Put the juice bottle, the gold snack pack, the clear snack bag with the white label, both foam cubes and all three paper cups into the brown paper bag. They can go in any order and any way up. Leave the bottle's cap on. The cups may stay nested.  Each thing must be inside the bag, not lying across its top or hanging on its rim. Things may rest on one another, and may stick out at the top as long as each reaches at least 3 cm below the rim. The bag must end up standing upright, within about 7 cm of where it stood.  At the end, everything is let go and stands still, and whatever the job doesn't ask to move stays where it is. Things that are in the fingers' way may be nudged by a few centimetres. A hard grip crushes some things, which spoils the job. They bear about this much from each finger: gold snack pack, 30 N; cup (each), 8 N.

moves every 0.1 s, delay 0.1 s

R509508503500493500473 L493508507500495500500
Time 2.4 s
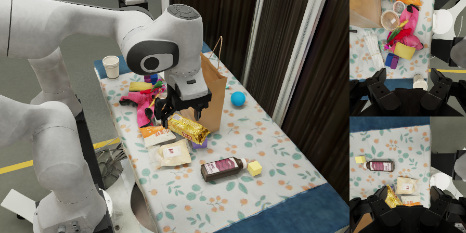C544 R504661407499600501406500467085e393575367 L459661524498600497407497463085e350575484

R518516505500486500473 L486515513500489500500
R526523507500479501476 L478524521501483500500
R531530508500476502486 L473531527501479500500
R527526507499480503500 L476527523502482499500
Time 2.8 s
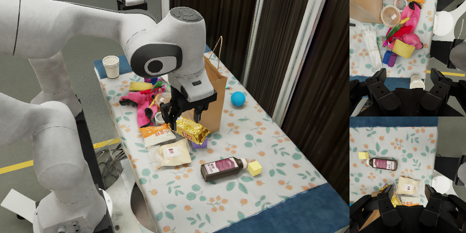C544 R508663408501600502410502456060e396573367 L456665527498600496411496454085e350575483

R528526508499480503500 L474528524502481499500
R530526509499478503500 L473528524503480499500
R526521508499481502500 L477524521503483500500
R528523508499480502500 L475526523503482500500
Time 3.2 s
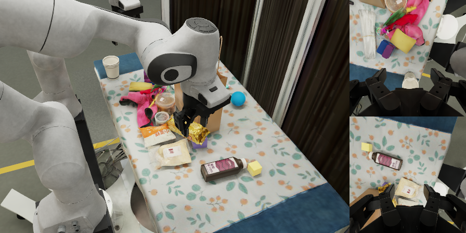C544 R515670410499600502420501440058e408569369 L450672534499600496421496438085e350575480

R530525508499478502500 L474528524503480500500
R526522507499481502500 L478524521502483500500
R528525507499480502500 L475526523502482500500
R531527508499478502500 L474529525502481500500
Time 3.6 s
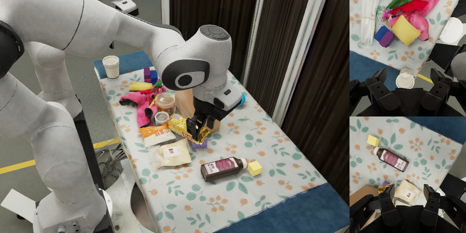C544 R521675412498600502433500426058e418567373 L443679540499600497433497426085e351576477

R527523507499481502500 L478525522502483500500
R529525508499480502500 L475528523502482501500
R531527509499478502500 L474531525502480501500
R526523508500481502500 L478527522502483502500
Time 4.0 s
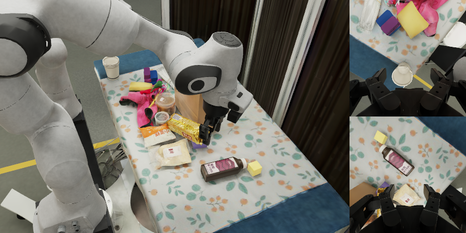C544 R528681414497600501448500415058e428567377 L437685546501600498447499415085e354575475

R528525509500480502500 L476530523501482502500
R530527510500479502500 L475532525501481502500
R526524510501482502500 L478528522501484502500
R529527511501480502500 L484522515500489502500
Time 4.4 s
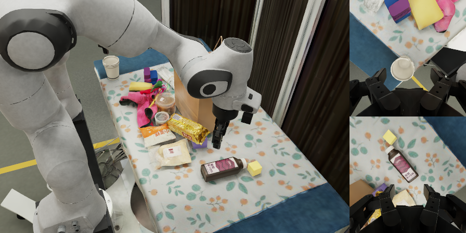C544 R535687415497600500466499406058e438567381 L431692552502600500463500407085e359573475

R532530512501477502500 L491514508500494502500
R536533512501474502500 L496509505500497502500
R539536513501473502500 L497506504
R530529510500480502500 L497506504
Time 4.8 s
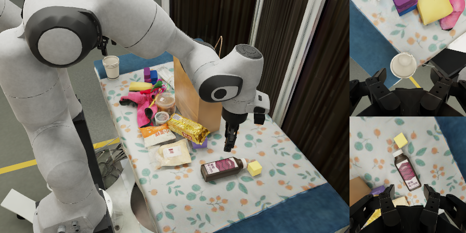C544 R543693417496600500487499401058e448570386 L428695554501600499469500405085e362572477

R529528509500482502500 L498505504
R526525509500482502500 L498505503
R526523509501483502500 L498504502
R520519508501487501500 L499502502
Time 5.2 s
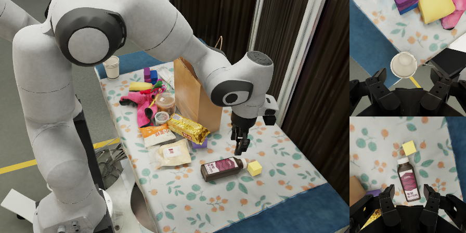C544 R550700419495600498506498400058e457573391 L428696555500600500469500405085e363571478

R518518507501489501500
R516516507501490501500
R514515507502491501500 L500498501
R513514506502492501500 L500498501
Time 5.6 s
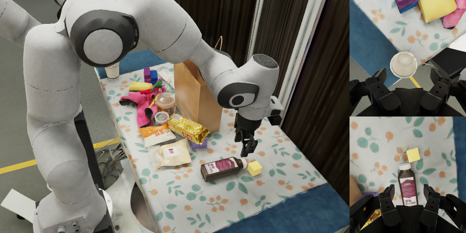C544 R554703420495600497517498401058e462576394 L428697555499600500470499405085e364571479

R512514505502492501500 L500498501
R512514505501492501500
R512514505501493501500
R511513506501494501500
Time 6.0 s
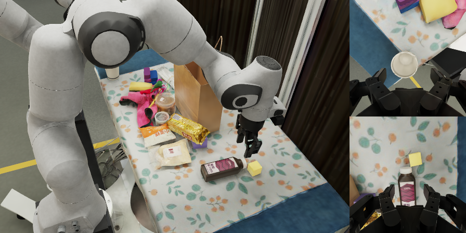C544 R557705421495600497524498403058e464577395 L428697555500600500470500405085e364571479

R509512505501495501500
R507510504501497501500
R505508503
R504507502
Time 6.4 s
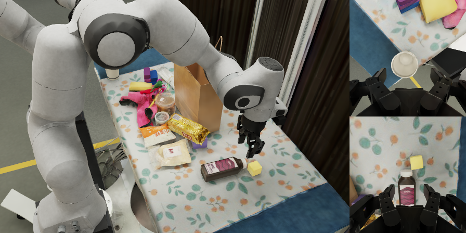C544 R558706422495600497527498404058e466579396 L428697555500600500470500405085e364571479

R503506502
R503506502
R502506502
R502505502
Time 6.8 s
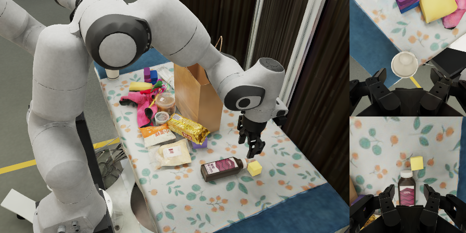C544 R559707422495600497528499404058e467579396 L428697555500600500470500405085e364571479

R501503501
hold
hold
hold
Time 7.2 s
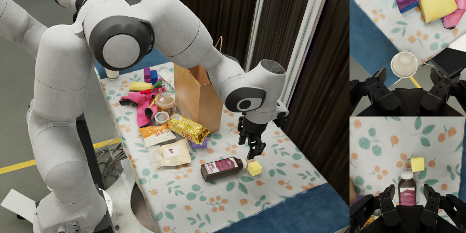C544 R559709422494600498529499404058e468580397 L428697555500600500470499405085e364571479

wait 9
R499512502 L500512504
R499525503500499500500 L499523508
R499526503 L499524508
R499533503 L499530507
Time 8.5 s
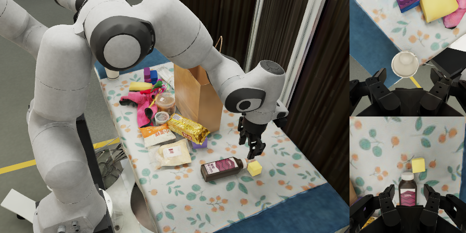C544 R559710423495600498529500404058e469581397 L428697556500600500470500405085e365570480

R500534502 L499532505
R500533502 L500532504
R501527501 L500527503
R501523501 L500525502
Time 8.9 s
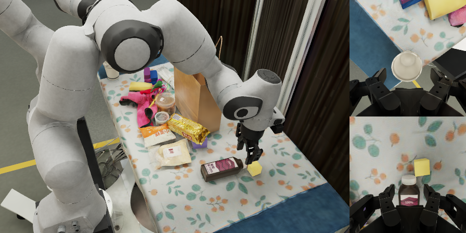C544 R559718424494600498529499404058e473583399 L427704557499600499470499404085e370568486

R501519500 L500522502
R502516501 L501520502
R502516501 L500519501
R502515501 L500518501
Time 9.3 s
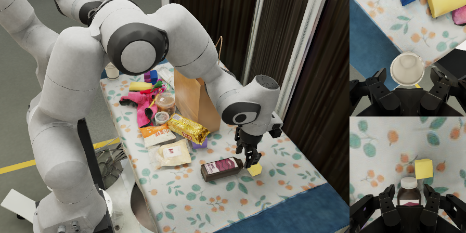C544 R559723424494600498529499404058e475585400 L427708558499600499470499404085e374567491

R502516501 L500518501
R502516501 L501518500
R502513501 L501515500
R502510501 L501512499
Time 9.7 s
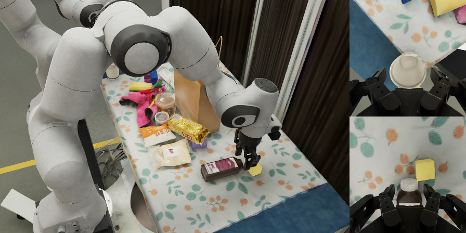C544 R558725424494600498529499404058e476587401 L427711558499600499470499404085e377567494

R503508501 L501509500
R503506501 L501508500
R503505501 L501507500
R503504501 L501507500
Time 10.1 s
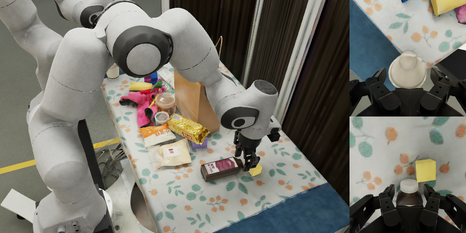C544 R558727424494600498529499404058e477587401 L427712558499600499470499405085e378567496

R502502501 L501507499
L500505499
L500503499
hold
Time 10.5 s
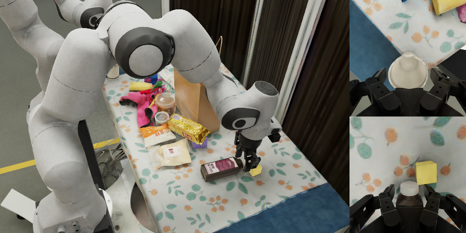C544 R559728424494600498529499404058e478588401 L427714558499600500470499405085e380567497

hold
hold
hold
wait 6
R499500499500500500460 L500501500500500499485
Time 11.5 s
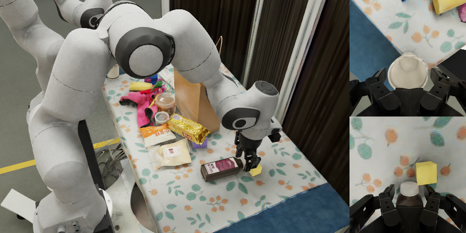C544 R559728424494600498529499404058e478588401 L427714558499600500470499405085e380567498

R499501499500500500460 L500503500500500499485
R499501500500500500460 L500504500500500499490
R499501500500499500460 L500504499
R499501500500499500465 L500504498
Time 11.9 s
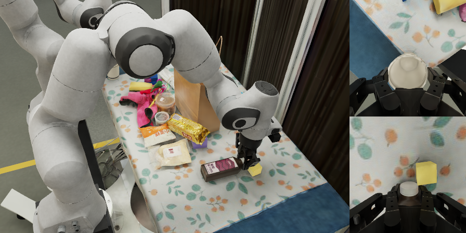C544 R559728424494600498529499404035e478588401 L427714559500600500469500405071e380567498

R499501500500500500466 L500504498
R499501500500500500466 L500504498
L500504498
R498496499 L500489498
R496491499 L500475498
R490490497 L501460497
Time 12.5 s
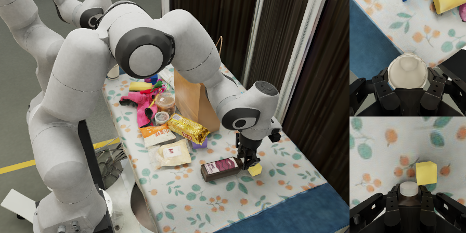C544 R559728424494600498530500404035e478588401 L427714558500600500469500405071e379567496

R483490495 L503447497
R479490493 L504446498
R476491492 L510446493500497500500
R474492492 L515448487499495500500
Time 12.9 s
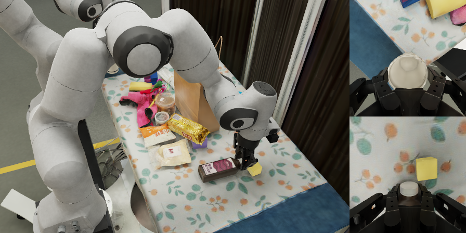C544 R557728423493600498529500404035e477587401 L427703558500600499469499405071e370568487

R476493493 L517455485498494501500
R481496494 L522458481497491501500
R486498496 L525460479497490502500
R490501497 L528461477496488502500
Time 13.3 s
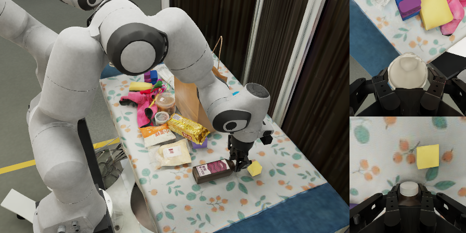C544 R552728422494600498529500404035e474585400 L433691555502600497473498404071e362571478

R492501497 L522468481497490502500
R492501497 L523468481497490502500
R492501497 L523467480496489502500
R492501497 L527463477496488503500
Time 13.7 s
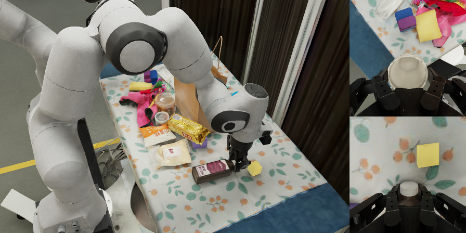C544 R551728422494600498529500404035e474585399 L440683549503600494480495402071e360573476

R492501497 L523467481497490503500
R493501497 L524466480497490503500
R495501498 L524465479496489503500
R498501499 L527463476496488503500
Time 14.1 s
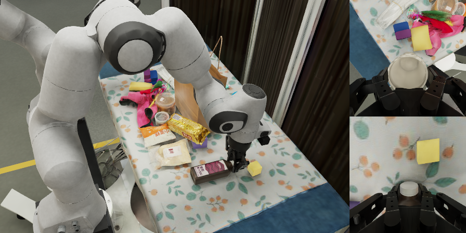C544 R550728421494600498529500404035e473584399 L448675544503600491487492401071e359573476

L523467480497489503500
R501501500500499501524 L524467479497489503500
R501500500500500500524 L525466478496489503500
R501499500500500500524 L527464476495488503500
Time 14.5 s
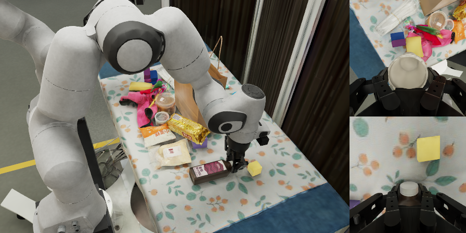C544 R549728421494600498529500404038e473584399 L456667538505599489495489401071e359573476

R503498501500500500516 L523469480496490503500
R506496502500500499507 L525470480496490504500
R508495502 L528471478495489504500
R508495502 L532469476494488504500
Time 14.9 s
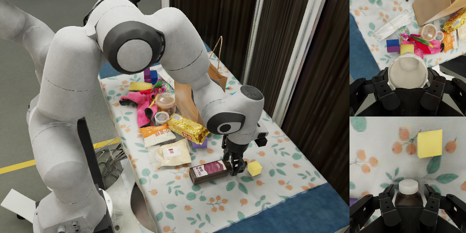C544 R548729420493600498530500405058e473584399 L463659532507599486503486401071e360573476

R508495502 L525475481495490504500
R508495502499500505500 L527476480495490505500
R507496502497500510500 L529476478495489505500
R506497501496500514500 L533475475495488504500
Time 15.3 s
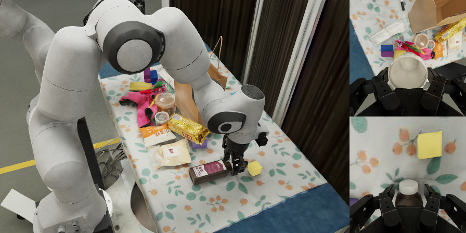C544 R548728421490599497530500405058e474584399 L472652526509598482512481403071e364571478

R507500501495500516500 L537476473495489504500
R508504501495501517500 L539477471495490504500
R508507501494501517500 L540479471495491505500
R508508501495501513500 L531483477496492505500
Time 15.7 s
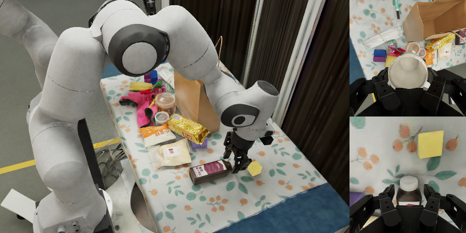C544 R547726420477597493530501405058e476586400 L482647520511597479519478404071e368570480

R508508502495500513500 L533487477496493505500
R507507502495500514500 L535489476496493505500
R506505502495501516500 L540490473496492504500
R507505503495501514500 L535491476497493504500
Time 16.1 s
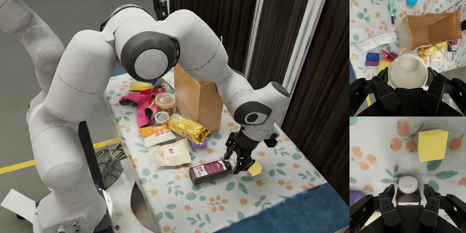C544 R547726420465593489531500405058e481591402 L491644514511597477524475406071e373568483

R508505503495501514500 L538493476498493503500
R508505503495501515500 L541495476498493503500
R507505503495501515500 L545496474497492502500
R508505503495501513500 L539497477497493502500
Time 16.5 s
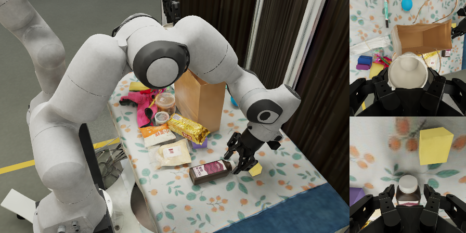C544 R547726420452587485530501405058e486598403 L501644507511596476528474408071e380567486

R508506503495501512500 L537497478497493502500
R507505503496501511500 L532496481498494502500
R507504503496501510500 L529495483498494502500
R507504503496501509500 L526495485498495502500
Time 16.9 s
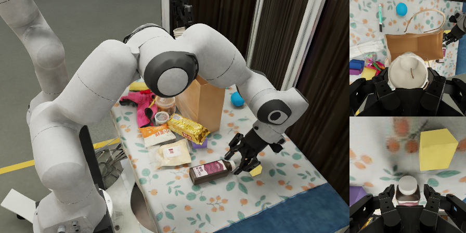C544 R548727420443580483530501405058e491605405 L510645502512596474532472410071e387567490

R507503503497501507500 L522495487499495502500
R506503504497501506500 L519495489499496502500
R505503504497501505500 L516494490500496502500
R504502503497501505500 L515494491500496502500
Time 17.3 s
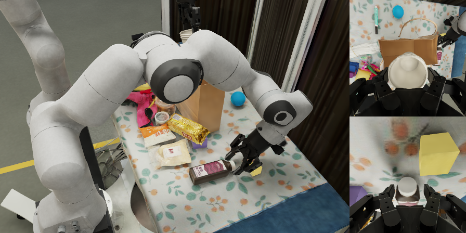C544 R548727420438576481530501405058e494610405 L515645499513595472534470411071e391567492

R504502503498501505500 L514494491500496502500
R504502503498501505500 L514494492500496502500
R504502503498501503500 L511495493501497502500
R504501503496501510500 L508495495501497502500
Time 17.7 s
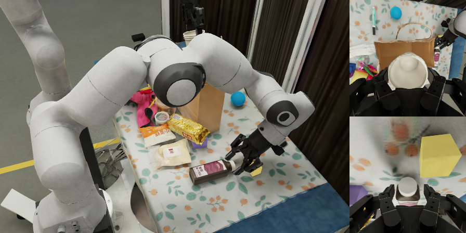C544 R548727420435574480530501405058e496613406 L518645497513595472535469412071e393567493

R504501503493501517500 L506495496501498502500
R505502503494501515500 L505494497502498502500
R509508504496501509500 L504494498502498502500
R508510504497501504500 L504494498502498502500
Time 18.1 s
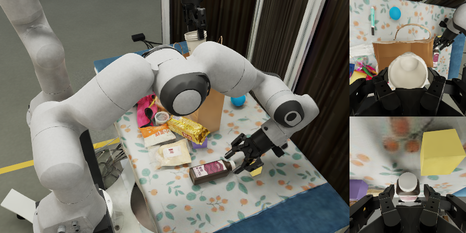C544 R548726420427565478530501405058e499620406 L519645497513595471536468412071e394567493

R506505504498501503500 L503495498502498502500
R505501504 L501497499
R504499504
R504500504 L498500501
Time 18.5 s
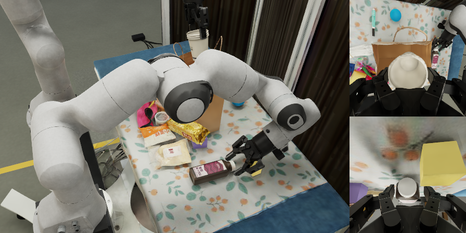C544 R549727420425562477530501405058e501627406 L521644496513595473538470412071e395567493

R504501503 L497500502
R502501502 L498500501
L498500501
L499499502
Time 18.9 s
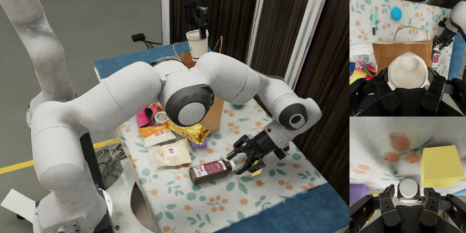C544 R550728421425562477530501404058e501629406 L520644496512596473538471412071e395567494

L499499502
L499499502
hold
hold
hold
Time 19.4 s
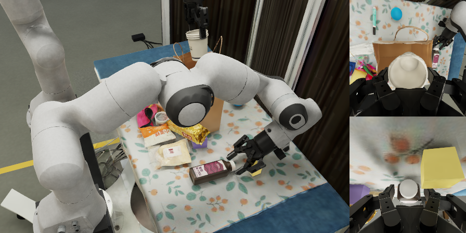C544 R550728421425562477530500404058e502629406 L520644496512596473538471412071e395567494

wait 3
R498499499 L500512499
R496499500 L502524499500502500500
R496499500 L504538495
R496499500 L506549491
R497499499 L507546490
R497499499 L507548487500502498500
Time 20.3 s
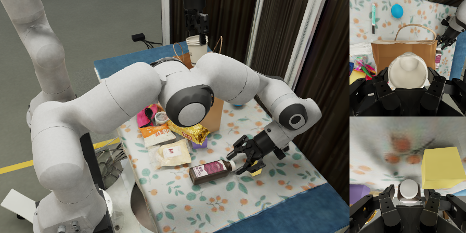C544 R549728421425561477530501404058e502629406 L520651496510596472539471413071e397568495

R498499499 L507548486501502497500
L507543488501502497500
L506546487501502498500
L507548486501502498500
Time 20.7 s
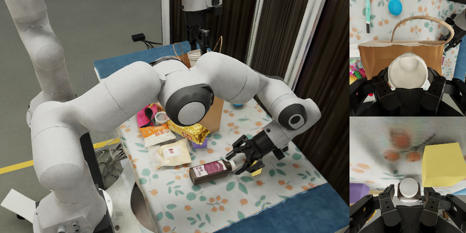C544 R548727421424561477529501404058e501628406 L522663492510595472538470413071e402569497

L506543488
L506546487
L507548487
L506543488
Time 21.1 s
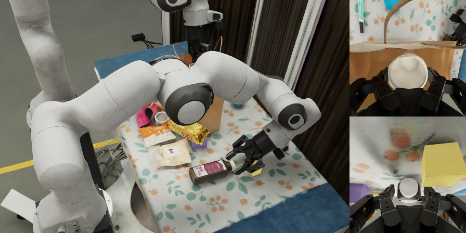C544 R549728421425562477529501404058e501627406 L523675489510595472537470412071e407570499

L506546487
L507548486
L506540488
L505539488
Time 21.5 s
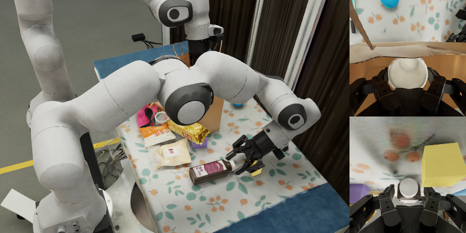C544 R549728421425562477529501404058e501627406 L525686486510595472536470412071e413572502

L505535489
L505532490
L504527491
L503524493
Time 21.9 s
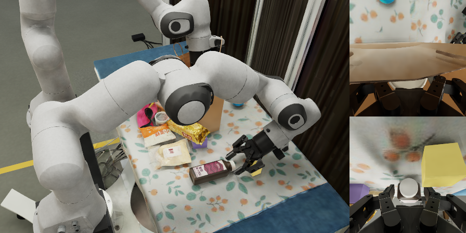C544 R549728421425562477529501404058e501627406 L526695483509595471535470411071e419575504

L503521494501498498500
L503519495501498498500
L502517495502498498500
L502516496
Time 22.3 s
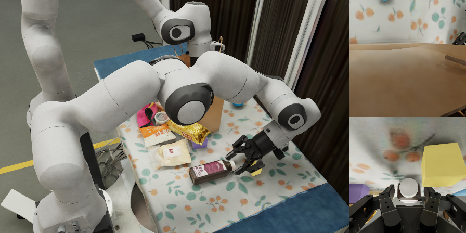C544 R549728421425562477529501404058e501627406 L527700482510595471536470412071e422577505

L501516496
L501516496
L501515497
L501512498
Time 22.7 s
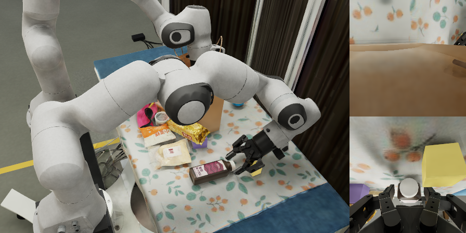C544 R549728421425562477529501404058e501627406 L527702481510595472536470412071e424578505

L501509499
L501507499
L501506499
L501506499
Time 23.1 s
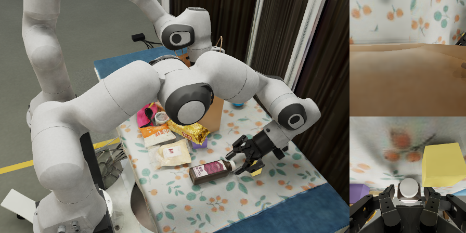C544 R549728421425562477530501404058e501627406 L527704481510595472536470412071e425578505

L500506498
L498505499
L498503500
hold
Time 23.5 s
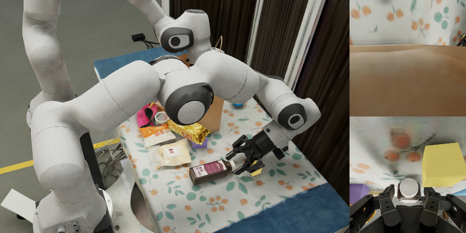C544 R549728421425562477530501404058e501627406 L527705480511596473536470412071e425579505

hold
L500498501
hold
hold
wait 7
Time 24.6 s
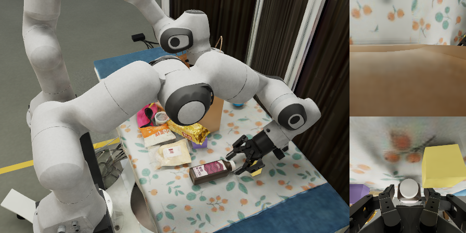C544 R549728421425562477530501404058e501628406 L527705480512596473537471412071e425579505

R499500500499500499460 L500497500500500500506
R499501500499500499460 L500497500499500500506
R499501500499500500460 L499498500
R499501500500500500460
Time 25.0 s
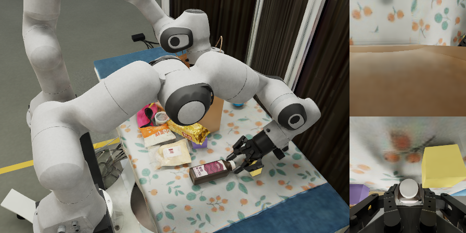C544 R549728421425562477530500405040e501628406 L527705481512596473536471412077e425578505

R499501500500500500465
R499501500500500500466
R499501500500500500466 L497487503
L495475507
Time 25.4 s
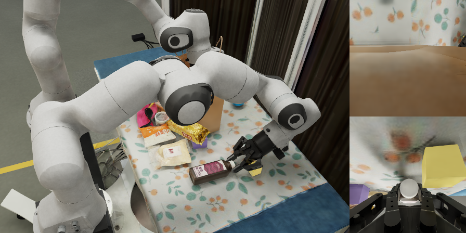C544 R549728421425562477530500405035e501628406 L527704481512596473536471412077e424578505

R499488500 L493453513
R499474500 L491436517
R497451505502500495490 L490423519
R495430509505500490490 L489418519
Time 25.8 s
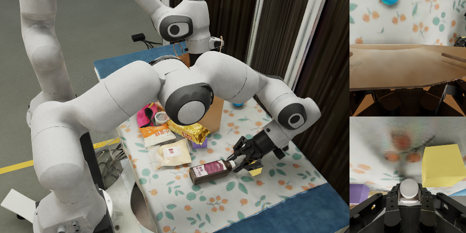C544 R549727421425562477530500405035e500626406 L526693485511596473538471412077e417574503

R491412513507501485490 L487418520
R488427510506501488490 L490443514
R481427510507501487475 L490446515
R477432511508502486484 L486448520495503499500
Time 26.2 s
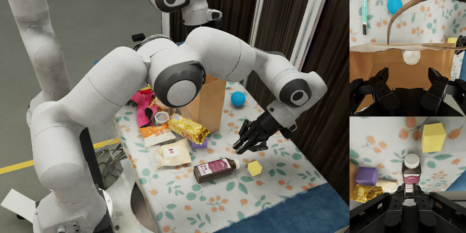C544 R552707425434572480531501405013e494610405 L523671491512596475538472412077e404569498

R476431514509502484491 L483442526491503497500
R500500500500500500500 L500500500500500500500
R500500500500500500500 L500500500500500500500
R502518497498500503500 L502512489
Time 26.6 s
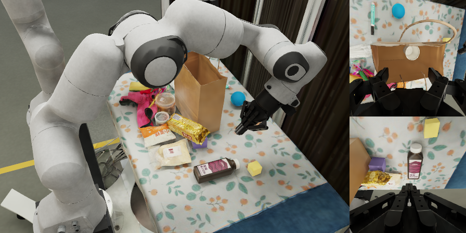C544 R552691428443581483532503405002e485595402 L520659496513595472538469413077e397568495

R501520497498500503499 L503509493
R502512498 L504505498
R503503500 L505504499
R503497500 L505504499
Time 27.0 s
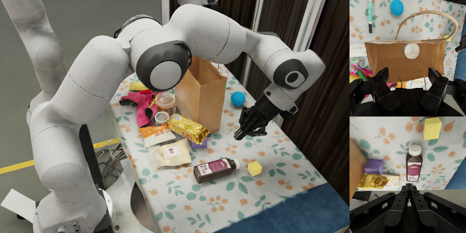C544 R551696427441578481532502405002e487598403 L519661494512595472537470412077e398568495

R503495500 L505504499
R501496500 L505504499
R499498500 L504504499
R497499500 L504502499
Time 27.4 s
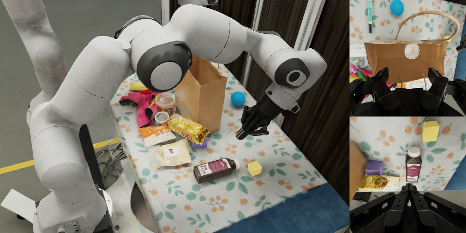C544 R553696427442579482532502405002e487598403 L520661494512595472538470413077e398568495

R497499500 L503501500
R497499500 L502499501
R497499500 L501498501
R497499500 L501498501
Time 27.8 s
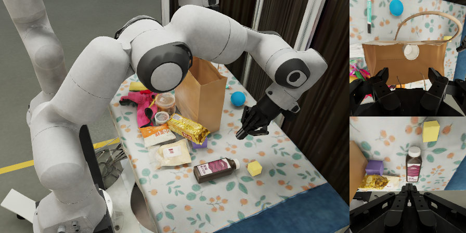C544 R553696427441579482532502405002e487598403 L520662494512595472538469413077e399568496

R498499500 L500498501
hold
hold
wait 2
R502513497499501504540 L495489507497500499500
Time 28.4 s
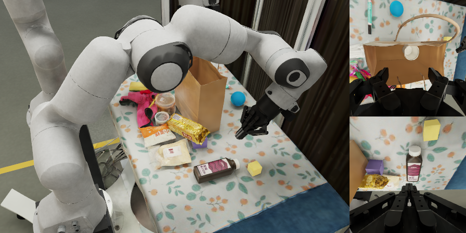C544 R552696427441579482532502405002e488599403 L521662494512595472538469413077e399568496

R505526495497501508540 L491478514495500498500
R509539493495501512540 L485468521492501497500
R515549494494501513540 L480460524490502496500
R518555495494501513535 L476456525489502495500
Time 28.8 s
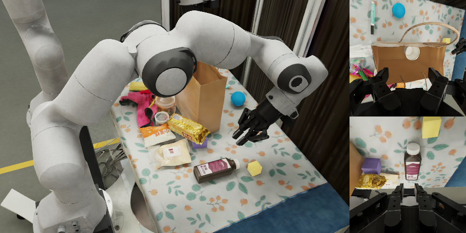C544 R551699425435574480531502405028e491604403 L520658499513594469539467414077e397568496

R518544499496500510526 L480465517491503495500
R514541501497500506516 L477469517490503494500
R510538502499500503507 L475472518489503494500
R506536502 L472473521488503494500
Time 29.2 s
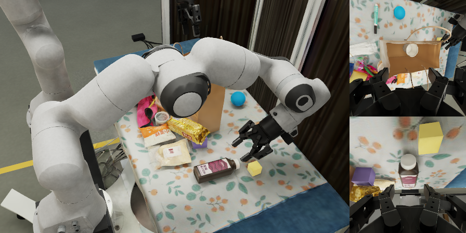C544 R553713422428565478530500405058e499620405 L515648507516591462538459417077e392567495

R503533502 L468474526488503493500
R503531502 L466474527488503493500
R504530502 L465476526488503492500
R504525502 L472481517490503493500
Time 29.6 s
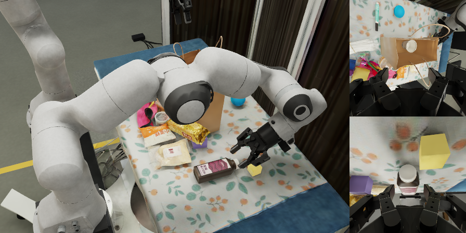C544 R552721422426563477530500405058e501626405 L507641517519587454537450421077e388567495

R504522502 L475484513491502493500
R504520502 L478486508492502494500
R504518502 L479487506492503494500
R504517502 L481488505493503494500
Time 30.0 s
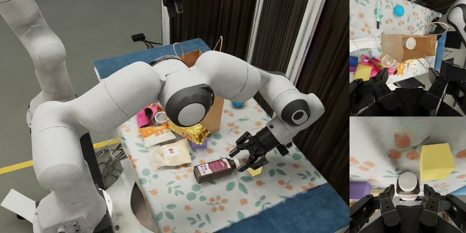C544 R552725422426563477530500405058e501628405 L501638524521583448535444425077e386566496

R503516502 L483489504494502494500
R503515502 L486489502494502494500
R503515502 L488490500495502494500
R503514502 L489490499495502494500
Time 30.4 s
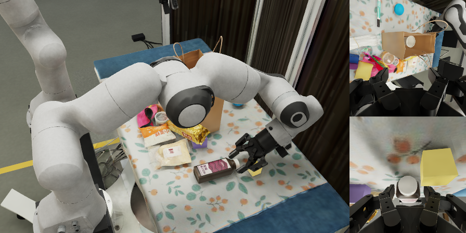C544 R551727422426564477530500405058e502629405 L497636527522581445535441427077e385566496

R503514502 L489490499495502494500
R503514502 L489490499495502494500
R503513502 L491490498496502494500
R503511502 L493491496496502494500
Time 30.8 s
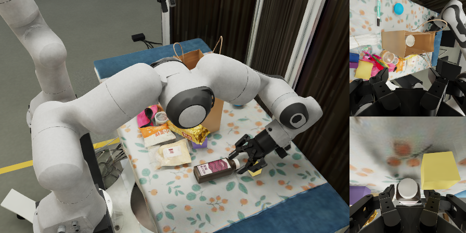C544 R551728422426564477530500405058e502629405 L495635529522579443534439428077e384566496

R504510502 L495492494497503494500
R504510502 L496492493497503495500
R504509502 L496493493497502495500
R503508501 L496493493497502495500
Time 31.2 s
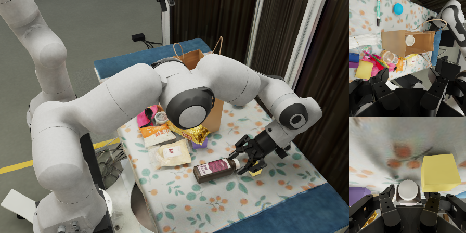C544 R552729422427564477530500405058e502629405 L495635529523579442533438429077e384566496

R502506501 L496494495498502496500
R502504501 L496497496499501497500
R502503501 L497500497
R501503501 L498502497
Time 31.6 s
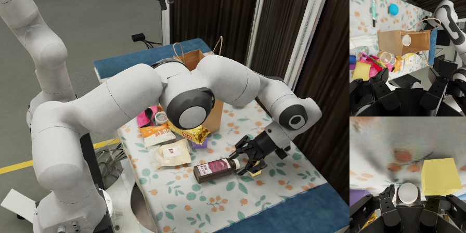C544 R552730422427565477530500405058e502630406 L494633528525576440529435430077e383566495

R501502501 L499502498
R501502500 L501502500
R501502500 L502501501
L502501502
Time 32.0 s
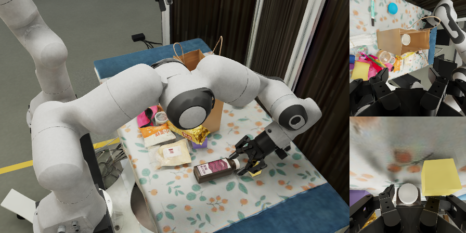C544 R552731422427565477530500405058e502630406 L493633528525576440529435430077e382566495

L502500502
L502500502
L502500502
L502500501
L502500501
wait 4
R501496502
R502491503500499499500
R502491503
R500492502
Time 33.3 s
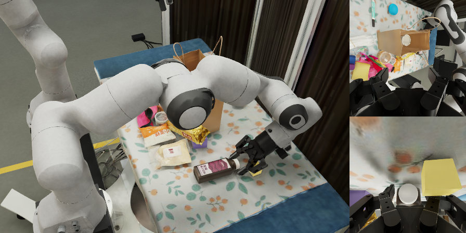C544 R553730422428565477530500405058e502630406 L493633528525576440529435430077e382566495

R499492501
R498492501
R498492500
R498492500
R498492500
R498492500
R497493500
R497493500
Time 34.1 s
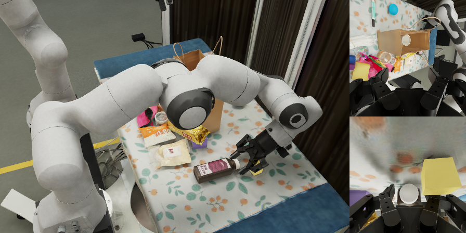C544 R553730423428566477531501405058e502630406 L493633528525576440529435430077e382566495

R497494499
R497495499
R496496498
R497498498
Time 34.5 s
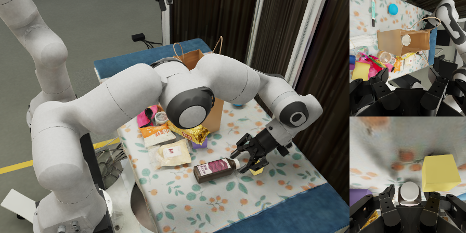C544 R553729423429566477531500405058e502629406 L493633528525576440529435430077e382566495

R497499498
R498500499
R498500499
hold
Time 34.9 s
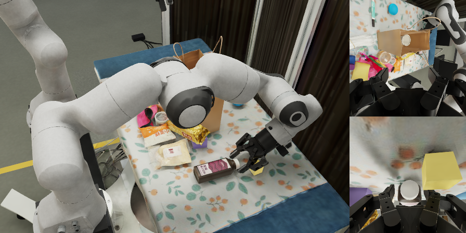C544 R553729423428565477531500405058e502629406 L494633528525576440529435430077e382566495

hold
hold
hold
hold
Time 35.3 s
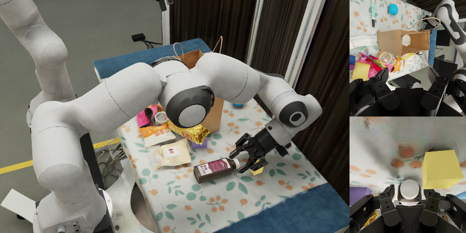C544 R552728423428565477531500405058e502629406 L494633528525576440529435430077e382566495

hold
R501502500
R501502499500500499460
R500502499500500499460
R500502500500500499460
R501502500500500499460
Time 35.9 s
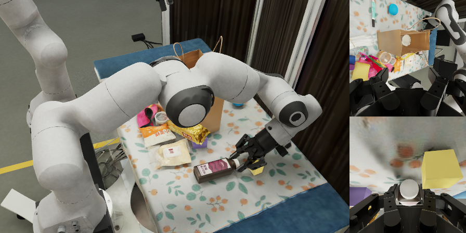C544 R552728423428565477531500405035e502628406 L494633528525576440529435430077e383566495

R501502500500500499465
R501502500500500499466
R501502500500500499466
R501502500
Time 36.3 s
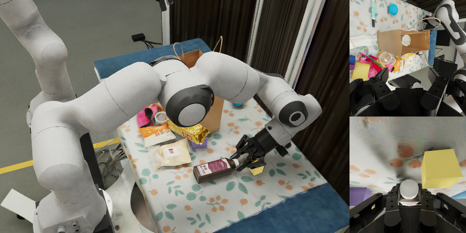C544 R552728423428565477531500405035e501628406 L494633528525576440529435430077e383566495

R501492500
R501482500
R501472500
R501464500
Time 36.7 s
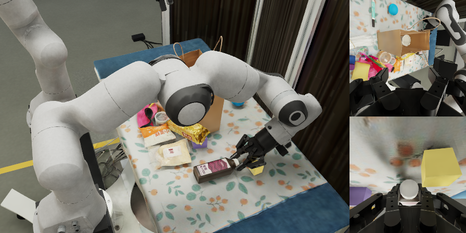C544 R552727423429566477531500405035e501627406 L494633528525576440529435430077e383566495

R499468500
R496475499
R494482499499500503490
R493488498499500504490
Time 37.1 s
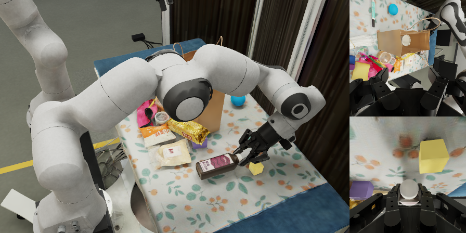C544 R554721423431568477531499405035e500623405 L494633528525576440529435430077e382566495

R493490498499500504490
R494490498499500504490
R496491499499500503490
R498493500
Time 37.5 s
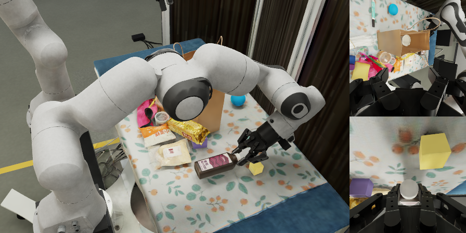C544 R553720423429567477531499405035e500622405 L494633528525576440529435430077e382566495

R501495501
R502497501
R502499501
R502500501
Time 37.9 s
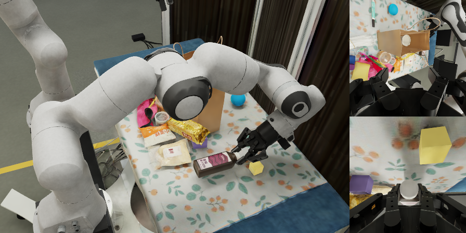C544 R552719423428566476531499405035e500622405 L494633528525576440529435430077e382566495

R501501501
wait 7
R500489504502500497490
R499475506504500494490
R497453511506501489490
R494434514508501484490
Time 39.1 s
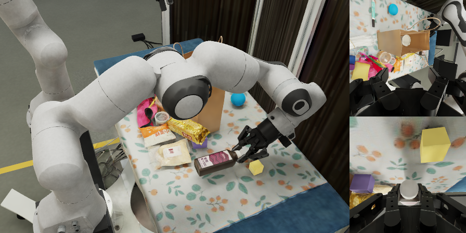C544 R553716424430567477531500405035e498619405 L494633528525576440529435430077e382566495

R488420516510501481490
R482414516511502480490
R477414515512502480490
R475418514512503481490
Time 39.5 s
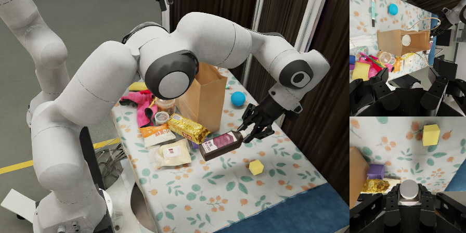C544 R555694429443580482532502405035e489601402 L494633528525576440529435430077e382566495

R475423514512503481490
R476426514512503481490
R478428515512503480490
R480428516513503480490
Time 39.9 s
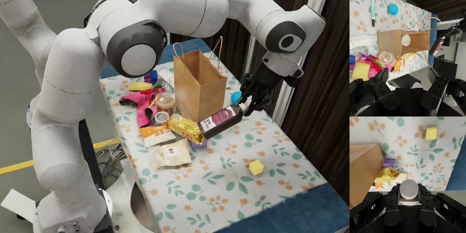C544 R552666435461592492532505405035e470581396 L494633528525576440529435430077e382566495

R481430518513503480490
R482432519513503480490
R481438524513502480490
R481444528513502480490
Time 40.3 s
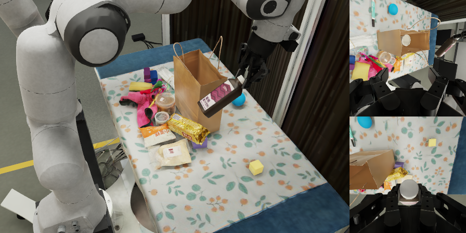C544 R549646440477597500532508406035e456573392 L494633528525576440529435430077e382566495

R479454535513502480490
R478461539513503480490
R477472542512503481490
R477480543512503483490
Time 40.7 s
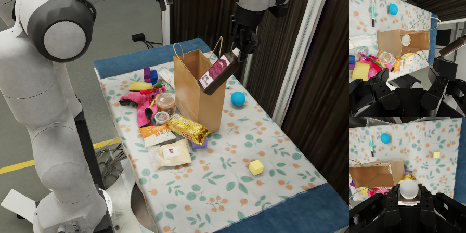C544 R545629450496599510534511407035e442568388 L494633528525576440529435430077e382566495

R479487538511502485490
R480494538511502487490
R481498539510502487490
R481501541510502487490
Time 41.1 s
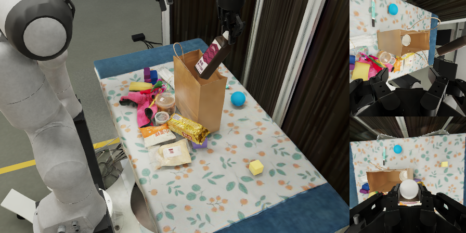C544 R539624463510598517536513407035e434567386 L494633528525576440529435430077e382566495

R485502530509502490490
R485502530508502489490
R486502531508503488490
R486501534509503487490
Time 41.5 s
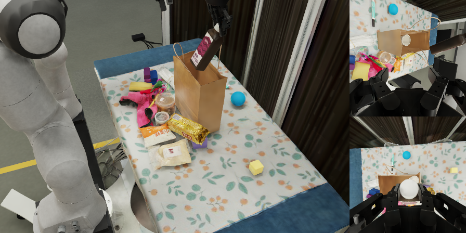C544 R535625475518596523537515408035e430567386 L494633528525576440529435430077e382566495

R486501529507502488490
R487501525507502489490
R490500520506502490490
R493499517506502491490
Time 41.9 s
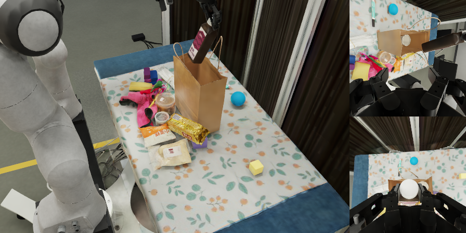C544 R530625487527592528538517409035e427567386 L494633528525576440529435430077e382566495

R495499514506502492490
R496499511505502492490
R497499508505502493490
R497499507504502493490
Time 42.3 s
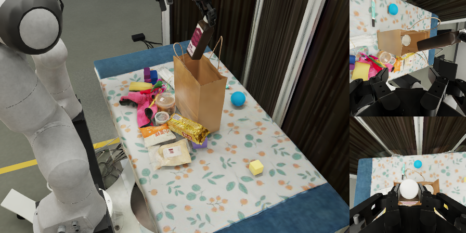C544 R528626492531590530538517409035e426567386 L494633528525576440529435430077e382566495

R497498506504501494490
R498498506504501494490
R498498506505501494490
R499498504505501495490
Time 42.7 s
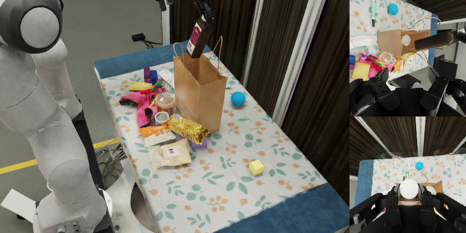C544 R527626495534589531538517409035e426567387 L494633528525576440529435430077e382566495

R500499502504501495490
R501499499503501496490
R501498498503502496490
R502498498504501497490
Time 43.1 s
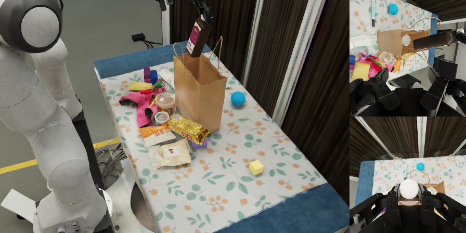C544 R526626496535588532539517409035e426567387 L494633528525576440529435430077e382566495

R501498498504501497490
R501498497503501497490
R500498497502501498490
R500498497
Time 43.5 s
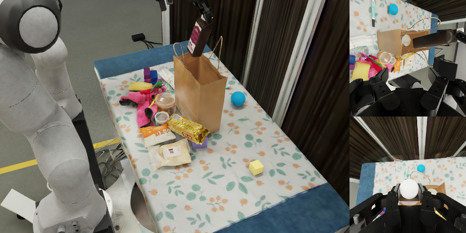C544 R526626496537587533538518410035e425567386 L494633528525576440529435430077e382566495

R500498497
R501499499
hold
hold
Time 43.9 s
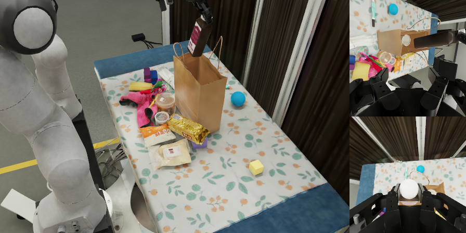C544 R526625495538586534538519409035e424567385 L494633528525576440529435430077e382566495

R500501502
R500501502
R500513503
R500525504500499501490
R499539505500499502490
R500548506
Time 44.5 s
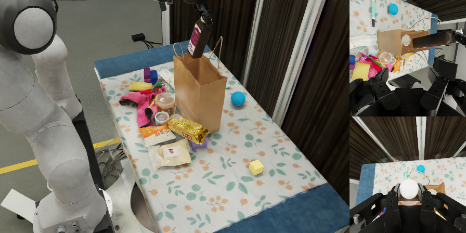C544 R526628495538586534538519410035e424567386 L494633528525576440529435430077e382566495

R500543506500500503490
R500544506
R500543507500500502490
R500537507
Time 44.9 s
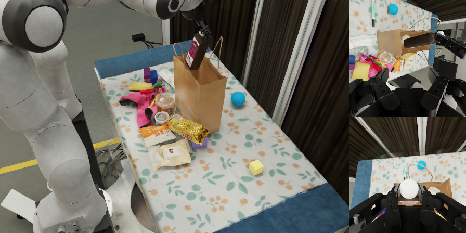C544 R525642496536587534538520410035e428567388 L494633528525576440529435430077e382566495

R500540507500499502490
R499543507
R500538507
R499541507500500502490
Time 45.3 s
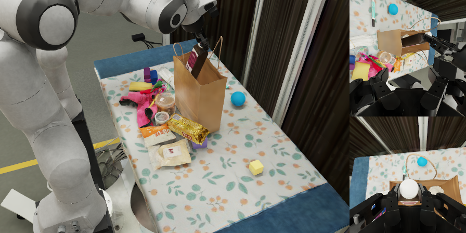C544 R525653497534588534538521410035e432567390 L494633528525576440529435430077e382566495

R499544508
R499538508500500502490
R499541509501499502490
R500543509501499502490
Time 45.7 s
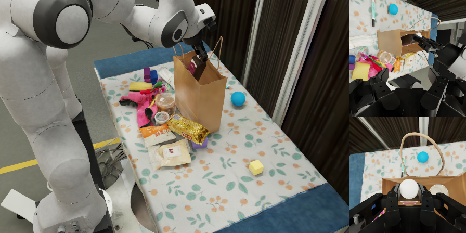C544 R524667498532588534538521410035e438569394 L494633528525576440529435430077e382566495

R500535508
R500534507
R501531507
R501528506
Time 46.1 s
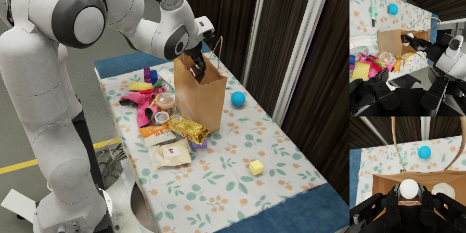C544 R524676499531588535538522410035e443570397 L494633528525576440529435430077e382566495

R502522505
R503519504
R503516504
R503514504
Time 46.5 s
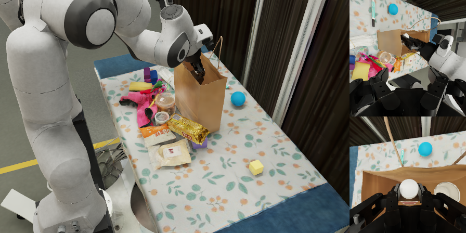C544 R524683500531588535538522410035e447572400 L494633528525576440529435430077e382566495

R502512504
R502512504
R502511504
R502511504
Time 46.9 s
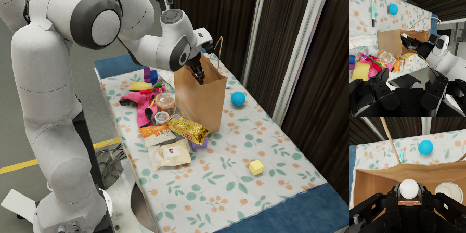C544 R523687500531588535538522410035e449573401 L494633528525576440529435430077e382566495

R503509503
R503507503
R503504503
R503502503
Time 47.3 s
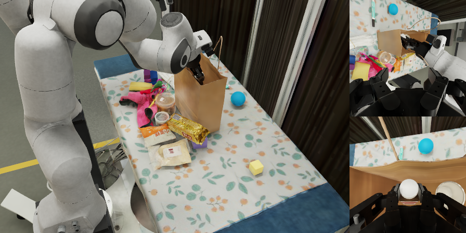C544 R523689500531588535538522410035e450573402 L494633528525576440529435430077e382566495

R503501503
R503501503
R503501503
R503501503
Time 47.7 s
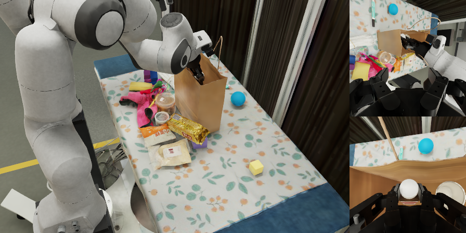C544 R523689500531588535538522410035e451573402 L494633528525576440529435430077e382566495

R503500503
R503500503
R502500502
hold
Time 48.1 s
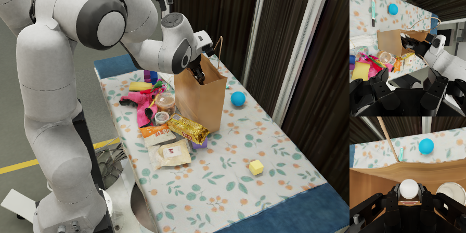C544 R524689501531588535538522410035e451574403 L494633528525576440529435430077e382566495

hold
hold
hold
hold
R499498499500500501514
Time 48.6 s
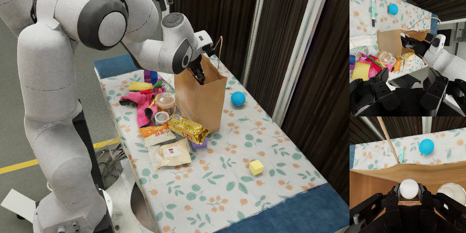C544 R524689501531588535538523410035e452574403 L494633528525576440529435430077e382566495

R499498498500500501512
R499498498500500501512
R498498498499500501506
R497501496
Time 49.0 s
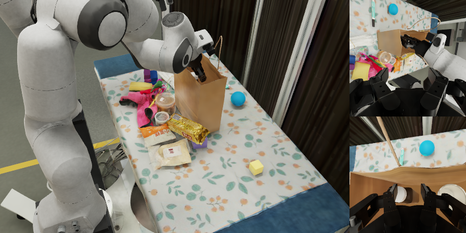C544 R525688502532588536538523410047e452574403 L494633528525576440529435430077e382566495

R496503495
R491492490
R488480485
R483460478
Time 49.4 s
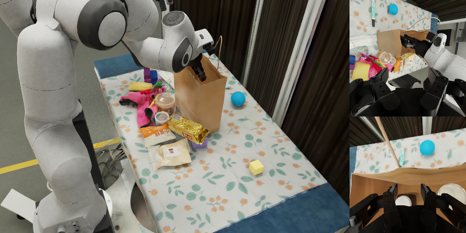C544 R524688502531588536537524410047e450573402 L494633528525576440529435430077e382566495

R478445470
R478442463
R478444458498499498500
R484457452499501505500
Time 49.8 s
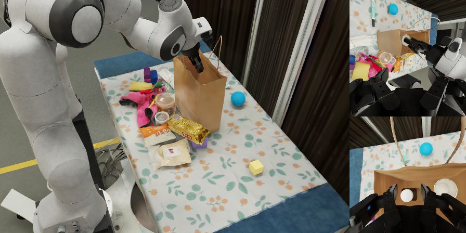C544 R521673498529588536536525410047e439569395 L494633528525576440529435430077e382566495

R490468448500504513500
R498479445501506518523
R504485446502506520523
R503492460502504516519
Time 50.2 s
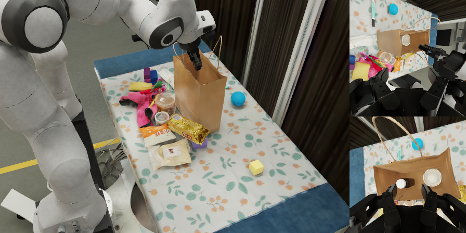C544 R519663484520591535528529408055e427567386 L494633528525576440529435430077e382566495

R504493463503504517510
R504492464503505518500
R504492471503504515500
R508491467503504517500
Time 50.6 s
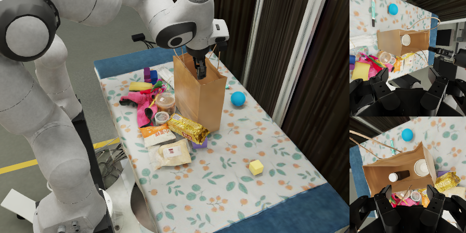C544 R520661472506593537515535408069e425567382 L494633528525576440529435430077e382566495

R509491463503505519500
R510495459504507523500
R513498458504508524500
R514506462504508525500
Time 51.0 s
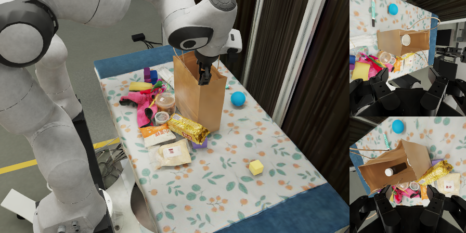C544 R521657459488591540499540409069e428567381 L494633528525576440529435430077e382566495

R514513467504508525500
R513522473504508525500
R513528476504508525500
R512534480504508526500
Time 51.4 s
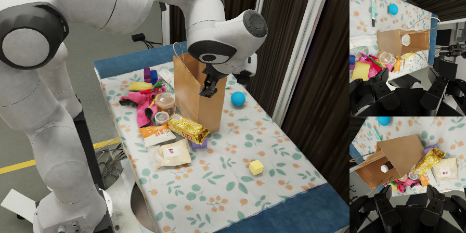C544 R523660450472585546481542411069e434567381 L494633528525576440529435430077e382566495

R512538483504508526500
R512544487504508526500
R512549489503508526500
R511538493502505518500
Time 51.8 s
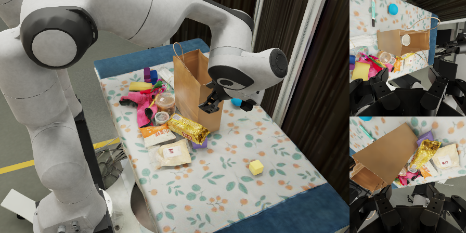C544 R524670445457573553463538416069e447569385 L494633528525576440529435430077e382566495

R510539495502505518500
R509540496503505519500
R507533496502504516500
R508537494502505517500
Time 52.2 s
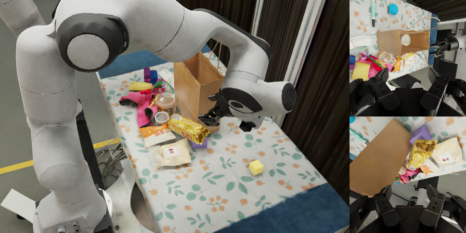C544 R524681444447563557451533419069e460574388 L494633528525576440529435430077e382566495

R508538494502505516500
R508536494502505516500
R508528494501504512500
R508525495501503511500
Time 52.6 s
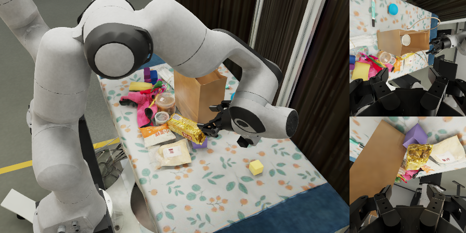C544 R525690443442553562442527423069e471580390 L494633528525576440529435430077e382566495

R507521496500503510500
R506518496500503509500
R506518496500503509500
R505516496499503508500
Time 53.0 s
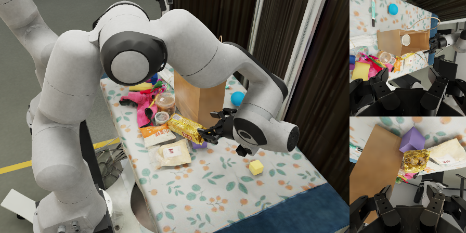C544 R525696443439546565438523425069e477585391 L494633528525576440529435430077e382566495

R505515496499502508500
R505515496499502507500
R505514496499502507500
R505513496499502507500
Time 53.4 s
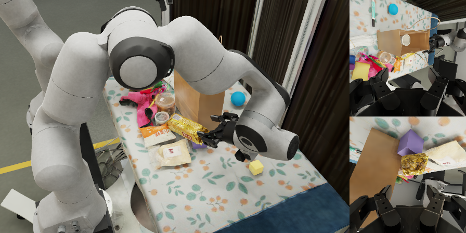C544 R526699442438543566436521426069e480588392 L494633528525576440529435430077e382566495

R505510496498502506500
R505508497498501505500
R504505497498501503500
R504504498498501503500
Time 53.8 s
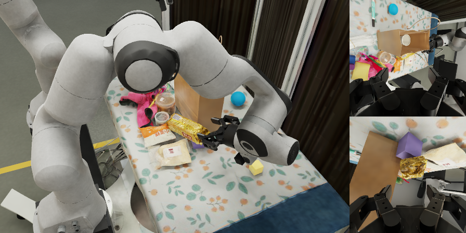C544 R526701442438541567434519427069e482590392 L494633528525576440529435430077e382566495

R503504497498501503500
R503504497498501503500
R502504497
R502504497
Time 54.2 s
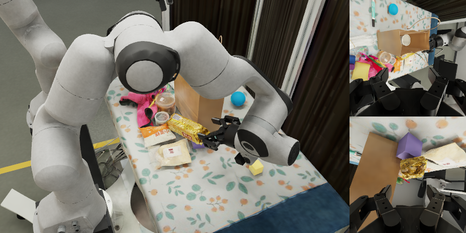C544 R526701442438541567434518427069e483590392 L494633528525576440529435430077e382566495

R501503498
hold
hold
hold
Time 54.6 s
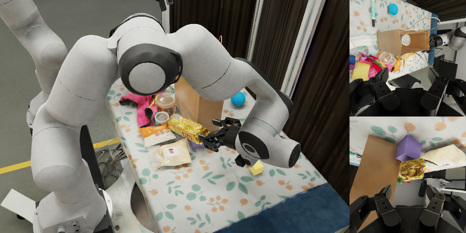C544 R527702442437540567433516428069e484591392 L494633528525576440529435430077e382566495

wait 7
R495511504
R491522509
R491522509
R489528512
R489528513
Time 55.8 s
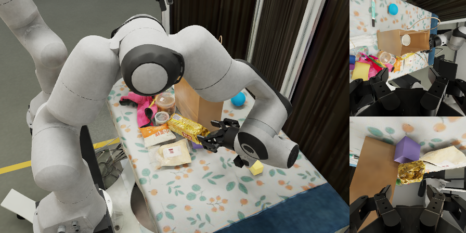C544 R525705442436540566434515427069e485592393 L494633528525576440529435430077e382566495

R490527514501501497500
R491523513502501497500
R492519513502501497500
R493516512502501497500
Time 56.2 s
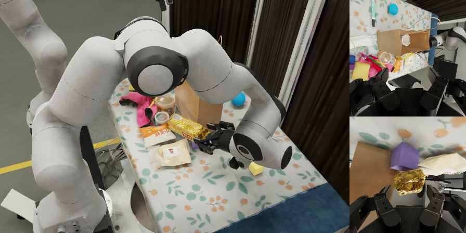C544 R522711445435540565434513426069e487595395 L494633528525576440529435430077e382566495

R493514512502501496500
R493513511502501496500
R493512511502502496500
R493512511502502497500
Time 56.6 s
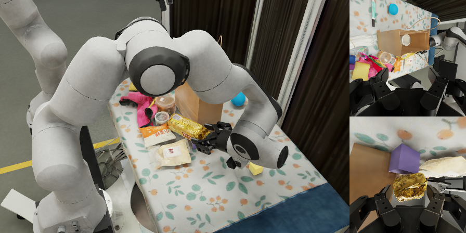C544 R521713447435540565434513426069e487595396 L494633528525576440529435430077e382566495

R493512510502502497500
R495510508502501497500
R496509507502501497500
R498508506502501497500
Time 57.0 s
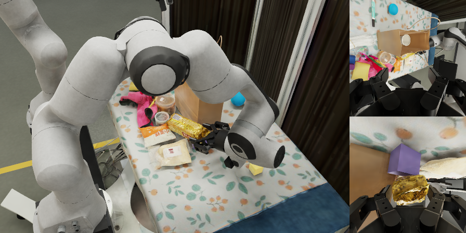C544 R519714449435540565434513426069e487595396 L494633528525576440529435430077e382566495

R499507505502502496500
R499507505502502496500
R499507505502502496500
R497505504502501498500
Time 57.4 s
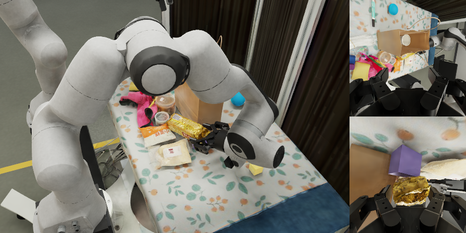C544 R520715449436541565434515426069e487595396 L494633528525576440529435430077e382566495

R498503502
hold
hold
hold
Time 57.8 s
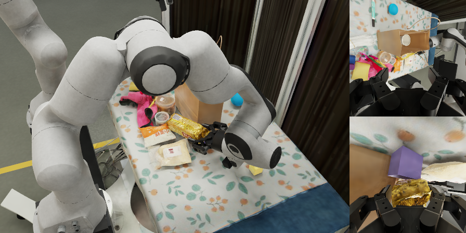C544 R519716450437541566434516427069e487595397 L494633528525576440529435430077e382566495

hold
hold
R501500499500500500479
R500501500500500500479
R500501500500500500483
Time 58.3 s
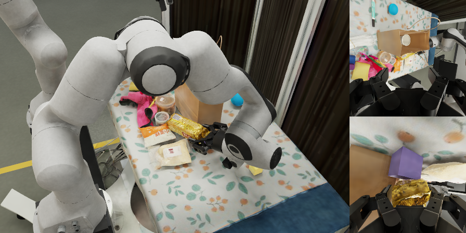C544 R519716450437541566434517427061e487595396 L494633528525576440529435430077e382566495

R500501501500500500493
hold
hold
hold
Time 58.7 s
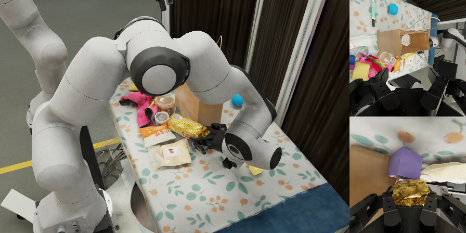C544 R519716450437541566434517427049e487595396 L494633528525576440529435430077e382566495

hold
R500487500
R500473500
R500451495499497496500
R499430490498495491500
R497414483495491486500
R493428483495493490500
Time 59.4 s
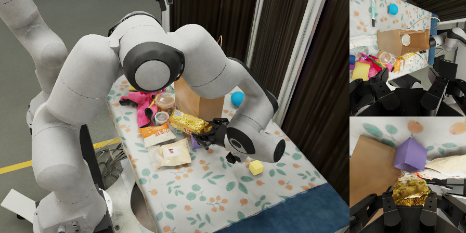C544 R521708450438544565437521425049e482591395 L494633528525576440529435430077e382566495

R490425480494492488500
R488426477493491486500
R487422473492489484500
R488415472491488482500
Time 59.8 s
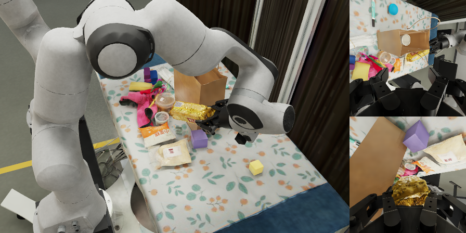C544 R523688445441556558448528419049e468579390 L494633528525576440529435430077e382566495

R488434479493492487500
R487434480493492486500
R487434478492492486500
R488427474491490483500
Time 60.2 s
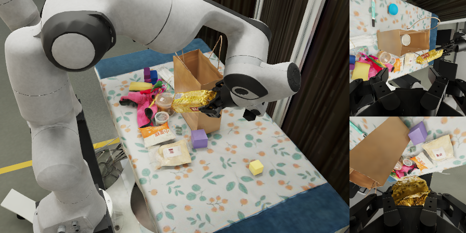C544 R523668440447569549462533413049e452571385 L494633528525576440529435430077e382566495

R489421477491489481500
R491418480491489480500
R492423489491489480500
R493431497491489480500
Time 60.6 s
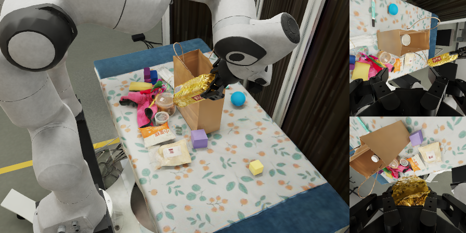C544 R522647435458582539480534408049e437567381 L494633528525576440529435430077e382566495

R494443509491489480500
R495452518491489480500
R496464528491489480500
R499472535491490480500
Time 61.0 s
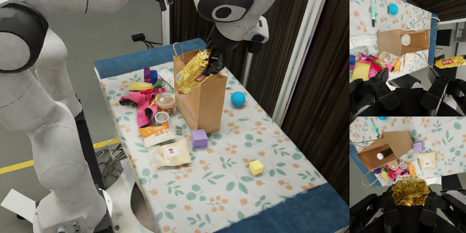C544 R521631438472591530499531405049e427566379 L494633528525576440529435430077e382566495

R500481529493494485500
R501486531494495486500
R502490533494496487500
R503491537494496486500
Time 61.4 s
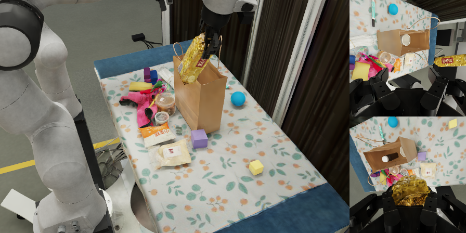C544 R520626450485596523515525404049e424567379 L494633528525576440529435430077e382566495

R502493542494496485500
R503494545494495485500
R504495546494495486500
R505495536495497489500
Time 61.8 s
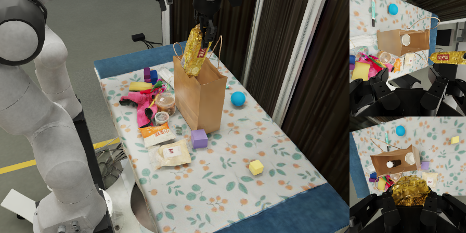C544 R520626463498598519525519405049e424567381 L494633528525576440529435430077e382566495

R506495536496498489500
R508495538496498488500
R508494542496497487500
R506494537496498489500
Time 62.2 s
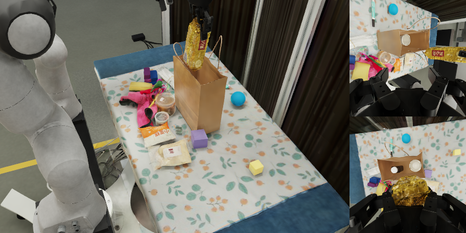C544 R520627475508598516533512407049e426567384 L494633528525576440529435430077e382566495

R505494535497498490500
R507493529497499491500
R508493525497500492500
R508493522498500493500
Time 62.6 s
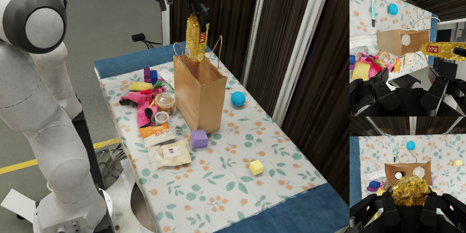C544 R519627485516598514540506408049e428567387 L494633528525576440529435430077e382566495

R507493519498501494500
R507492516499501495500
R506492514499502495500
R506492512499502495500
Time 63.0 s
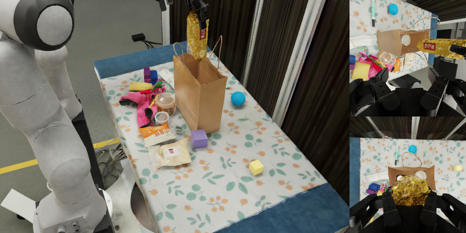C544 R520628490520597513543503410049e431567389 L494633528525576440529435430077e382566495

R506492512499502495500
R506492512499502495500
R506492510499503496500
R506492507499503497500
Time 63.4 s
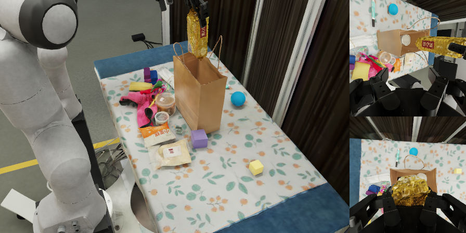C544 R520628493523597513544501410049e432567391 L494633528525576440529435430077e382566495

R506492504499503497500
R506492502500503498500
R505492502500504498500
R505492501500504498500
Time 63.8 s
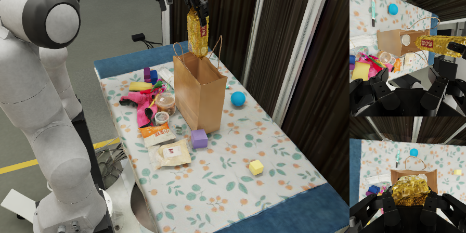C544 R520628494524596512544501410049e432568391 L494633528525576440529435430077e382566495

R504493501500503498500
R502496500
R501498499
hold
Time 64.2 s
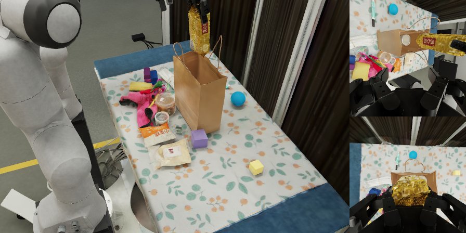C544 R521626495526596512542500409049e433568391 L494633528525576440529435430077e382566495

R500501498
R500501498
hold
hold
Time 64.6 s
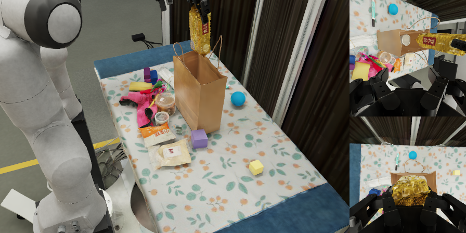C544 R522626495526596512541500409049e433568391 L494633528525576440529435430077e382566495

hold
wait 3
R500512499
R500525499
R500539499
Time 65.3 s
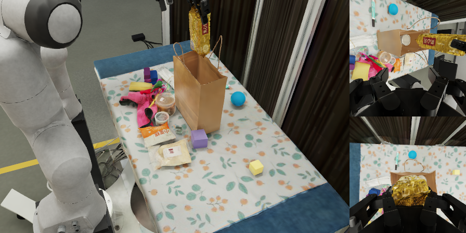C544 R521626495525596511541500409049e433568392 L494633528525576440529435430077e382566495

R501550499
R501547499
R500548499
R500547498501501498500
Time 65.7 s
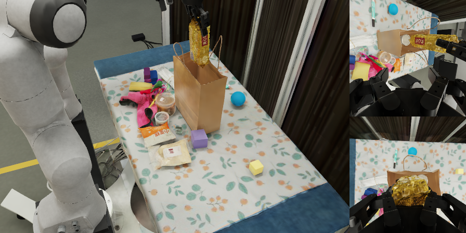C544 R522639495524596510542499409049e435568393 L494633528525576440529435430077e382566495

R499541498
R499544498
R499546498
R500541498502501499500
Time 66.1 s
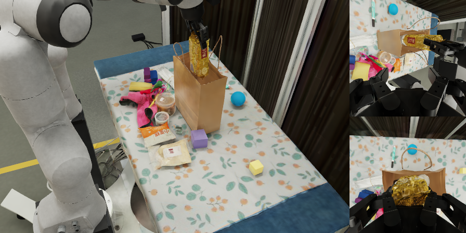C544 R522651495525596509541498409049e437568394 L494633528525576440529435430077e382566495

R500544497
R500546497502502499500
R500541497502502498500
R500544497502501498500
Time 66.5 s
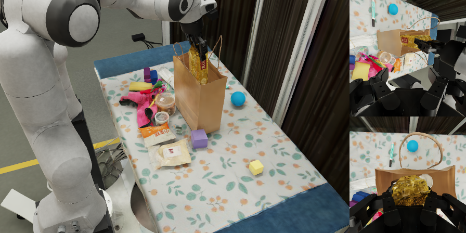C544 R522663495524597509541498409049e440569396 L494633528525576440529435430077e382566495

R501546497
R500538497
R499538498
R499534498503501500500
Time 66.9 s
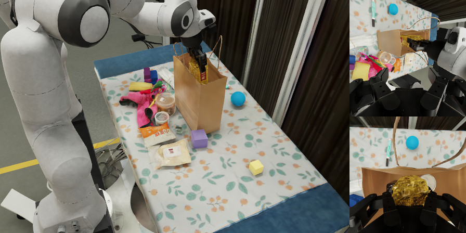C544 R523677494525596508541497409049e445571399 L494633528525576440529435430077e382566495

R499530498503501499500
R499524498503501499500
R499520498
R498517499
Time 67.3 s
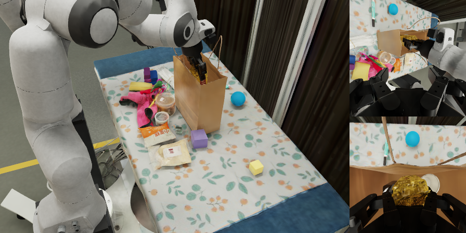C544 R523684494525596509540498408049e448572401 L494633528525576440529435430077e382566495

R498515499
R498514499
R498513499
R497513499
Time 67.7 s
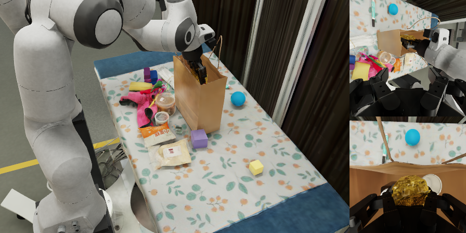C544 R523687494525596509540498408049e450573402 L494633528525576440529435430077e382566495

R497512498
R497511498
R497508499
R497505499
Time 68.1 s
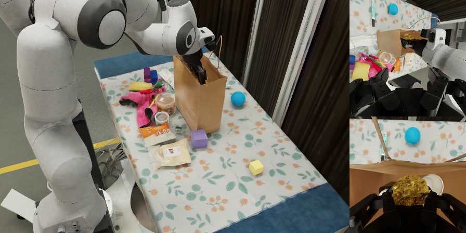C544 R523690494525596509540498408049e451574403 L494633528525576440529435430077e382566495

R497503499
R497502499
R497502499
R497501498
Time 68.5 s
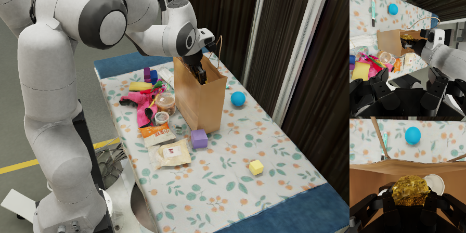C544 R523691494526596509540498408049e451574403 L494633528525576440529435430077e382566495

R497501498
R498499498
R499497498
R499496498
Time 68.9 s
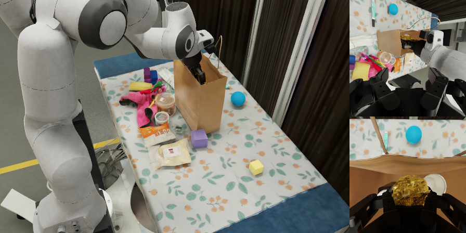C544 R523692494526596511540500408049e451574403 L494633528525576440529435430077e382566495

R500496498
R500497498
hold
hold
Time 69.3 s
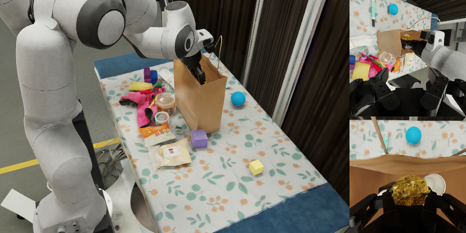C544 R523691494526596511540500408049e451574403 L494633528525576440529435430077e382566495

hold
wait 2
R500500500500500501508
R500499500500500501508
R500499500500500501506
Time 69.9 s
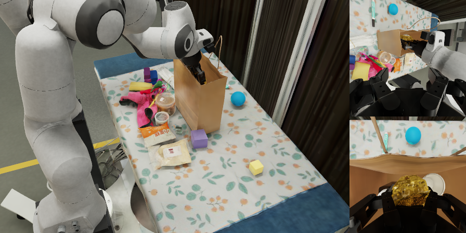C544 R523691494526596511540500408054e450573403 L494633528525576440529435430077e382566495

hold
hold
hold
R496488498
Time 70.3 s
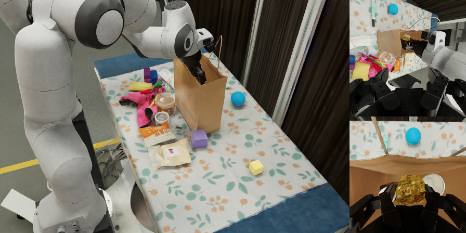C544 R523690494527596511540500408057e450573402 L494633528525576440529435430077e382566495

R492475497
R487455494
R482439493
R482436487
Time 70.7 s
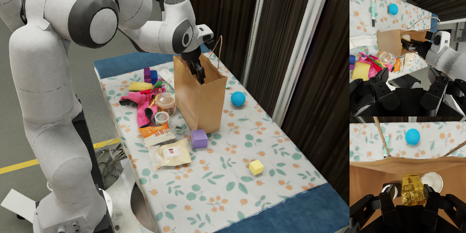C544 R521684493525596512538501407057e446572400 L494633528525576440529435430077e382566495

R484439482
R490453472499505501500
R495467464500513504500
R501481456501518505518
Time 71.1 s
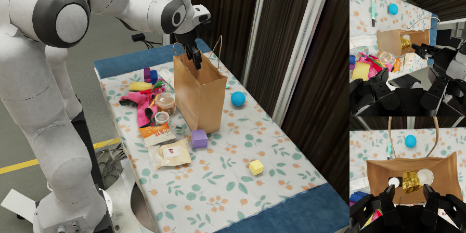C544 R518666489526596511535501406057e435568392 L494633528525576440529435430077e382566495

R505488451502522506518
R505494459502519505515
R504495458502519505505
R504494458503521505500
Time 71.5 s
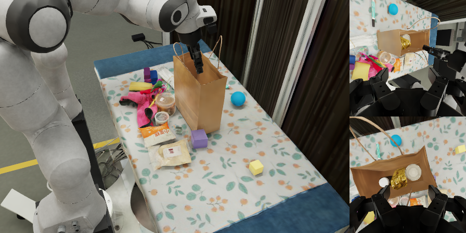C544 R520661477522597509517505402075e428567387 L494633528525576440529435430077e382566495

R502494464502518504500
R503493461502519504500
R503493458502521505500
R502495466502518504500
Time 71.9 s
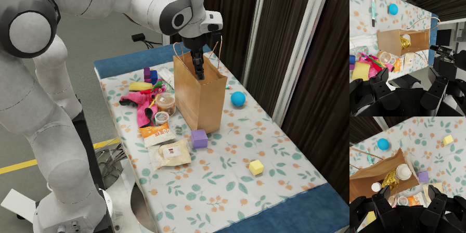C544 R522659466519598507498508400074e424567384 L494633528525576440529435430077e382566495

R503497464503520505500
R503499463503522506500
R503503462503525507500
R504507462503527507500
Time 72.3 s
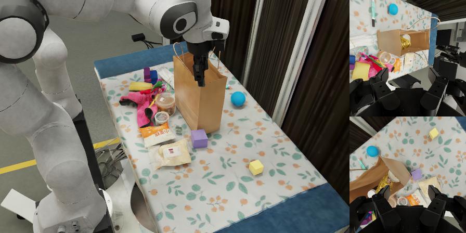C544 R524658454515599506474510404074e421567381 L494633528525576440529435430077e382566495

R503512466504528507500
R502517471504528507500
R501523476503528507500
R500528481503528507500
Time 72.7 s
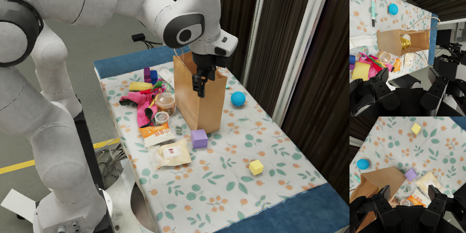C544 R525661445510599507451511413074e420567380 L494633528525576440529435430077e382566495

R500535488503528507500
R502540493504528506500
R504547500504527506500
R504552504504527506500
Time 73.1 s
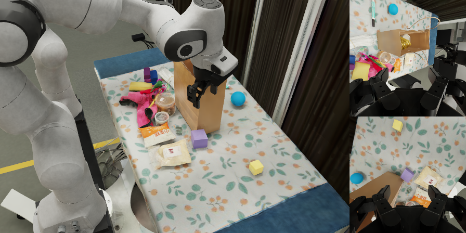C544 R524670440505600508429509430074e422567381 L494633528525576440529435430077e382566495

R504542505503520504500
R504543508503520504500
R503544510503521504500
R503537509502518504500
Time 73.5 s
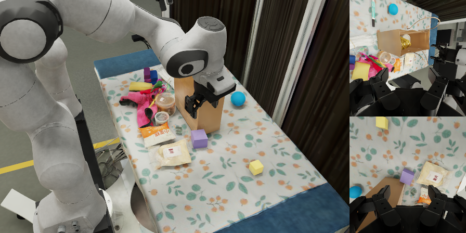C544 R524682440502599511415507448074e429567384 L494633528525576440529435430077e382566495

R502540510502518504500
R503540510502518504500
R503539510502518503500
R503530508502513502500
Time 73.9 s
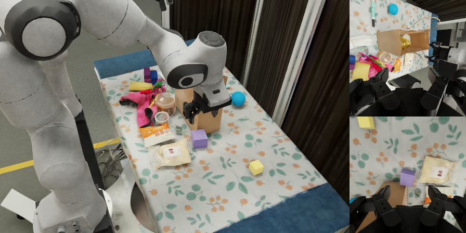C544 R523693442499599513406504467074e436567387 L494633528525576440529435430077e382566495

R503527507501511502500
R503523507501510502500
R503521507501509502500
R503519507502508501500
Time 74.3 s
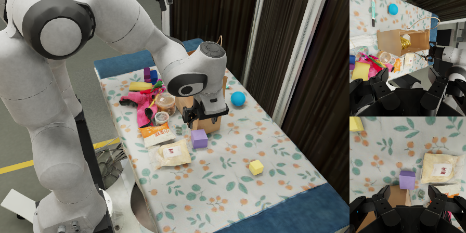C544 R523699443498599514403501475074e441568389 L494633528525576440529435430077e382566495

R503518507502507501500
R503517507501507501500
R503516506501506501500
R503516506501506500500
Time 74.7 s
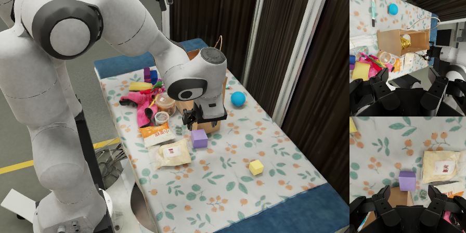C544 R523703444497599515402500481074e444569390 L494633528525576440529435430077e382566495

R503514507501505500500
R502512506501504500500
R502509506
R502507505
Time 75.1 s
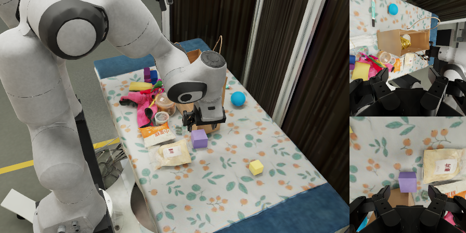C544 R523705444497599516401499485074e446569391 L494633528525576440529435430077e382566495

R502505505
R502505505
R502505505
R502505504
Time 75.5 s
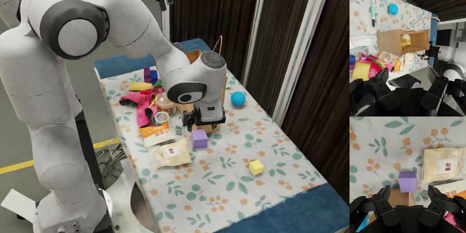C544 R523706444497599516401500486074e446570391 L494633528525576440529435430077e382566495

R502504502
R502502501
R502500500
R502499500
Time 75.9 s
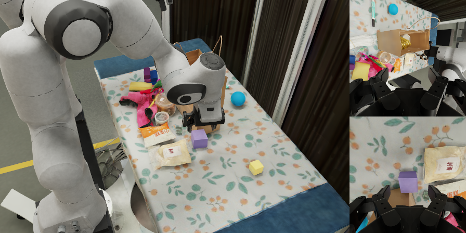C544 R523707445498599516401500487074e447570392 L494633528525576440529435430077e382566495

R502498501
R501498501
R501499502
hold
hold
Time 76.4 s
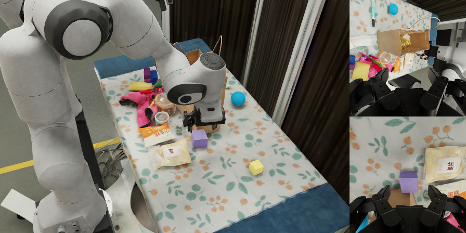C544 R524707445498599517401500487074e448570392 L494633528525576440529435430077e382566495

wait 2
R499511502499498500500
R499523505499497501500
R500522505499497500500
R501526506500496500500
R502526506500496499500
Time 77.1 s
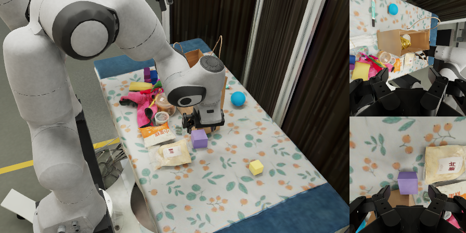C544 R523711446497599516401499486074e451571393 L494633528525576440529435430077e382566495

R502524506500495499500
R502520505500495499500
R502517505500496499500
R503514504500496499500
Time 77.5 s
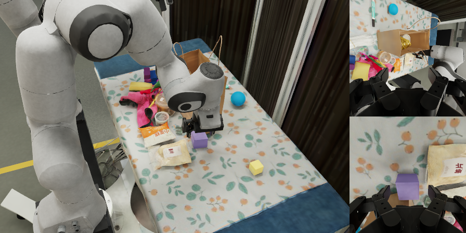C544 R523717447496599516401499485074e456574395 L494633528525576440529435430077e382566495

R502512504500496499500
R502512503500496499500
R502511503500496498500
R502511503500496498500
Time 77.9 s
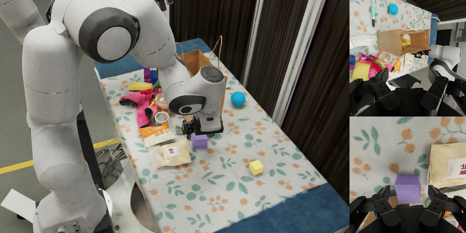C544 R523721448496599516401498485074e459575397 L494633528525576440529435430077e382566495

R501510503500497498500
R501507503500497499500
R501504502500497499500
R502502502500497499500
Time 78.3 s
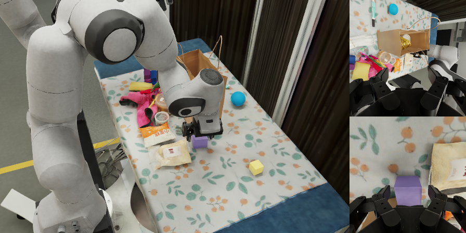C544 R523723449496599516401498485074e461576398 L494633528525576440529435430077e382566495

R502501501500497498500
R501501501500497498500
R501501501500497498500
R500501500500497499500
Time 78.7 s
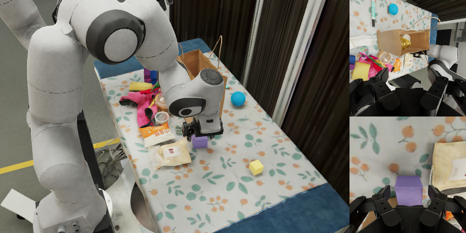C544 R523723449496599516401499484074e462577398 L494633528525576440529435430077e382566495

hold
R501501498
R501500497
R501500498
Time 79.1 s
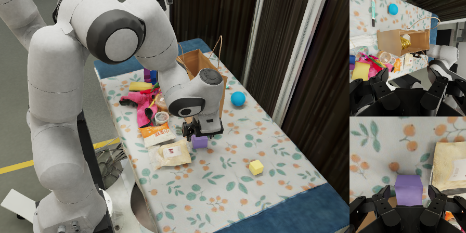C544 R523724449496599516402499482074e462577398 L494633528525576440529435430077e382566495

hold
hold
hold
hold
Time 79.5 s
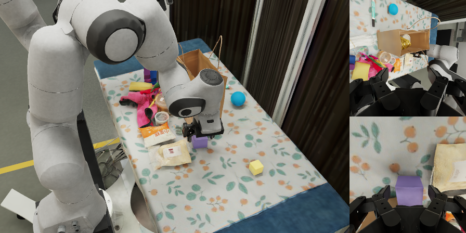C544 R523724449497599516402499482074e462577398 L494633528525576440529435430077e382566495

R499501500500500500460
R499502500500500500460
R500502500500500500460
R500501500500500500460
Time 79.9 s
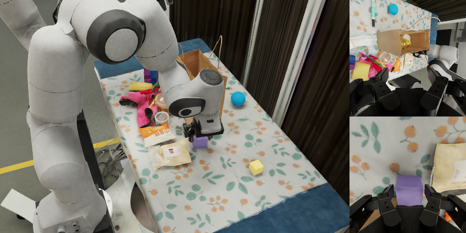C544 R523724449496599516402499482051e462577398 L494633528525576440529435430077e382566495

R500501500500500500460
R500501500500500500460
R500501500500500500460
R500501500500500500460
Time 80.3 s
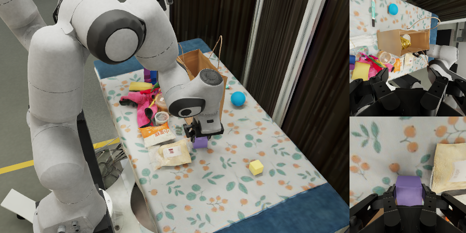C544 R523724449497599516402500482046e462577398 L494633528525576440529435430077e382566495

R500487497
R501474495
R502455490499495500490
R501439486497489500490
R501427482495482499490
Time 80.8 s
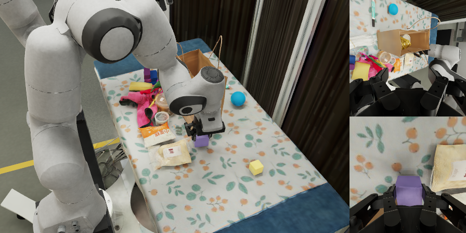C544 R524720448497599516402500480046e458575397 L494633528525576440529435430077e382566495

R501423478493477498490
R500423475492475498490
R500426472491474498490
R501428471491474498490
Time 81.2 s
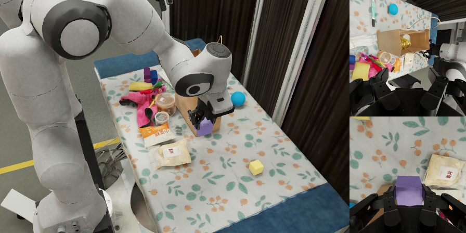C544 R526700445496599511409501459046e445570391 L494633528525576440529435430077e382566495

R502430470491473497490
R502431469490473497490
R502431469490473497490
R502433471490474498490
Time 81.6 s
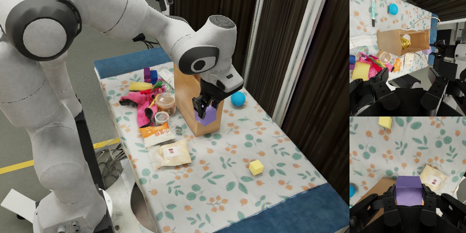C544 R527680441497600504424500435046e434567386 L494633528525576440529435430077e382566495

R503435473490474498490
R503440478489474498490
R503444483489474497490
R502451491489474497490
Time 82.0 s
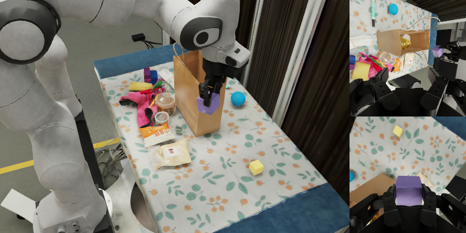C544 R529662436500600497444497417046e427567383 L494633528525576440529435430077e382566495

R501455498489474497490
R500461507488474498490
R500464513488474497490
R500470522488474497490
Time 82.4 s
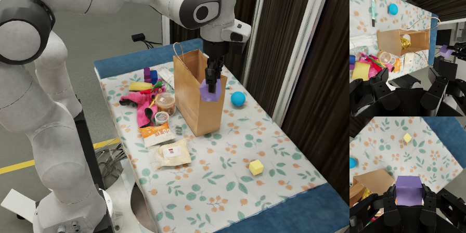C544 R529651439505599491469493405046e426567382 L494633528525576440529435430077e382566495

R502476529488474497490
R503485535488476498490
R504491538488478498490
R505495531490483499490
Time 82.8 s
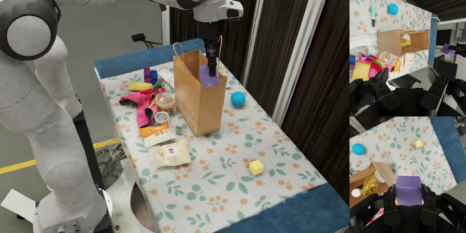C544 R528644450512598487496487401046e428567384 L494633528525576440529435430077e382566495

R506497532490483498490
R507497532490483498490
R507496529491485498490
R507500532491483497490
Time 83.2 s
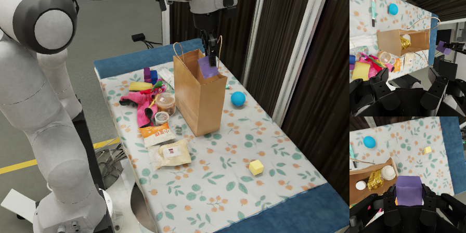C544 R528645463516597484515482403046e433567389 L494633528525576440529435430077e382566495

R507504533490480497490
R507503523491485497490
R508510523493487497490
R510516522494489496490
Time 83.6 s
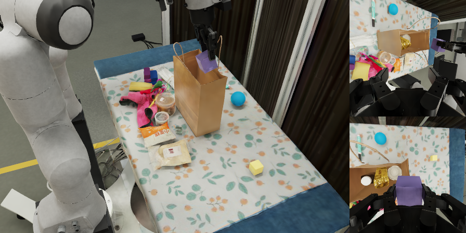C544 R528648474520596482533476409046e439569394 L494633528525576440529435430077e382566495

R512525519495492496490
R511534517496496497490
R510527510497499497490
R510530504497501497490
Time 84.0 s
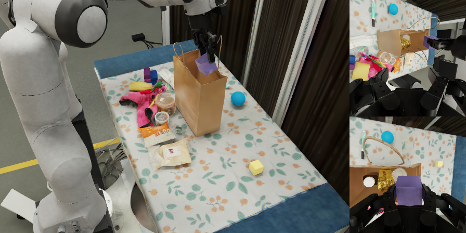C544 R528657480522596481541473413046e444570398 L494633528525576440529435430077e382566495

R510532500498503496490
R508530497498504496490
R507536495498504496490
R506539494498504496490
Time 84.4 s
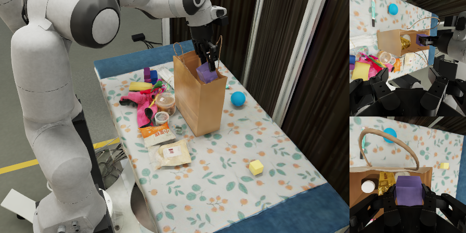C544 R530668483522596481543473414046e449573402 L494633528525576440529435430077e382566495

R506534494499503495490
R506533493499503495490
R507529492499503495490
R507525492499504496490
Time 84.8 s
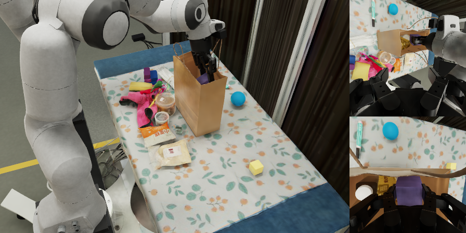C544 R530681483522596481543473414046e453575404 L494633528525576440529435430077e382566495

R507518492499504496490
R507514493499504496490
R507511494499503495490
R506509495499503495490
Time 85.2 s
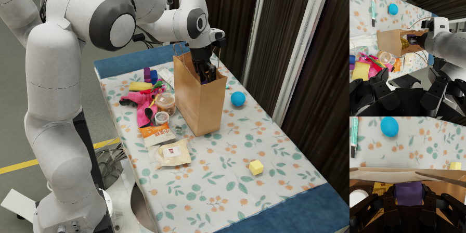C544 R530688483522596480542472414046e455576406 L494633528525576440529435430077e382566495

R505508495499503496490
R505508495500503496490
R505507496500503496490
R505507495500503496490
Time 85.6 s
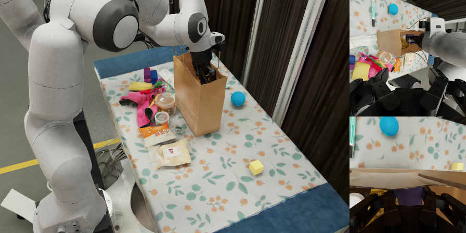C544 R531692482522596480542472414046e457577407 L494633528525576440529435430077e382566495

R504506495499503496490
R504503495499503496490
R504500495499503496490
R505497496500503495490
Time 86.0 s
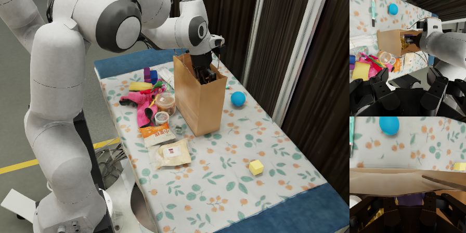C544 R531694482522596480542472414046e458578408 L494633528525576440529435430077e382566495

R505496496500503495490
R505496495500503495490
R504496495499503496490
R503496495499503497490
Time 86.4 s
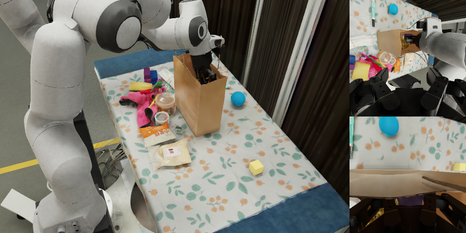C544 R531694482523595480541472413046e458578408 L494633528525576440529435430077e382566495

R502496496499502498490
R501497496
R500497496
R499497497
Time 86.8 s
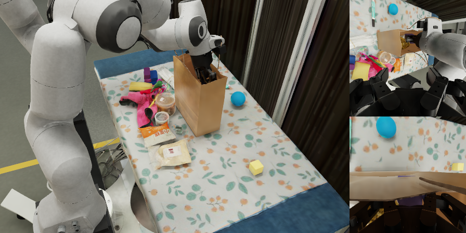C544 R532694482525595479539471413046e458578408 L494633528525576440529435430077e382566495

R499497497
R499498497
R499498497
R499499498
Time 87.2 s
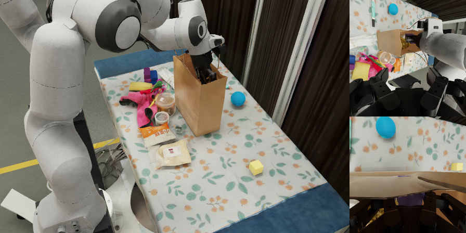C544 R532693482525595479539470413046e458578407 L494633528525576440529435430077e382566495

hold
hold
hold
hold
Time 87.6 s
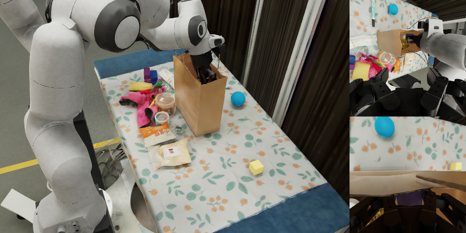C544 R532693481525594478539470413046e457578407 L494633528525576440529435430077e382566495

R500500500500500500514
R500499500500500500511
R500499501501500500511
R500499501501500500505
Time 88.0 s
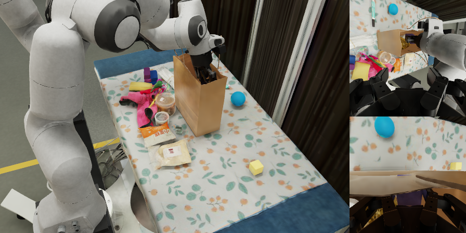C544 R532693481525594478539470413055e457578407 L494633528525576440529435430077e382566495

hold
hold
R498486501
R497473501
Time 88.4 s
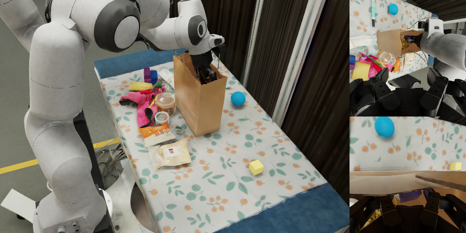C544 R532692481525594479539470413057e457577407 L494633528525576440529435430077e382566495

R494452501
R491435502
R492429502
R494431502
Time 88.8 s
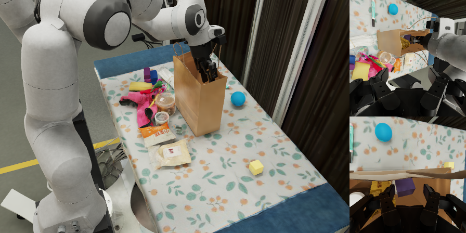C544 R531680481526594479537470412057e452574404 L494633528525576440529435430077e382566495

R502444496501497504500
R509457491503496507500
R520470483505495510500
R530479477506495511500
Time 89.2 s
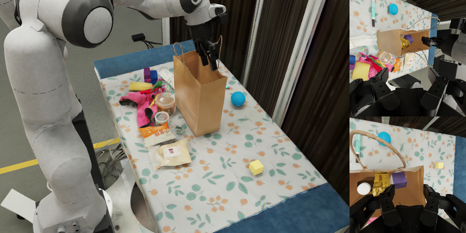C544 R531663479525595480538472412057e445571399 L494633528525576440529435430077e382566495

R530486479505495510500
R531491477506495511500
R530495477507494511500
R524497483506495510500
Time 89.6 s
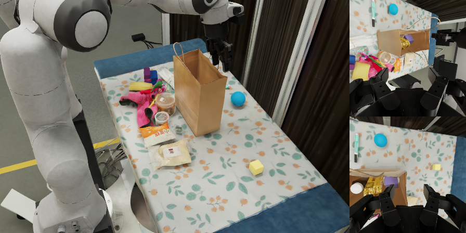C544 R540658470518597486543480412057e446570396 L494633528525576440529435430077e382566495

R525503480506495509500
R526509478506495509500
R523512482506495508500
R524520480505496506500
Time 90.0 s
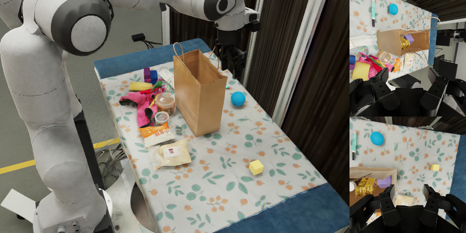C544 R546658462511599491546487412057e448571394 L494633528525576440529435430077e382566495

R525526480504496505500
R521525486504496503500
R521530484504497503500
R520534482504497502500
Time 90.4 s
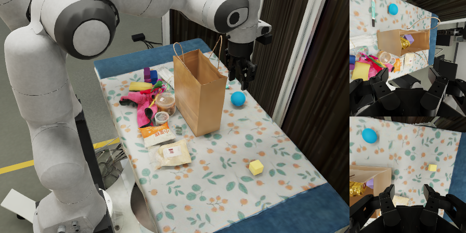C544 R552664454507600493548491413057e451571393 L494633528525576440529435430077e382566495

R520535481504497502500
R520538479504497502500
R519540478504497502500
R519541478504497502500
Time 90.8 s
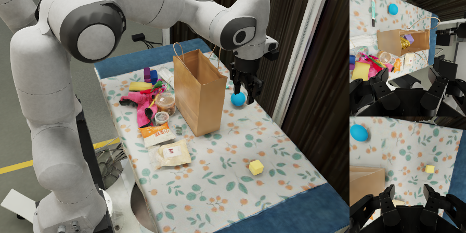C544 R556673446505600494549492413057e454572393 L494633528525576440529435430077e382566495

R516533485504497501500
R516534485504497501500
R517535484504497501500
R518539480504498501500
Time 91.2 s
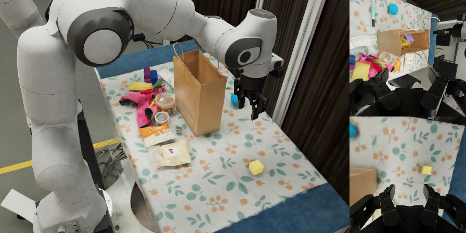C544 R559682439504600495549494413057e459574392 L494633528525576440529435430077e382566495

R516533484503498501500
R517535483503498501500
R518536482503497501500
R519539481504497501500
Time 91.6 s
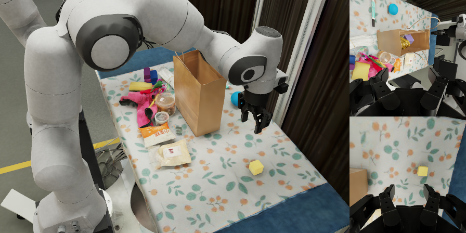C544 R562691432502600496550495413057e463576392 L494633528525576440529435430077e382566495

R517534484504498501500
R517532485503498501500
R515528488503498501500
R515525491503498500500
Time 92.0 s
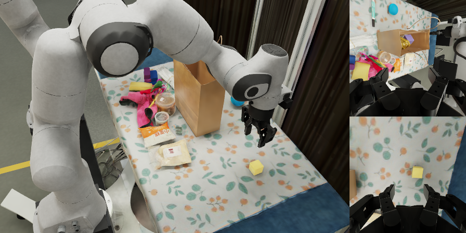C544 R565700426501600497550497413057e468579391 L494633528525576440529435430077e382566495

R515522493503498500500
R514519495503498500500
R513517496503498500500
R513515498503498500500
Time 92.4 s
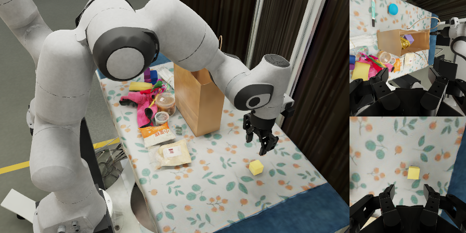C544 R567705422500600497550497414057e471580391 L494633528525576440529435430077e382566495

R514514498503498500500
R514513498503498500500
R514513498503498500500
R514512500503498500500
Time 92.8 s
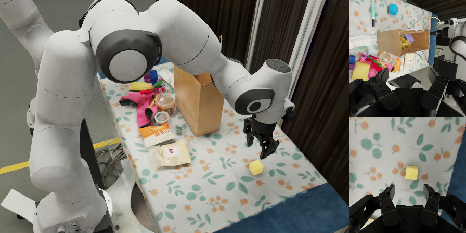C544 R567707420500600497550498414057e472581391 L494633528525576440529435430077e382566495

R514510502503498499500
R513508503503498499500
R512507504503498499500
R512506503503498500500
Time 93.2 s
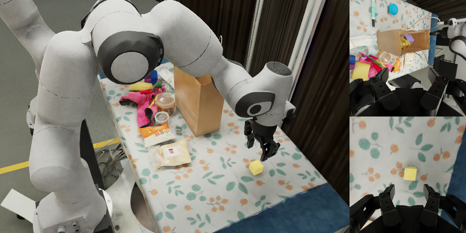C544 R568708420500600497551498414057e474582390 L494633528525576440529435430077e382566495

R512506503503498500500
R511506503
R508505502
R504503502
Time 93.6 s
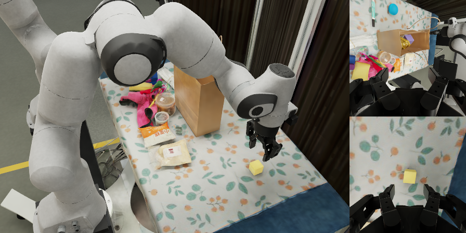C544 R570709420500600500552500414057e475583390 L494633528525576440529435430077e382566495

R501501502
R499499501
R498498501
R498498501
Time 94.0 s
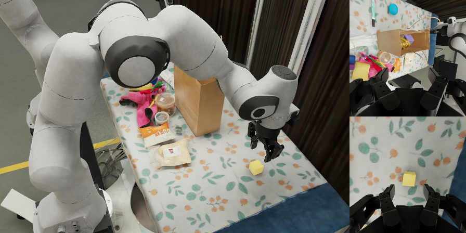C544 R571711420500600500552500415057e476584391 L494633528525576440529435430077e382566495

R498498501
R498498501
R498498500
R498498500
R498498499
R498498499
R498509499500505500500
R498520498500510500500
R498529497499512500500
R499535497499512499500
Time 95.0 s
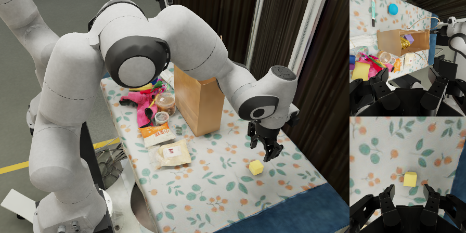C544 R571712421500600501549501413057e477584391 L494633528525576440529435430077e382566495

R500535497499510499500
R500529497499508499500
R500523497498506500500
R501519498498504500500
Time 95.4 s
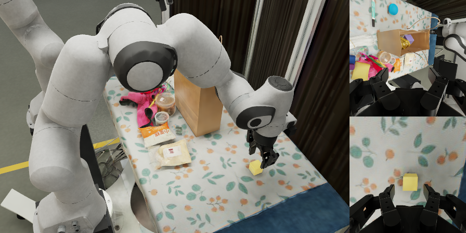C544 R570720420500600501543501410057e480587391 L494633528525576440529435430077e382566495

R501516499498503499500
R502516499498503499500
R502516499498503499500
R502517499498503499500
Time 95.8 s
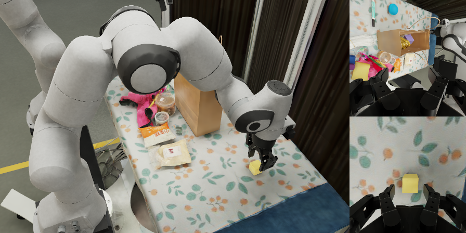C544 R570723420500600501542501409057e482589391 L494633528525576440529435430077e382566495

R503515499498502499500
R503512498498502499500
R503509498498502499500
R503507498498502499500
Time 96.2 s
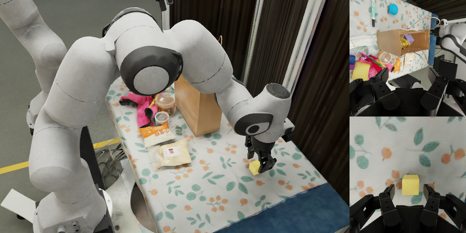C544 R570725420500600502541502409057e483590392 L494633528525576440529435430077e382566495

R503506499498502499500
R503506499498502499500
R502506499
R502505500
R502503500
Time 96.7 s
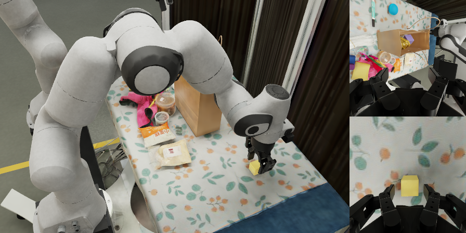C544 R570726420500600501540501408057e483590392 L494633528525576440529435430077e382566495

R502501499
R502499499
R502499499
hold
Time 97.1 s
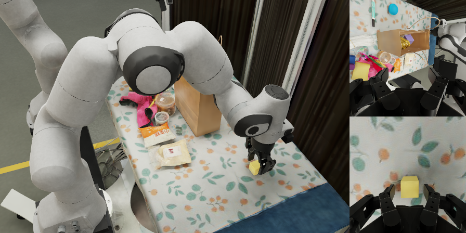C544 R571727420501600500540500408057e483591393 L494633528525576440529435430077e382566495

hold
hold
hold
R499501500500500500460
R499502500500500500460
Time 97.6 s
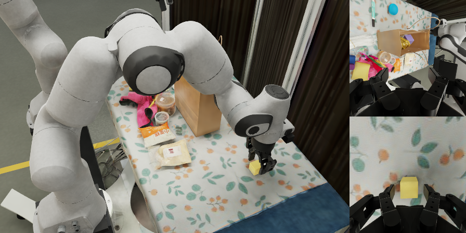C544 R571727420501600500540499408056e483591393 L494633528525576440529435430077e382566495

R499502500500500500460
R499501500500500500460
R500500500500500500466
R500500500500500500471
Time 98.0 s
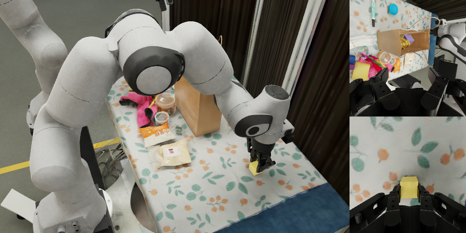C544 R571727420501600500540499408029e484591393 L494633528525576440529435430077e382566495

R500500500500500500471
R500500500500500500471
R500487500
R500473500
R497455505
R492439510498500500490
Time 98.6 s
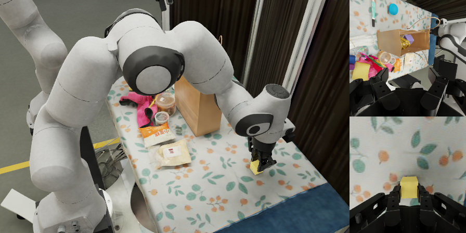C544 R572725420501600500540499408029e482590393 L494633528525576440529435430077e382566495

R485426518497500499490
R479419525496500498490
R475418528495499497490
R472419528495499497490
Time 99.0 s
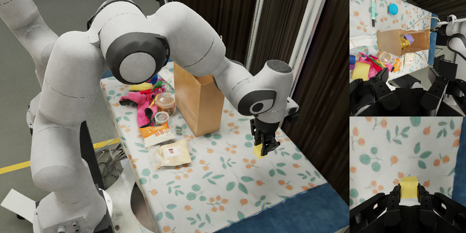C544 R572707426504600497540496408029e474583393 L494633528525576440529435430077e382566495

R469424527495500498490
R467427526495500498490
R466433527494500498490
R466436530494500497490
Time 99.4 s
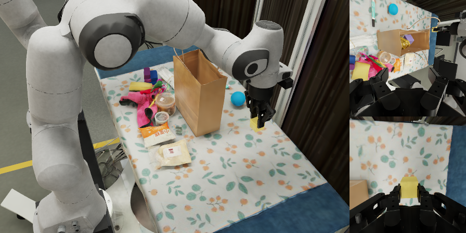C544 R565682437509599492540489409029e461575393 L494633528525576440529435430077e382566495

R464441535494500497490
R462445538494500497490
R458450541494500498490
R457453543494499498490
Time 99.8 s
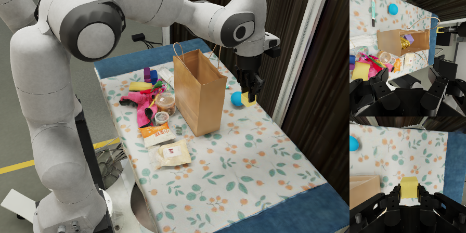C544 R558668448513598487539483410029e453572394 L494633528525576440529435430077e382566495

R459461539495499498490
R462468535495500498490
R465474530495500499490
R474482519496500500490
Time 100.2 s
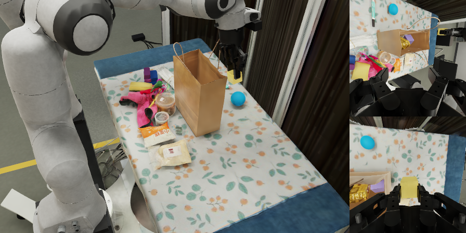C544 R546656463517597483539478411029e447571395 L494633528525576440529435430077e382566495

R475484520496500499490
R474484523496500499490
R473485523496500499490
R472491527495500499490
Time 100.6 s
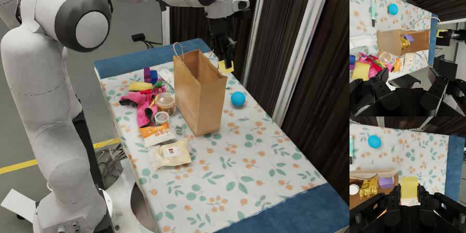C544 R541652469519596481539475411029e446571397 L494633528525576440529435430077e382566495

R473497527495500499490
R477511523496500500490
R482521520497500501490
R489534512
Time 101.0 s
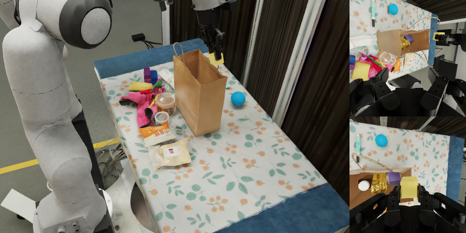C544 R533652477521595478538472412029e446571399 L494633528525576440529435430077e382566495

R495543506
R498540503
R498543500
R497544499
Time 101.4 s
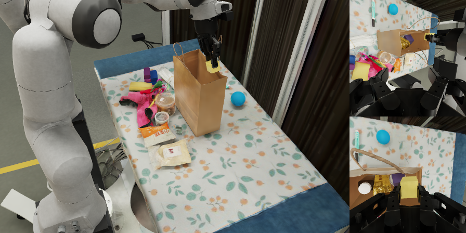C544 R532663480520595477538470412029e449573402 L494633528525576440529435430077e382566495

R497538498
R497537497
R497534496
R498530496
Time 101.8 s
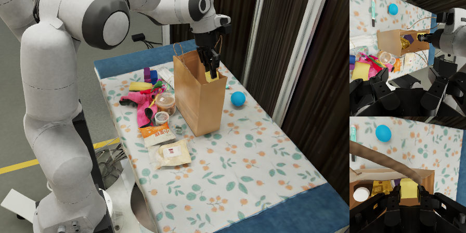C544 R533675481520595476538470412029e453575405 L494633528525576440529435430077e382566495

R498523496
R498519496
R497516496
R497514496
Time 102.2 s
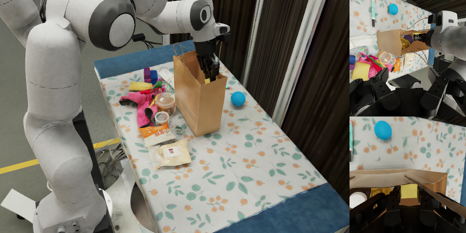C544 R533682481520595476538470412029e455576406 L494633528525576440529435430077e382566495

R497513496
R497512496
R497512496
R497512496
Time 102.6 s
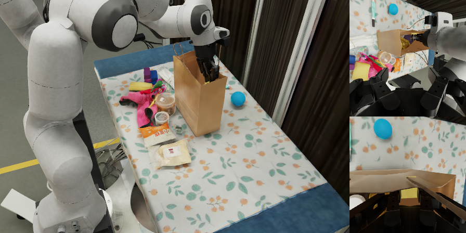C544 R533685481520595476538470412029e456577407 L494633528525576440529435430077e382566495

R497510496
R497507496
R497504496
R497502496
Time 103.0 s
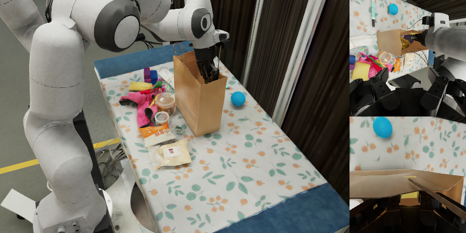C544 R533688481520595476538470412029e457578408 L494633528525576440529435430077e382566495

R497501496
R497501496
R497500497
R498498497
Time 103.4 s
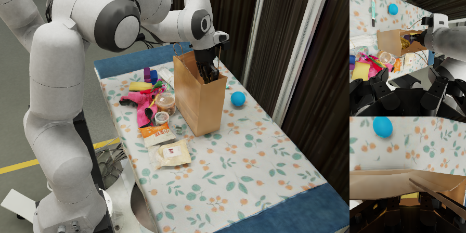C544 R533689481520595477538471412029e457578408 L494633528525576440529435430077e382566495

R498497498
R499497498
R499497499
hold
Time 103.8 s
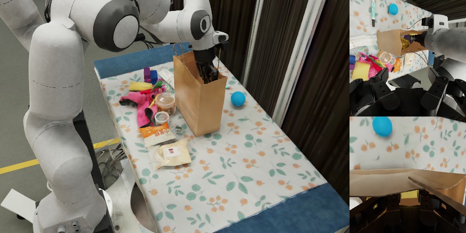C544 R532689480520595477538470412029e457577407 L494633528525576440529435430077e382566495

hold
hold
hold
hold
R500500500500500500514
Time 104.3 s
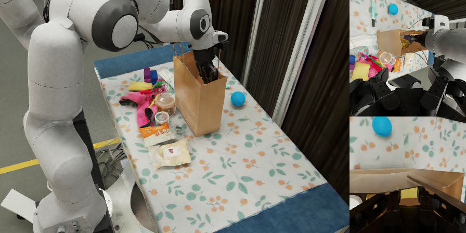C544 R532688480520595477538470412029e456577407 L494633528525576440529435430077e382566495

R500499500500500500514
R500499500500500500514
R500499500500500500507
hold
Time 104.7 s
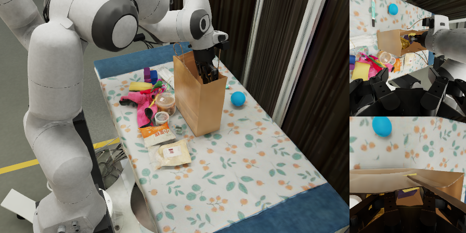C544 R532688480520595477538470412043e456577407 L494633528525576440529435430077e382566495

hold
R499486501
R497473501
R494454501
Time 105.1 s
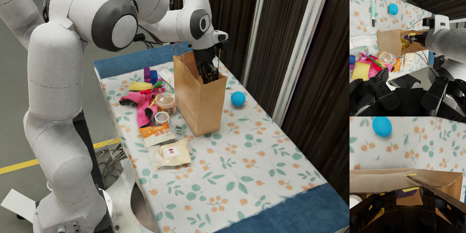C544 R532687480521595477538470412042e456577406 L494633528525576440529435430077e382566495

R491439501
R487437499
R484441496499499503500
R481456487500500506500
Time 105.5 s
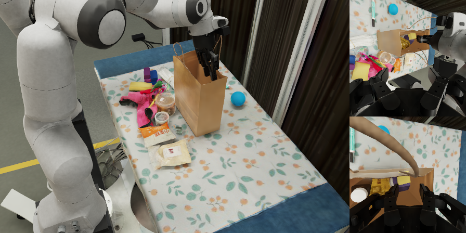C544 R532672480523595477536470412042e450573403 L494633528525576440529435430077e382566495

R479470479500501508500
R476484469500502510540
R475493460500502511540
R476498458500502510540
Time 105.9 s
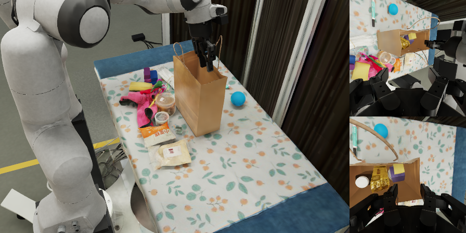C544 R527662475518596477536472411050e443570398 L494633528525576440529435430077e382566495

R474499456501502510530
R472499454501502510521
R469498453502503511512
R474498462501502509500
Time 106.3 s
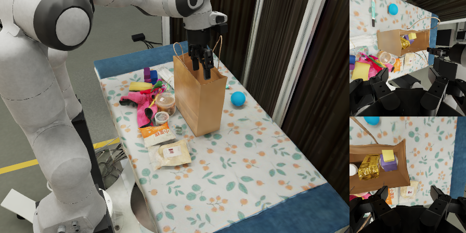C544 R521662463510597478535476410084e437568392 L494633528525576440529435430077e382566495

R474499462502502509500
R473501461502502509500
R473503460502502510500
R472507458502503511500
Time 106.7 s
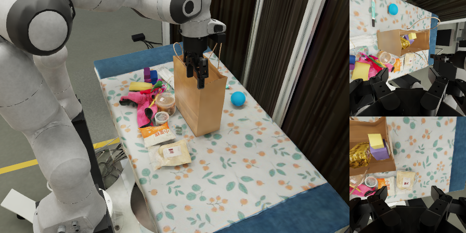C544 R515662450501598479533480408085e429567386 L494633528525576440529435430077e382566495

R472512458502503513500
R476511467502502511500
R478519471503503512500
R479525474503503512500
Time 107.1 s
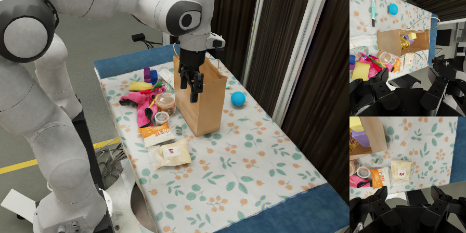C544 R510665440492598480531483406085e425567382 L494633528525576440529435430077e382566495

R483521481503502510500
R487528486503503510500
R490534491503503510500
R493533495504503509500
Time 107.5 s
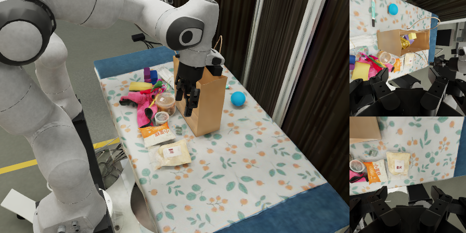C544 R505672433483597481528487405085e425566381 L494633528525576440529435430077e382566495

R497540500503503510500
R501545504503503510500
R503549507503503511500
R504553510504503511500
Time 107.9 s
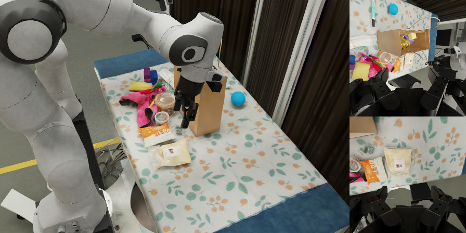C544 R503683432475595484525490404085e430567383 L494633528525576440529435430077e382566495

R505554511504503511500
R506552511504503511500
R506541510503502509500
R507535511503502508500
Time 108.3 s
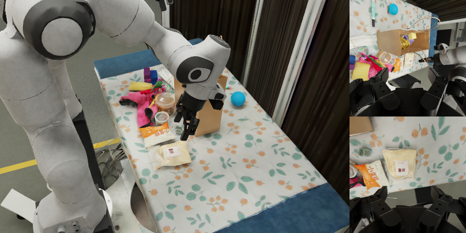C544 R503698432467593487522494403085e441568389 L494633528525576440529435430077e382566495

R509529512503501507500
R509525512503501506500
R509523511503501506500
R508520511503501506500
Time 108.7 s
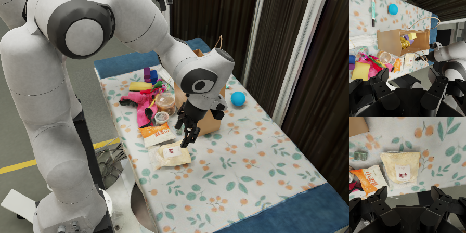C544 R503706433462592488520495402085e449571393 L494633528525576440529435430077e382566495

R507518510503501505500
R507516510503501505500
R507514510503500504500
R507513510503500504500
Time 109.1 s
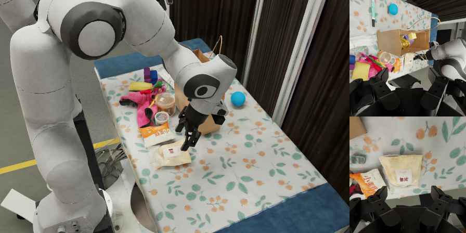C544 R504710434459591488519496402085e453572395 L494633528525576440529435430077e382566495

R507513509503500504500
R506511509503500504500
R506509508503500503500
R506507508503500503500
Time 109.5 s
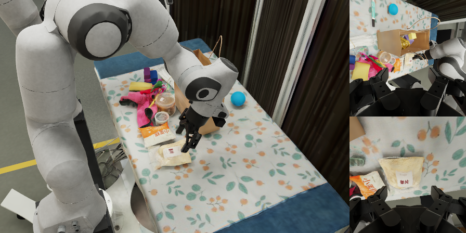C544 R504713434458590488519496402085e456574396 L494633528525576440529435430077e382566495

R506505508503500503500
R506504508503500502500
R506503508503500502500
R505503507503500502500
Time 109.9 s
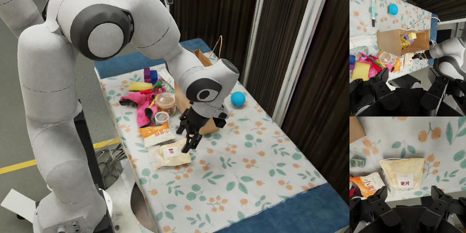C544 R504713435458590489519497402085e457574397 L494633528525576440529435430077e382566495

R503503505
R500502503
R499500502
R498499501
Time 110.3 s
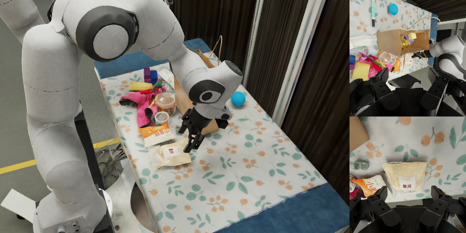C544 R506715436456590492519500402085e459575397 L494633528525576440529435430077e382566495

R497498501
R498497500
R498497499
R498497498
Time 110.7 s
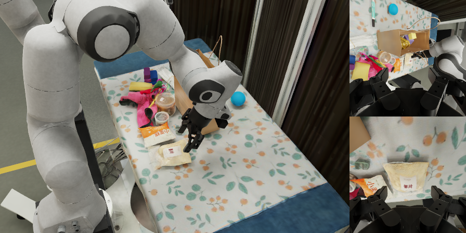C544 R506715437456589492519500402085e459575398 L494633528525576440529435430077e382566495

R499497498
R499498498
R499498499
R499498499
R499498500
R499498500
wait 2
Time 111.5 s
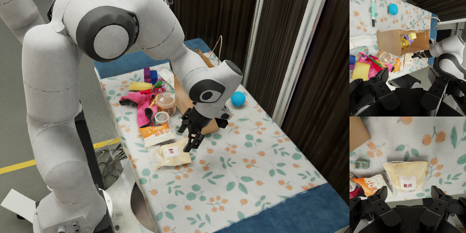C544 R506714436456589492519500402085e459575397 L494633528525576440529435430077e382566495

hold
R498501499
R498501499
R499512502500499498500
R500522504500497496500
R501522505500497496500
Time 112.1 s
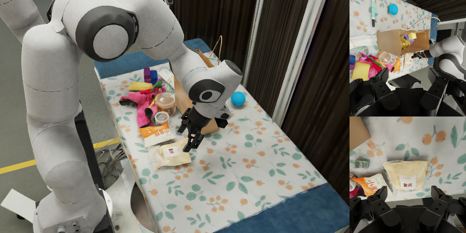C544 R505715437456590492519500402085e459575397 L494633528525576440529435430077e382566495

R502527504500497496500
R504529503500497496500
R506530503500497496500
R505525502500497497500
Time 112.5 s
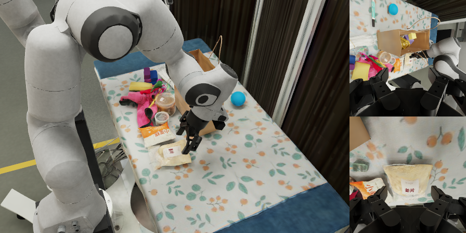C544 R504719438458591492520500402085e460576399 L494633528525576440529435430077e382566495

R505523501500497497500
R505520501500497498500
R506519501500497498500
R505519501500497498500
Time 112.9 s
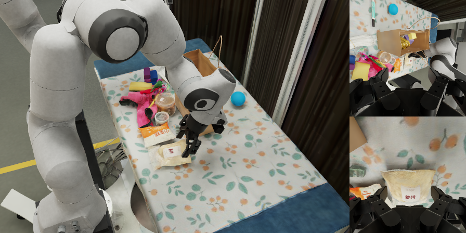C544 R504724438459591492520500402085e463578400 L494633528525576440529435430077e382566495

R506519501500497498500
R506519501500497498500
R506517501500497498500
R506514501500497498500
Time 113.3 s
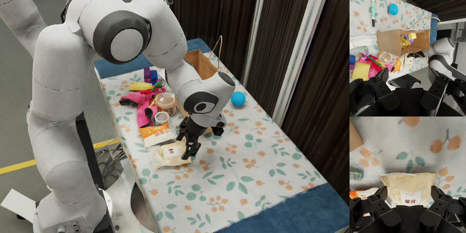C544 R504727438459591492520500402085e465579401 L494633528525576440529435430077e382566495

R506512501500497498500
R506510502500497498500
R507509502500497498500
R507509502500497498500
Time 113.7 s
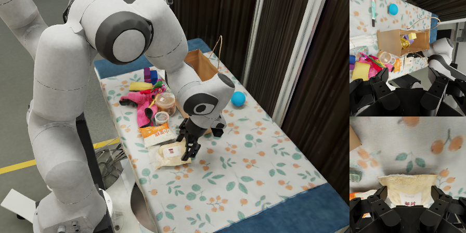C544 R504728438459591492520500402085e465580401 L494633528525576440529435430077e382566495

R507509502500497498500
R505508501500497499500
R504506501
R504503501
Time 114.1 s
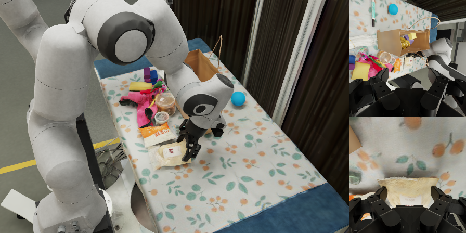C544 R505729438460591491522500402085e466580402 L494633528525576440529435430077e382566495

R504501500
R503499499
R501499498
R500498498
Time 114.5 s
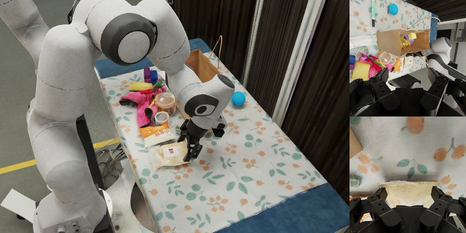C544 R506730438461591491523500403085e467581403 L494633528525576440529435430077e382566495

R499499499
R498498500
R498498500
R498498500
R499498499
R499498499
R499498499
R499499499500500500460
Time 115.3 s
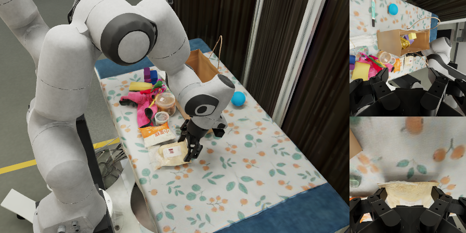C544 R506730438461592491523500403085e467581403 L494633528525576440529435430077e382566495

R499500499500500500460
R499500499500500500460
R499500499500500500460
R498502499499500500460
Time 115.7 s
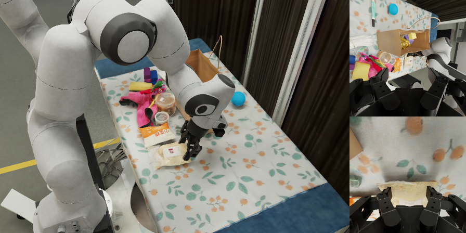C544 R506730438461592491523500403062e467581403 L494633528525576440529435430077e382566495

R497502499499500500460
R498502499499500500460
R498502499
R498488499
R498474499
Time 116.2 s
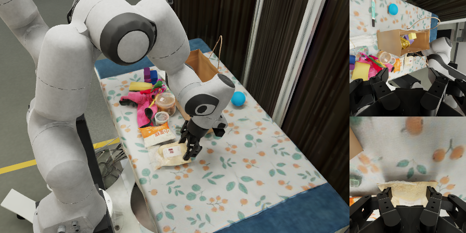C544 R506730438461592490523500403062e466581402 L494633528525576440529435430077e382566495

R498453498503497498490
R499435498508493495490
R498422495513488491490
R494416492517484489490
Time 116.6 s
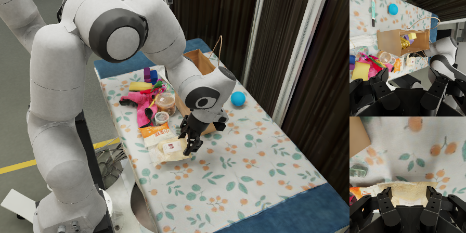C544 R507718439463593492529503404062e458576398 L494633528525576440529435430077e382566495

R490415489519483489490
R488417488520482489490
R487419487521482489490
R488421487521482488490
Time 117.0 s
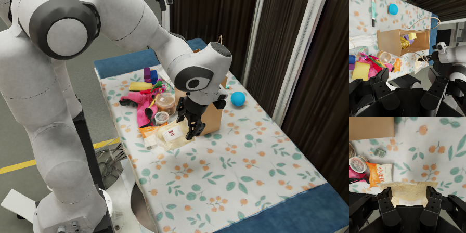C544 R506698437472596500545513412062e440568388 L494633528525576440529435430077e382566495

R489424490521482488490
R490426494521481488490
R491431502521481488490
R492435509521481489490
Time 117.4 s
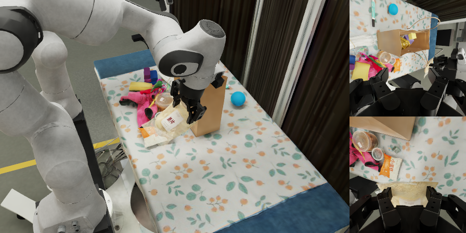C544 R505676435481597514562523425062e420567376 L494633528525576440529435430077e382566495

R493442518521481489490
R495446524521480489490
R498451533521480489490
R501454539521480489490
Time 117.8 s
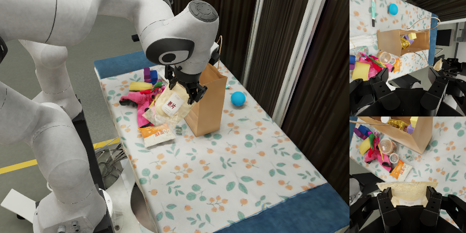C544 R504659439488595530578528444062e409569367 L494633528525576440529435430077e382566495

R505459545519481490490
R508465548518483490490
R510472543515486491490
R512477544515487492490
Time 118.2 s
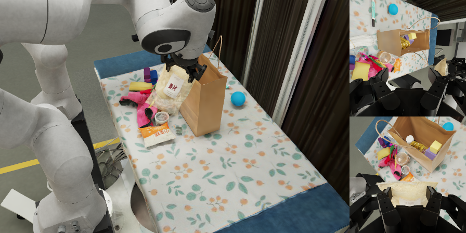C544 R503648450489589543589528465062e409570363 L494633528525576440529435430077e382566495

R515480547514488492490
R517482549514488492490
R517482551514488492490
R518482553514487492490
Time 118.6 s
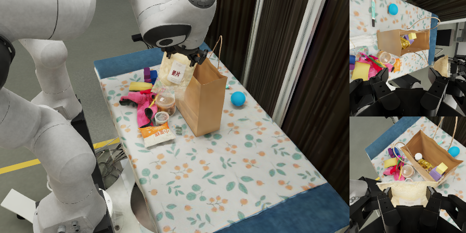C544 R504643462489584553595525480062e413569364 L494633528525576440529435430077e382566495

R518482552514488492490
R519482553514488492490
R519481554514488492490
R519481553514488492490
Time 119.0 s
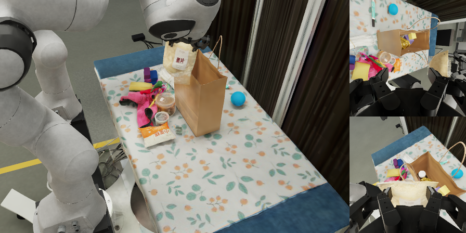C544 R506639476486578561598520496062e421568368 L494633528525576440529435430077e382566495

R519481554514488491490
R520481553514488491490
R519482551514489491490
R518486540511492493490
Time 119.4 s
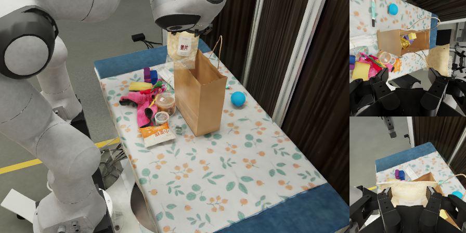C544 R508635490483571569598514511062e427567374 L494633528525576440529435430077e382566495

R517487535510493494490
R516488531509494495490
R514487528508495495490
R512487525507495496490
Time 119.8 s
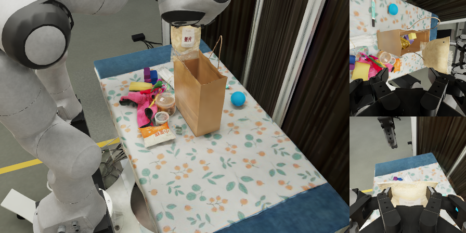C544 R510633498481566573598507519062e432567379 L494633528525576440529435430077e382566495

R511488522507496496490
R510489520506496497490
R509489518506497498490
R509490516506497498490
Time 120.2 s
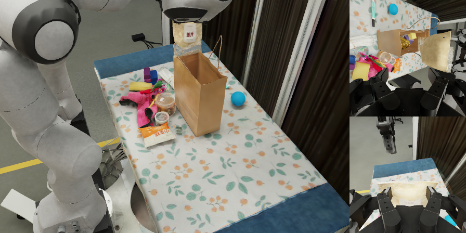C544 R511632503480564574597503524062e434567383 L494633528525576440529435430077e382566495

R509490516506497498490
R508490515505497498490
R508491512504498499490
R507491510504499499490
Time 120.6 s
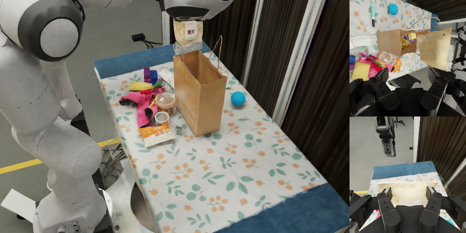C544 R512631506479562575596501526062e436567385 L494633528525576440529435430077e382566495

R507492508504500500490
R506492506503500500490
R506493506503500500490
R506492506503500499490
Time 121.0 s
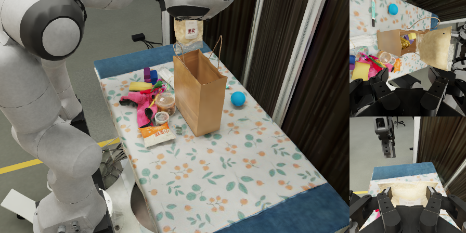C544 R512631507478562576596501527062e436567385 L494633528525576440529435430077e382566495

R505494505
R504496503
R502499502
hold
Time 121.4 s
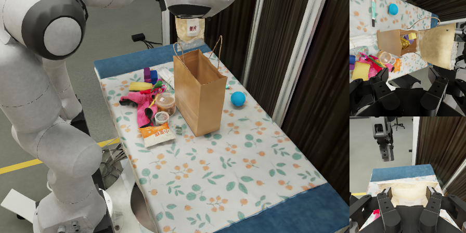C544 R514629508479560577596500527062e437567386 L494633528525576440529435430077e382566495

hold
hold
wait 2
R499512499
R499524499
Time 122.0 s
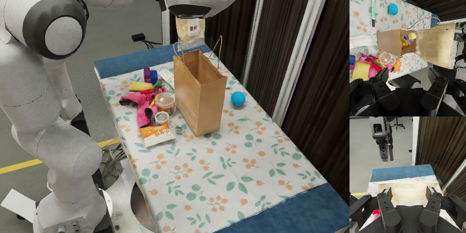C544 R514629508479560577596500527062e437567387 L494633528525576440529435430077e382566495

R499539499
R500550497
R501547497
R501548496
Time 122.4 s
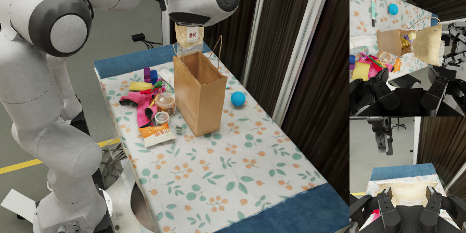C544 R513638509477559577596501528062e439568389 L494633528525576440529435430077e382566495

R501547496
R500538496
R500537496
R500534497
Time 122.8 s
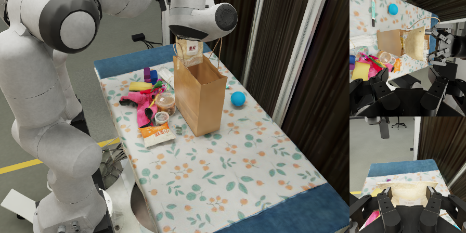C544 R514651509477559577596501528062e442569393 L494633528525576440529435430077e382566495

R500531497
R499526497
R499523497
R499519497
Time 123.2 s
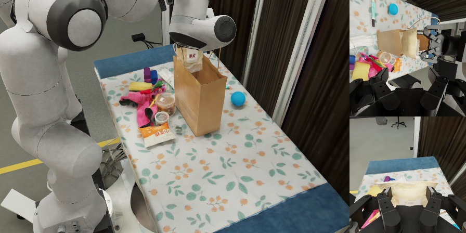C544 R514658509477559577596501528062e444570396 L494633528525576440529435430077e382566495

R499517497
R498516497
R498516497
R498516496
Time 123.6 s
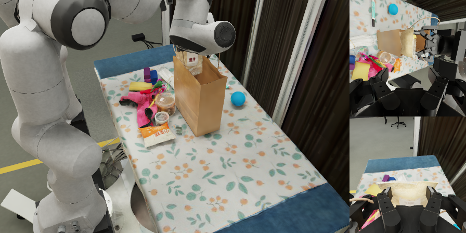C544 R514662509477559577596501528062e445571398 L494633528525576440529435430077e382566495

R498516496
R498514496
R498510497
R498508497
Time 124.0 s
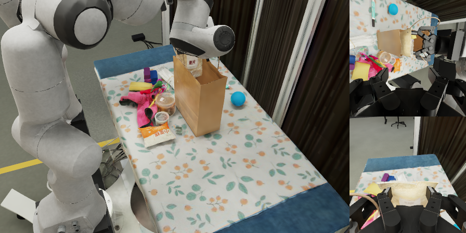C544 R514665509477559577596501528062e445571399 L494633528525576440529435430077e382566495

R498506497
R498505497
R498505497
R497504497
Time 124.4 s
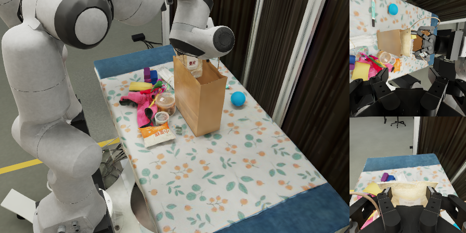C544 R514666509478559577596500528062e446571399 L494633528525576440529435430077e382566495

R497502497
R498500497
R498498498
R498497498
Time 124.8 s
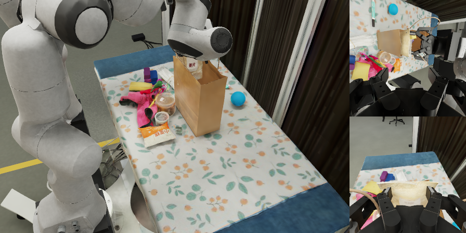C544 R514668508479561577596500527062e445571399 L494633528525576440529435430077e382566495

R499496499
R500497499
R501498499
hold
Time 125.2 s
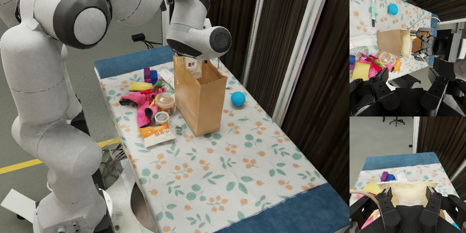C544 R513667508479560577596499527062e445571399 L494633528525576440529435430077e382566495

hold
hold
hold
hold
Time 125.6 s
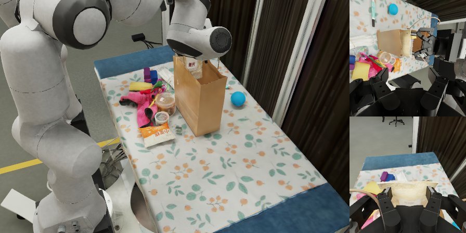C544 R514667508479560577596499526062e445571398 L494633528525576440529435430077e382566495

hold
R500500500500500501517
R500499499500500501517
R500499499500500501517
R500499499500500501511
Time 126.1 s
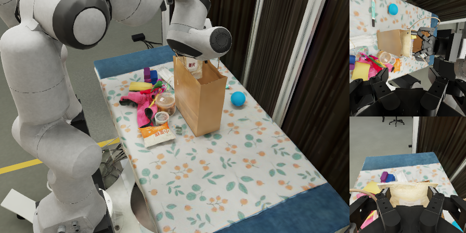C544 R514667508479560577596499526072e445571398 L494633528525576440529435430077e382566495

hold
hold
R501489494
R502480487
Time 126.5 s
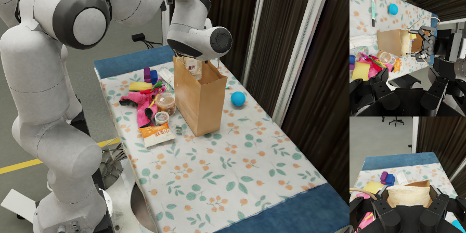C544 R514666508479560577596499526079e444570397 L494633528525576440529435430077e382566495

R506464476
R507452467
R508443459
R507439455
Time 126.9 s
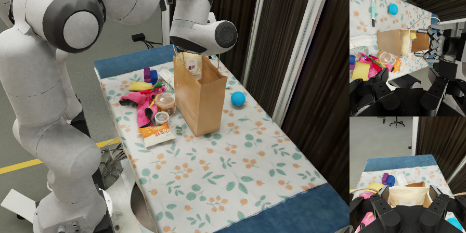C544 R516657503479559578596499527079e442569393 L494633528525576440529435430077e382566495

R506439453
R506441454
R503461467
R501480481
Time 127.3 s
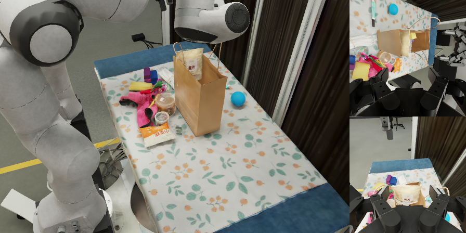C544 R519638490479558578596498527079e436567382 L494633528525576440529435430077e382566495

R499496492497500502500
R499506498497500502500
R500507500497500502500
R501504501
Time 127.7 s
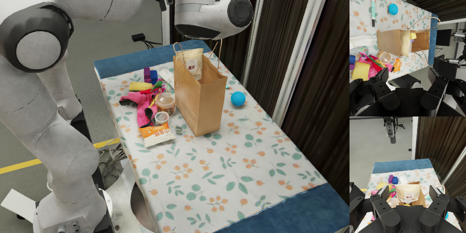C544 R519634487479559578596499527079e433567378 L494633528525576440529435430077e382566495

R502501501
R502498501
R503497501
R503497501
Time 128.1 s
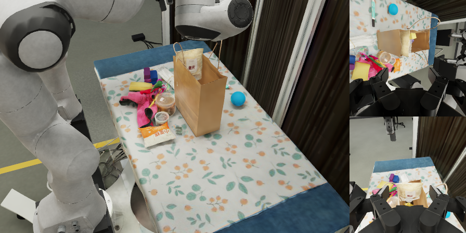C544 R519636487478560577596501527079e434567379 L494633528525576440529435430077e382566495

R502497501
R502498502
R501499501
hold
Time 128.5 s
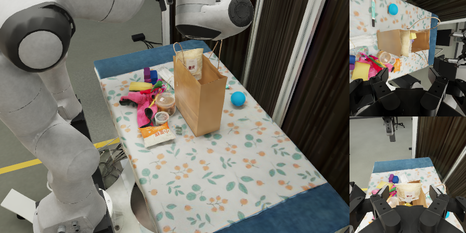C544 R519635487479560577596501526079e434567379 L494633528525576440529435430077e382566495

hold
hold
hold
hold
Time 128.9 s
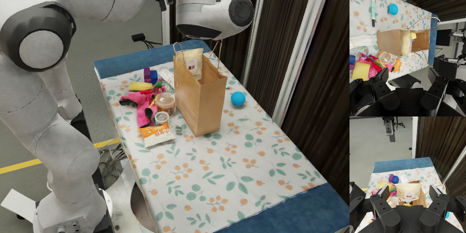C544 R519635487478560577596501527079e434567379 L494633528525576440529435430077e382566495

hold
hold
hold
hold
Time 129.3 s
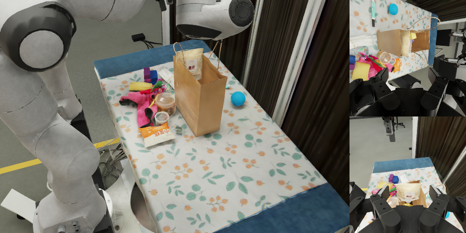C544 R520635487478560577596501527079e434567379 L494633528525576440529435430077e382566495

hold
hold
hold
hold
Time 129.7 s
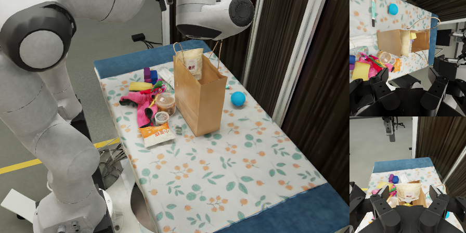C544 R520635487478560577596501527079e434567379 L494633528525576440529435430077e382566495

done
